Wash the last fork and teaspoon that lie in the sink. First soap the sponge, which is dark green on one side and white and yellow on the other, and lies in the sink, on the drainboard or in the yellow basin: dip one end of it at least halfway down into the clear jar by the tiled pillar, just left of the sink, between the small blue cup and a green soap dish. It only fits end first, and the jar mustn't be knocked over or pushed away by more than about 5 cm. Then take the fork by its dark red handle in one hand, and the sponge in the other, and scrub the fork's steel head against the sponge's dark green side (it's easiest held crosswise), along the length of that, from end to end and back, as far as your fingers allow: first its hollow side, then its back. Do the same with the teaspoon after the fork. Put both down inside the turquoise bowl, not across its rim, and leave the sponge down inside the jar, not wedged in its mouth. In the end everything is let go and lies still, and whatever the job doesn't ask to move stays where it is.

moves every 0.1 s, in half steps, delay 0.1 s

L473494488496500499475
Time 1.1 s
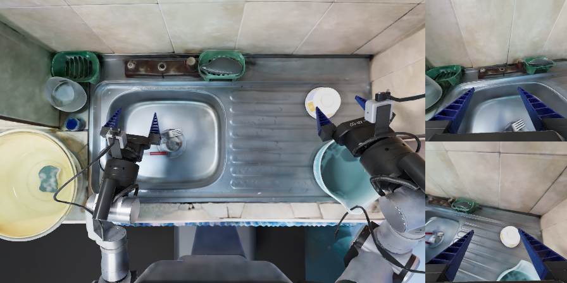C586 R580656286477558578596501527104e608658191 L446686285513526596599501486104e433680154

L447488477492502501475
L431484471492502503486e412464481
L454490480e438472484
L454492478491500505500
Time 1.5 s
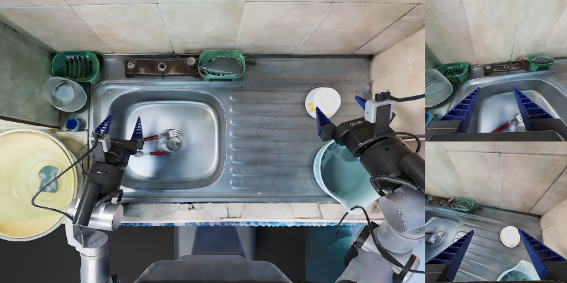C586 R580656286477558578596501527104e608658191 L436684281515531594599500485079e421675152

L445488471486502502500
L434484467485502504500
L454490478490500503500
L457490474490500503500
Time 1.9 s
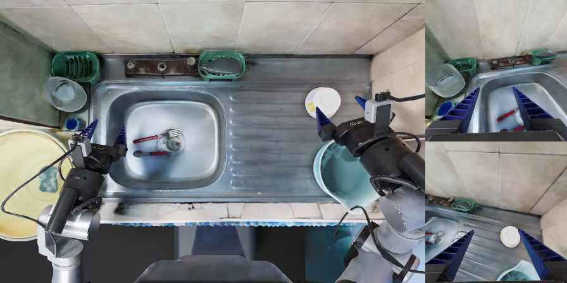C586 R580656286477558578596501527104e608658191 L426682276516540591599499483079e409667149

L448488465488502502500
L436488462487500504500
L455494474492500503500
L455494472490500503500
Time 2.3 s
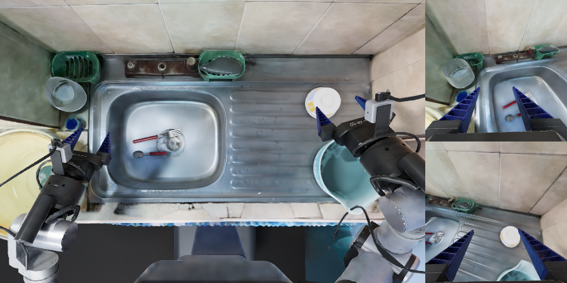C586 R580656286477558578596501527104e608658191 L416680269516547586598499482079e400656144

L447490461488500502500
L437490456487498504500
L455494470492498503500
L458494468492498503500
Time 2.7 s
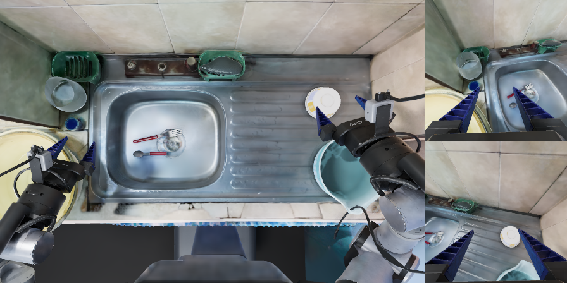C586 R580656286477558578596501527104e608658191 L407678262516554583598498482079e396647140

L449494457488500502500
L440492452488498502500
L456496468492498503500
L458498466492498503500
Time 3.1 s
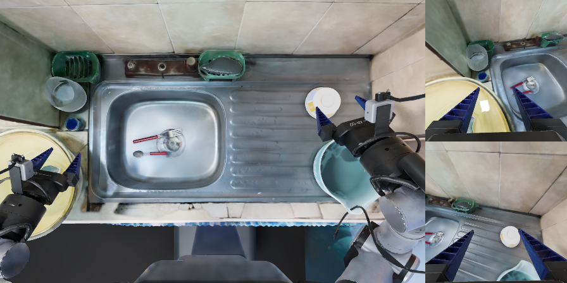C586 R580656286477558578596501527104e608658191 L398676254516560579598498482079e395640135

L453496456490498503500
L442494450488496502500
L460496467492496501500
L460498467492496501500
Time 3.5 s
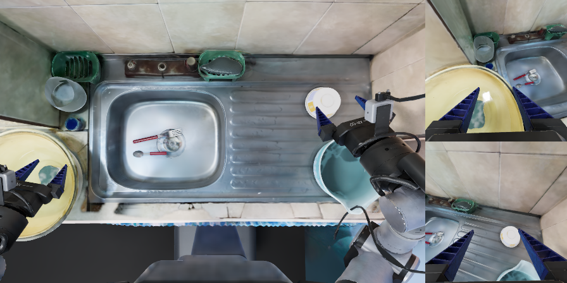C586 R580656286477558578596501527104e608658191 L389675246514565574599498483079e395635132

L456500454490498503500
L444500446488496502500
L462500463492498501500
L462504463490496503500
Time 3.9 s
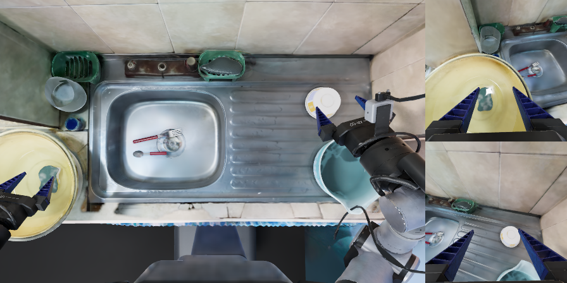C586 R580656286477558578596501527104e608658191 L381675237513571570599498484079e396632130

L456512452486496502500
L448512447485496504500
L464508465490496503500
L477528475490494503500
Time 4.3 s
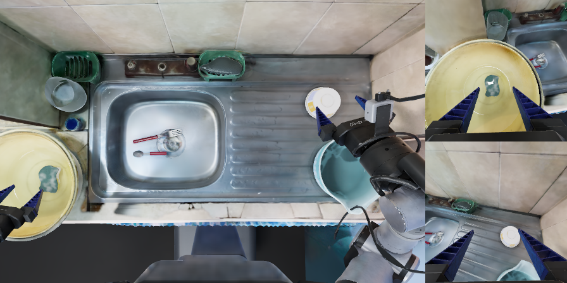C586 R580656286477558578596501527104e608658191 L373677228510577563599499487079e396629128

L479554473486494502500
L480560471484494502500
L486534484490496501500
L497530496
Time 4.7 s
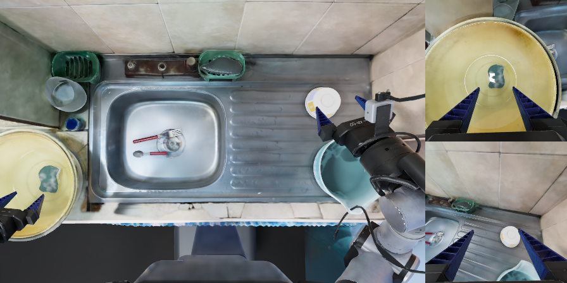C586 R580656286477558578596501527104e608658191 L368686223506582556600500490079e396629129

L498536500
L500536500
L500528500
L500522500
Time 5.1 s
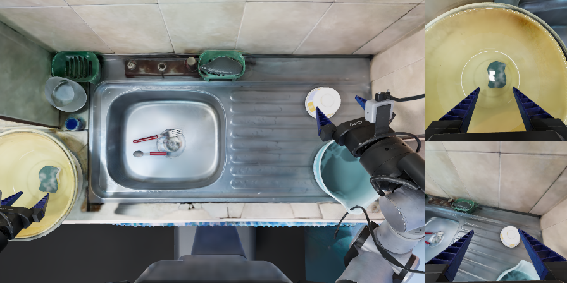C586 R580656286477558578596501527104e608658191 L368693223506583555600499491079e396631129

L500518500
L500516500
L498516500
L498514502
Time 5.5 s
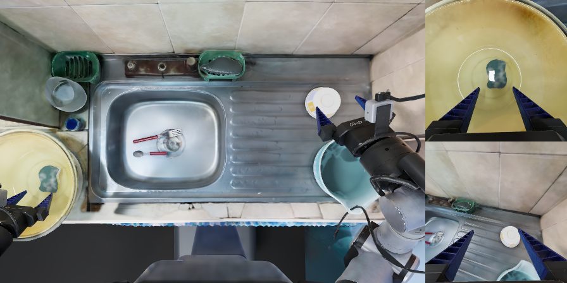C586 R580656286477558578596501527104e608658191 L368697223506583555600499491079e397633129

L500514502
L500510500
L498504500
L498502500
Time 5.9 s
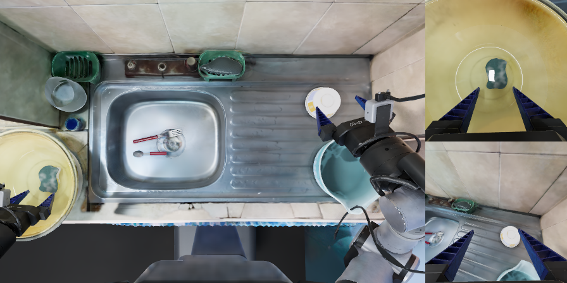C586 R580656286477558578596501527104e608658191 L368699223506583555600499491079e397634129

hold
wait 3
L502508512
L505518523500496500500
L506524517
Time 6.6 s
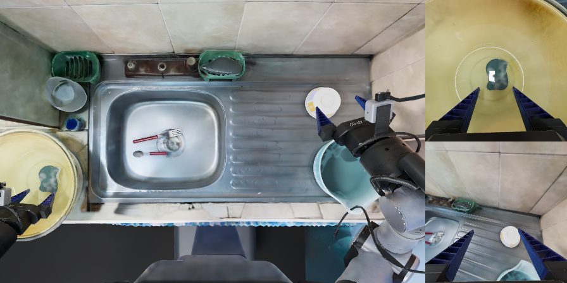C586 R580656286477558578596501527104e608658191 L368700224505583556600499492079e397635130

L505526505
L500524500
L500522500
L500520500
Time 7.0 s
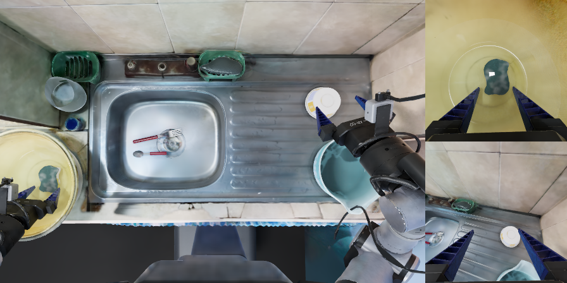C586 R580656286477558578596501527104e608658191 L369705226505583556600499492079e397637131

L500520500
L500512500
L500506500
L500504498500500500460
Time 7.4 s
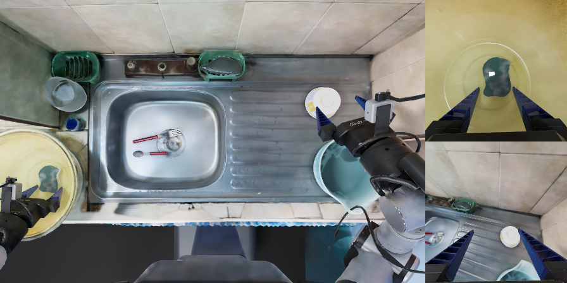C586 R580656286477558578596501527104e608658191 L369708226505583556600499492079e397638132

L502504498500500500460
L502504496500500500460
L502504496498500500460
L502504496498500500460
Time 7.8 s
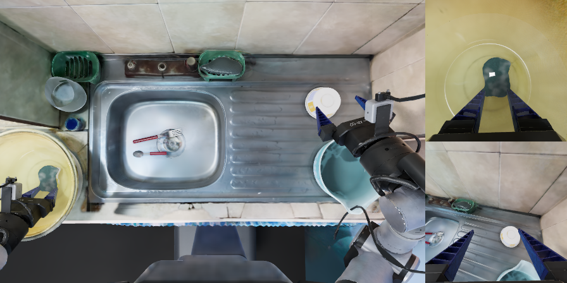C586 R580656286477558578596501527104e608658191 L368708226504582556600500493049e397639132

L502504496498500500460
L502466496
L502428496
L496406503
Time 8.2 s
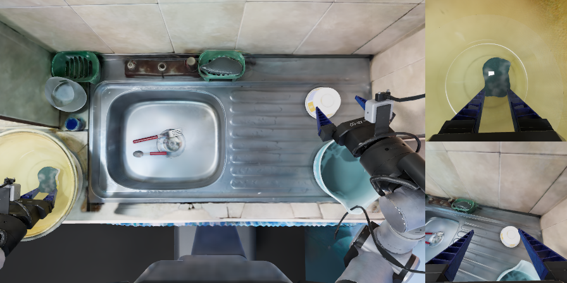C586 R580656286477558578596501527104e608658191 L369704225505583556600499493049e397637131

L498408502
L498446500
L498482500
hold
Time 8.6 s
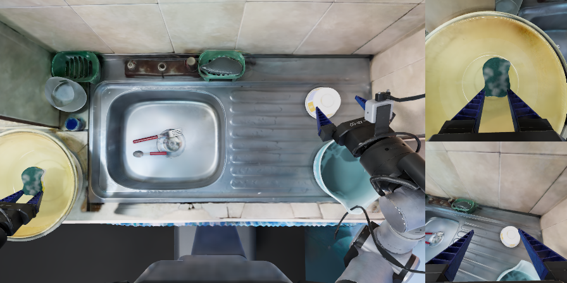C586 R580656286477558578596501527104e608658191 L369690226504583556600500493049e395631130

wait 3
L514488520503488490490
L527478538505476480490
L534472549507474479490
L532470549509472479490
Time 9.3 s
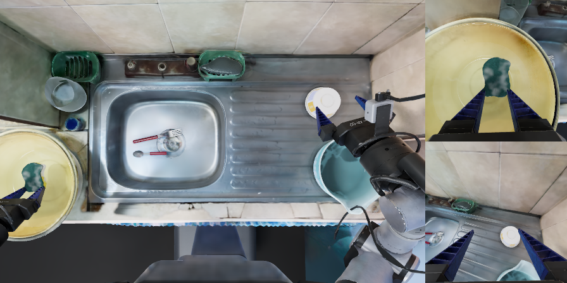C586 R580656286477558578596501527104e608658191 L372687230505582558599490505049e394631132

L532472547509472479490
L532472547507474479490
L530472546507474479490
L530474546509474479490
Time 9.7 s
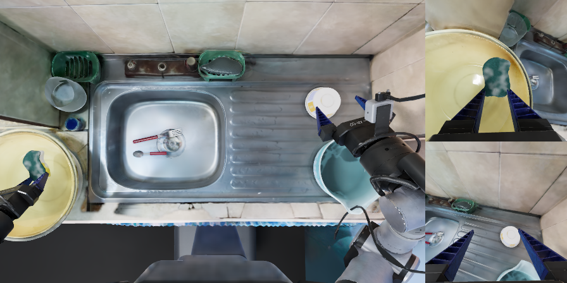C586 R580656286477558578596501527104e608658191 L379682239505578563592472526049e392631135

L531476544509474477490
L531476544509474477490
L529476544509474477490
L529476544507474477490
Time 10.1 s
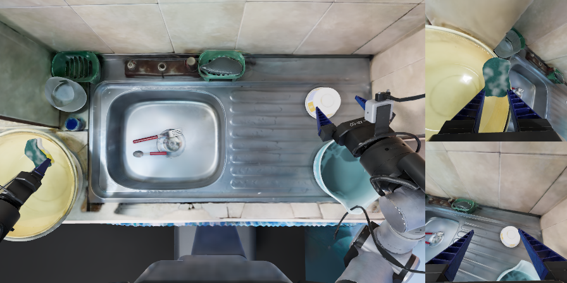C586 R580656286477558578596501527104e608658191 L384677248504573568578455543049e390633138

L527476542507474477490
L527476542509474479490
L523478539509474479490
L525480540511476477490
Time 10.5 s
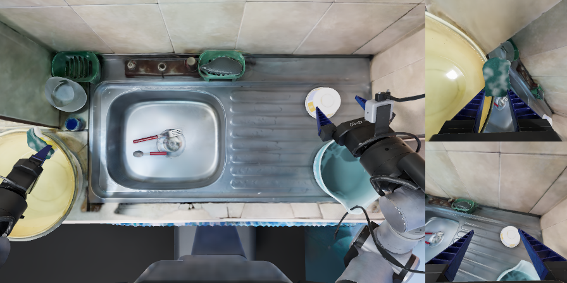C586 R580656286477558578596501527104e608658191 L389673256502569572558441555049e388635143

L523480539511474475490
L523482537509474475490
L519482537509476477490
L520484535509476477490
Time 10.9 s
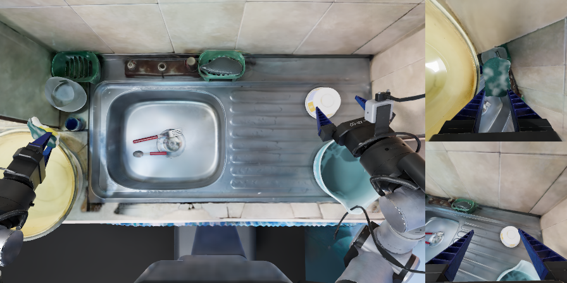C586 R580656286477558578596501527104e608658191 L393669264498564577534428560049e388639147

L518484535511474475490
L518486533511474475490
L516488532509474475490
L514486532509476477490
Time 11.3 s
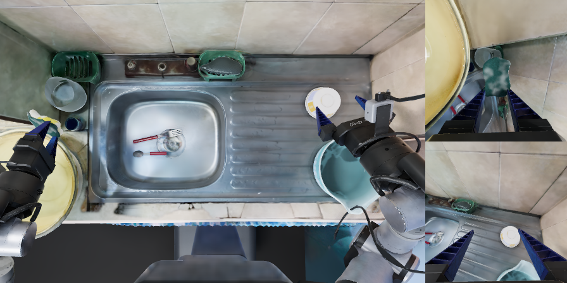C586 R580656286477558578596501527104e608658191 L396666271493559580508420559049e388645153

L512488530511476477490
L512490530511474475490
L511492528511474475490
L511490528511476475490
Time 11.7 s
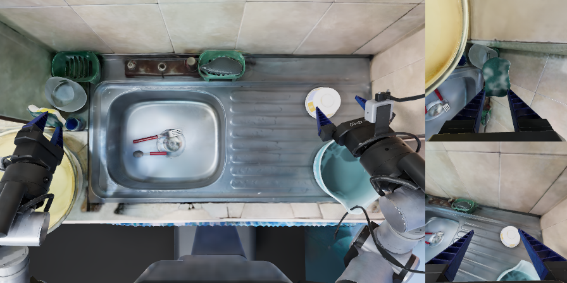C586 R580656286477558578596501527104e608658191 L397664277486555583481417552049e390652160

L509492527511476475490
L505492527511476475490
L505494525511476475490
L503494525511474475490
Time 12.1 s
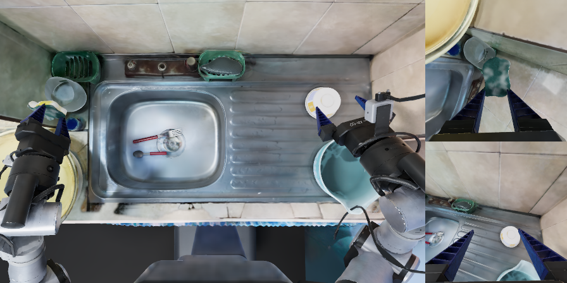C586 R580656286477558578596501527104e608658191 L397662282480551584457419539049e395660167

L503498525511474475490
L501498524511474475490
L497500522511474475490
L497500522511476475490
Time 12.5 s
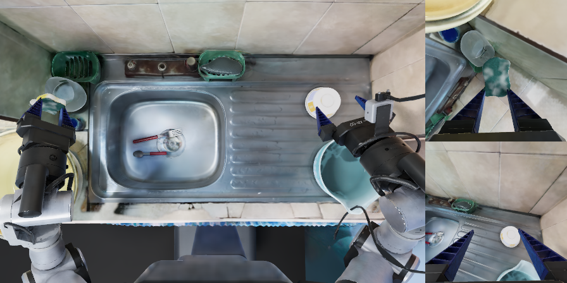C586 R580656286477558578596501527104e608658191 L397662286472548583437426522049e402667175

L495502520512476473490
L493502519512474473490
L493504519509474475490
L495504520511474475490
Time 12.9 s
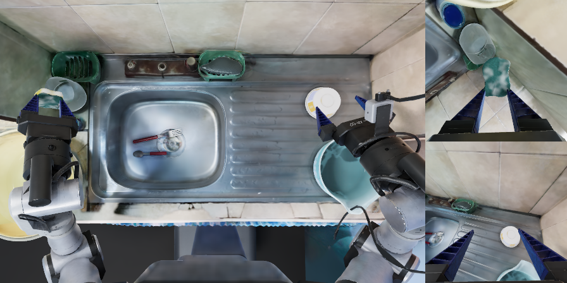C586 R580656286477558578596501527104e608658191 L395662290465548580421438502049e410673182

L492504517511474475490
L492506517511476475490
L490504517511474475490
L490506517511474475490
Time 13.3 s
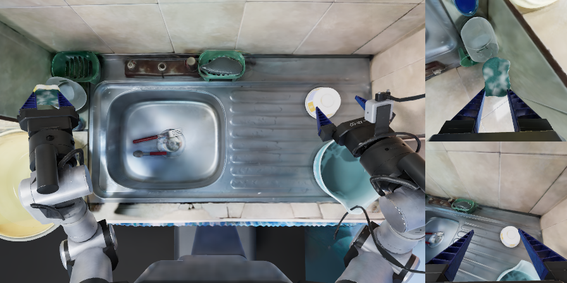C586 R580656286477558578596501527104e608658191 L392663293457548577413454481049e419676190

L490506517511474475490
L486508514511474475490
L486508514511476475490e513494528
L486508514511474475490e503490527
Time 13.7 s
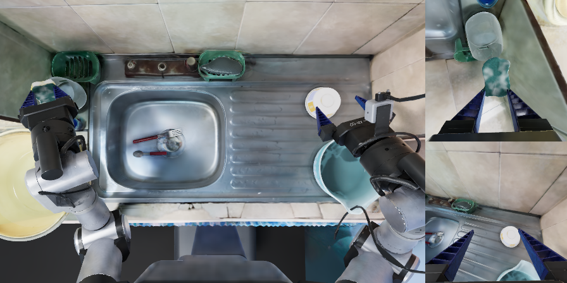C586 R580656286477558578596501527104e608658191 L389664296452550572412473460049e427677197

L484506514509476479490
L490506513507482481490
L491506509506484483490
L491504509506484485490e494490515
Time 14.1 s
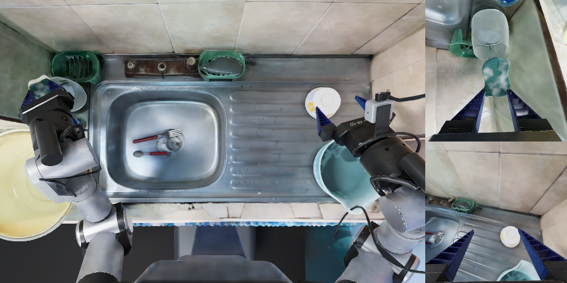C586 R580656286477558578596501527104e608658191 L386666298448554567418491443049e428675202

L491506509506484485490e488490515
L491504509506484487490
L495502507505490491490
L501502504
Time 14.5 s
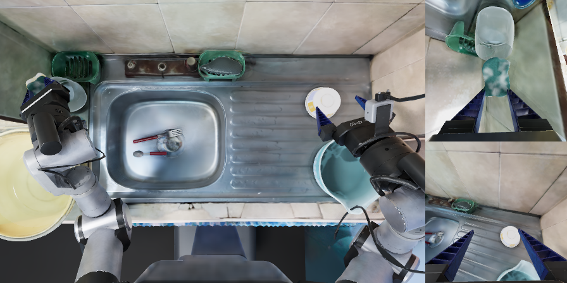C586 R580656286477558578596501527104e608658191 L384667299447556563424501435049e428674205

Le490498499
Le488496498
hold
hold
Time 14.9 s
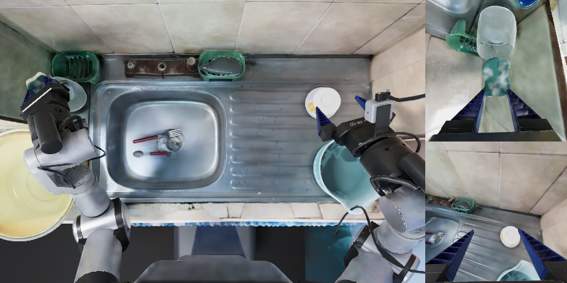C586 R580656286477558578596501527104e608658191 L384667300447556564424502435049e427673205

hold
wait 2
L500528500
L498552500
L500552498
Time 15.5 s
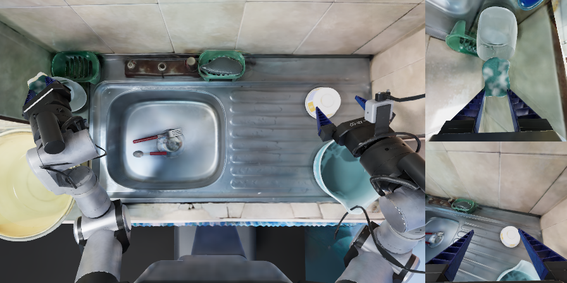C586 R580656286477558578596501527104e608658191 L384670300447555564424502435049e427674203

L500540498
L502536500e483504478
L502536500e477500479
L498526500
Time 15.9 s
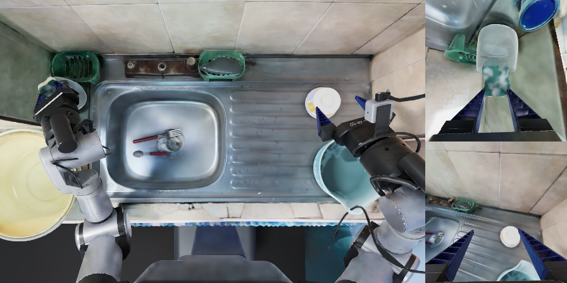C586 R580656286477558578596501527104e608658191 L384678300447556564425503434049e427676198

L500522498
L500514498
L502514500
L500514500e483496492
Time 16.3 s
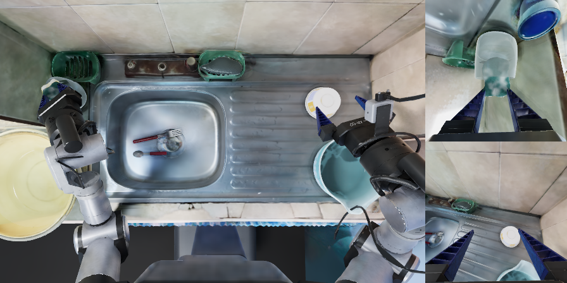C586 R580656286477558578596501527104e608658191 L384682300447556564424502435049e426677196

L500518500e479496491
L498516500
L502512500
L500504500
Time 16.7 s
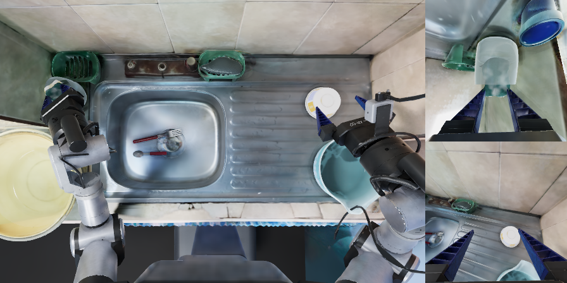C586 R580656286477558578596501527104e608658191 L384685300447556564424502435049e424676194

hold
hold
hold
R488504496498494502483 L500470500
R475508493497488506483 L500440500
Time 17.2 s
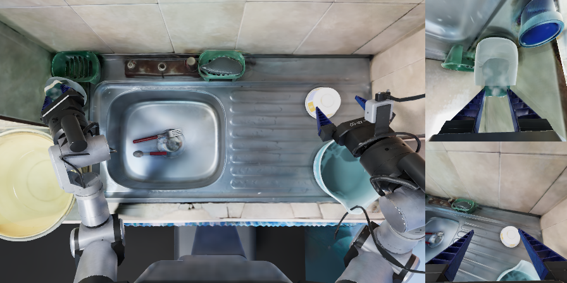C586 R579656286477558578596501528100e608658191 L384685300447556563424502435049e423676195

R473508492495488507490 L499420504
R471508490495486507500e511490493 L502424502502502500490
R467508490495484507500e513488492 L502422502502506498490
R477512491495490505500 L500440502
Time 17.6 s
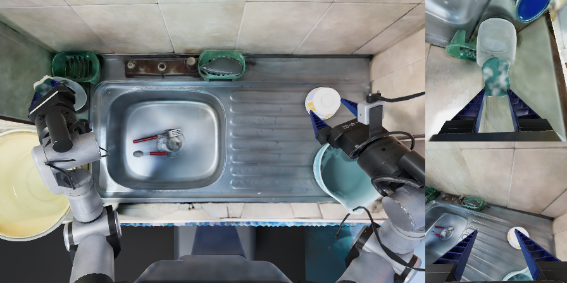C586 R573658284466559573592507537087e608658191 L384671300448557564423502436049e421673200

R473510490495488505500 L510468501505516493490
R464512485495482509500 L524488499506530487490
R460512485494480511500 L530486490510532487490e496512469
R460512485493480511500 L546488490510532487490e504514472
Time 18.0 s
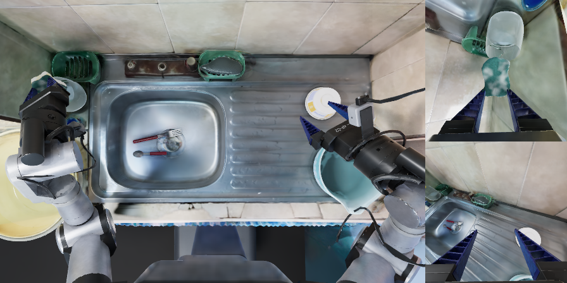C586 R566660281455559567587513547087e608657191 L389666300463558573414510449049e418672200

R460510485495482509500e502496502 L560492490508532485490
R462508485495482509500e502496500 L564492486506530487490
R477508489495488505500 L540494489503518492490
R481506491497490506500 L542496489503518492490
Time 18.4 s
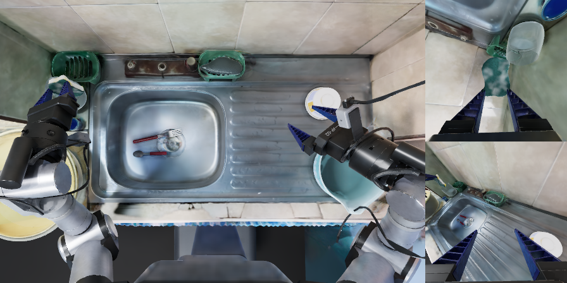C586 R558661278442558558579521558087e608658191 L401664298487557581407521470049e418674194

R472506486497486508500 L560496488506524489490
R474508486495488505500 L552496489505520491490
R475506487495488505500 L552496489505520493490
R472504486497486508500 L564494488505524491490
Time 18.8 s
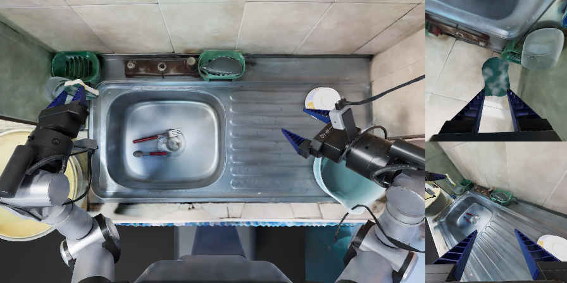C586 R553663276435557551573526564087e607658192 L413664296504554584405528486049e419675192

R473506488497488508500 L560496488503522490490
R474506486495488507500e502496502 L558496485505520491490
R472506484495486507500e503494504 L565496484505522491490
R475506487497486506500 L563496484503522490490
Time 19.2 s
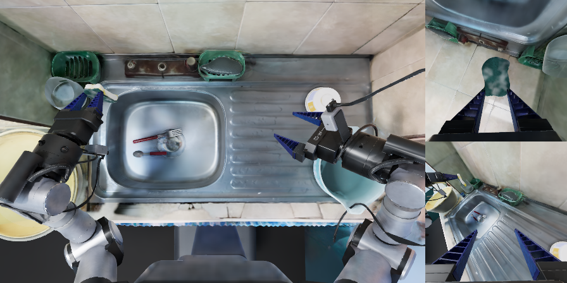C586 R547664272428554543565531570087e606659193 L426663293522551583407535503049e421677189

R475504487497486506500 L565496484505522491490
R474504485495486507500 L569498483506524489490
R475504487495488507500 L565498484503524490490e494502485
R475504487497488508500 L563498484503522490490e490498485
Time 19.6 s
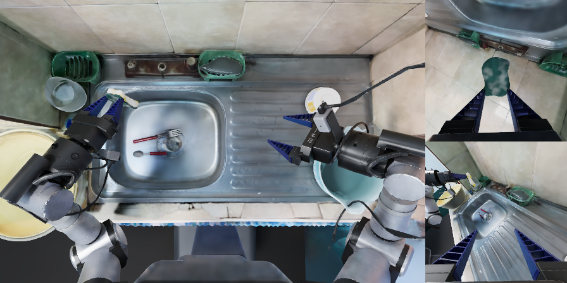C586 R542664270421552534556536575087e605659194 L441662290540545580412542521049e423678187

R474504485497486508500 L565500482503524490490
R475504487497486508500e503494506 L561500482503522490490
R477504487497486508500e503492506 L561500482503522490490
R480506485495486505500 L567500480504526488490e495500489
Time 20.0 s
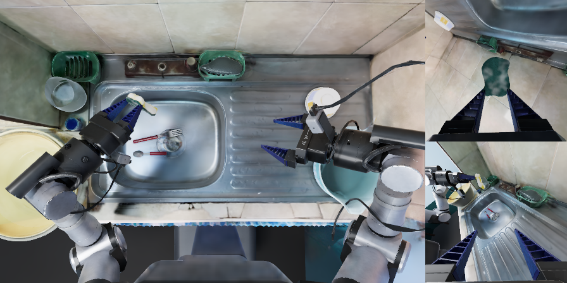C586 R537665267416547525546540579087e604659196 L454661286556540572420547536049e423679185

R479504487495488505500 L559500483503522490490e489498491
R477502489497486508500 L555504481503522490490
R477502487497484510500 L564500476504526488490
R481502490497488508500e501494508 L553502483501522490490
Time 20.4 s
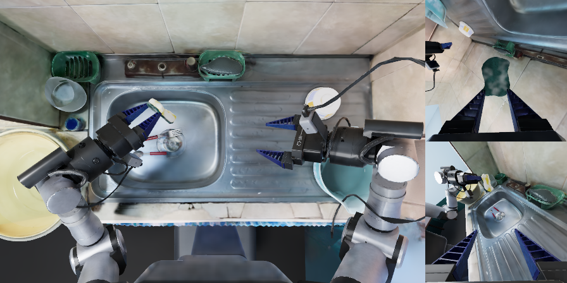C586 R533666264411544515536544582087e603659198 L467661282571532562432552551049e423679184

R481502490495488507500e505490511 L555498481503524490490e494496503
R481504488495484507500 L564496476506528489490e491496505
R485504490497488506500 L547502482503520492490
R485502492497488506500 L549500482503522490490
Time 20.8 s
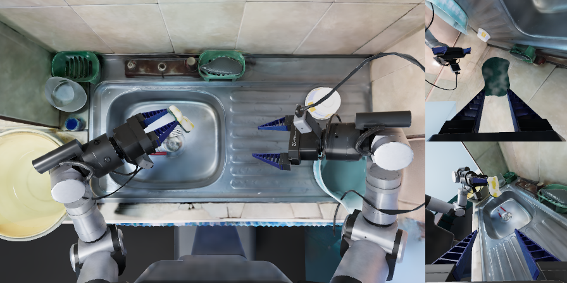C586 R529666261408539505525548584087e603659201 L479660277584525549446555564049e423679185

R483502490497484510500 L562496476506530487490
R487502494497488508500e502488514 L547500482501522490490e496496512
R489502494495488505500e506482517 L545500482501522490490e492494513
R489504493495484507500 L556500473506530489490
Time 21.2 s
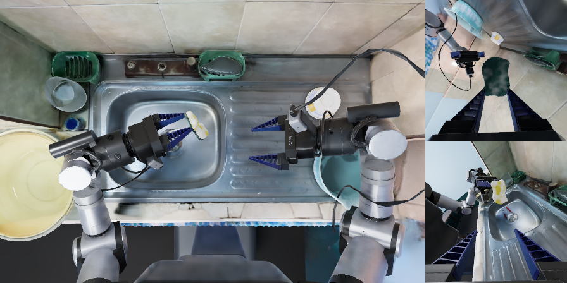C586 R526666259406534495514550585087e601658204 L489660273593516534463557573049e425679188

R491504495497488506500 L541500481503520492490
R488502498497490506500 L541498481503520490490
R484502496497488508500e497486522 L556498471506530487490
R488502496497492506500e506482513 L541500483501520490490e497492524
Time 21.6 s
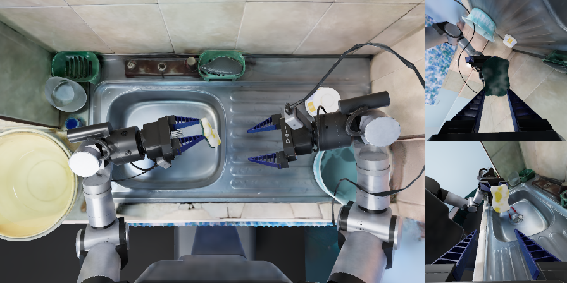C586 R524667258405529486503552585087e599657208 L499660268598508517481556581049e427678193

R486508498 L534498486501518492490e491488525
R478508497 L537502481505524493490
R476506495 L541500479503524490490
R476508495 L521498491501512494490
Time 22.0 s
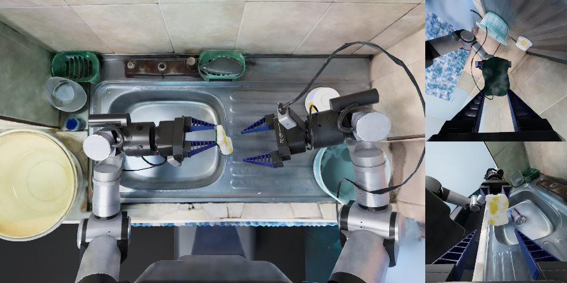C586 R520668258405528484501553585087e600656210 L507660264600501501498555583049e428676199

R476508495e502500500 L506498497
R479508493e502498500 Le480494501
R489506494 Le478492501
R488504496
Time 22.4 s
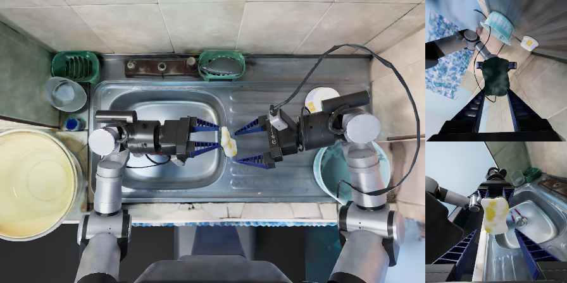C586 R516669257405528484501553585087e599656209 L509659263600499498502555583049e428676200

R488504496
R488504496
R488506496
R486506496
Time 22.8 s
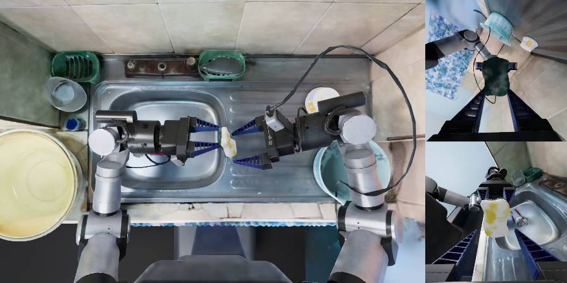C586 R514669257405528484501553585087e599657209 L509659263600499498502555584049e427675201

R488504496 Le484494500
R492502497 Le484494500
R496502498
hold
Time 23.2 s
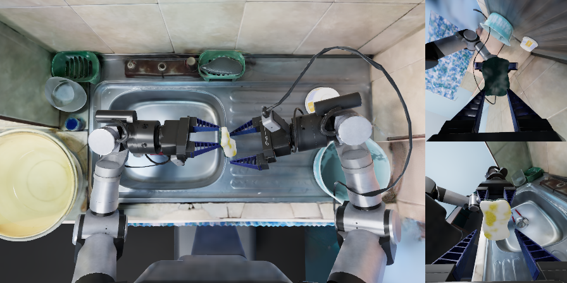C586 R512670256405528484501553585087e598657209 L509660263600500498502555584049e426675201

R498502500500500498460
R498502500500500498460
R498500500500500500460
R500500500500500500460
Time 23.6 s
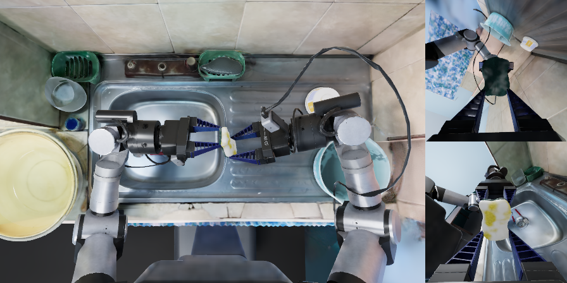C586 R512670256405528484501553585052e598657209 L509659263600499498502555584049e425675201

R500500500500500500460
R500500500500500500460
R500500500500500500460
hold
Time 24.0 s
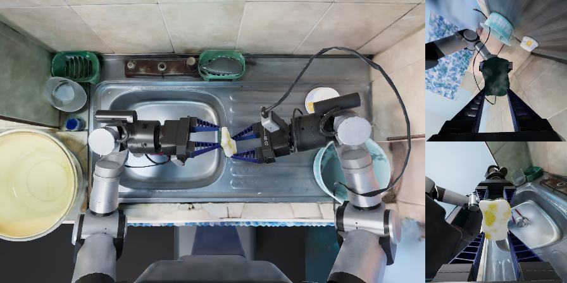C586 R512670256405528484501553585049e598657209 L509659263600499498502555584049e425675201

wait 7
L500500500500500500534
L500500500500500500534
L500500500500500500527
L500500500500500500508
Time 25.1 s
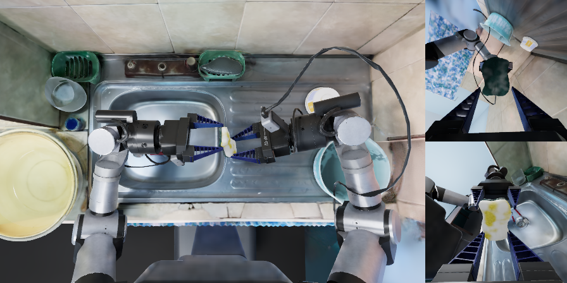C586 R512670256405528484501553585049e598657209 L509659263600499498502555584081e425674201

hold
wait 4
L470500500
L439500502
L435506506
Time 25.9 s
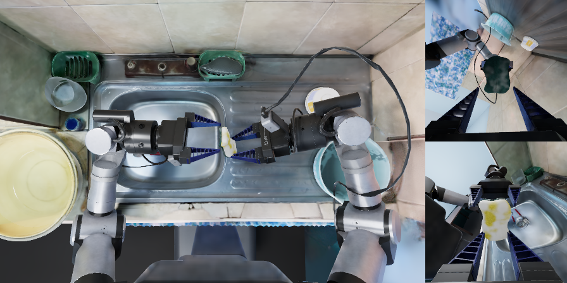C586 R512670256405528484501553585049e598657209 L505659263600499497503554584082e423674201

R504508499505498493490 L449508504500500514500
R508518497512496485490 L458512501503502525500
R511520495516494482490 L466514502508504533460
R511520493516494484490 L474522501507506537460
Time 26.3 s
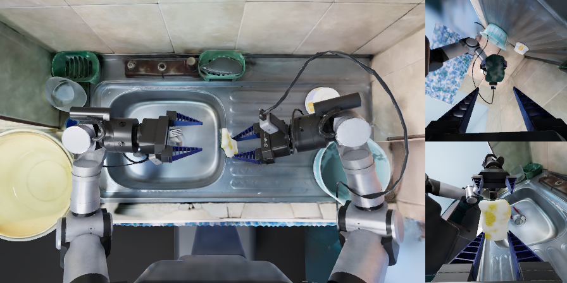C586 R513673256408535484503548587049e599656210 L495661264599512497496553584075e416669202

R511520493516494484490 L474528501507508537461
R511520495516494482490 L471536502505508537480
R509520495516494484490 L469544504505506537492
R509518495516492484490 L467550504505506539500
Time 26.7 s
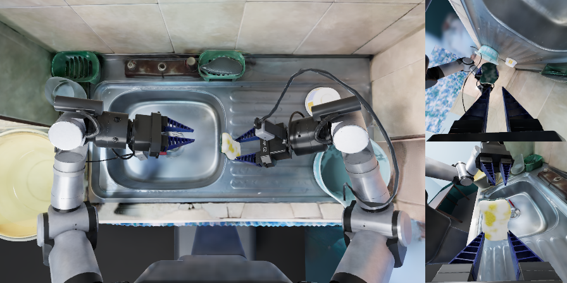C586 R516677255414548485505537593049e601654210 L489668264592539494486547587029e409662207

R511520495516492484490 L466556502505506539500
R511520495516492484490 L465560504507508537500
R511520495516494484490 L463562503505508537500
R511518495516494486490 L463562505506506535500
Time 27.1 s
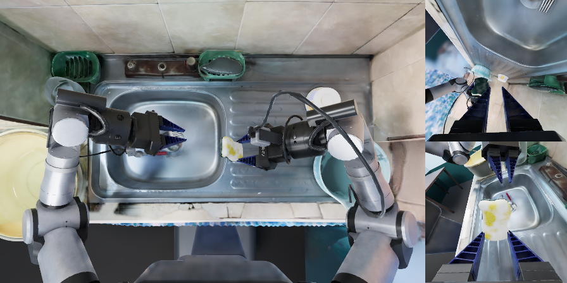C586 R518681254421560487503526597049e603652210 L481680265577563492478538590029e406656211

R506510497511496491490 L475540503503504523500
R506512497509496491490 L476540499501504520500e487476508
R509516495512494487490 L465556504504506529500e487474510
R507514495509494489490 L469548502503504525500
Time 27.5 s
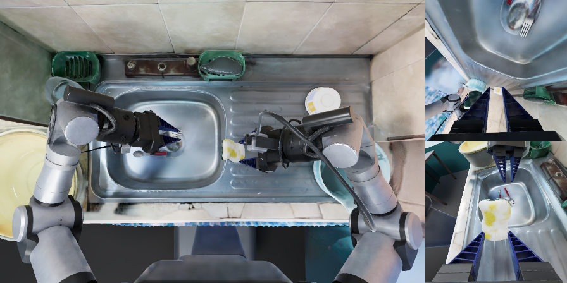C586 R520684254426567490502517599049e604650209 L475691266563577492475530592029e404652213

R506512497511494491490 L474544501503504523500
R508514497514494488490 L463556503504506529500
R506512497509496489490 L472544500503506525500
R506512497509494491490 L469544502503504525500
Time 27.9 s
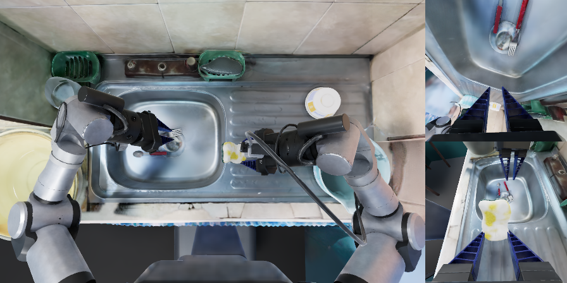C586 R521687253432573493499509600049e605649209 L469701267547588493473522594029e404650214

R508516497513494490490 L461554503504506529500
R506512497511494491490 L470546498501506522500
R507512495509494491490 L470544498501506522500e501488510
R510516497512494487490 L462554501504506529500e503490510
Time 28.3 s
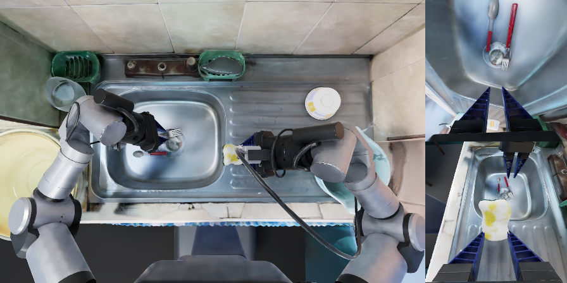C586 R523690252437578496495501600049e606649209 L462711267530595493474515595029e405649216

R507512495509494489490 L466544502503504525500
R507512495511494491490 L470542500503504523500
R508512497511494489490 L466546502503506527500
R507512495509494491490 L468542496501506522500
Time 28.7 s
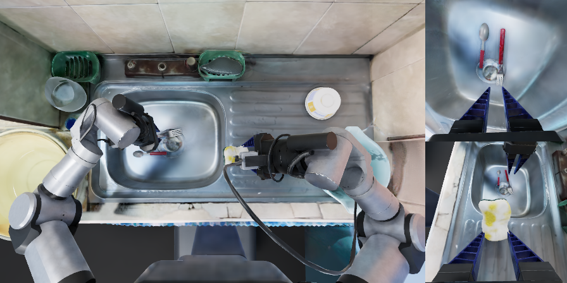C586 R524692252444583500490494599049e607648209 L454721268511599496475507597029e406649218

R504506499505496495490 L484522498500502512500
R504506499504498497490 L486518498501502510500
R506508499507498495490 L482522500500502512500
R504508497505496495490 L482522498501502510500
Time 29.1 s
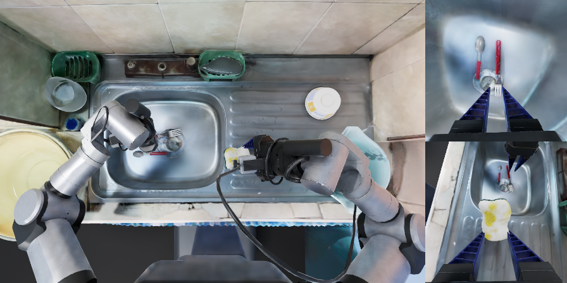C586 R525694252447585502487489599049e607648208 L450726268501600497477503597029e408650219

R502508498 L486516498501502508500
R504506501504498497490 L488514498501502508500
R504504501 L492512497499502506500
R502504498 L494510499499500504500
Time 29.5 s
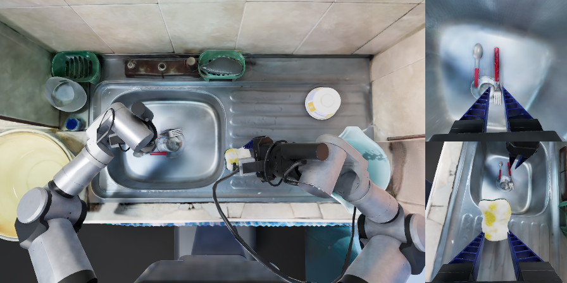C586 R526695251449586504485487598049e607648208 L447730268494600498478501598029e408650219

R502504500502500498490 L492510501501500506500
R502504498 L492510499e499492506
R502504498502498498490 L494508499499502504500e499492506
R502504500 L490504501
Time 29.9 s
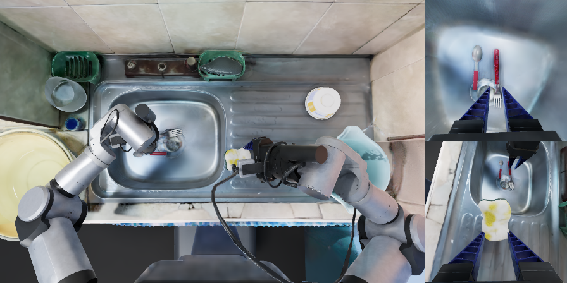C586 R526696251450586504484486598049e607648208 L446732268491600498479500598029e409650219

L496502499
hold
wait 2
L489526494
L479546493
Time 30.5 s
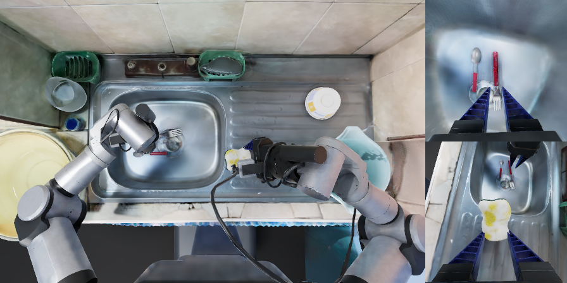C586 R526696251450587505484486598049e607648208 L445733268490600499480499598029e409650219

L483538490
L495522495
L500518498
L498518498
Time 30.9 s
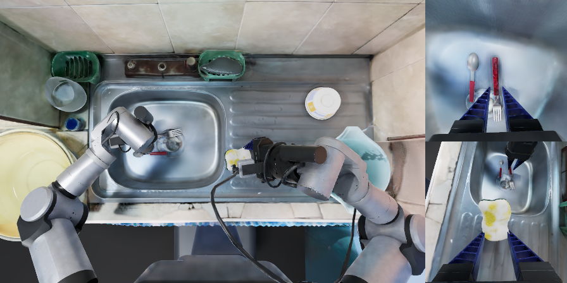C586 R526696251450587505484485598049e607648208 L442739267490599499480499598029e409652218

L500514498
L500510498
L500508498
L500504498500500500472
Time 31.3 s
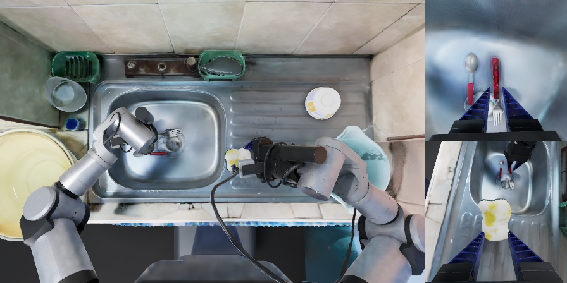C586 R526696251450587505484485598049e607648208 L442741267490599498479500598029e410653218

L500502498500500500472
L500502498500500500486
L500502498500500500489
L500502498500500500489
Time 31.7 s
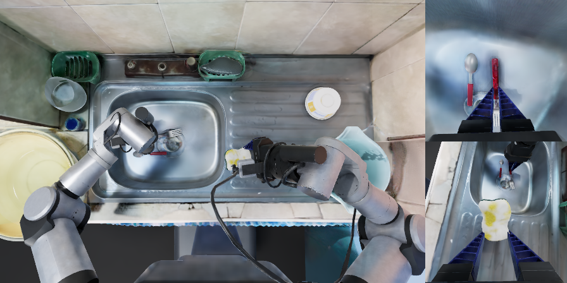C586 R526696251450587505484485598049e607648208 L442741267490599499480499598012e409652218

L500502498500500500489
L500472498
L500442498
L499454506
L503482508
L500496502
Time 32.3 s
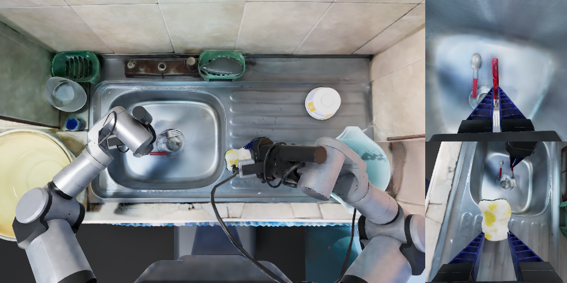C586 R526696251450587505484485598049e607648208 L442735267490599498480500598012e407650218

L500496502
L500496502
L500496502
L499498504
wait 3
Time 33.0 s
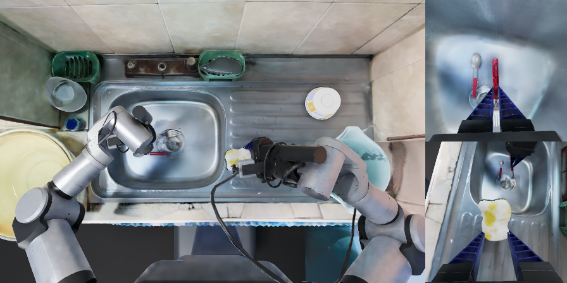C586 R526696251450587505484485598049e607648208 L442734267490599498480499598012e408650218

hold
L510500499500484500490
L520500499500468500490
L528500500498464500490
L526502499498462500490
L528502502500462500490
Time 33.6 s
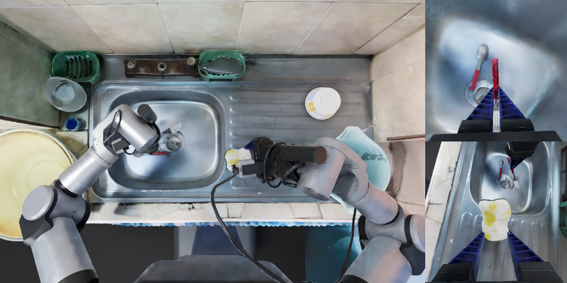C586 R526696251450587505484485598049e607648208 L446734267490599495458500591012e411652219

L528502500500464500490
L533500498500464500490
L534500498500464500490
L538502499500464498490
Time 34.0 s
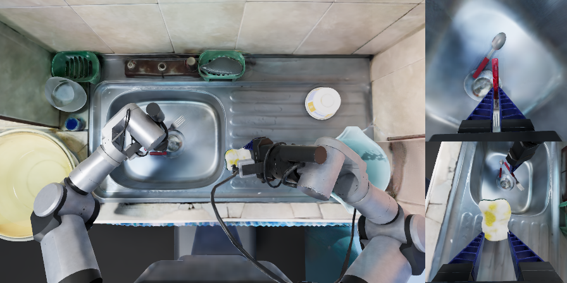C586 R526696251450587505484485598049e607648208 L453734267492599493434500575012e415655220

L540502499500462500490
L545502498500462500490
L549500498500464500490
L551502496498464500490e530502514
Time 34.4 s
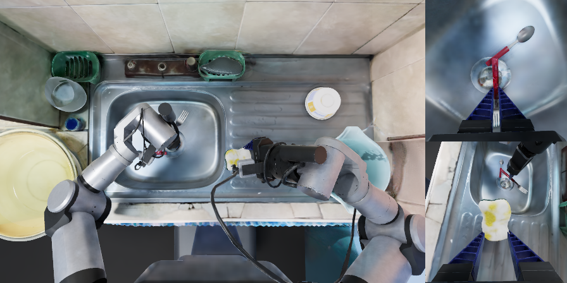C586 R526696251450587505484485598049e607648208 L462735267494599491415500553012e421657222

L557502497500464500490e532500514
L561502496500464500490
L567502495500466500490
L561502496500468500490
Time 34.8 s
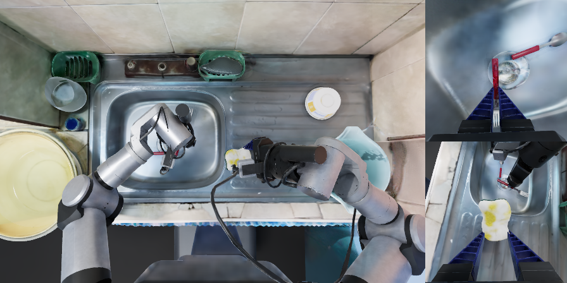C586 R526696251450587505484485598049e607648208 L474735266497599490404500527012e429658224

L553502495500472500490
L543502495500478500490
L527500497500488500490
L516508500500490502490
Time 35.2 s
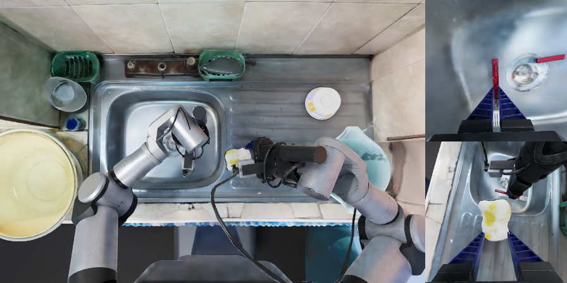C586 R526696251450587505484485598049e607648208 L484735265499599490400500509012e437660225

L514516500500486502490
L517516496500488500490
L512514498500490500490
L506510497
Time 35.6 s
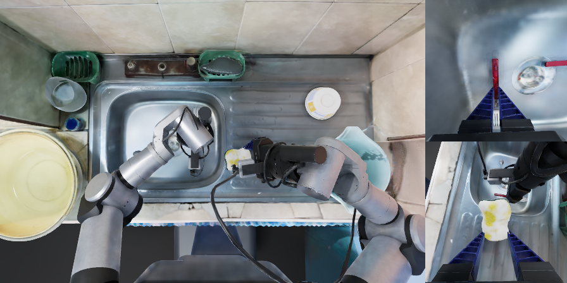C586 R526696251450587505484485598049e607648208 L487737265499599490400500501012e440661225

L502510496
L500514498
L501514496
L499512496
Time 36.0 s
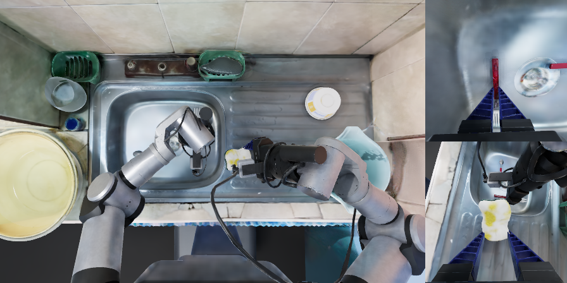C586 R526696251450587505484485598049e607648208 L488739265500599490400500499012e441661224

L501512496
L501510496
L500508498
L500504498500500500517
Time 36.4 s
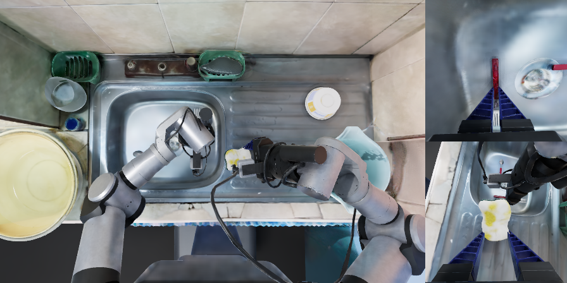C586 R526696251450587505484485598049e607648208 L488741265500599490400500499012e441662224

L500502498500500500517
L501502496500500500512
L501504496
L500502498
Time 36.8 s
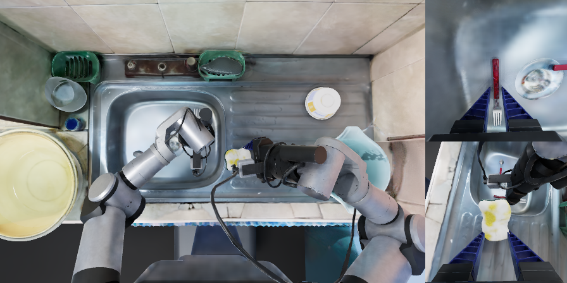C586 R526696251450587505484485598049e607648208 L488741265500599490400500499028e441662224

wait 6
R501498504496504501490 L500470500
R505498511489508505490 L500440500500502498500
R504498513491508505490 L499442506
R500496514491508505490 L499460504507516493540
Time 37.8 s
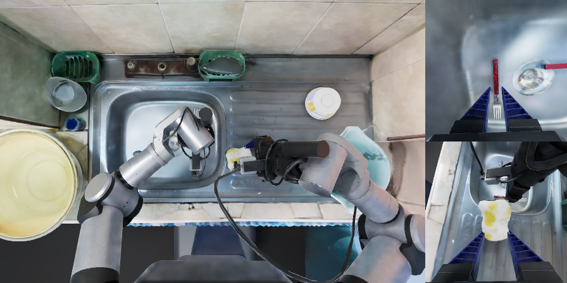C586 R527696252449586503487490599049e607648208 L488735264500599489400500500028e439661224

R496496512487510506490 L498468502510530487540
R494494515485512508490 L492470497510532483540
R492494517483512510490 L493470493512530483525
R481490520484510512490 L489468491512532483512
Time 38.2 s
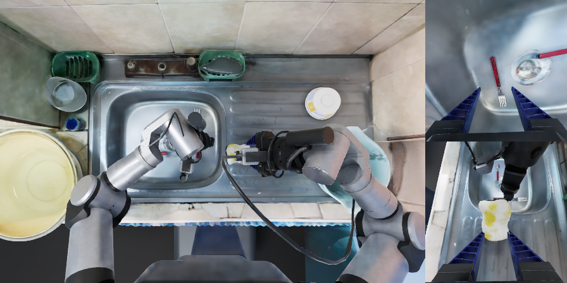C586 R526696254445583498494499600049e605649210 L487728264508600495402509520078e430660223

R473488521484510512490 L487466488510532483500
R457484521488504513490 L481462490512530485500
R445482521491500511490 L481460490512532485500e436478484
R439480516495496509490 L481454490512532485500e438472482
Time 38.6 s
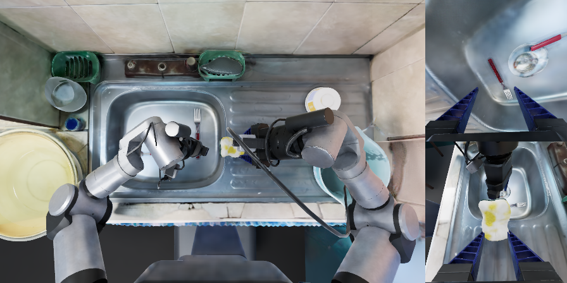C586 R519693258438578493499508600049e600650214 L484720261519598500412517543086e418659218

R440480514499496510490 L477450489514532486500
R438482512501494508490 L479444489514532486500
R438484512503492508490 L477440491512530485500
R440482510505490507490 L478434495512530485500
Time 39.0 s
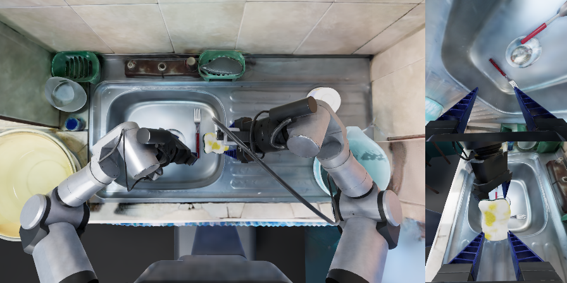C586 R507690261433574489494509599049e592651221 L480710259530595503427521565086e407653215

R442484509505490507490 L478432499514530488500
R461488507503492504490 L486454500509518493500
R465490506 L488454502509516493500
R457488509 L486438500511524491500
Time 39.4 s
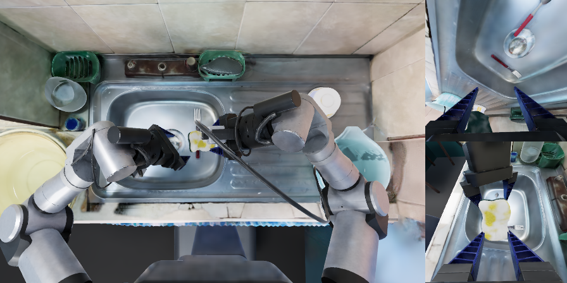C586 R497687262431571488488506599049e586651225 L477698258539592503443522579086e400648212

R459488505 L485444506511518493500
R481494504 L489444507511518493500e492486501
R496498501 L489434507511522491500e493482505
L489438511511518493500
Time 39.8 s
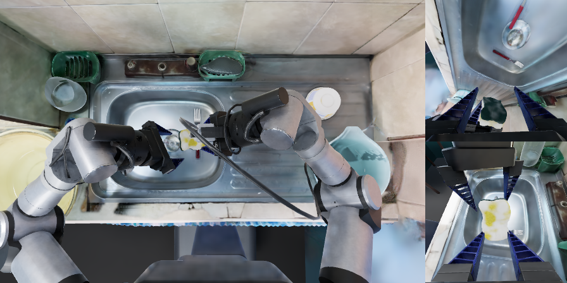C586 R492685263431571487488506599049e581650228 L475686258545589503458519589086e397644211

L492438515511520493500
L496430516513524492500
L494444517513518496500
L500460514515520496500
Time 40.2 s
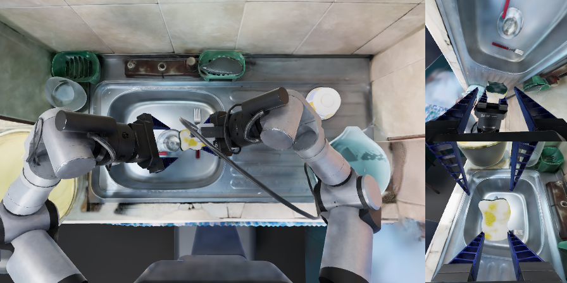C586 R492685263431571487488506599049e581650228 L474673260550586502473513595086e396640213

L506464513517528492500e497478510
L517494510511516495500e499490506
L517524508
L520530499
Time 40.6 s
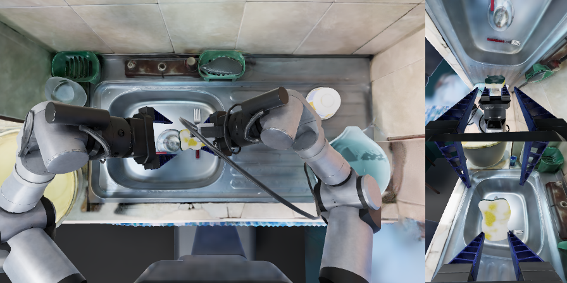C586 R491685263431571487488506599049e581650228 L476670262553585503486505599086e396637215

L510518499
L510514499
L512514500
L510516497
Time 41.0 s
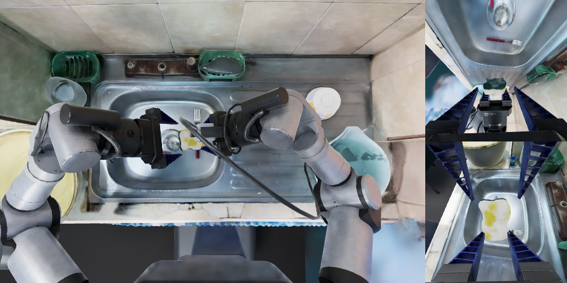C586 R491685263431571487488506599049e581650228 L479674262553585503486505599086e398639215

L508512499
L506510499
L506508501
L506510501
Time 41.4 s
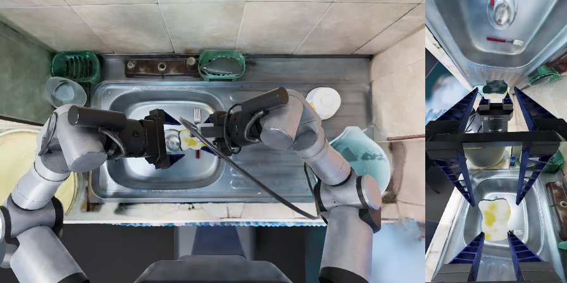C586 R491685263431571487488506599049e581650228 L480677262553585503486505599086e399641215

L506510501
L504508501
L502504500
hold
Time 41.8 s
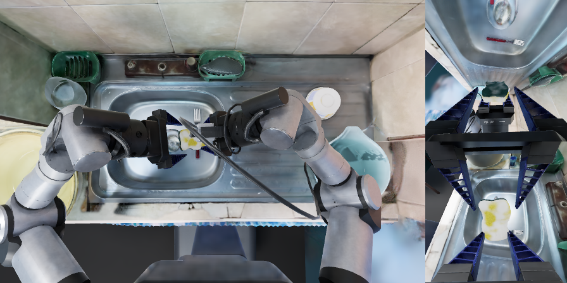C586 R491685263431571487488506599049e581650228 L481678262553585503486505599086e399642216

L500500500500502498460
L500500500500502498460
L500498500500500500460
L502498500500500500460
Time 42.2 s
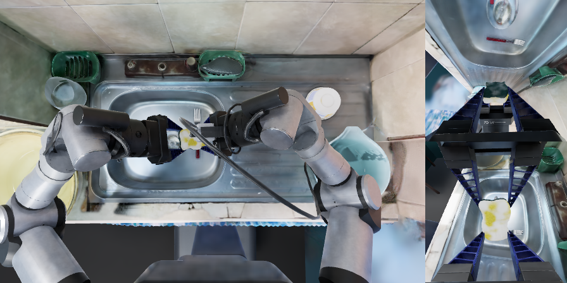C586 R491685263431571487488506599049e581650228 L481679262554584503487505599052e399642215

L502498500500500500460
L502498500500500500460
L502498500500500500460
L502498500
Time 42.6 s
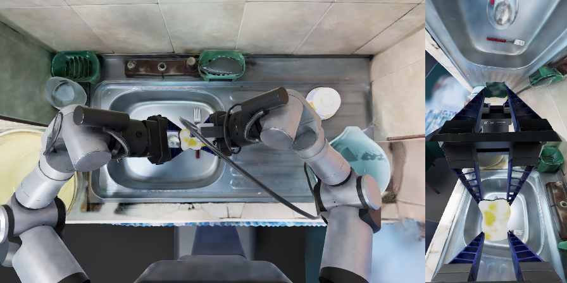C586 R491685263431571487488506599049e581650228 L481679262553585503487505599049e399642215

L500498502
L500500502
L500500500
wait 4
R500500500500500500534
R500500500500500500534
R500500500500500500527
R500500500500500500508
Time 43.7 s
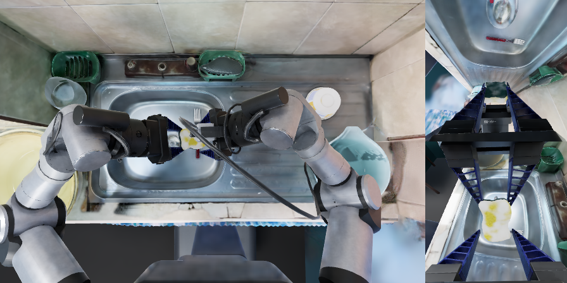C586 R491685263431571487488506599077e581650228 L481678262554584503487505599049e399642216

hold
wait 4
R520480503
R541458507
R541456513
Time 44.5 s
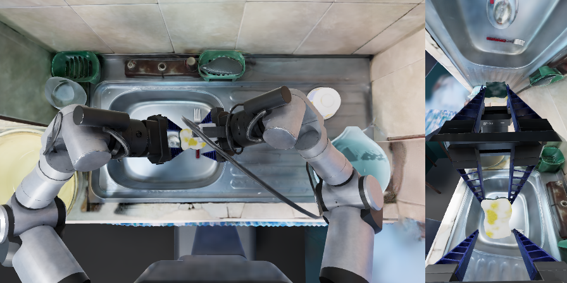C586 R494683263431571487488507599081e583649228 L481678262554584503487505599049e399642216

R527470512500510498500 L497498520502492498490
R519476509499518496500 L493496539506486497490
R509488509497526494460 L490494547507482495490
R499502508495532491460 L488496545505482495490
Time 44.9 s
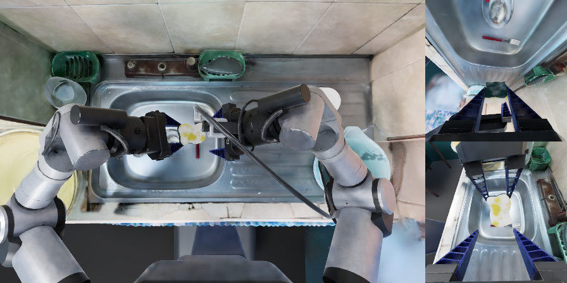C586 R499677265432573492498508600075e587646228 L480678267554584508481503598049e399642215

R493510505493532491461 L486496543505482495490
R491512505495532491479 L485494540505482495490
R489514505495532491491 L485494540505482495490
R486514502495532491500 L483494540505482495490
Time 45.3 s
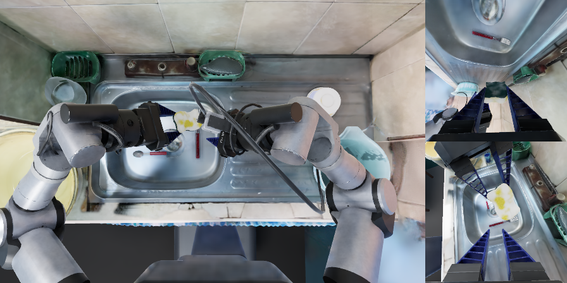C586 R498679267437577506524513596029e587646228 L478677275556581518468501595049e398643214

R484518502497532492500 L483494538505484495490
R482520502497532492500 L481494536507484493490
R484524500497532492500 L481494536505482493490
R482526498497532494500 L482494534505482493490
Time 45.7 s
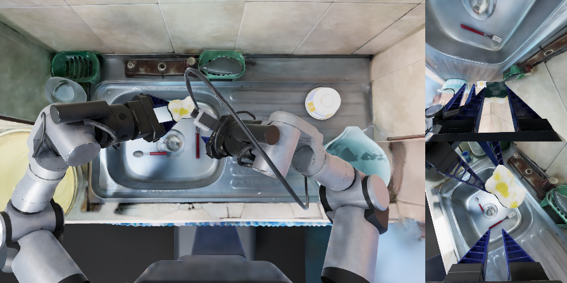C586 R495683268445582519550514586029e583648229 L474676282557578528457499590049e397644212

R482530496497532494500 L481492536505484493490
R483534494499532494500 L479494536505484495490
R483538492499532494500 L487496525502488496490
R486542486499532494500 L497498508
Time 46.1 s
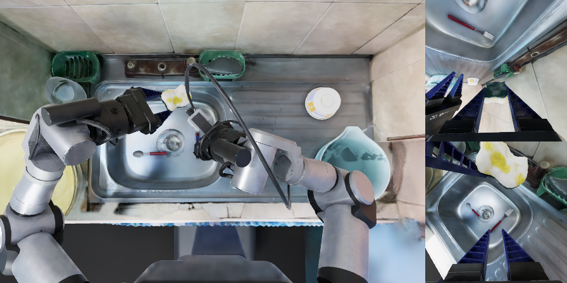C586 R492690268455584530571512570029e577652229 L471675289556575536447498585049e396645210

R486546484499532492500
R486550480499532494500e466514500 L499498504
R489556476501534494500e470514496
R493556477503534492500
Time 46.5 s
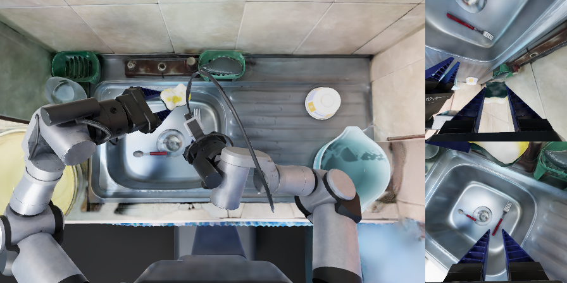C586 R489699265468586540587509549029e569656228 L470675289556574537446499584049e396645210

R492560469503532492500
R496566465503532494500
R499542476501518496500e482504500
R501540476501516496500e483498504
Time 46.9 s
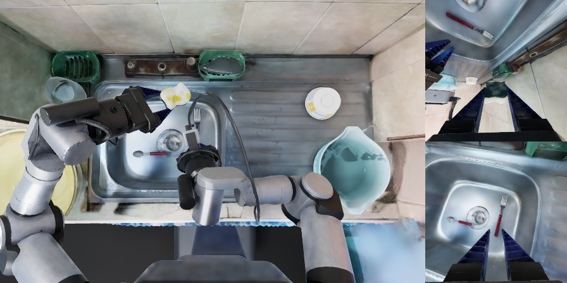C586 R488711259482586548596505527029e561662224 L470675290556574537446499584049e396645210

R502542482507522495500
R500548470505520495500
R501540476502516496500
R503532480502512498500e484498502
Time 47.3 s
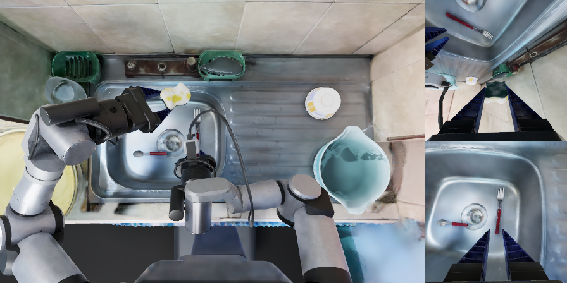C586 R487719255491585553599502513029e556663223 L470675290556574537446499584049e396645210

R504524486502512498500e487490510
R503518492502508496500
R501514492502506498500
R501512494502504498500
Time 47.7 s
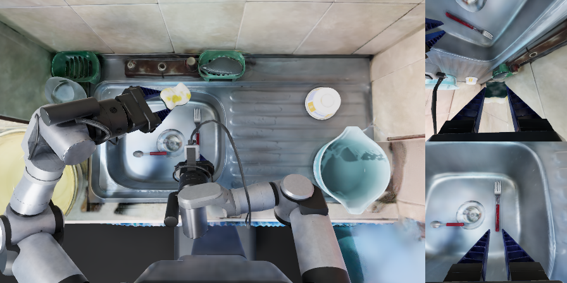C586 R487724252496584554600501506029e553663223 L470675290556574537446499584049e396645210

R503512494500504498500e491488511
R501512494500506498500e490484515
R502508500
R501508496502504498500
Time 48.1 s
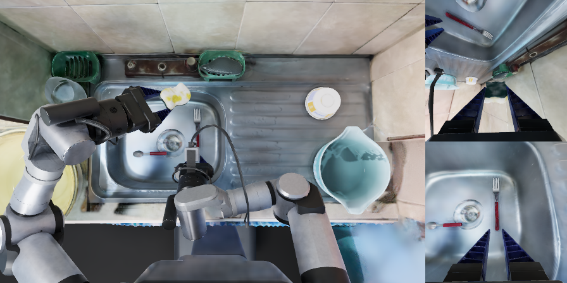C586 R488726251499584555600500502029e551662224 L470675290556574537446499584049e396645210

R501506496
R501504496e497490510
Re500488512
R501498506
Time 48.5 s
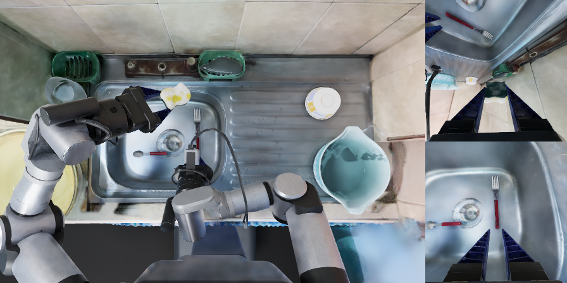C586 R487727250500583555600500500029e550662224 L470675290556574537446499584049e396645210

R503500504
R504502502
hold
hold
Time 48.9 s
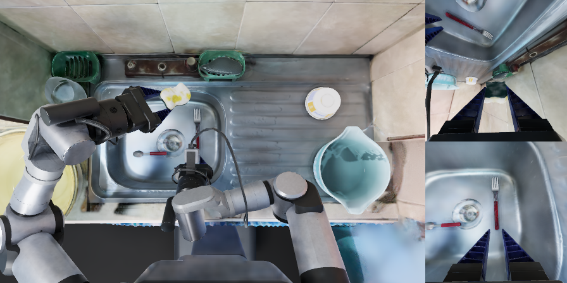C586 R488727250500583556600500501029e550661225 L470675290556574537446499584049e396645210

hold
R501518524
R500536548
R504534549
R504532551
R501538557
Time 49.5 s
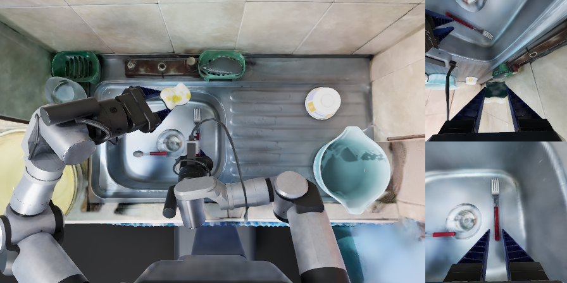C586 R487734258500583556600500501029e551661225 L470675290556574537446499584049e396645210

R502532549
R501522522
R497518506
R498516500e496496503
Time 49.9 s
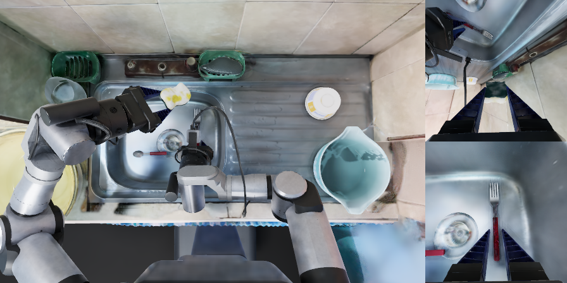C586 R488740266500583556600500500029e550660225 L470675290556574537446499584049e396645210

R498512498e497494506
R498506502
R498504500
R498502498500498500472
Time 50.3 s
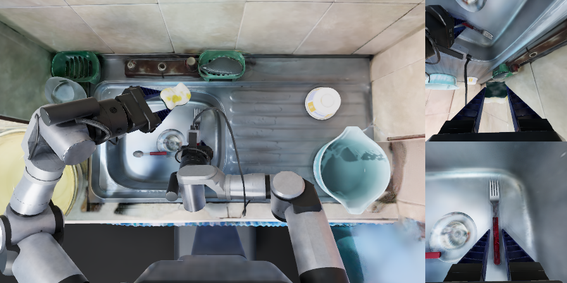C586 R488742266500583556600500500029e549660225 L470675290556574537446499584049e396645210

R498502498500498500472
R500502498500500500486
R500502498500500500489
R501502496500500500489
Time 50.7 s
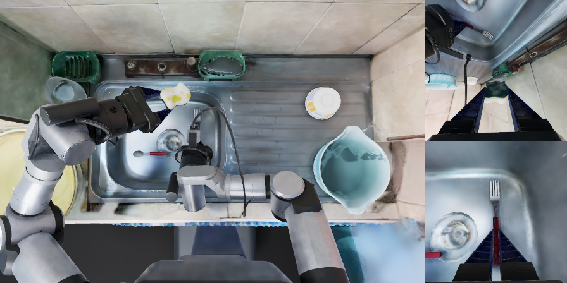C586 R488742266500583556600500501012e549660226 L470675290556574537446499584049e396645210

R501502496498500500489
R501464496
R500426498
R491402507
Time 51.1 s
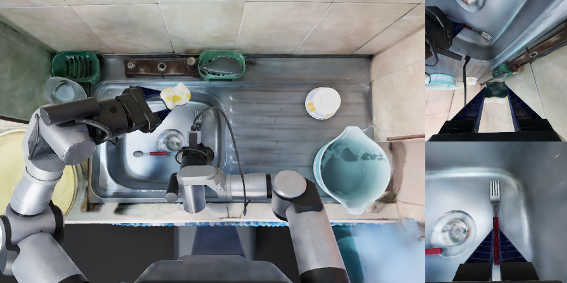C586 R489738265501584555600499500013e550659227 L470675290556574537446499584049e396645210

R491404505
R493440505
R495478505
R500496502
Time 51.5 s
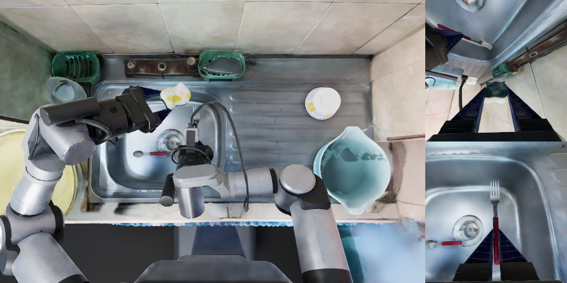C586 R488724265500583555600500501013e551654231 L470675290556574537446499584049e396645210

R500496502
R498496502
R498496502
R500496502
R498496502
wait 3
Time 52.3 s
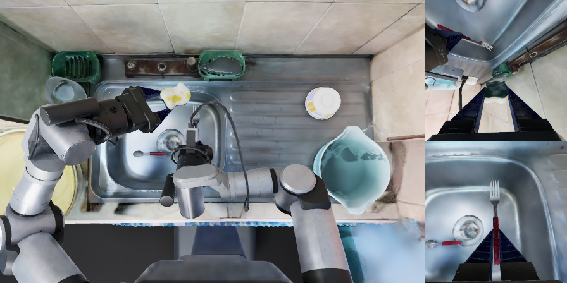C586 R488723265500583555600500501013e551654231 L470675290556574537446499584049e396645209

hold
R483478488499494506490 L499512492497506496490
R465458473496486512490 L498524484495510489490
R463456471494486511490 L494528485493508489490
R468454470495486509490 L492530485491508491490
R468450466495484509490e503466523 L492532481491510489490
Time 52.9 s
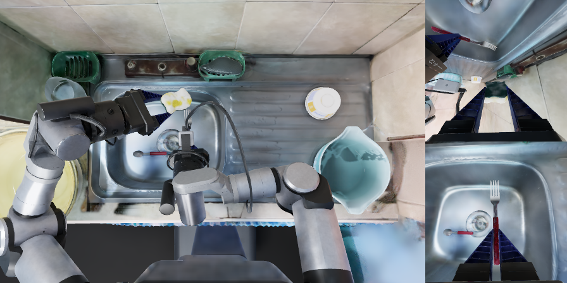C586 R482716260490584553599506509013e552652232 L470679287563571531452504588049e397648208

R470452470495486509490e503460525 L494532481493508491490
R472452470495486507490 L492536481493508491490
R471450462491484509490 L495538477493512489490
R474454464493486507490 L493538477491508489490
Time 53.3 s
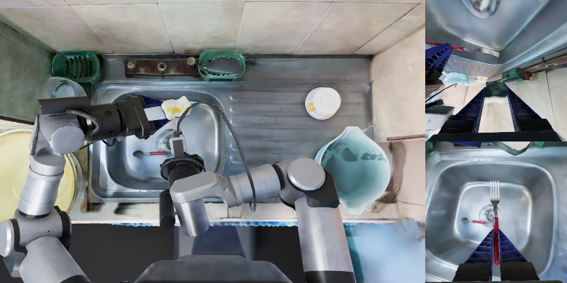C586 R475706253479586547597513519013e552645236 L469686283570567522460511591049e398651206

R484456480493492505490e498460518 L494544471492510487490
R488458484494494503490e499450522 L492556465492514485490
R496456503 L493538477493508491490
R501462506 L495512493
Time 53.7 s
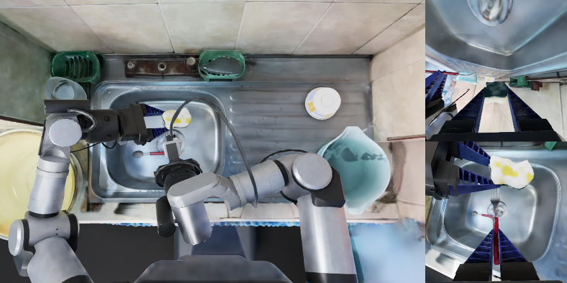C586 R472697249474587541596517524013e552639239 L468694277578561513470519593049e400656204

R523482511
R539498513e543478510
R556508517e564480506
R566510521
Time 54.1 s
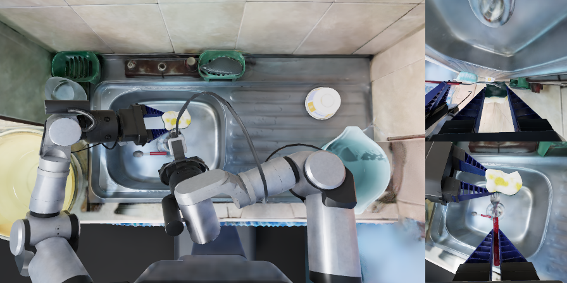C586 R477694251473587541595518525013e558635240 L468695277578561513470520593049e400656204

R564512516
R557510513
R531506508
R510502501
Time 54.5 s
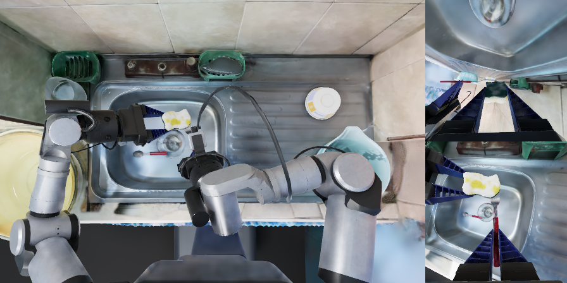C586 R489695254474587541595517525013e569634240 L468695277578561512470520593049e400656204

R481496493
R463492489
R444486485
R436484484
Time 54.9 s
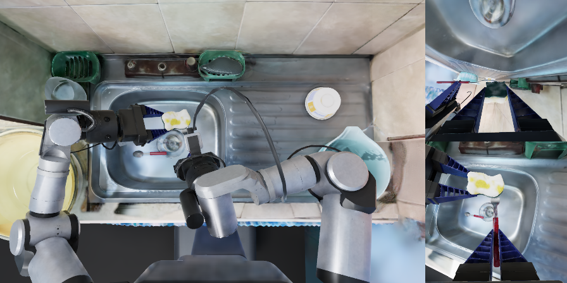C586 R484695253474587541595517524013e565634240 L468695277578561512470520593049e400656204

R457490490
R465490493
R455488490e453478504
R467490492e469480504
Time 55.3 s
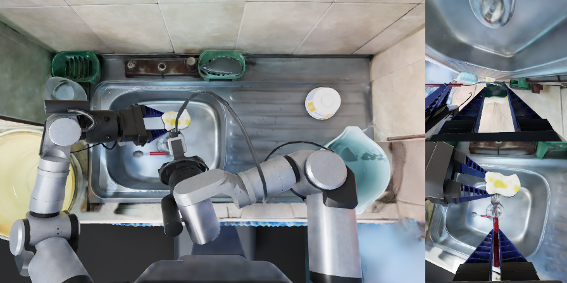C586 R475692250474587541595517524013e555633241 L468695277578561512470520593049e400656204

R492498501
R521506507
R539508513
R558510518
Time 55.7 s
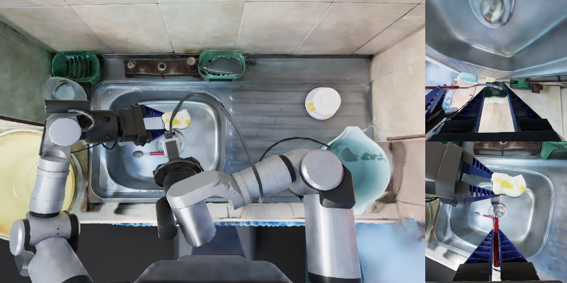C586 R474691250473587541595517525013e554631242 L468695277578561512470520593049e400656204

R568512519
R545508512
R537508509
R547508512
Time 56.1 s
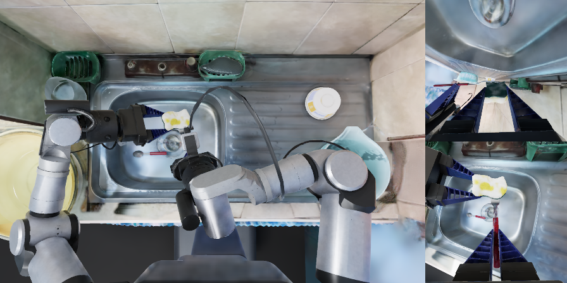C586 R485693254474587541595517525013e565631241 L468695277578561512470520593049e400656204

R541528507
R523546497
R516544488492500501490 L501492494512510500490
R513532492485502504490 L502484488522522499490
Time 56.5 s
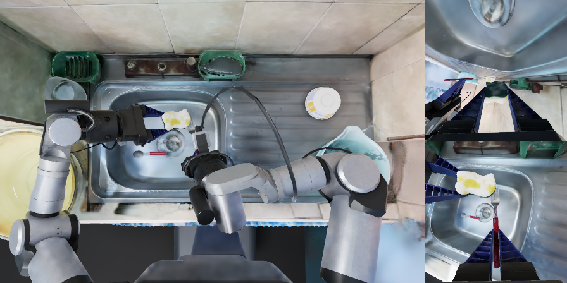C586 R491699255473587541595518525013e573633239 L468695277578561512472518594049e400656204

R510512501483504508490 L504480486524524499490
R510498501479506507490 L503480490526522499490
R507486505479506509490 L503478490529524498490
R507482509481504510490 L504480488527524497490
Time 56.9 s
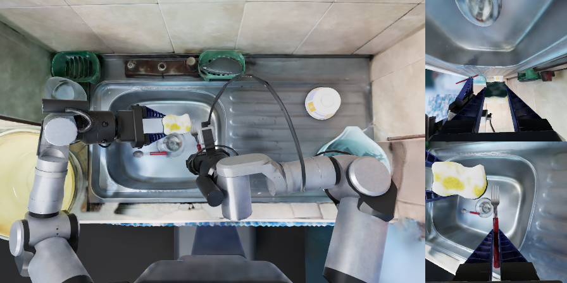C586 R492700254469591529595525520013e578634237 L468691274580559509489499599049e400656204

R509478511481506510490 L503482490527522497490
R509476509480506512490 L505480493527522497490
R509472511480506512490 L505480493527524497490
R511470511481506510490 L507480493527524497490
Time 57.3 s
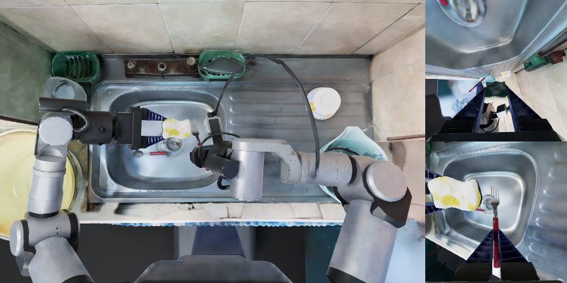C586 R494695255463591517593535514013e583632236 L469688271583556506507478597049e400656204

R509468511482506512490 L507482495527522495490
R509468511482506512490e515504492 L507482495529522496490
R509468511480504512490e511506493 L505484495529520496490
R509468511480504512490 L507484495527522495490
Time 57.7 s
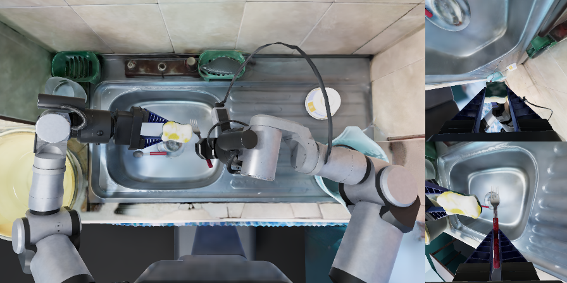C586 R495688256456590505590544506013e586631235 L470685270584553504523458588049e401656206

R511468511480506512490 L509484495527522495490
R509468509480506512490 L508484497529520496490
R509470509480506512490 L507486495529520496490
R509470509480506512490 L507486495529522496490
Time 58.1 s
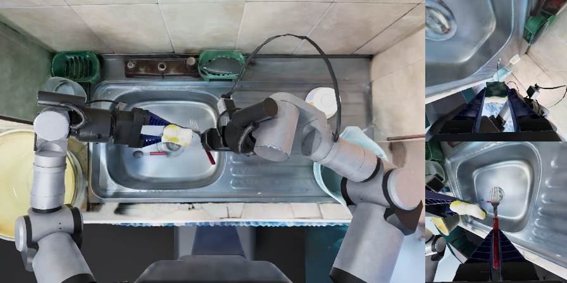C586 R496681257448585494586552498013e588630234 L471683268586551501535440572049e403656207

R509472509480506512490 L508486497529522494490
R507472509482506512490 L508486497527520493490
R505474509482504512490 L508486497527520493490
R505474507480504514490 L508486499529520494490e498488512
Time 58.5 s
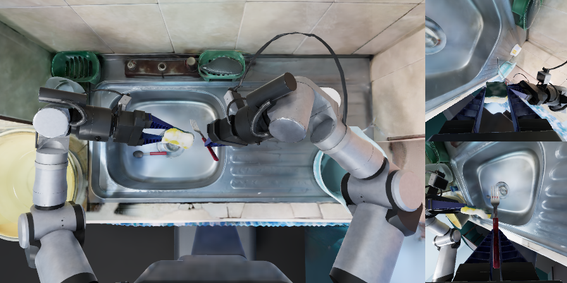C586 R498675259441579484581558488013e588631234 L472680267588548497542425551049e404656209

R505476505480506514490 L510488499529520494490e496486512
R505478505482506512490 L508494499529520496490
R503478504482504512490 L510492497527520495490
R501480504480504514490 L510492497527520493490
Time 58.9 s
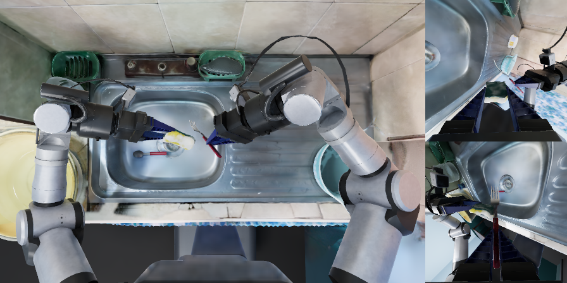C586 R499669260434571476575563478013e588632234 L474678267589545494545415526049e404654211

R501482504480504514490 L510492497529520494490
R503482504482504514490 L512492500529520494490e500488512
R504482502482504514490 L512490500529520492490e500486514
R502484502480506514490 L510496499527520493490
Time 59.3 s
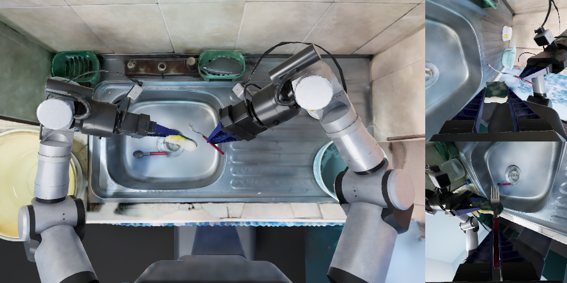C586 R499664260426560469568566468013e586633234 L476677266590543489543410499049e406654213

R502492502489504509490 L508496499515512496490
R502494502491502507490 L508496499513510496490
R500488500487502508490 L508496499519514494490
R502490500487504508490 L510496499517512494490e497486508
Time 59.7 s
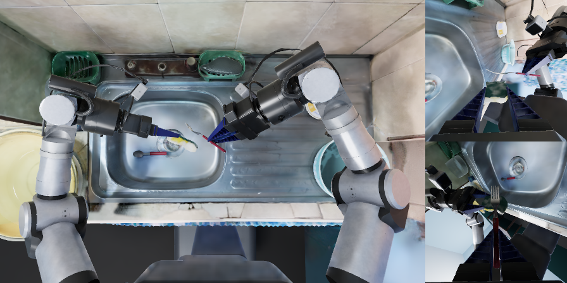C586 R499662261422552465562568461013e585635234 L478676266590541486538410481049e407653215

R502492502489504509490 L510496499515510496490e493484507
R502492500489502509490 L506502499514510498490
R502490500489502509490 L510496499517512494490
R502492502491502507490 L508498499513510496490
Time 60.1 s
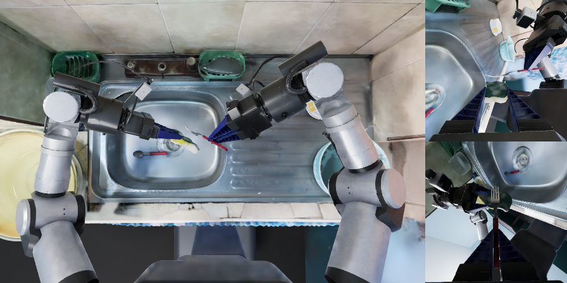C586 R499660261418544463558568455013e584636234 L480676265590540483533412467049e407651217

L504498501504504499490
Le494492501
Le494492501
hold
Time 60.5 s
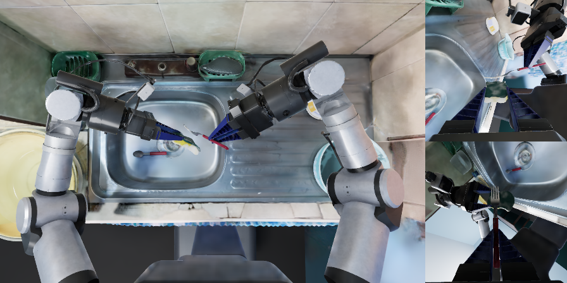C586 R500659261417542462556568452013e584637234 L480676265590540482531412463049e407650218

hold
hold
hold
hold
hold
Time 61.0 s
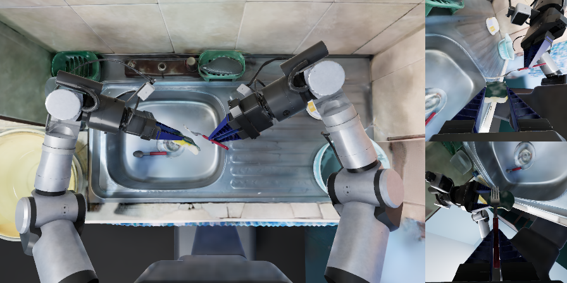C586 R500659261417541462556568452013e584637234 L480676265590539482531412463049e407650218

hold
R491502491502502498490
R482502482
R481502475502502496490
R481504477502504496490
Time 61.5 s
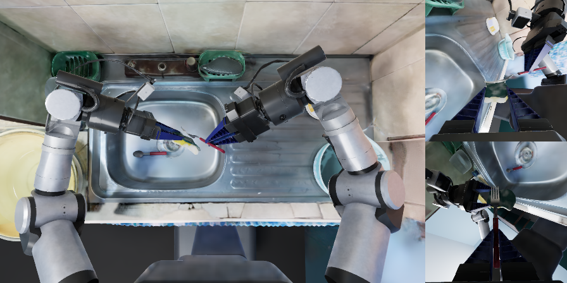C586 R497659259417542463556568452013e586638233 L480676265590540482531412463049e407650218

R497510475
R513516475 Le490486501
R526522471 Le488486500
R531526466
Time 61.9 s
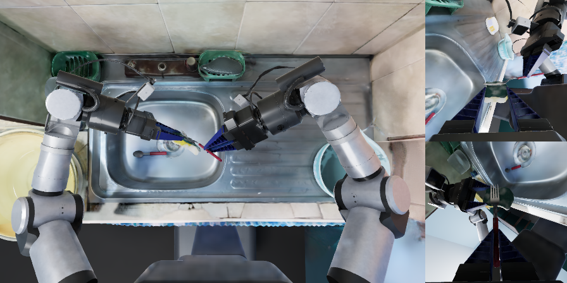C586 R498662253417543465556568452013e591641228 L480676265590540482531413463049e406649218

R528524467
R526520469
R514510482
R503504492
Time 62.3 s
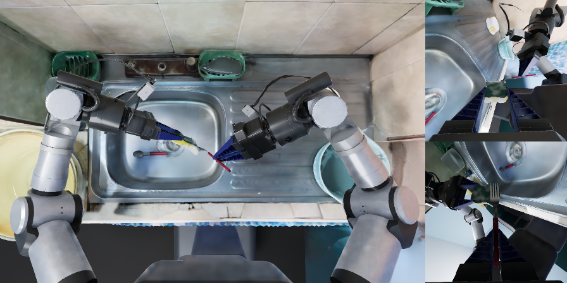C586 R503666249417543465556567451013e596643224 L480676265590540482531412463049e406649218

R489492505
R478486513
R469478522
R464476526
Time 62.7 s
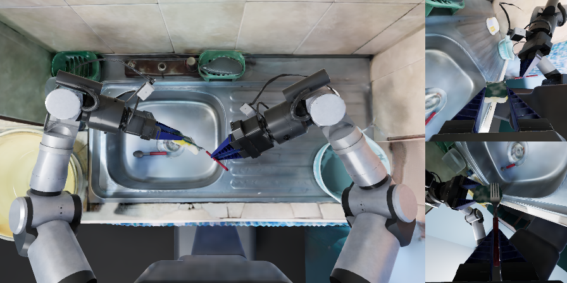C586 R500664250417543465555567451013e594642226 L480676265590540482531412463049e405648218

R464476526 Le492488501
R467478522 Le492488501
R480488512
R494498503
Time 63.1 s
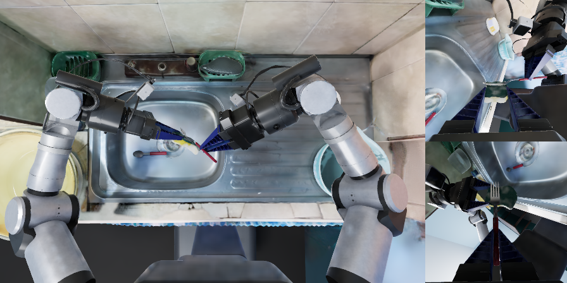C586 R494659255417543465555568452013e588640231 L480676265590540482531413463049e405647218

R509510489
R519516480
R528524471
R531526466
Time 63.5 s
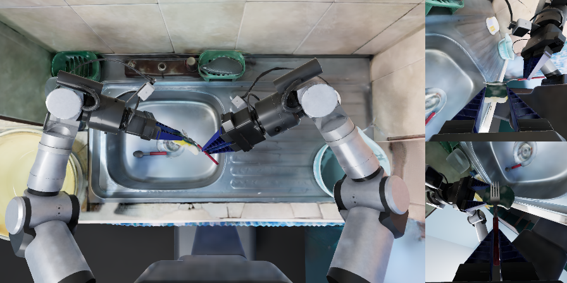C586 R496661253417543465556568452013e590641229 L480676265590540481531412463049e405647218

R531524466
R526520467
R541516491502500498490
R558512516
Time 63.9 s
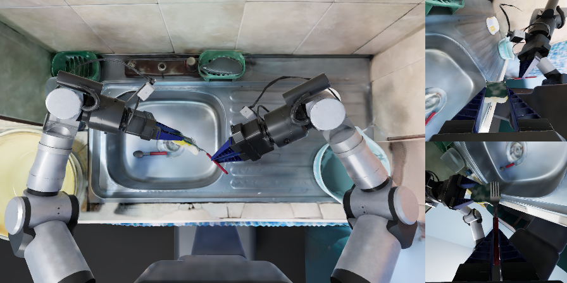C586 R502666248417544465556568452013e597643223 L480676265590540482531412463049e405647218

R549508526
R552506523507510491490 L502500498
R564502520514516486490 L504498499
R558502516514512488490 L504498499500498500490e492492497
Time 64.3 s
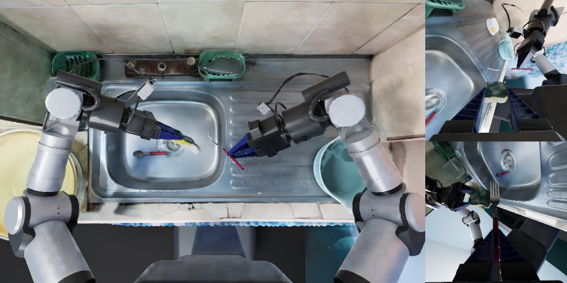C586 R516667253418550473556567452013e603640219 L481675265590540482531413463049e404646218

R558500507512512485490e539484465 L500500498e492492497
R566496504514514484490 L494506497
R564494502514512486490 L496506498500502500490
R563496498512512485490 L496504498
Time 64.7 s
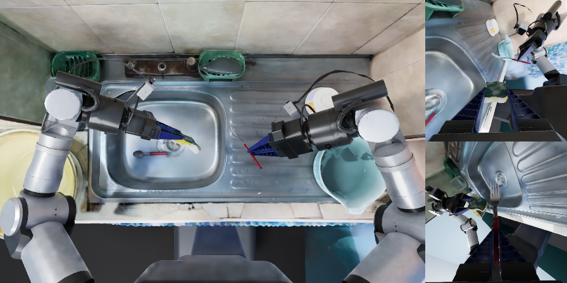C586 R527667254421559484559566453013e611635212 L481675266590540483531413462049e403646218

R568494493512514485490
R568494491512514485490
R566494486512512485490
R569494485512512483490
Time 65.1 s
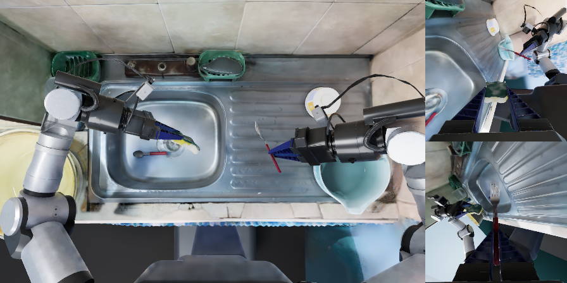C586 R541666253426568497561564453013e620626201 L480675266590540483531413462049e403646218

R569494483510514483490
R567496480508512485490
R567498478508512483490e515454433
R567498478508514483490
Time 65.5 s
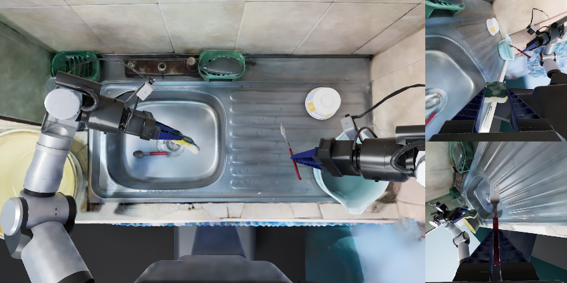C586 R555664249435575509563560451013e625615187 L480675265590540482531413462049e403646218

R567500478508512483490
R569504479508512483490
R567504478508514483490
R565506478508514483490
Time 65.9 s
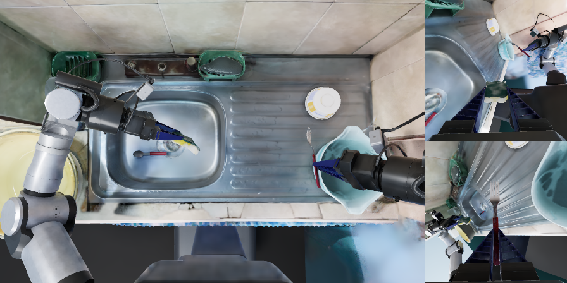C586 R570665245446582519566555449013e626616174 L480675265590540482531413462049e404646218

R565508478506512483490
R563510478506512483490
R563516480506514483490
R563520480505514480490
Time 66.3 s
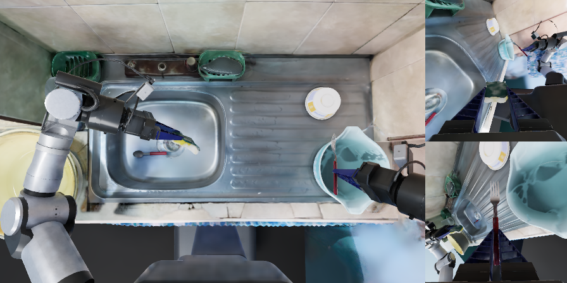C586 R584667241459587528567550445013e625622164 L480675265590540482531413462049e403646218

R557518481502512482490
R534510488501508490490 Le498490504
R527512491501506492490 Le498490504
R529514492501506490490 L498502502
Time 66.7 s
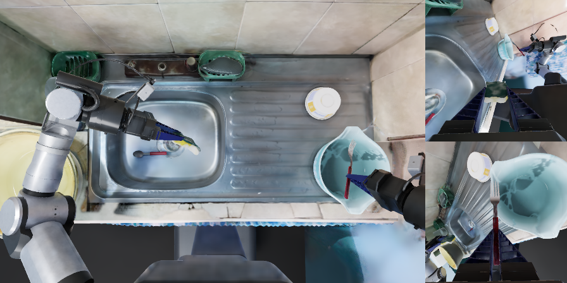C586 R594670238470590533567544440013e623625157 L481675265590539482530412463049e403645218

R527512491501506490490
R523510493501504492490
R517508494501504494490
R515508496
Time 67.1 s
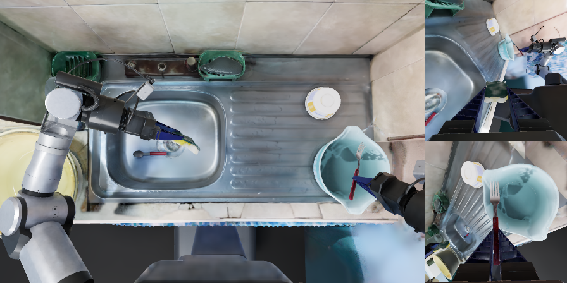C586 R600673236478591535567540438013e622626154 L480676265590539482531413463049e403645218

R511506495501502496490
R510506497e499490490
R510504497501502496490e499488490
R510504497
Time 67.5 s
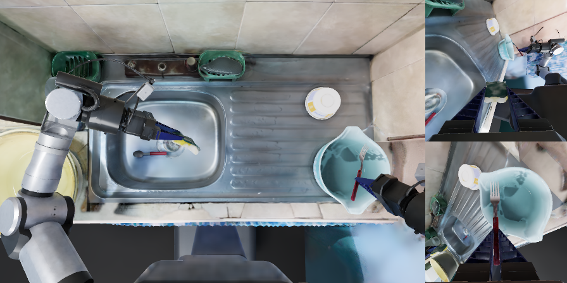C586 R602674235480591535567539437013e622626152 L480676265590539482531413463049e403645218

R510504499501502496490
R506502499
hold
hold
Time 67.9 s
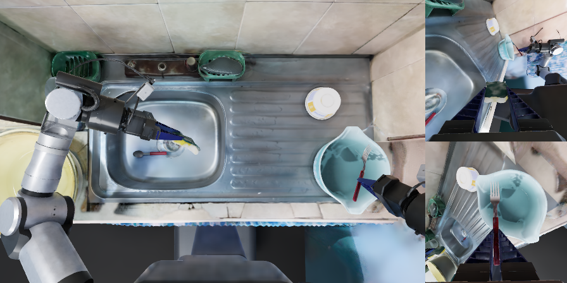C586 R603675235482592535567538436013e622625152 L480676265590539482531413462049e403645218

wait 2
R504512499501486496490
R510524497501474494490
R512530498501470494490
R512530498501470494490
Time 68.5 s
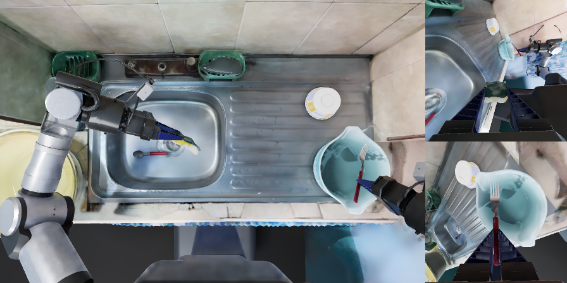C586 R605678234480592533576536446013e622626152 L480676265590539482531413462049e403645218

R512530498501470494490
R515532496501470494490
R515532496501470494490
R515532494501470494490
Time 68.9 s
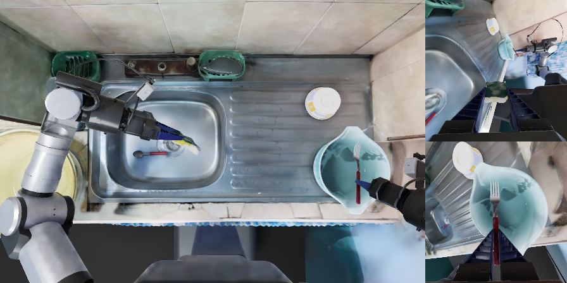C586 R608684233477593529588532466013e622627153 L480676265590539482531413462049e403645218

R508536497500482498490
R502538500
R500534500
R500528500
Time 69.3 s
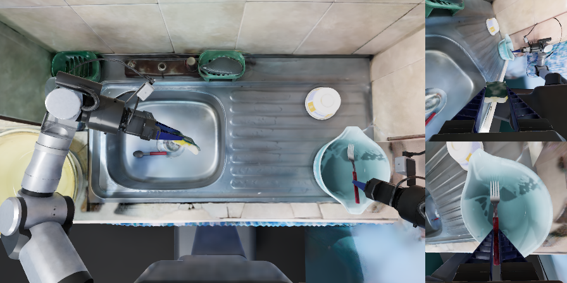C586 R609691233476593527592531476013e622628154 L480676265590539482531413462049e403645218

R500522502500498500490
R500514502
R500512500
R500512500
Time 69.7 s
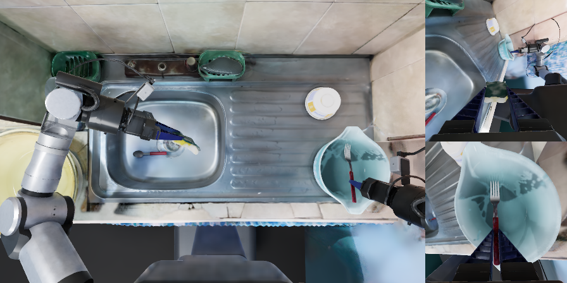C586 R609695232476593527592531476013e621629154 L480676265590539482531413462049e403645218

R500510502
R500510502
R500512502
R500512500
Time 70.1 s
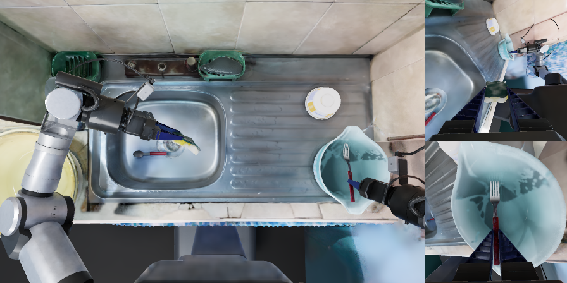C586 R609697232476593527592531476013e621630154 L480676265590539482531413462049e403645218

R500506502
hold
R500500502500500500514
R500500502500500500514
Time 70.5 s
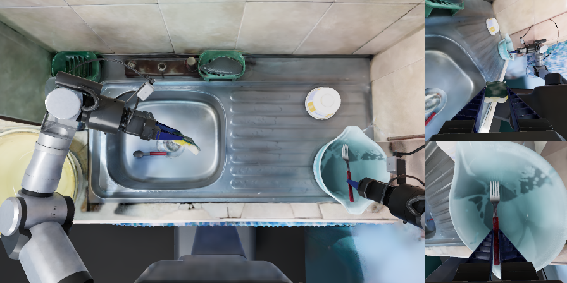C586 R609698232476593527592531476014e621630154 L480676265590539482531413462049e403645218

R500500502500500500511
hold
hold
hold
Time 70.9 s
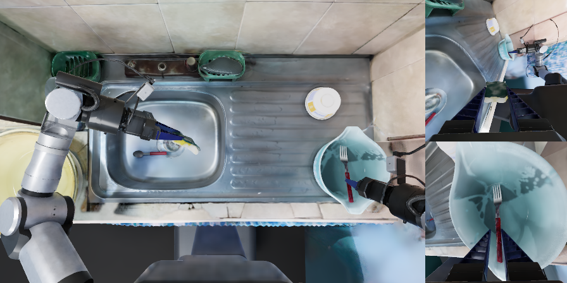C586 R609698233476593527592531476025e621630154 L480676265590539482531413462049e403645218

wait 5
R500470500
R500440500
R502442500
R496442499504494499500
R490434501506488499500
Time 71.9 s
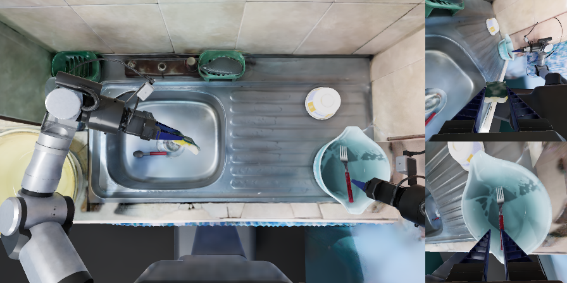C586 R609688233475593527592531477025e622627154 L480676265590539482531413462049e403645218

R494448503504490499500
R471470508508482501500 L493492507506500503490
R444476515512474502500 L486484514512500504490
R452482512510480501500 L488484513512500504490
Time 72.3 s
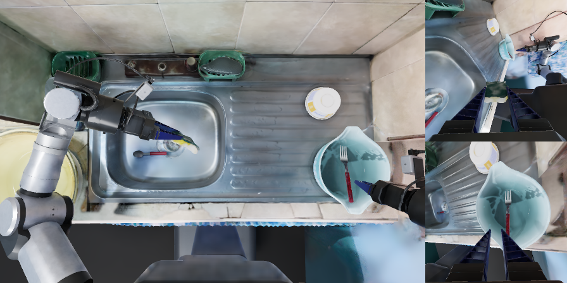C586 R604679234472592529594532489025e623625155 L479675266590541483532414460049e402644218

R450496512508480499500 L491488511510498503490
R435506516508478501500 L491486511512498504490
R428510515510476501500 L489486511512500504490
R457506509506486501500 L493492505506500501490
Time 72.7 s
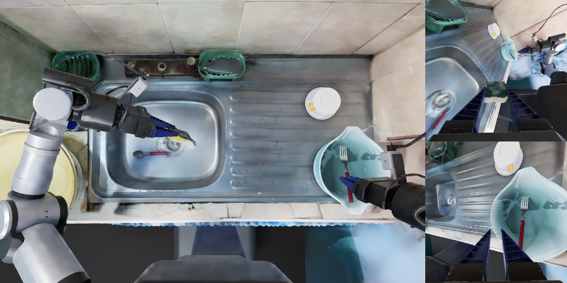C586 R593679237467590530594533505025e623626158 L477672269589544488534418453049e400641217

R457510507504488501500 L493490507506500501490
R442514513506484501500 L489488509510500503490
R428518511508478501500 L486486512512498504490
R455512506506486501500 L493490507508498503490
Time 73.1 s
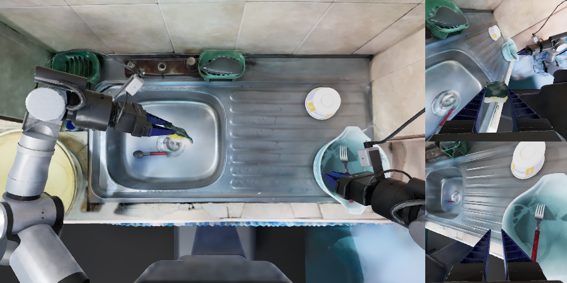C586 R582681240464588531593533517025e624627161 L475669270588546490536422449049e399640217

R455514506504486501500 L493492507508500503490
R440518510506482501500 L489490509510500503490
R430522509506480501500 L488486513512498504490
R455514504504488501500 L493490507508498503490
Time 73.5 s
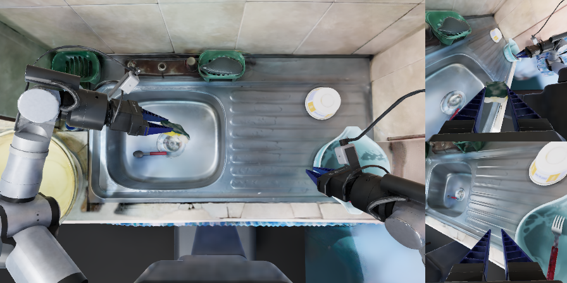C586 R571685242460586530590532528025e625627166 L473667272587549494538426444049e398638216

R455514504504488501500 L493492505508500503490
R440520508508484501500 L489490509510498503490
R431526507508480501500 L489486511510498503490
R453516502504486501500 L491492505506500503490
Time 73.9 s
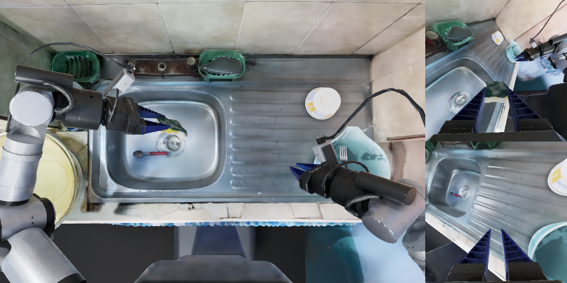C586 R560689245456585530587531539025e625627172 L472665274586551498540431439049e396636215

R455516502504486501500 L493492507508500503490
R442522509506482501500 L491488509510498503490
R429524505506480503500e484550548 L489486511512498504490
R453516502504488502500e486540528 L491494507508500503490
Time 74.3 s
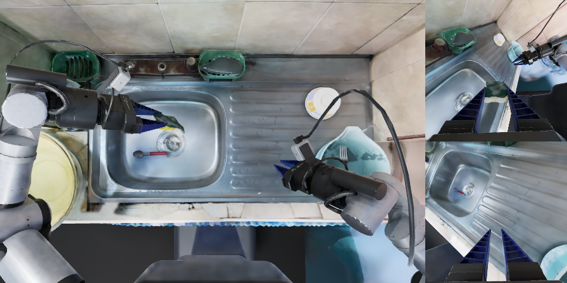C586 R550693246453584529582529550025e624631180 L470662276585553502542436435049e395634215

R453516502504488502500 L493494505506500503490
R441522506506482501500 L491490509510498503490
R431526505506480501500 L489486511512498504490
R457518505504488501500 L491492505506498503490
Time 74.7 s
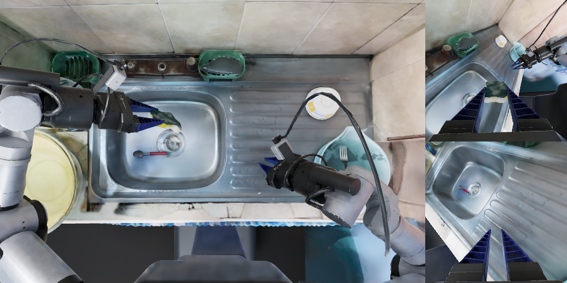C586 R538697248449582527576527559025e620640187 L468660277583555506544441432049e394633214

R455518502504486502500 L491494505508498503490
R443524507508482501500 L489492509510498503490
R433528503508480501500 L489488509509500505490
R458518501504486501500 L493492505506500503490
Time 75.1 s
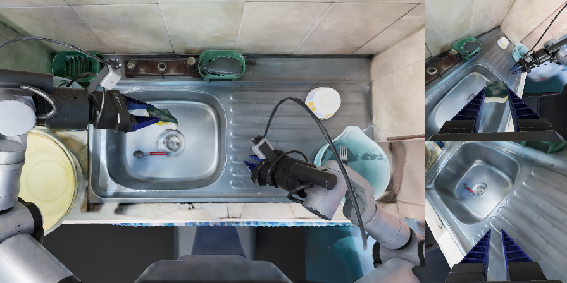C586 R528702249446580525568525569025e614647194 L466659279582556510546447429049e392631213

R457518503502486500500 L493490505508500503490
R443526507506482501500 L491490509510498503490
R433530503508480503500 L489490511512498504490
R458518501504486501500 L491496505508498503490
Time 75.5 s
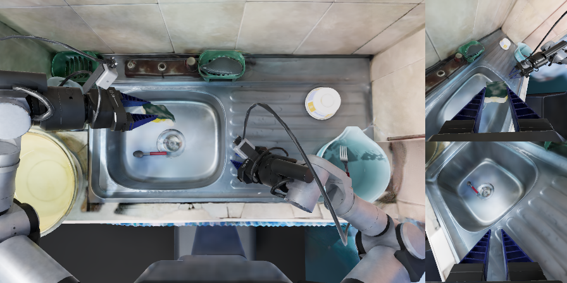C586 R517707250443579521559522578025e608654200 L465656280581557514547453426049e391630212

R458518501504486501500 L491494505506498503490
R443526505508480501500 L491490507507498505490
R433530501508478503500 L489488509511498506490
R457518503504488501500 L493492505508500503490
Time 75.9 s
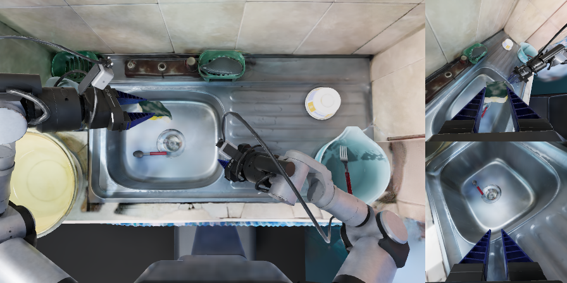C586 R506711251440578518548518586025e601659204 L463654282579559519549459423049e390628211

R460520501504486501500 L491494507506498503490
R443526503508480501500 L489490511510498503490
R433530501508478501500e445526521 L487484510511498506490
R460516501504486501500 L491492505506498503490
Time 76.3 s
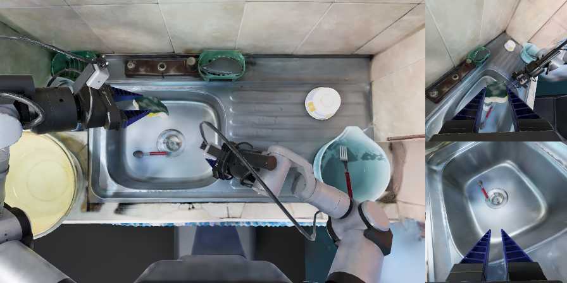C586 R496716252437577514537514592025e593662208 L461652284577559523551465421049e389627210

R462518501504486501500 L498498502
R445526503508480501500
R436530500508478501500
R439530502508476501500
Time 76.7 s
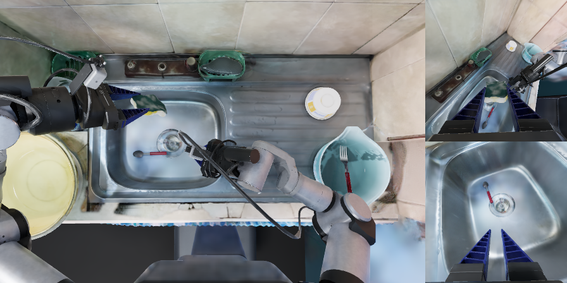C586 R484722252435576508522508597025e583665213 L460651284576560525552467421049e389626209

R437530502508476501500
R443528501506480501500
R468516498502488500500
R476512501502492500500
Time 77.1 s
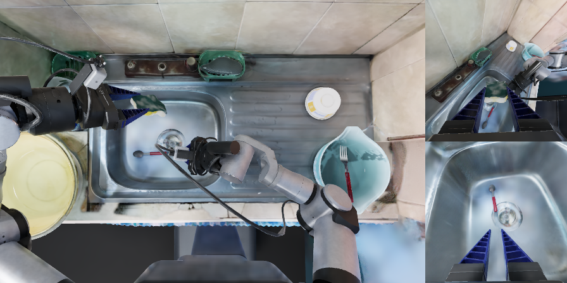C586 R474727253434575503509504600025e574666217 L460651284576560525552467421049e389627209

R468514500504492501500
R466512498502492500500
R476510499502492500500
R480508499502494502500
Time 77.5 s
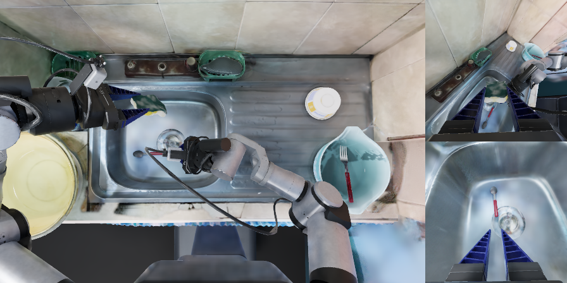C586 R469729253434575501503502600025e569666218 L460651284576560525552467421049e389627209

R482508498
R484506498500496500500
R486504498
R488502498502496500500
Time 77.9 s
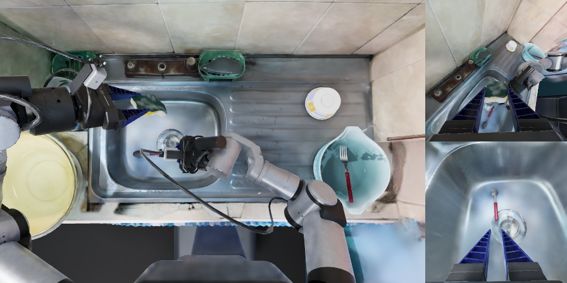C586 R466731253434575500501501600025e565666219 L460651284576560525552467421049e389627209

R488504498
R486504498
R490502497
R494500497e501492510
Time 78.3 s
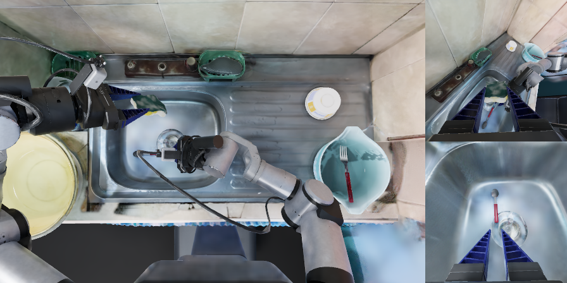C586 R464732253434575499499500600025e564666220 L460651284576560525552467421049e389627209

Re503490510
hold
hold
hold
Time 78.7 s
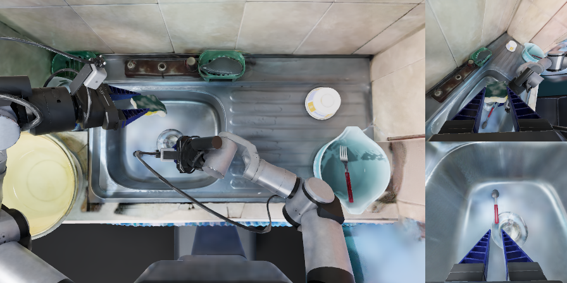C586 R463732253434575499499500600025e563665221 L460651284576560525552467421049e389627209

R474512499500498500500
R446526499
R456518498
R462522499
R447530501500498500500
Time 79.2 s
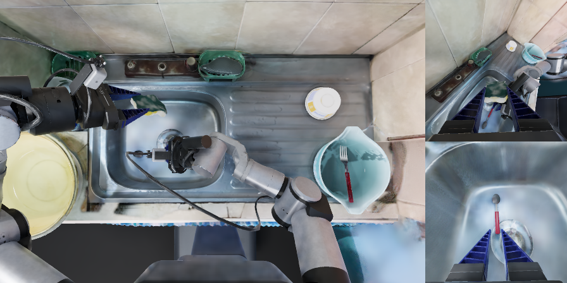C586 R455736253433575499498500600025e555665221 L460651284576560525552467421049e389627209

R458520497e454484512
R490516503e486484514
R503520504
R502518500
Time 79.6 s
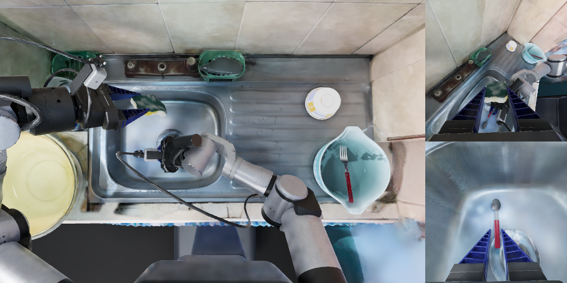C586 R449740253433574498497500600025e547663222 L460651284576560525552467421049e389627209

R498512498
R498510498
R498506498
R499504496500500500475e503490510
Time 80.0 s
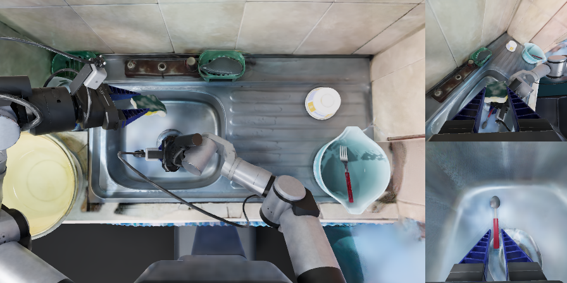C586 R449742253433575498497500600025e546663222 L460651284576560525552467421049e389627209

R500504498500500500475e503490510
R506504501502498498488
R504504501500498498489
R504504501500500498489
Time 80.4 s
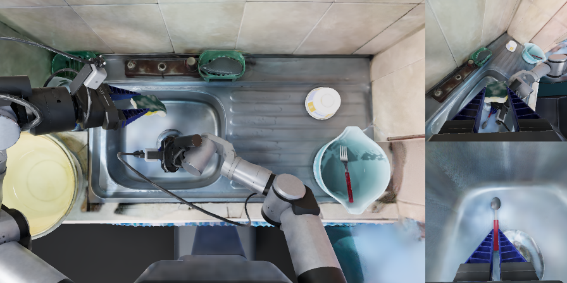C586 R448742253433574498497500600012e547662223 L460651284576560525552467421049e389627209

R504502501500500500489
R504464499
R502428498
R488400500
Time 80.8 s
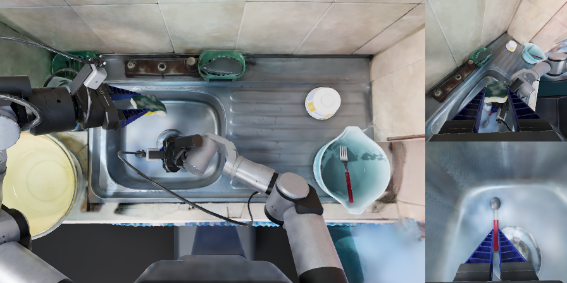C586 R451736253434575498498501600012e550660225 L460651284576560525552467421049e389627209

R488398500
R492438501
R492474499
R496494499
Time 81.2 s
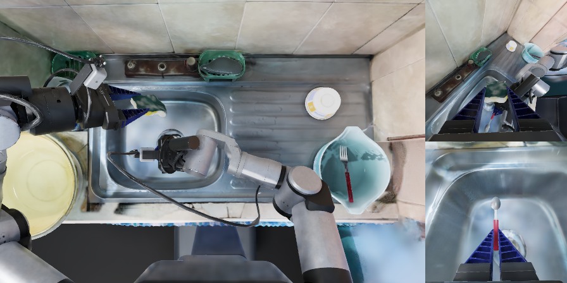C586 R449724253433575498497500600012e553657229 L460651284576560525552467421049e389627209

R496494499
R496494499
R494494499
R496494499
R496496499
R496496499
hold
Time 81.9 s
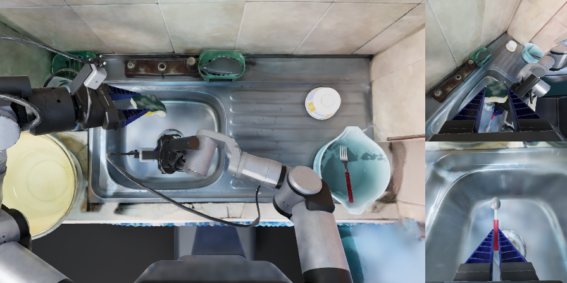C586 R449724253433574498497500600012e554656229 L460651284576560525552467421049e389627209

hold
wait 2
R517482506488510500490 L495490477494502497490
R532466514476520501490 L492478455491502495490
R542460521474524501490 L489476446489502494490
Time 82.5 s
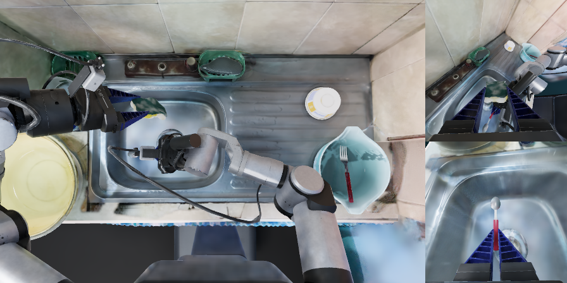C586 R451721253433574496502507600012e555656230 L460650281578559523550464422049e388626207

R540458517472524500490 L493480445487502494490
R540456517472522500490 L497484443486502496490
R542456520474522501490 L501484442486504496490
R544454520474522501490 L506488440484504496490
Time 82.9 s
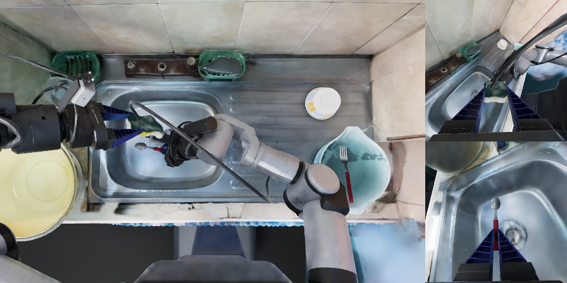C586 R459712257431572492519528594012e562653231 L460645269581557516547454425049e384623201

R544452518472522500490 L507494442482502496490
R546450518472522498490 L511504447480502495490
R548448518474522499490 L514512451480502495490e498514488
R529468512486514500490 L510510471490502499490e501512496
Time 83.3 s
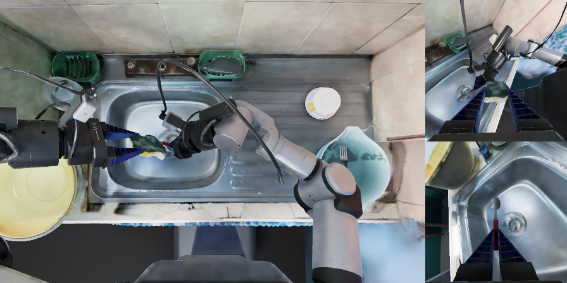C586 R468702260430570488534547581012e568650233 L462645258583555507544442431049e382623197

R529468510486512500490 L514522486492502499490
R539456509476516499490 L519538490490498497490
R532466514484514500490 L517530492492498497490
R531466512484514500490 L516532502
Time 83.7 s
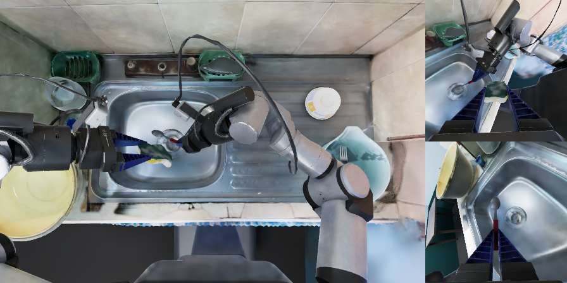C586 R475694262428568487542558570012e573647233 L465650255584554504543437435049e383626197

R541456507476518499490 L519542512498500500490
R533466512484514500490 L515530508
R531464508484512500490 L517528512
R540452505476516499490 L522536519
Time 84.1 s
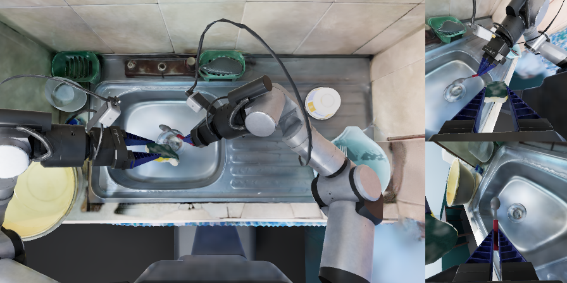C586 R482685263426566484549568554012e578643233 L469658257584554503543436437049e384631198

R533464512486514498490 L517528512500498500490
R531464508484514500490 L518528514502498500490
R538452503474518499490 L526538517504500501490
R529466508484514498490 L521526511
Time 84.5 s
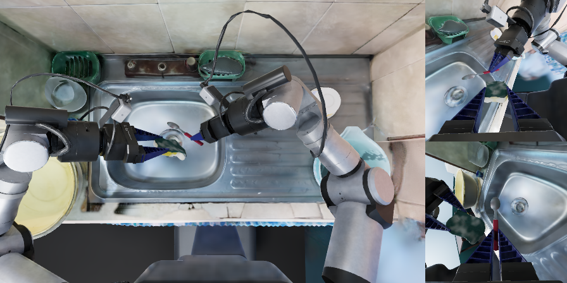C586 R489675264425563483555575536011e583640233 L473665260584554505544437436049e387635201

R526468505484512500490 L523524513504502501490
R534456498474518501490 L532536520
R538450503472522498490 L540540519504502501490
R531454496472522498490e519494492 L540538521506502503490
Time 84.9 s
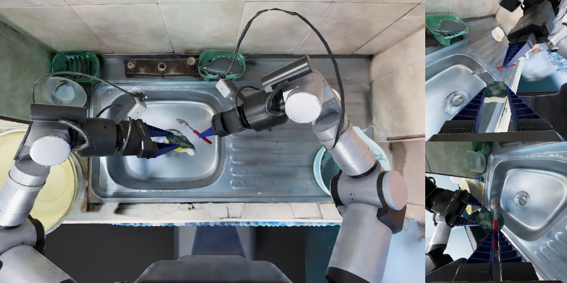C586 R494668265423561482558579519011e586637233 L478671263584554505544439434049e390639204

R521460491472520498490e517500490 L523520511
R516468488472520500490 L506504503e508512503
R504478482470520500490 Le504508499
R497488477470520500490
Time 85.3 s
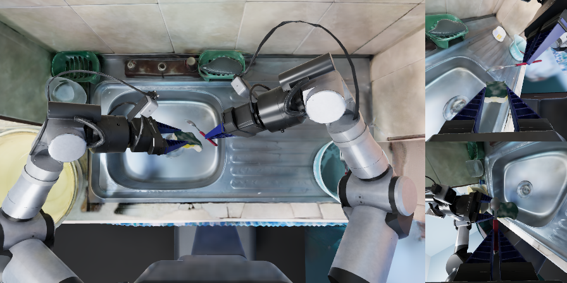C586 R497659262420557481559580491011e590636231 L482674265583555506544441432049e393642207

R489498474478516499490
R485506476486510498490
R487508478490506499490
R494510487494504499490
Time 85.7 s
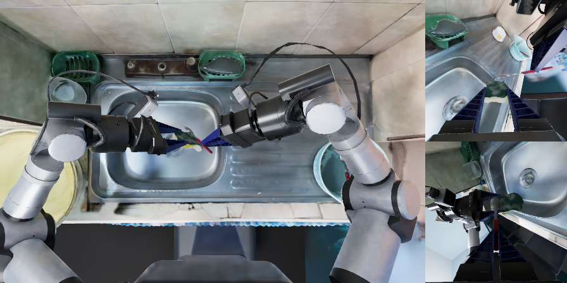C586 R494657258418554481557578473011e593638229 L482674265583555506544441433049e393643207

R495510491
R493510491
R493508489
R493508489
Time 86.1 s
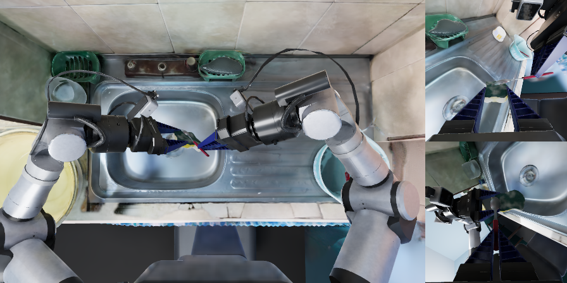C586 R493658256418554482557577471011e593639228 L482674265583555506544441433049e393643207

R493508491
R493510491
R495508491
R497508492
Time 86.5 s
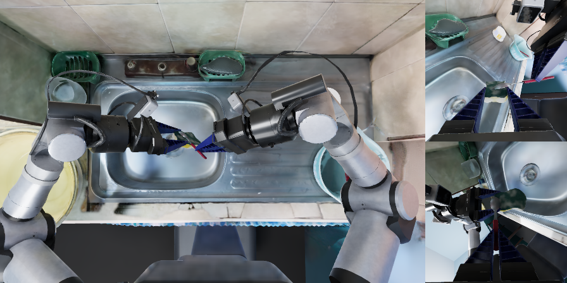C586 R491659255418554482557577471011e593639228 L482675265583555506544441433049e393643207

R499506494
R501506496
R501506496
R501506496
R501506496
R501506496
R500504498
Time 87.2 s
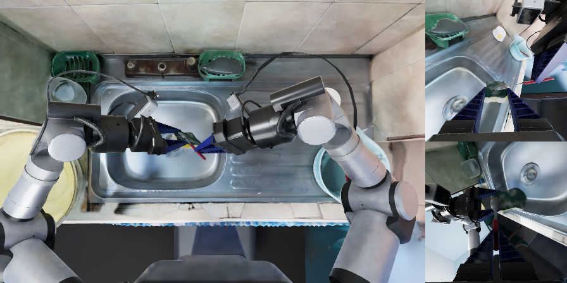C586 R491659254418554482557577471012e593640228 L482675265583555506544441433049e393643207

hold
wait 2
R513516494
R522530487
R533544482
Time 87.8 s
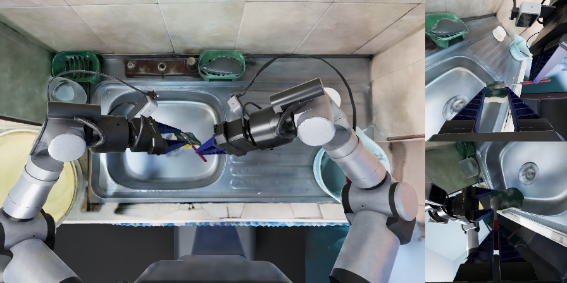C586 R492662253418554481557577471011e594641226 L482675265583555506544441433049e393643207

R537550481
R537548481
R533542482
R517522490
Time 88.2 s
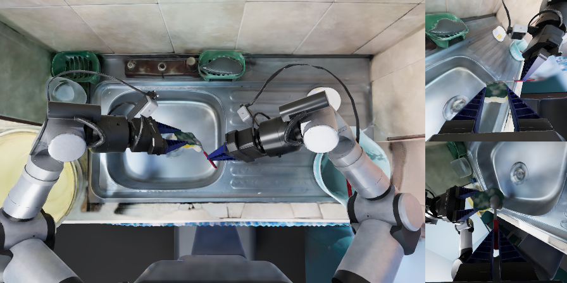C586 R499672249418554481557577471011e599645220 L482675265583555506544441433049e393643207

R504506497
R487482506
R476468513
R463450519
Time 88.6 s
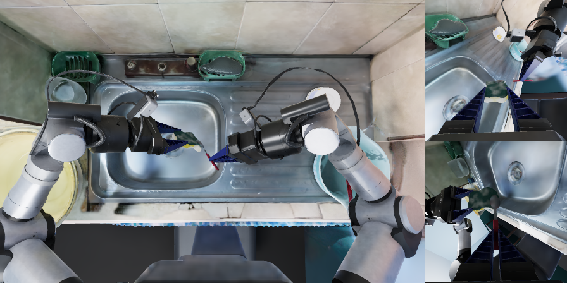C586 R499672249418554481558576471012e600645219 L482674265583555506544441433049e393643207

R457444521
R472462515
R474468511
R470460514
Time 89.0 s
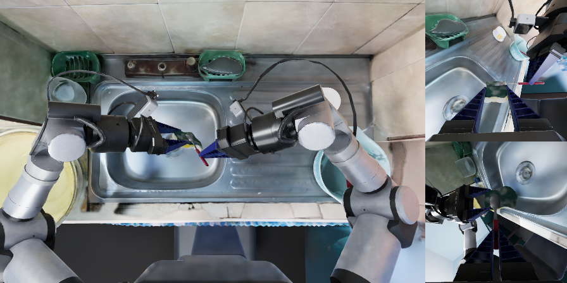C586 R493664251418554481557577471012e595642225 L482674265583555506544441433049e393643207

R476468511
R491488505
R510512497
R521528491
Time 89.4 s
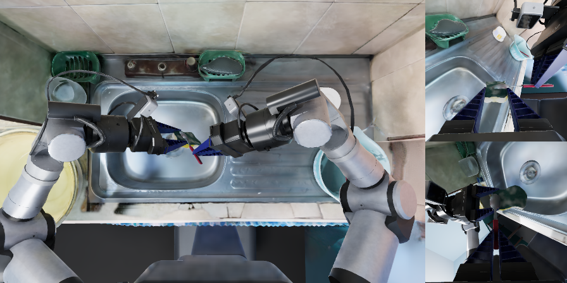C586 R490661253418554481557577471012e593641227 L482675265583555506544441433049e393643207

R533544482
R537550479
R524532487e513524475
R522526489e509522477
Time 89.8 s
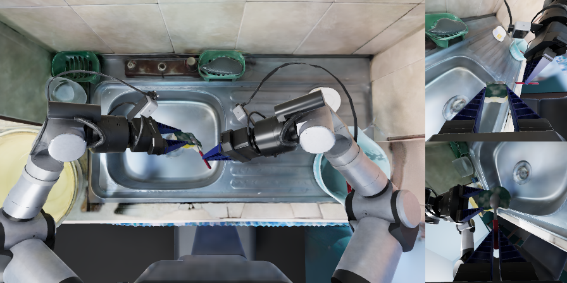C586 R496669249418554481557577471012e598644221 L482675265583555505544440433049e393643207

R526532485
R546528506498504498490
R557512529494506497490
R538498531498506500490
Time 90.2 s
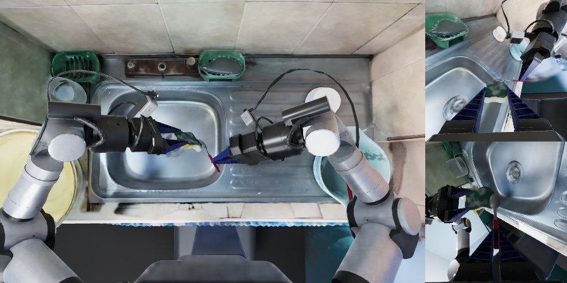C586 R503675248418554481558576470011e601647217 L482674265583555506544441433049e393643207

R510498530490518497490 L501516508496492499490
R496498532483528494490 L502530516492484499490
R491502541481530493490 L501528510488478500490
R486504549481530493490 L499518506486474500490
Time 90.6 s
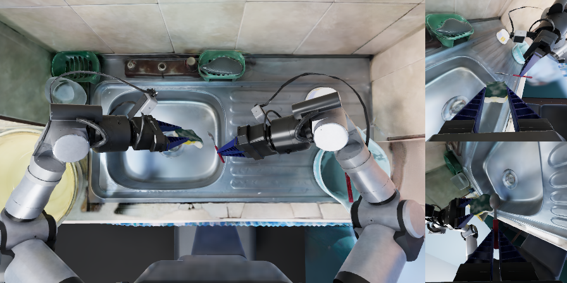C586 R505675254418555487555570454011e602646216 L482677267583555511549438439049e393644206

R483504556480532495490 L499512504486474498490
R482502558480532495490 L498514502486474496490
R482502558478532495490 L498514502486474496490
R482502560480532495490 L498514504486472496490
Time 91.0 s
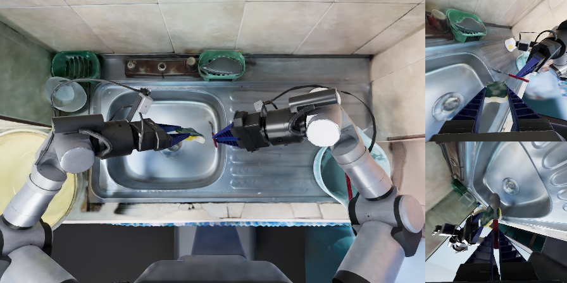C586 R502677265418558497544558432011e600645219 L482679269581555522559431457049e391643201

R482504558480530495490 L499512504488472496490
R483502556480530495490 L500512502488474496490
R483502554480532495490 L500512500489476494490
R483502552480532495490 L500512502489474494490
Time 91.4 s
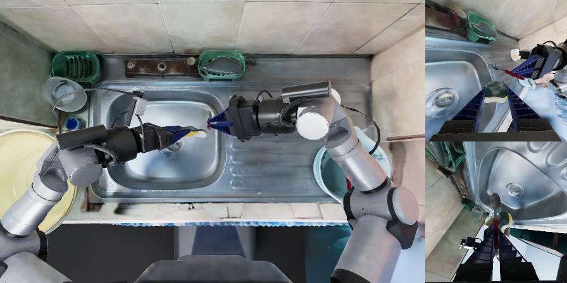C586 R498678276421561505529544415012e596644224 L482681272577554534563426476049e389643198

R484502548480532495490e476498517 L498512502489474494490
R484502546480532495490e476498517 L500510502489474493490e501516480
R484498544480530497490 L499512504489474493490e505522480
R486498543482530496490 L502508502491474493490
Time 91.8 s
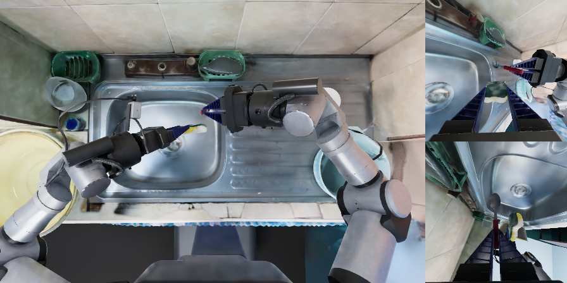C586 R494680285426566513508528404012e592643227 L481683273571554545562422496049e388644194

R489500539482532496490 L499508504491474493490
R487500537480532497490 L502508502491474491490
R487502535480530497490 L499510504491472491490
R490500533482530496490 L501508504489474491490
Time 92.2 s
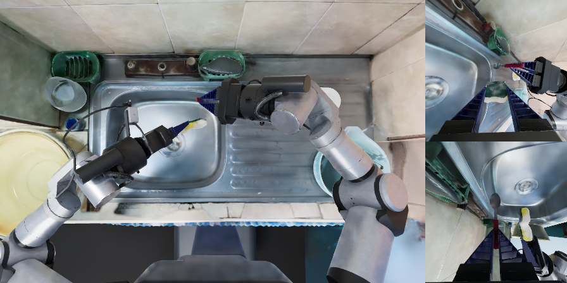C586 R492682293433571519483510402012e587640231 L481685275562553557555418516049e391651190

R490500531480532495490 L499508504489474491490
R490498529480530495490 L499508506491472491490
R492500527480530495490 L499508504491472491490
R493500525482532498490 L499506504491474491490
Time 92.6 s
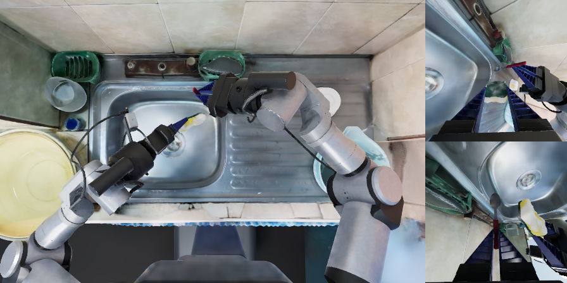C586 R490683298439576522464498407012e583637235 L480686277554554565546417531049e396659187

R491500523482530498490 L499506504491474491490
R493500521482528496490 L499508504493474491490
R496496516490518497490 L502506500495484493490e532532486
R496496514490516499490e479500507 L502506498495486495490
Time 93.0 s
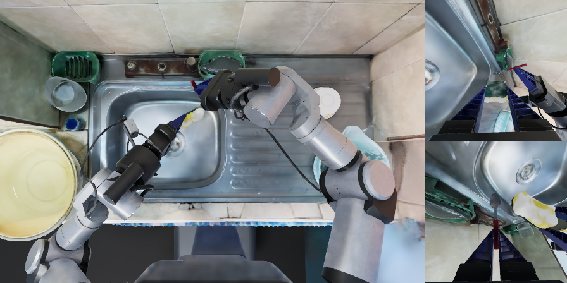C586 R489684302446581523445487418012e577635237 L480687279545554571533416543049e404667184

R498498516488520498490e475500507 L498504504495482495490
R494494515488520498490 L502506502495484493490
R496492512494512499490 L500506500497492496490
R496494512494512499490 L500506498497490496490
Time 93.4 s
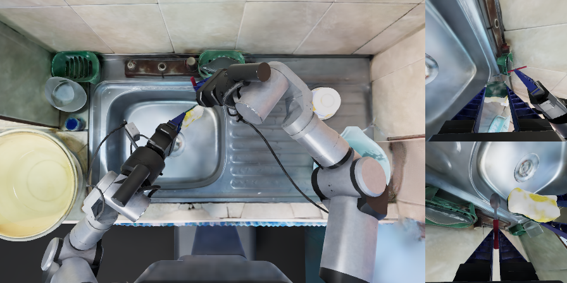C586 R488684304451584522435481427012e572634239 L480688280539554574525416548049e410673183

R498500514490518499490 L498506502495484495490
R496498514488520498490 L502506500495484493490
R499496510492514499490 L502504500497490496490
R499494508 L502504496
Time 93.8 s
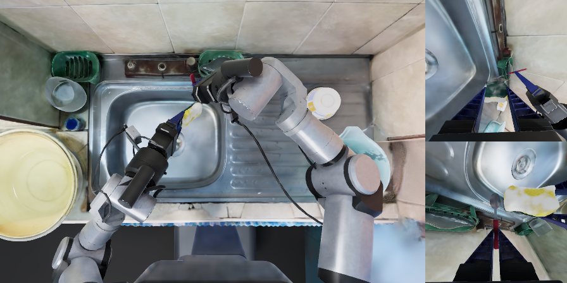C586 R488685305454586521427477436012e569633240 L479688281533555577517417553049e414675182

R499496506
R499496506
R499494504
R499494504
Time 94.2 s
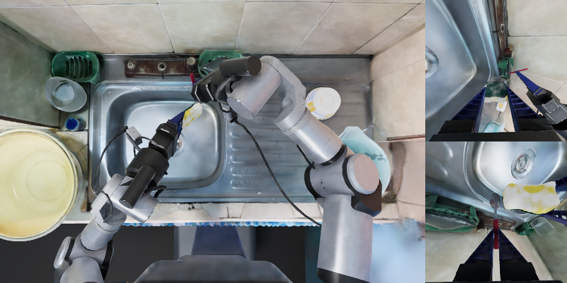C586 R488685305455587521426476437012e568632240 L479688280533555576516417553049e415675182

R499494504
R501496504
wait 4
R480484483
R460470465
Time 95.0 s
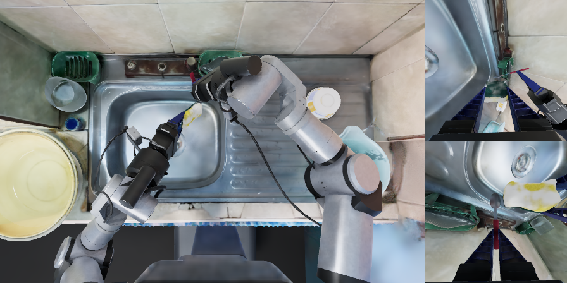C586 R487684305455586522425476438012e568632241 L480688280533556576516417553049e415675182

R449462455
R470480470
R470480470498498500490
R461474461
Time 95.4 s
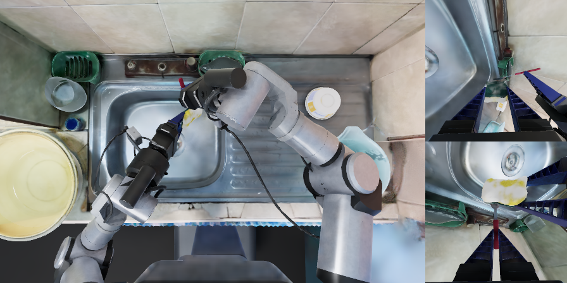C586 R480678299454586522425476438012e567630241 L480688280533556576516417553049e415675182

R448464453
R471470456
R491476457
R516496484
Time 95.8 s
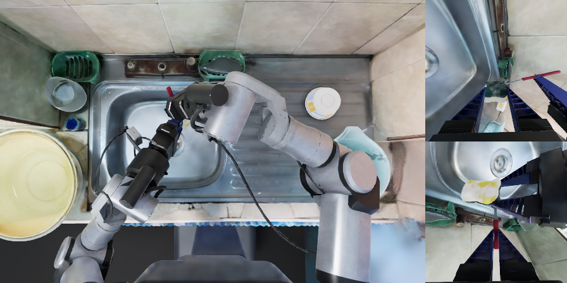C586 R474672291454586521425475438012e565628242 L480688280533555576516417553049e415675182

R528514506
R547530524e523526491
R556538531e526528489
R555536529
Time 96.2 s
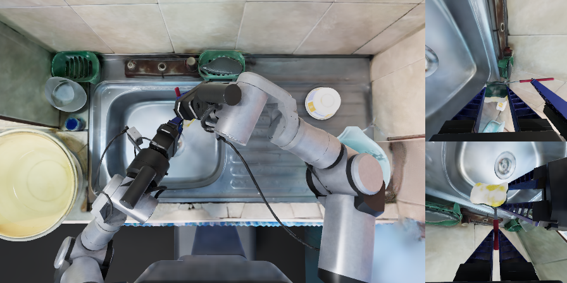C586 R480674293454586521426476437012e569630241 L480688280533555576516417553049e415676182

R547532524
R526520514
R512510504
R490494487
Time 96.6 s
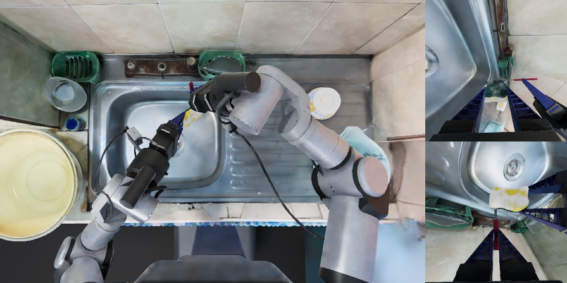C586 R487678298454586521426476438012e572632240 L480688280533556576516417553049e415676182

R475484475
R455472462
R447470455
R466482469
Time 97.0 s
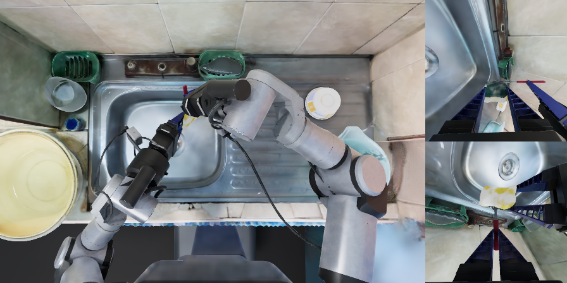C586 R481674293454586522425475439012e570631240 L480688280533556576516417553049e415676182

R471484474
R466480469
R469484472
R490498487
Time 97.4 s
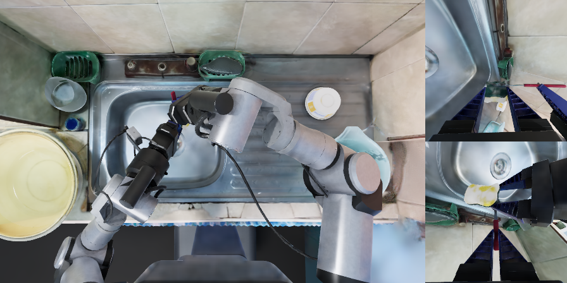C586 R475670288454586521425475438012e567629241 L480688280533555576516417553049e415675182

R515514506
R530522516
R547532526e524526489
R555536529e526528487
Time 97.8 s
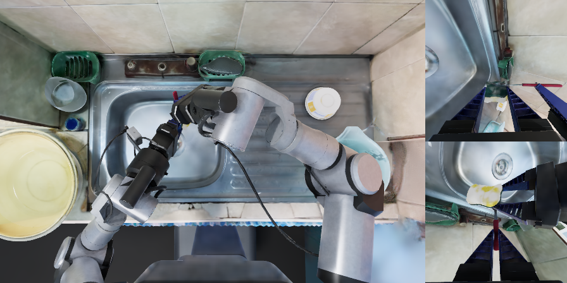C586 R479672291454586521426476437012e569630241 L480689280533556576516417554049e415675182

R540526519
R534524517
R540528519
R523536539
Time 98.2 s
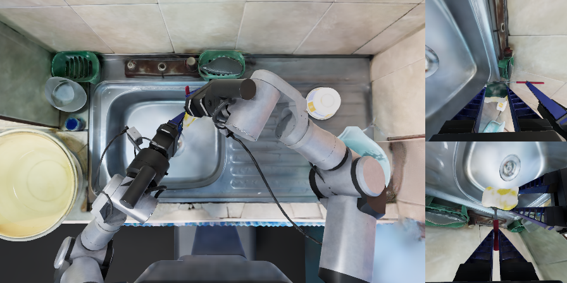C586 R485676295454586521426476437012e571633240 L480689280533556576516417554049e415675182

R497540554
R479534550
R521514521498502488490
R557498495499502476490
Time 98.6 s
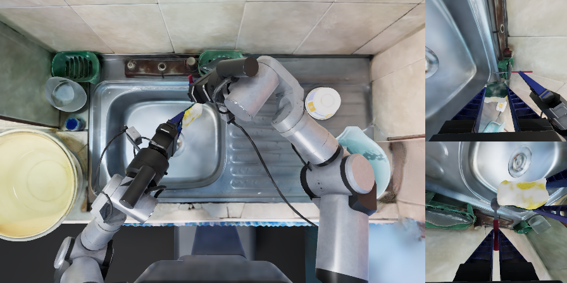C586 R487683304456587521425477438012e567633240 L479688280533555577516417553049e415675182

R549490492503500480490
R543490479500500486490 L481494504499500508490
R554486469496500487490 L459486509498500516490
R561484466496500487490 L450474516500502518490
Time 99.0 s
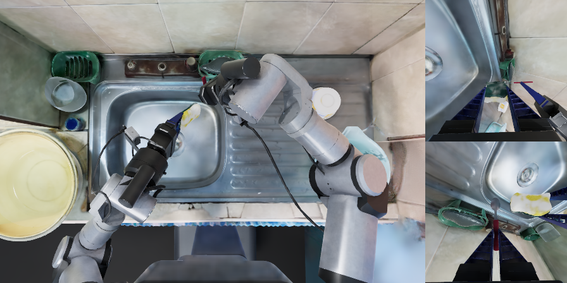C586 R498680302468592521422487439012e571630241 L477689280531558575519419555049e413674184

R539490477499500494490e523506493 L468480510500502512490
R538490475497500494490e523508491 L468480510500500512490
R549488466493500493490 L461480509500502516490
R557482465495500491490 L454474514500502518490
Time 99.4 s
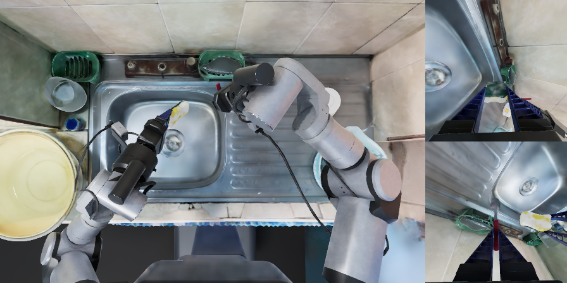C586 R508678296474595519421490439012e577629239 L468685282525562574528422556049e409670189

R540492475497500494490 L471482508500500512490
R538492473495500495490 L468482510500500512490e494488515
R553490464493502493490 L459482509498502516490
R561486464493502491490 L450476516498502518490
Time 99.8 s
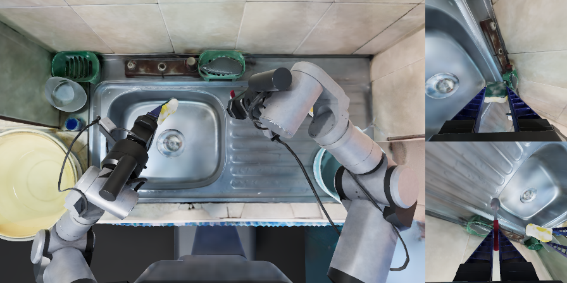C586 R518675290479597515420492440012e584626237 L461682283519566573537426556049e405666193

R538492475495500495490e534472488 L466484512498500512490
R539494477495502495490e536468486 L466484512500500512490
R554492469493502491490 L456484510498502516490
R561490464491500491490 L448478513497500520490
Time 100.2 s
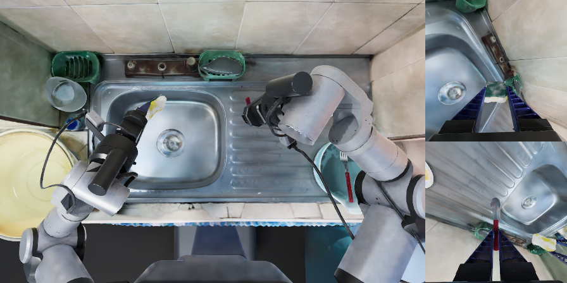C586 R529673285483598511419493442012e592622234 L452679285512569572546432557049e401661197

R540494475495500495490 L466484510498500512490
R542498475495502495490e531472482 L468484510498502512490
R555496465491502493490e535464476 L454482510498502516490
R567494466489502491490 L446478513498500518490
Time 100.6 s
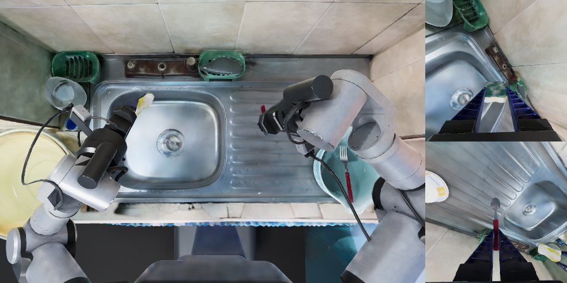C586 R539671279487599506418493443012e598618230 L444676287505571570553439558049e398655200

R540498475493500495490 L466486510498500512490
R541500477493502495490 L466484510498500512490e479462507
R554500469489502493490e525468475 L454484510496502516490e473452509
R565498466487504492490e528462471 L446480515498500518490
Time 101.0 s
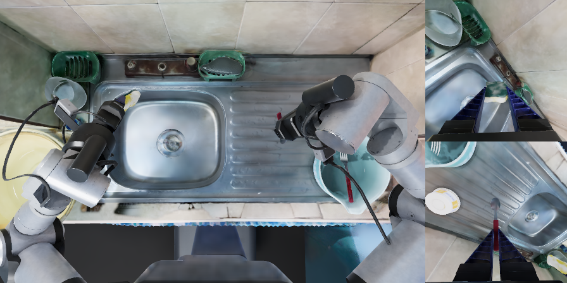C586 R550670273492600500417493444012e604614226 L435673289498573568560446559049e394649201

R545500478491502493490 L466486510498500512490
R543502477491502495490 L467488508498502512490
R556504471487502494490 L454486510496502516490e481456504
R569506469485506492490 L446480513496500518490e479450505
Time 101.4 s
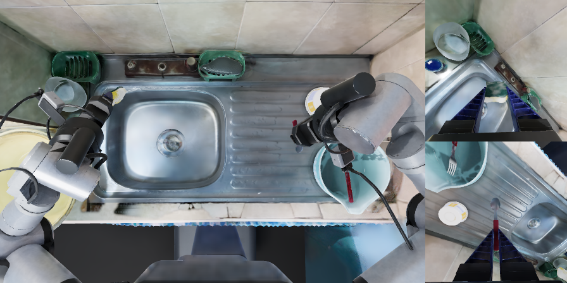C586 R560670268496600493416493446012e608608222 L426670290491574567566454560049e391643202

R543504477489504494490e510474483 L466486510498500512490
R545506478487504494490e508472485 L469490508496500512490
R560508473485504492490 L454488510494502517490
R568510471483506492490 L446484513494502517490e488458502
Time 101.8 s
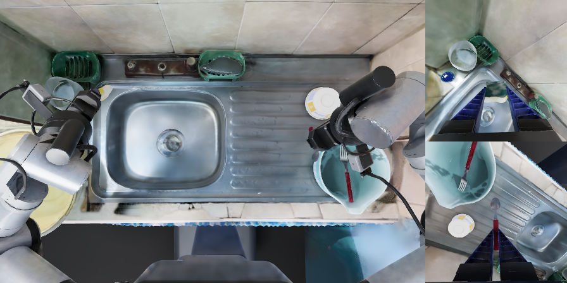C586 R571670263500599484414492449012e610605218 L418668292483575564571463561049e388636203

R545508480487504494490 L465490508497500510490e488466498
R545510480485504494490 L465490508496500512490
R558514473481504493490e501488496 L457492509494502515490
R566518470479508491490e500486498 L446490511494500517490
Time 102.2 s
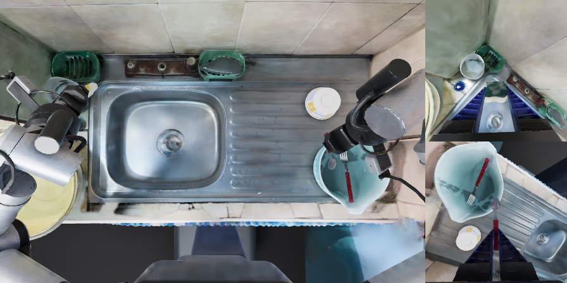C586 R582672258504596473413491452012e611604217 L409666294476575562574473561049e386630204

R546510484487506492490 L465494508496500512490
R544512484487504494490 L465496506495500509490
R557516479485504494490 L455498508490500513490e499474508
R564520476483506494490 L448498509490498515490e501472510
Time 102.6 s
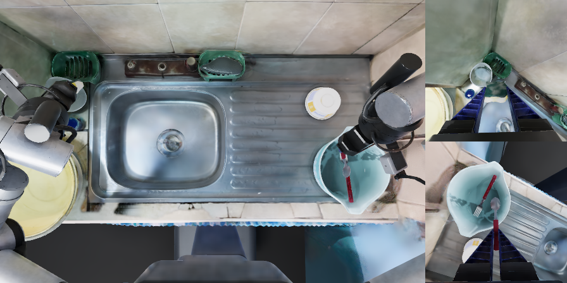C586 R595675254508592462411490456012e611603217 L399665296468576557577485562049e386626205

R545514482486504496490e495492505 L465498508494500511490
R536514485492504499490e498484498 L473502507493500505490
R538510489 L473506505492498503490
R534510488 L475506505494498503490
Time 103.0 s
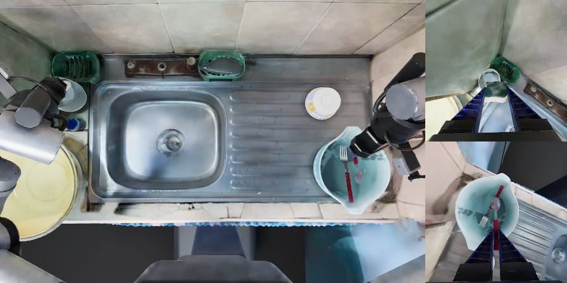C586 R603677251508590456410488459012e611603217 L392665297464576553577493563049e386623206

R525510491 L483508504494500503490
R523510491 L485506504
R519508492 L490504503496498501490e499486504
R515508492e501486494 L492502501e499484504
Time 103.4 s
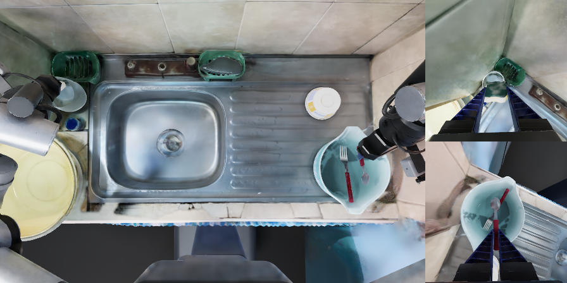C586 R608679250508590456410488459012e612602215 L388666297462578550577497564049e387623207

R513506494e499484496 L492498503
R515502494 L492502503498500502490
R511504495 L492504503
R511504495 L494502503498500500490
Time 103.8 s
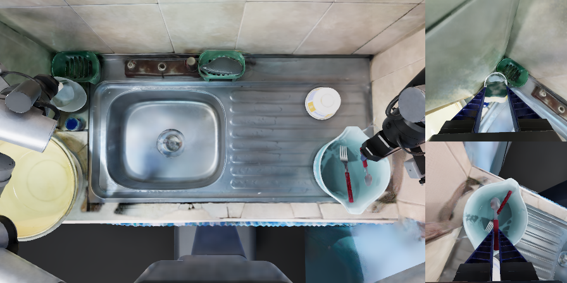C586 R611680249508589456409488459012e612601214 L386667297460578548576499565049e387621208

R509504493 L496502501
R507504495
R502504496
R501502496
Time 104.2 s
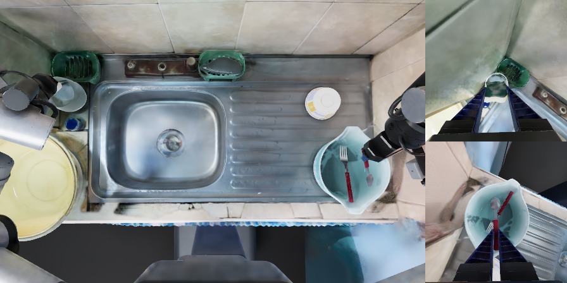C586 R612680249508589456409488459012e613601214 L385667297460579547576499565049e387621208

R501502496
R501502496
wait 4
R508526499501512492490 L498526504
R516550500504526484490 L495554507
R518560498502530484490 L493570505
R516554498502528486490 L493564505
R510534499501518490490 L496540501
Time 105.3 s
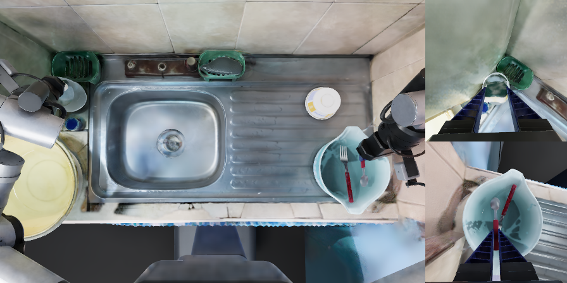C586 R615690248509589456403499476012e613604215 L385677299461579548576499564049e388625208

R506530499501510494490 L498522500
R504534502501508496490 L498514502
R504532499501506496490 L498516502
R504524501500504498490 L496514501
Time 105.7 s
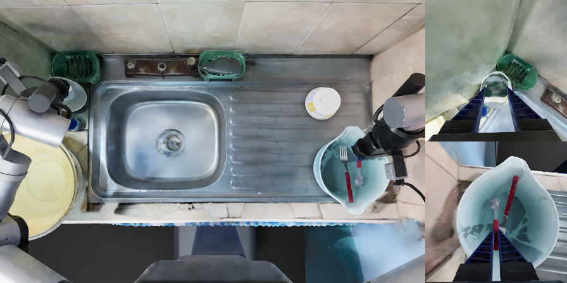C586 R617697248510589456401503485012e612607216 L384682299461579548576499565049e388628208

R502520500500504498490 L498510500
R502512502 L498506500
R500510502 L498506500
R500512502 L498508500
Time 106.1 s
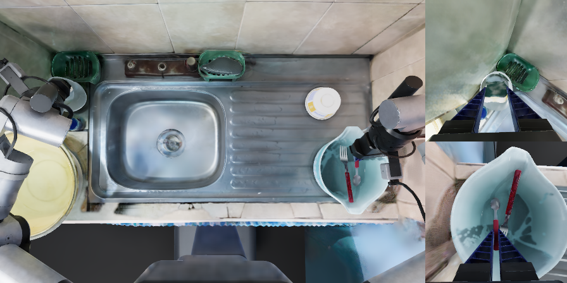C586 R617700248510589456401505487012e612608217 L384684300461579548576499565049e388628208

R500512500 L498508500
R500510500 L498508500
R500512502 L498508500
R500510502 L498506500
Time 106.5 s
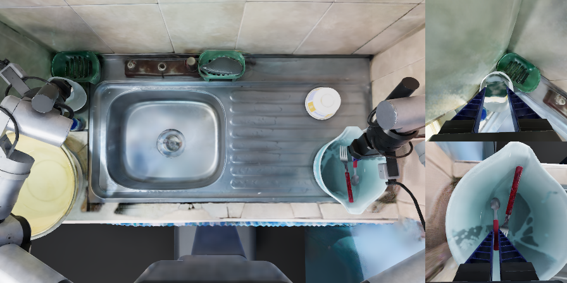C586 R617702248510589456401505487012e612609217 L384685300461579548576499565049e388629208

R500504502
hold
R500502502500500500515 L500502500498500502514
R500502502500500500515 L500502500498500502510
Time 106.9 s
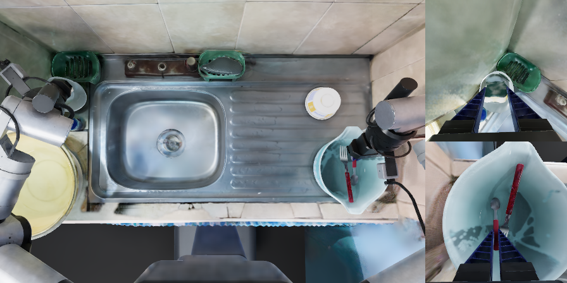C586 R617703248510589456401505487013e612610217 L384686300461579547576499565050e389629208

R500500500500500500512 L500498502500500500507
hold
hold
hold
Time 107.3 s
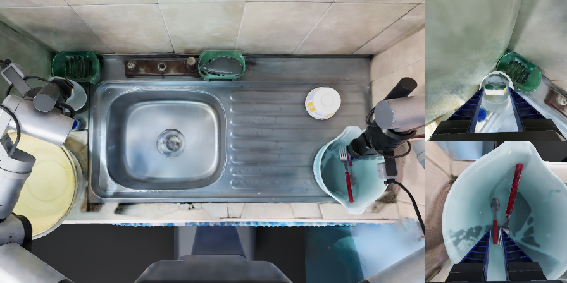C586 R617703248510589456401505487025e612610217 L384686300461579547576499565059e389629208

hold
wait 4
R496466501 L505462495
R492434501 L509422489
R487420506 L513398494
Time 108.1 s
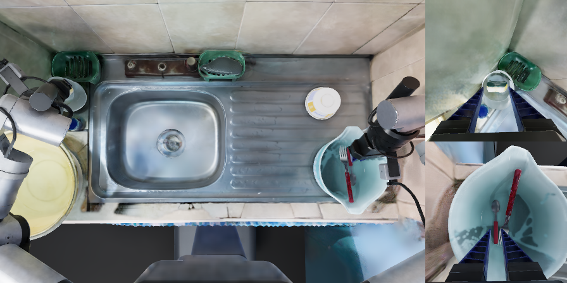C586 R617699248510589455401505488025e612608216 L384681298460580546576500565059e388627208

R487420504 L513402492
R489438505 L508442497
R491462505 L504482502
R494474503 L504502499
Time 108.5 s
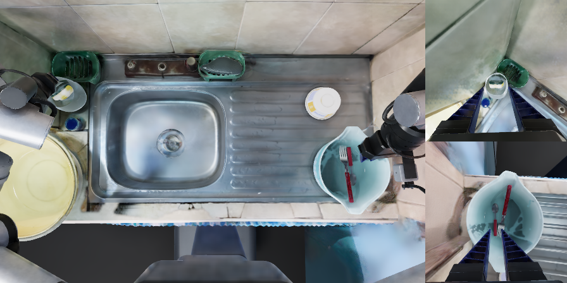C586 R615685248510589455401505487025e613602214 L386666297460579547576500565059e387620208

R496478503 L504502499
R496482503 L504502501
R496486501
R496488501
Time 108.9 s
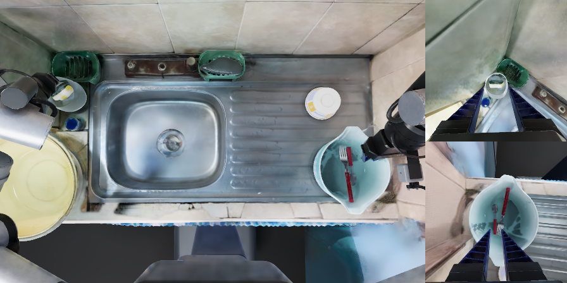C586 R615681248510589455401505487025e613600214 L386666297460579547576500565059e387620208

R494486501e494482501 Le498488498
R494486503e494480501 Le496486498
R500488502 L496498499
R500494502
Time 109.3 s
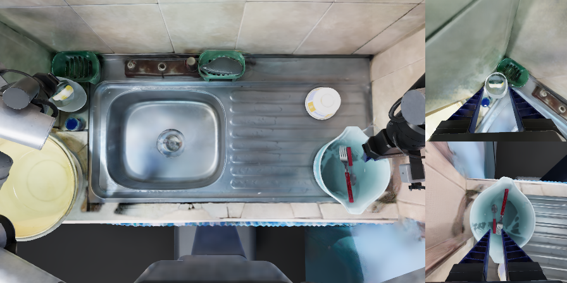C586 R614679248510589456401505487025e612598214 L386666297460579547576500565059e387619208

hold
hold
hold
hold
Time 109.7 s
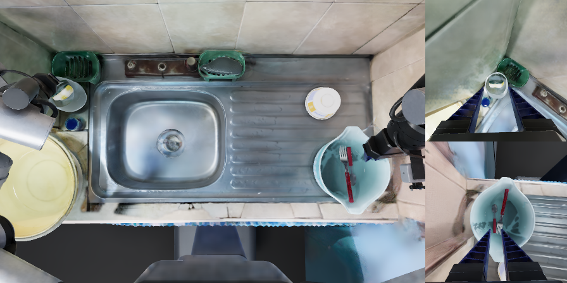C586 R614679248510589456401505487025e612598214 L386666297460579547576500565059e387619208

hold
hold
hold
hold
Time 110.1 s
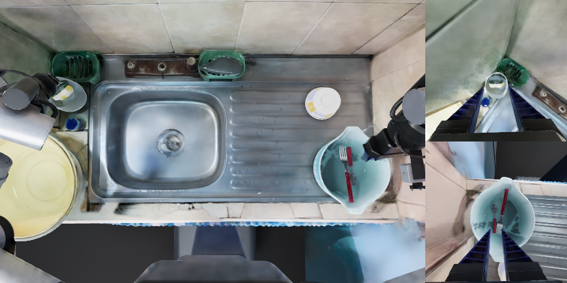C586 R614678248510589456401505487025e612598214 L386666297460579547576500565059e387619208

hold
hold
hold
hold
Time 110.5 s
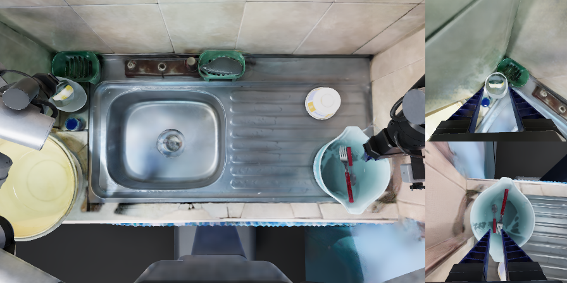C586 R614678248510589456401505487025e612598214 L386666297460579547576500565059e387619208

hold
hold
hold
hold
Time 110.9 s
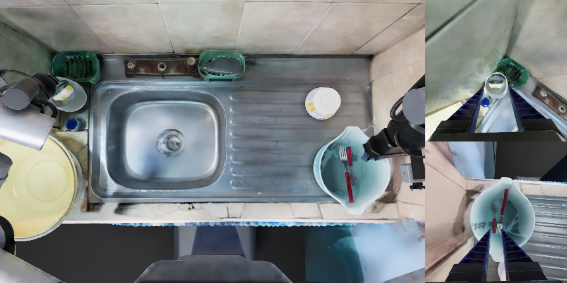C586 R614678248510589456401505487025e612598214 L386666297460579547576500565059e387619208

done
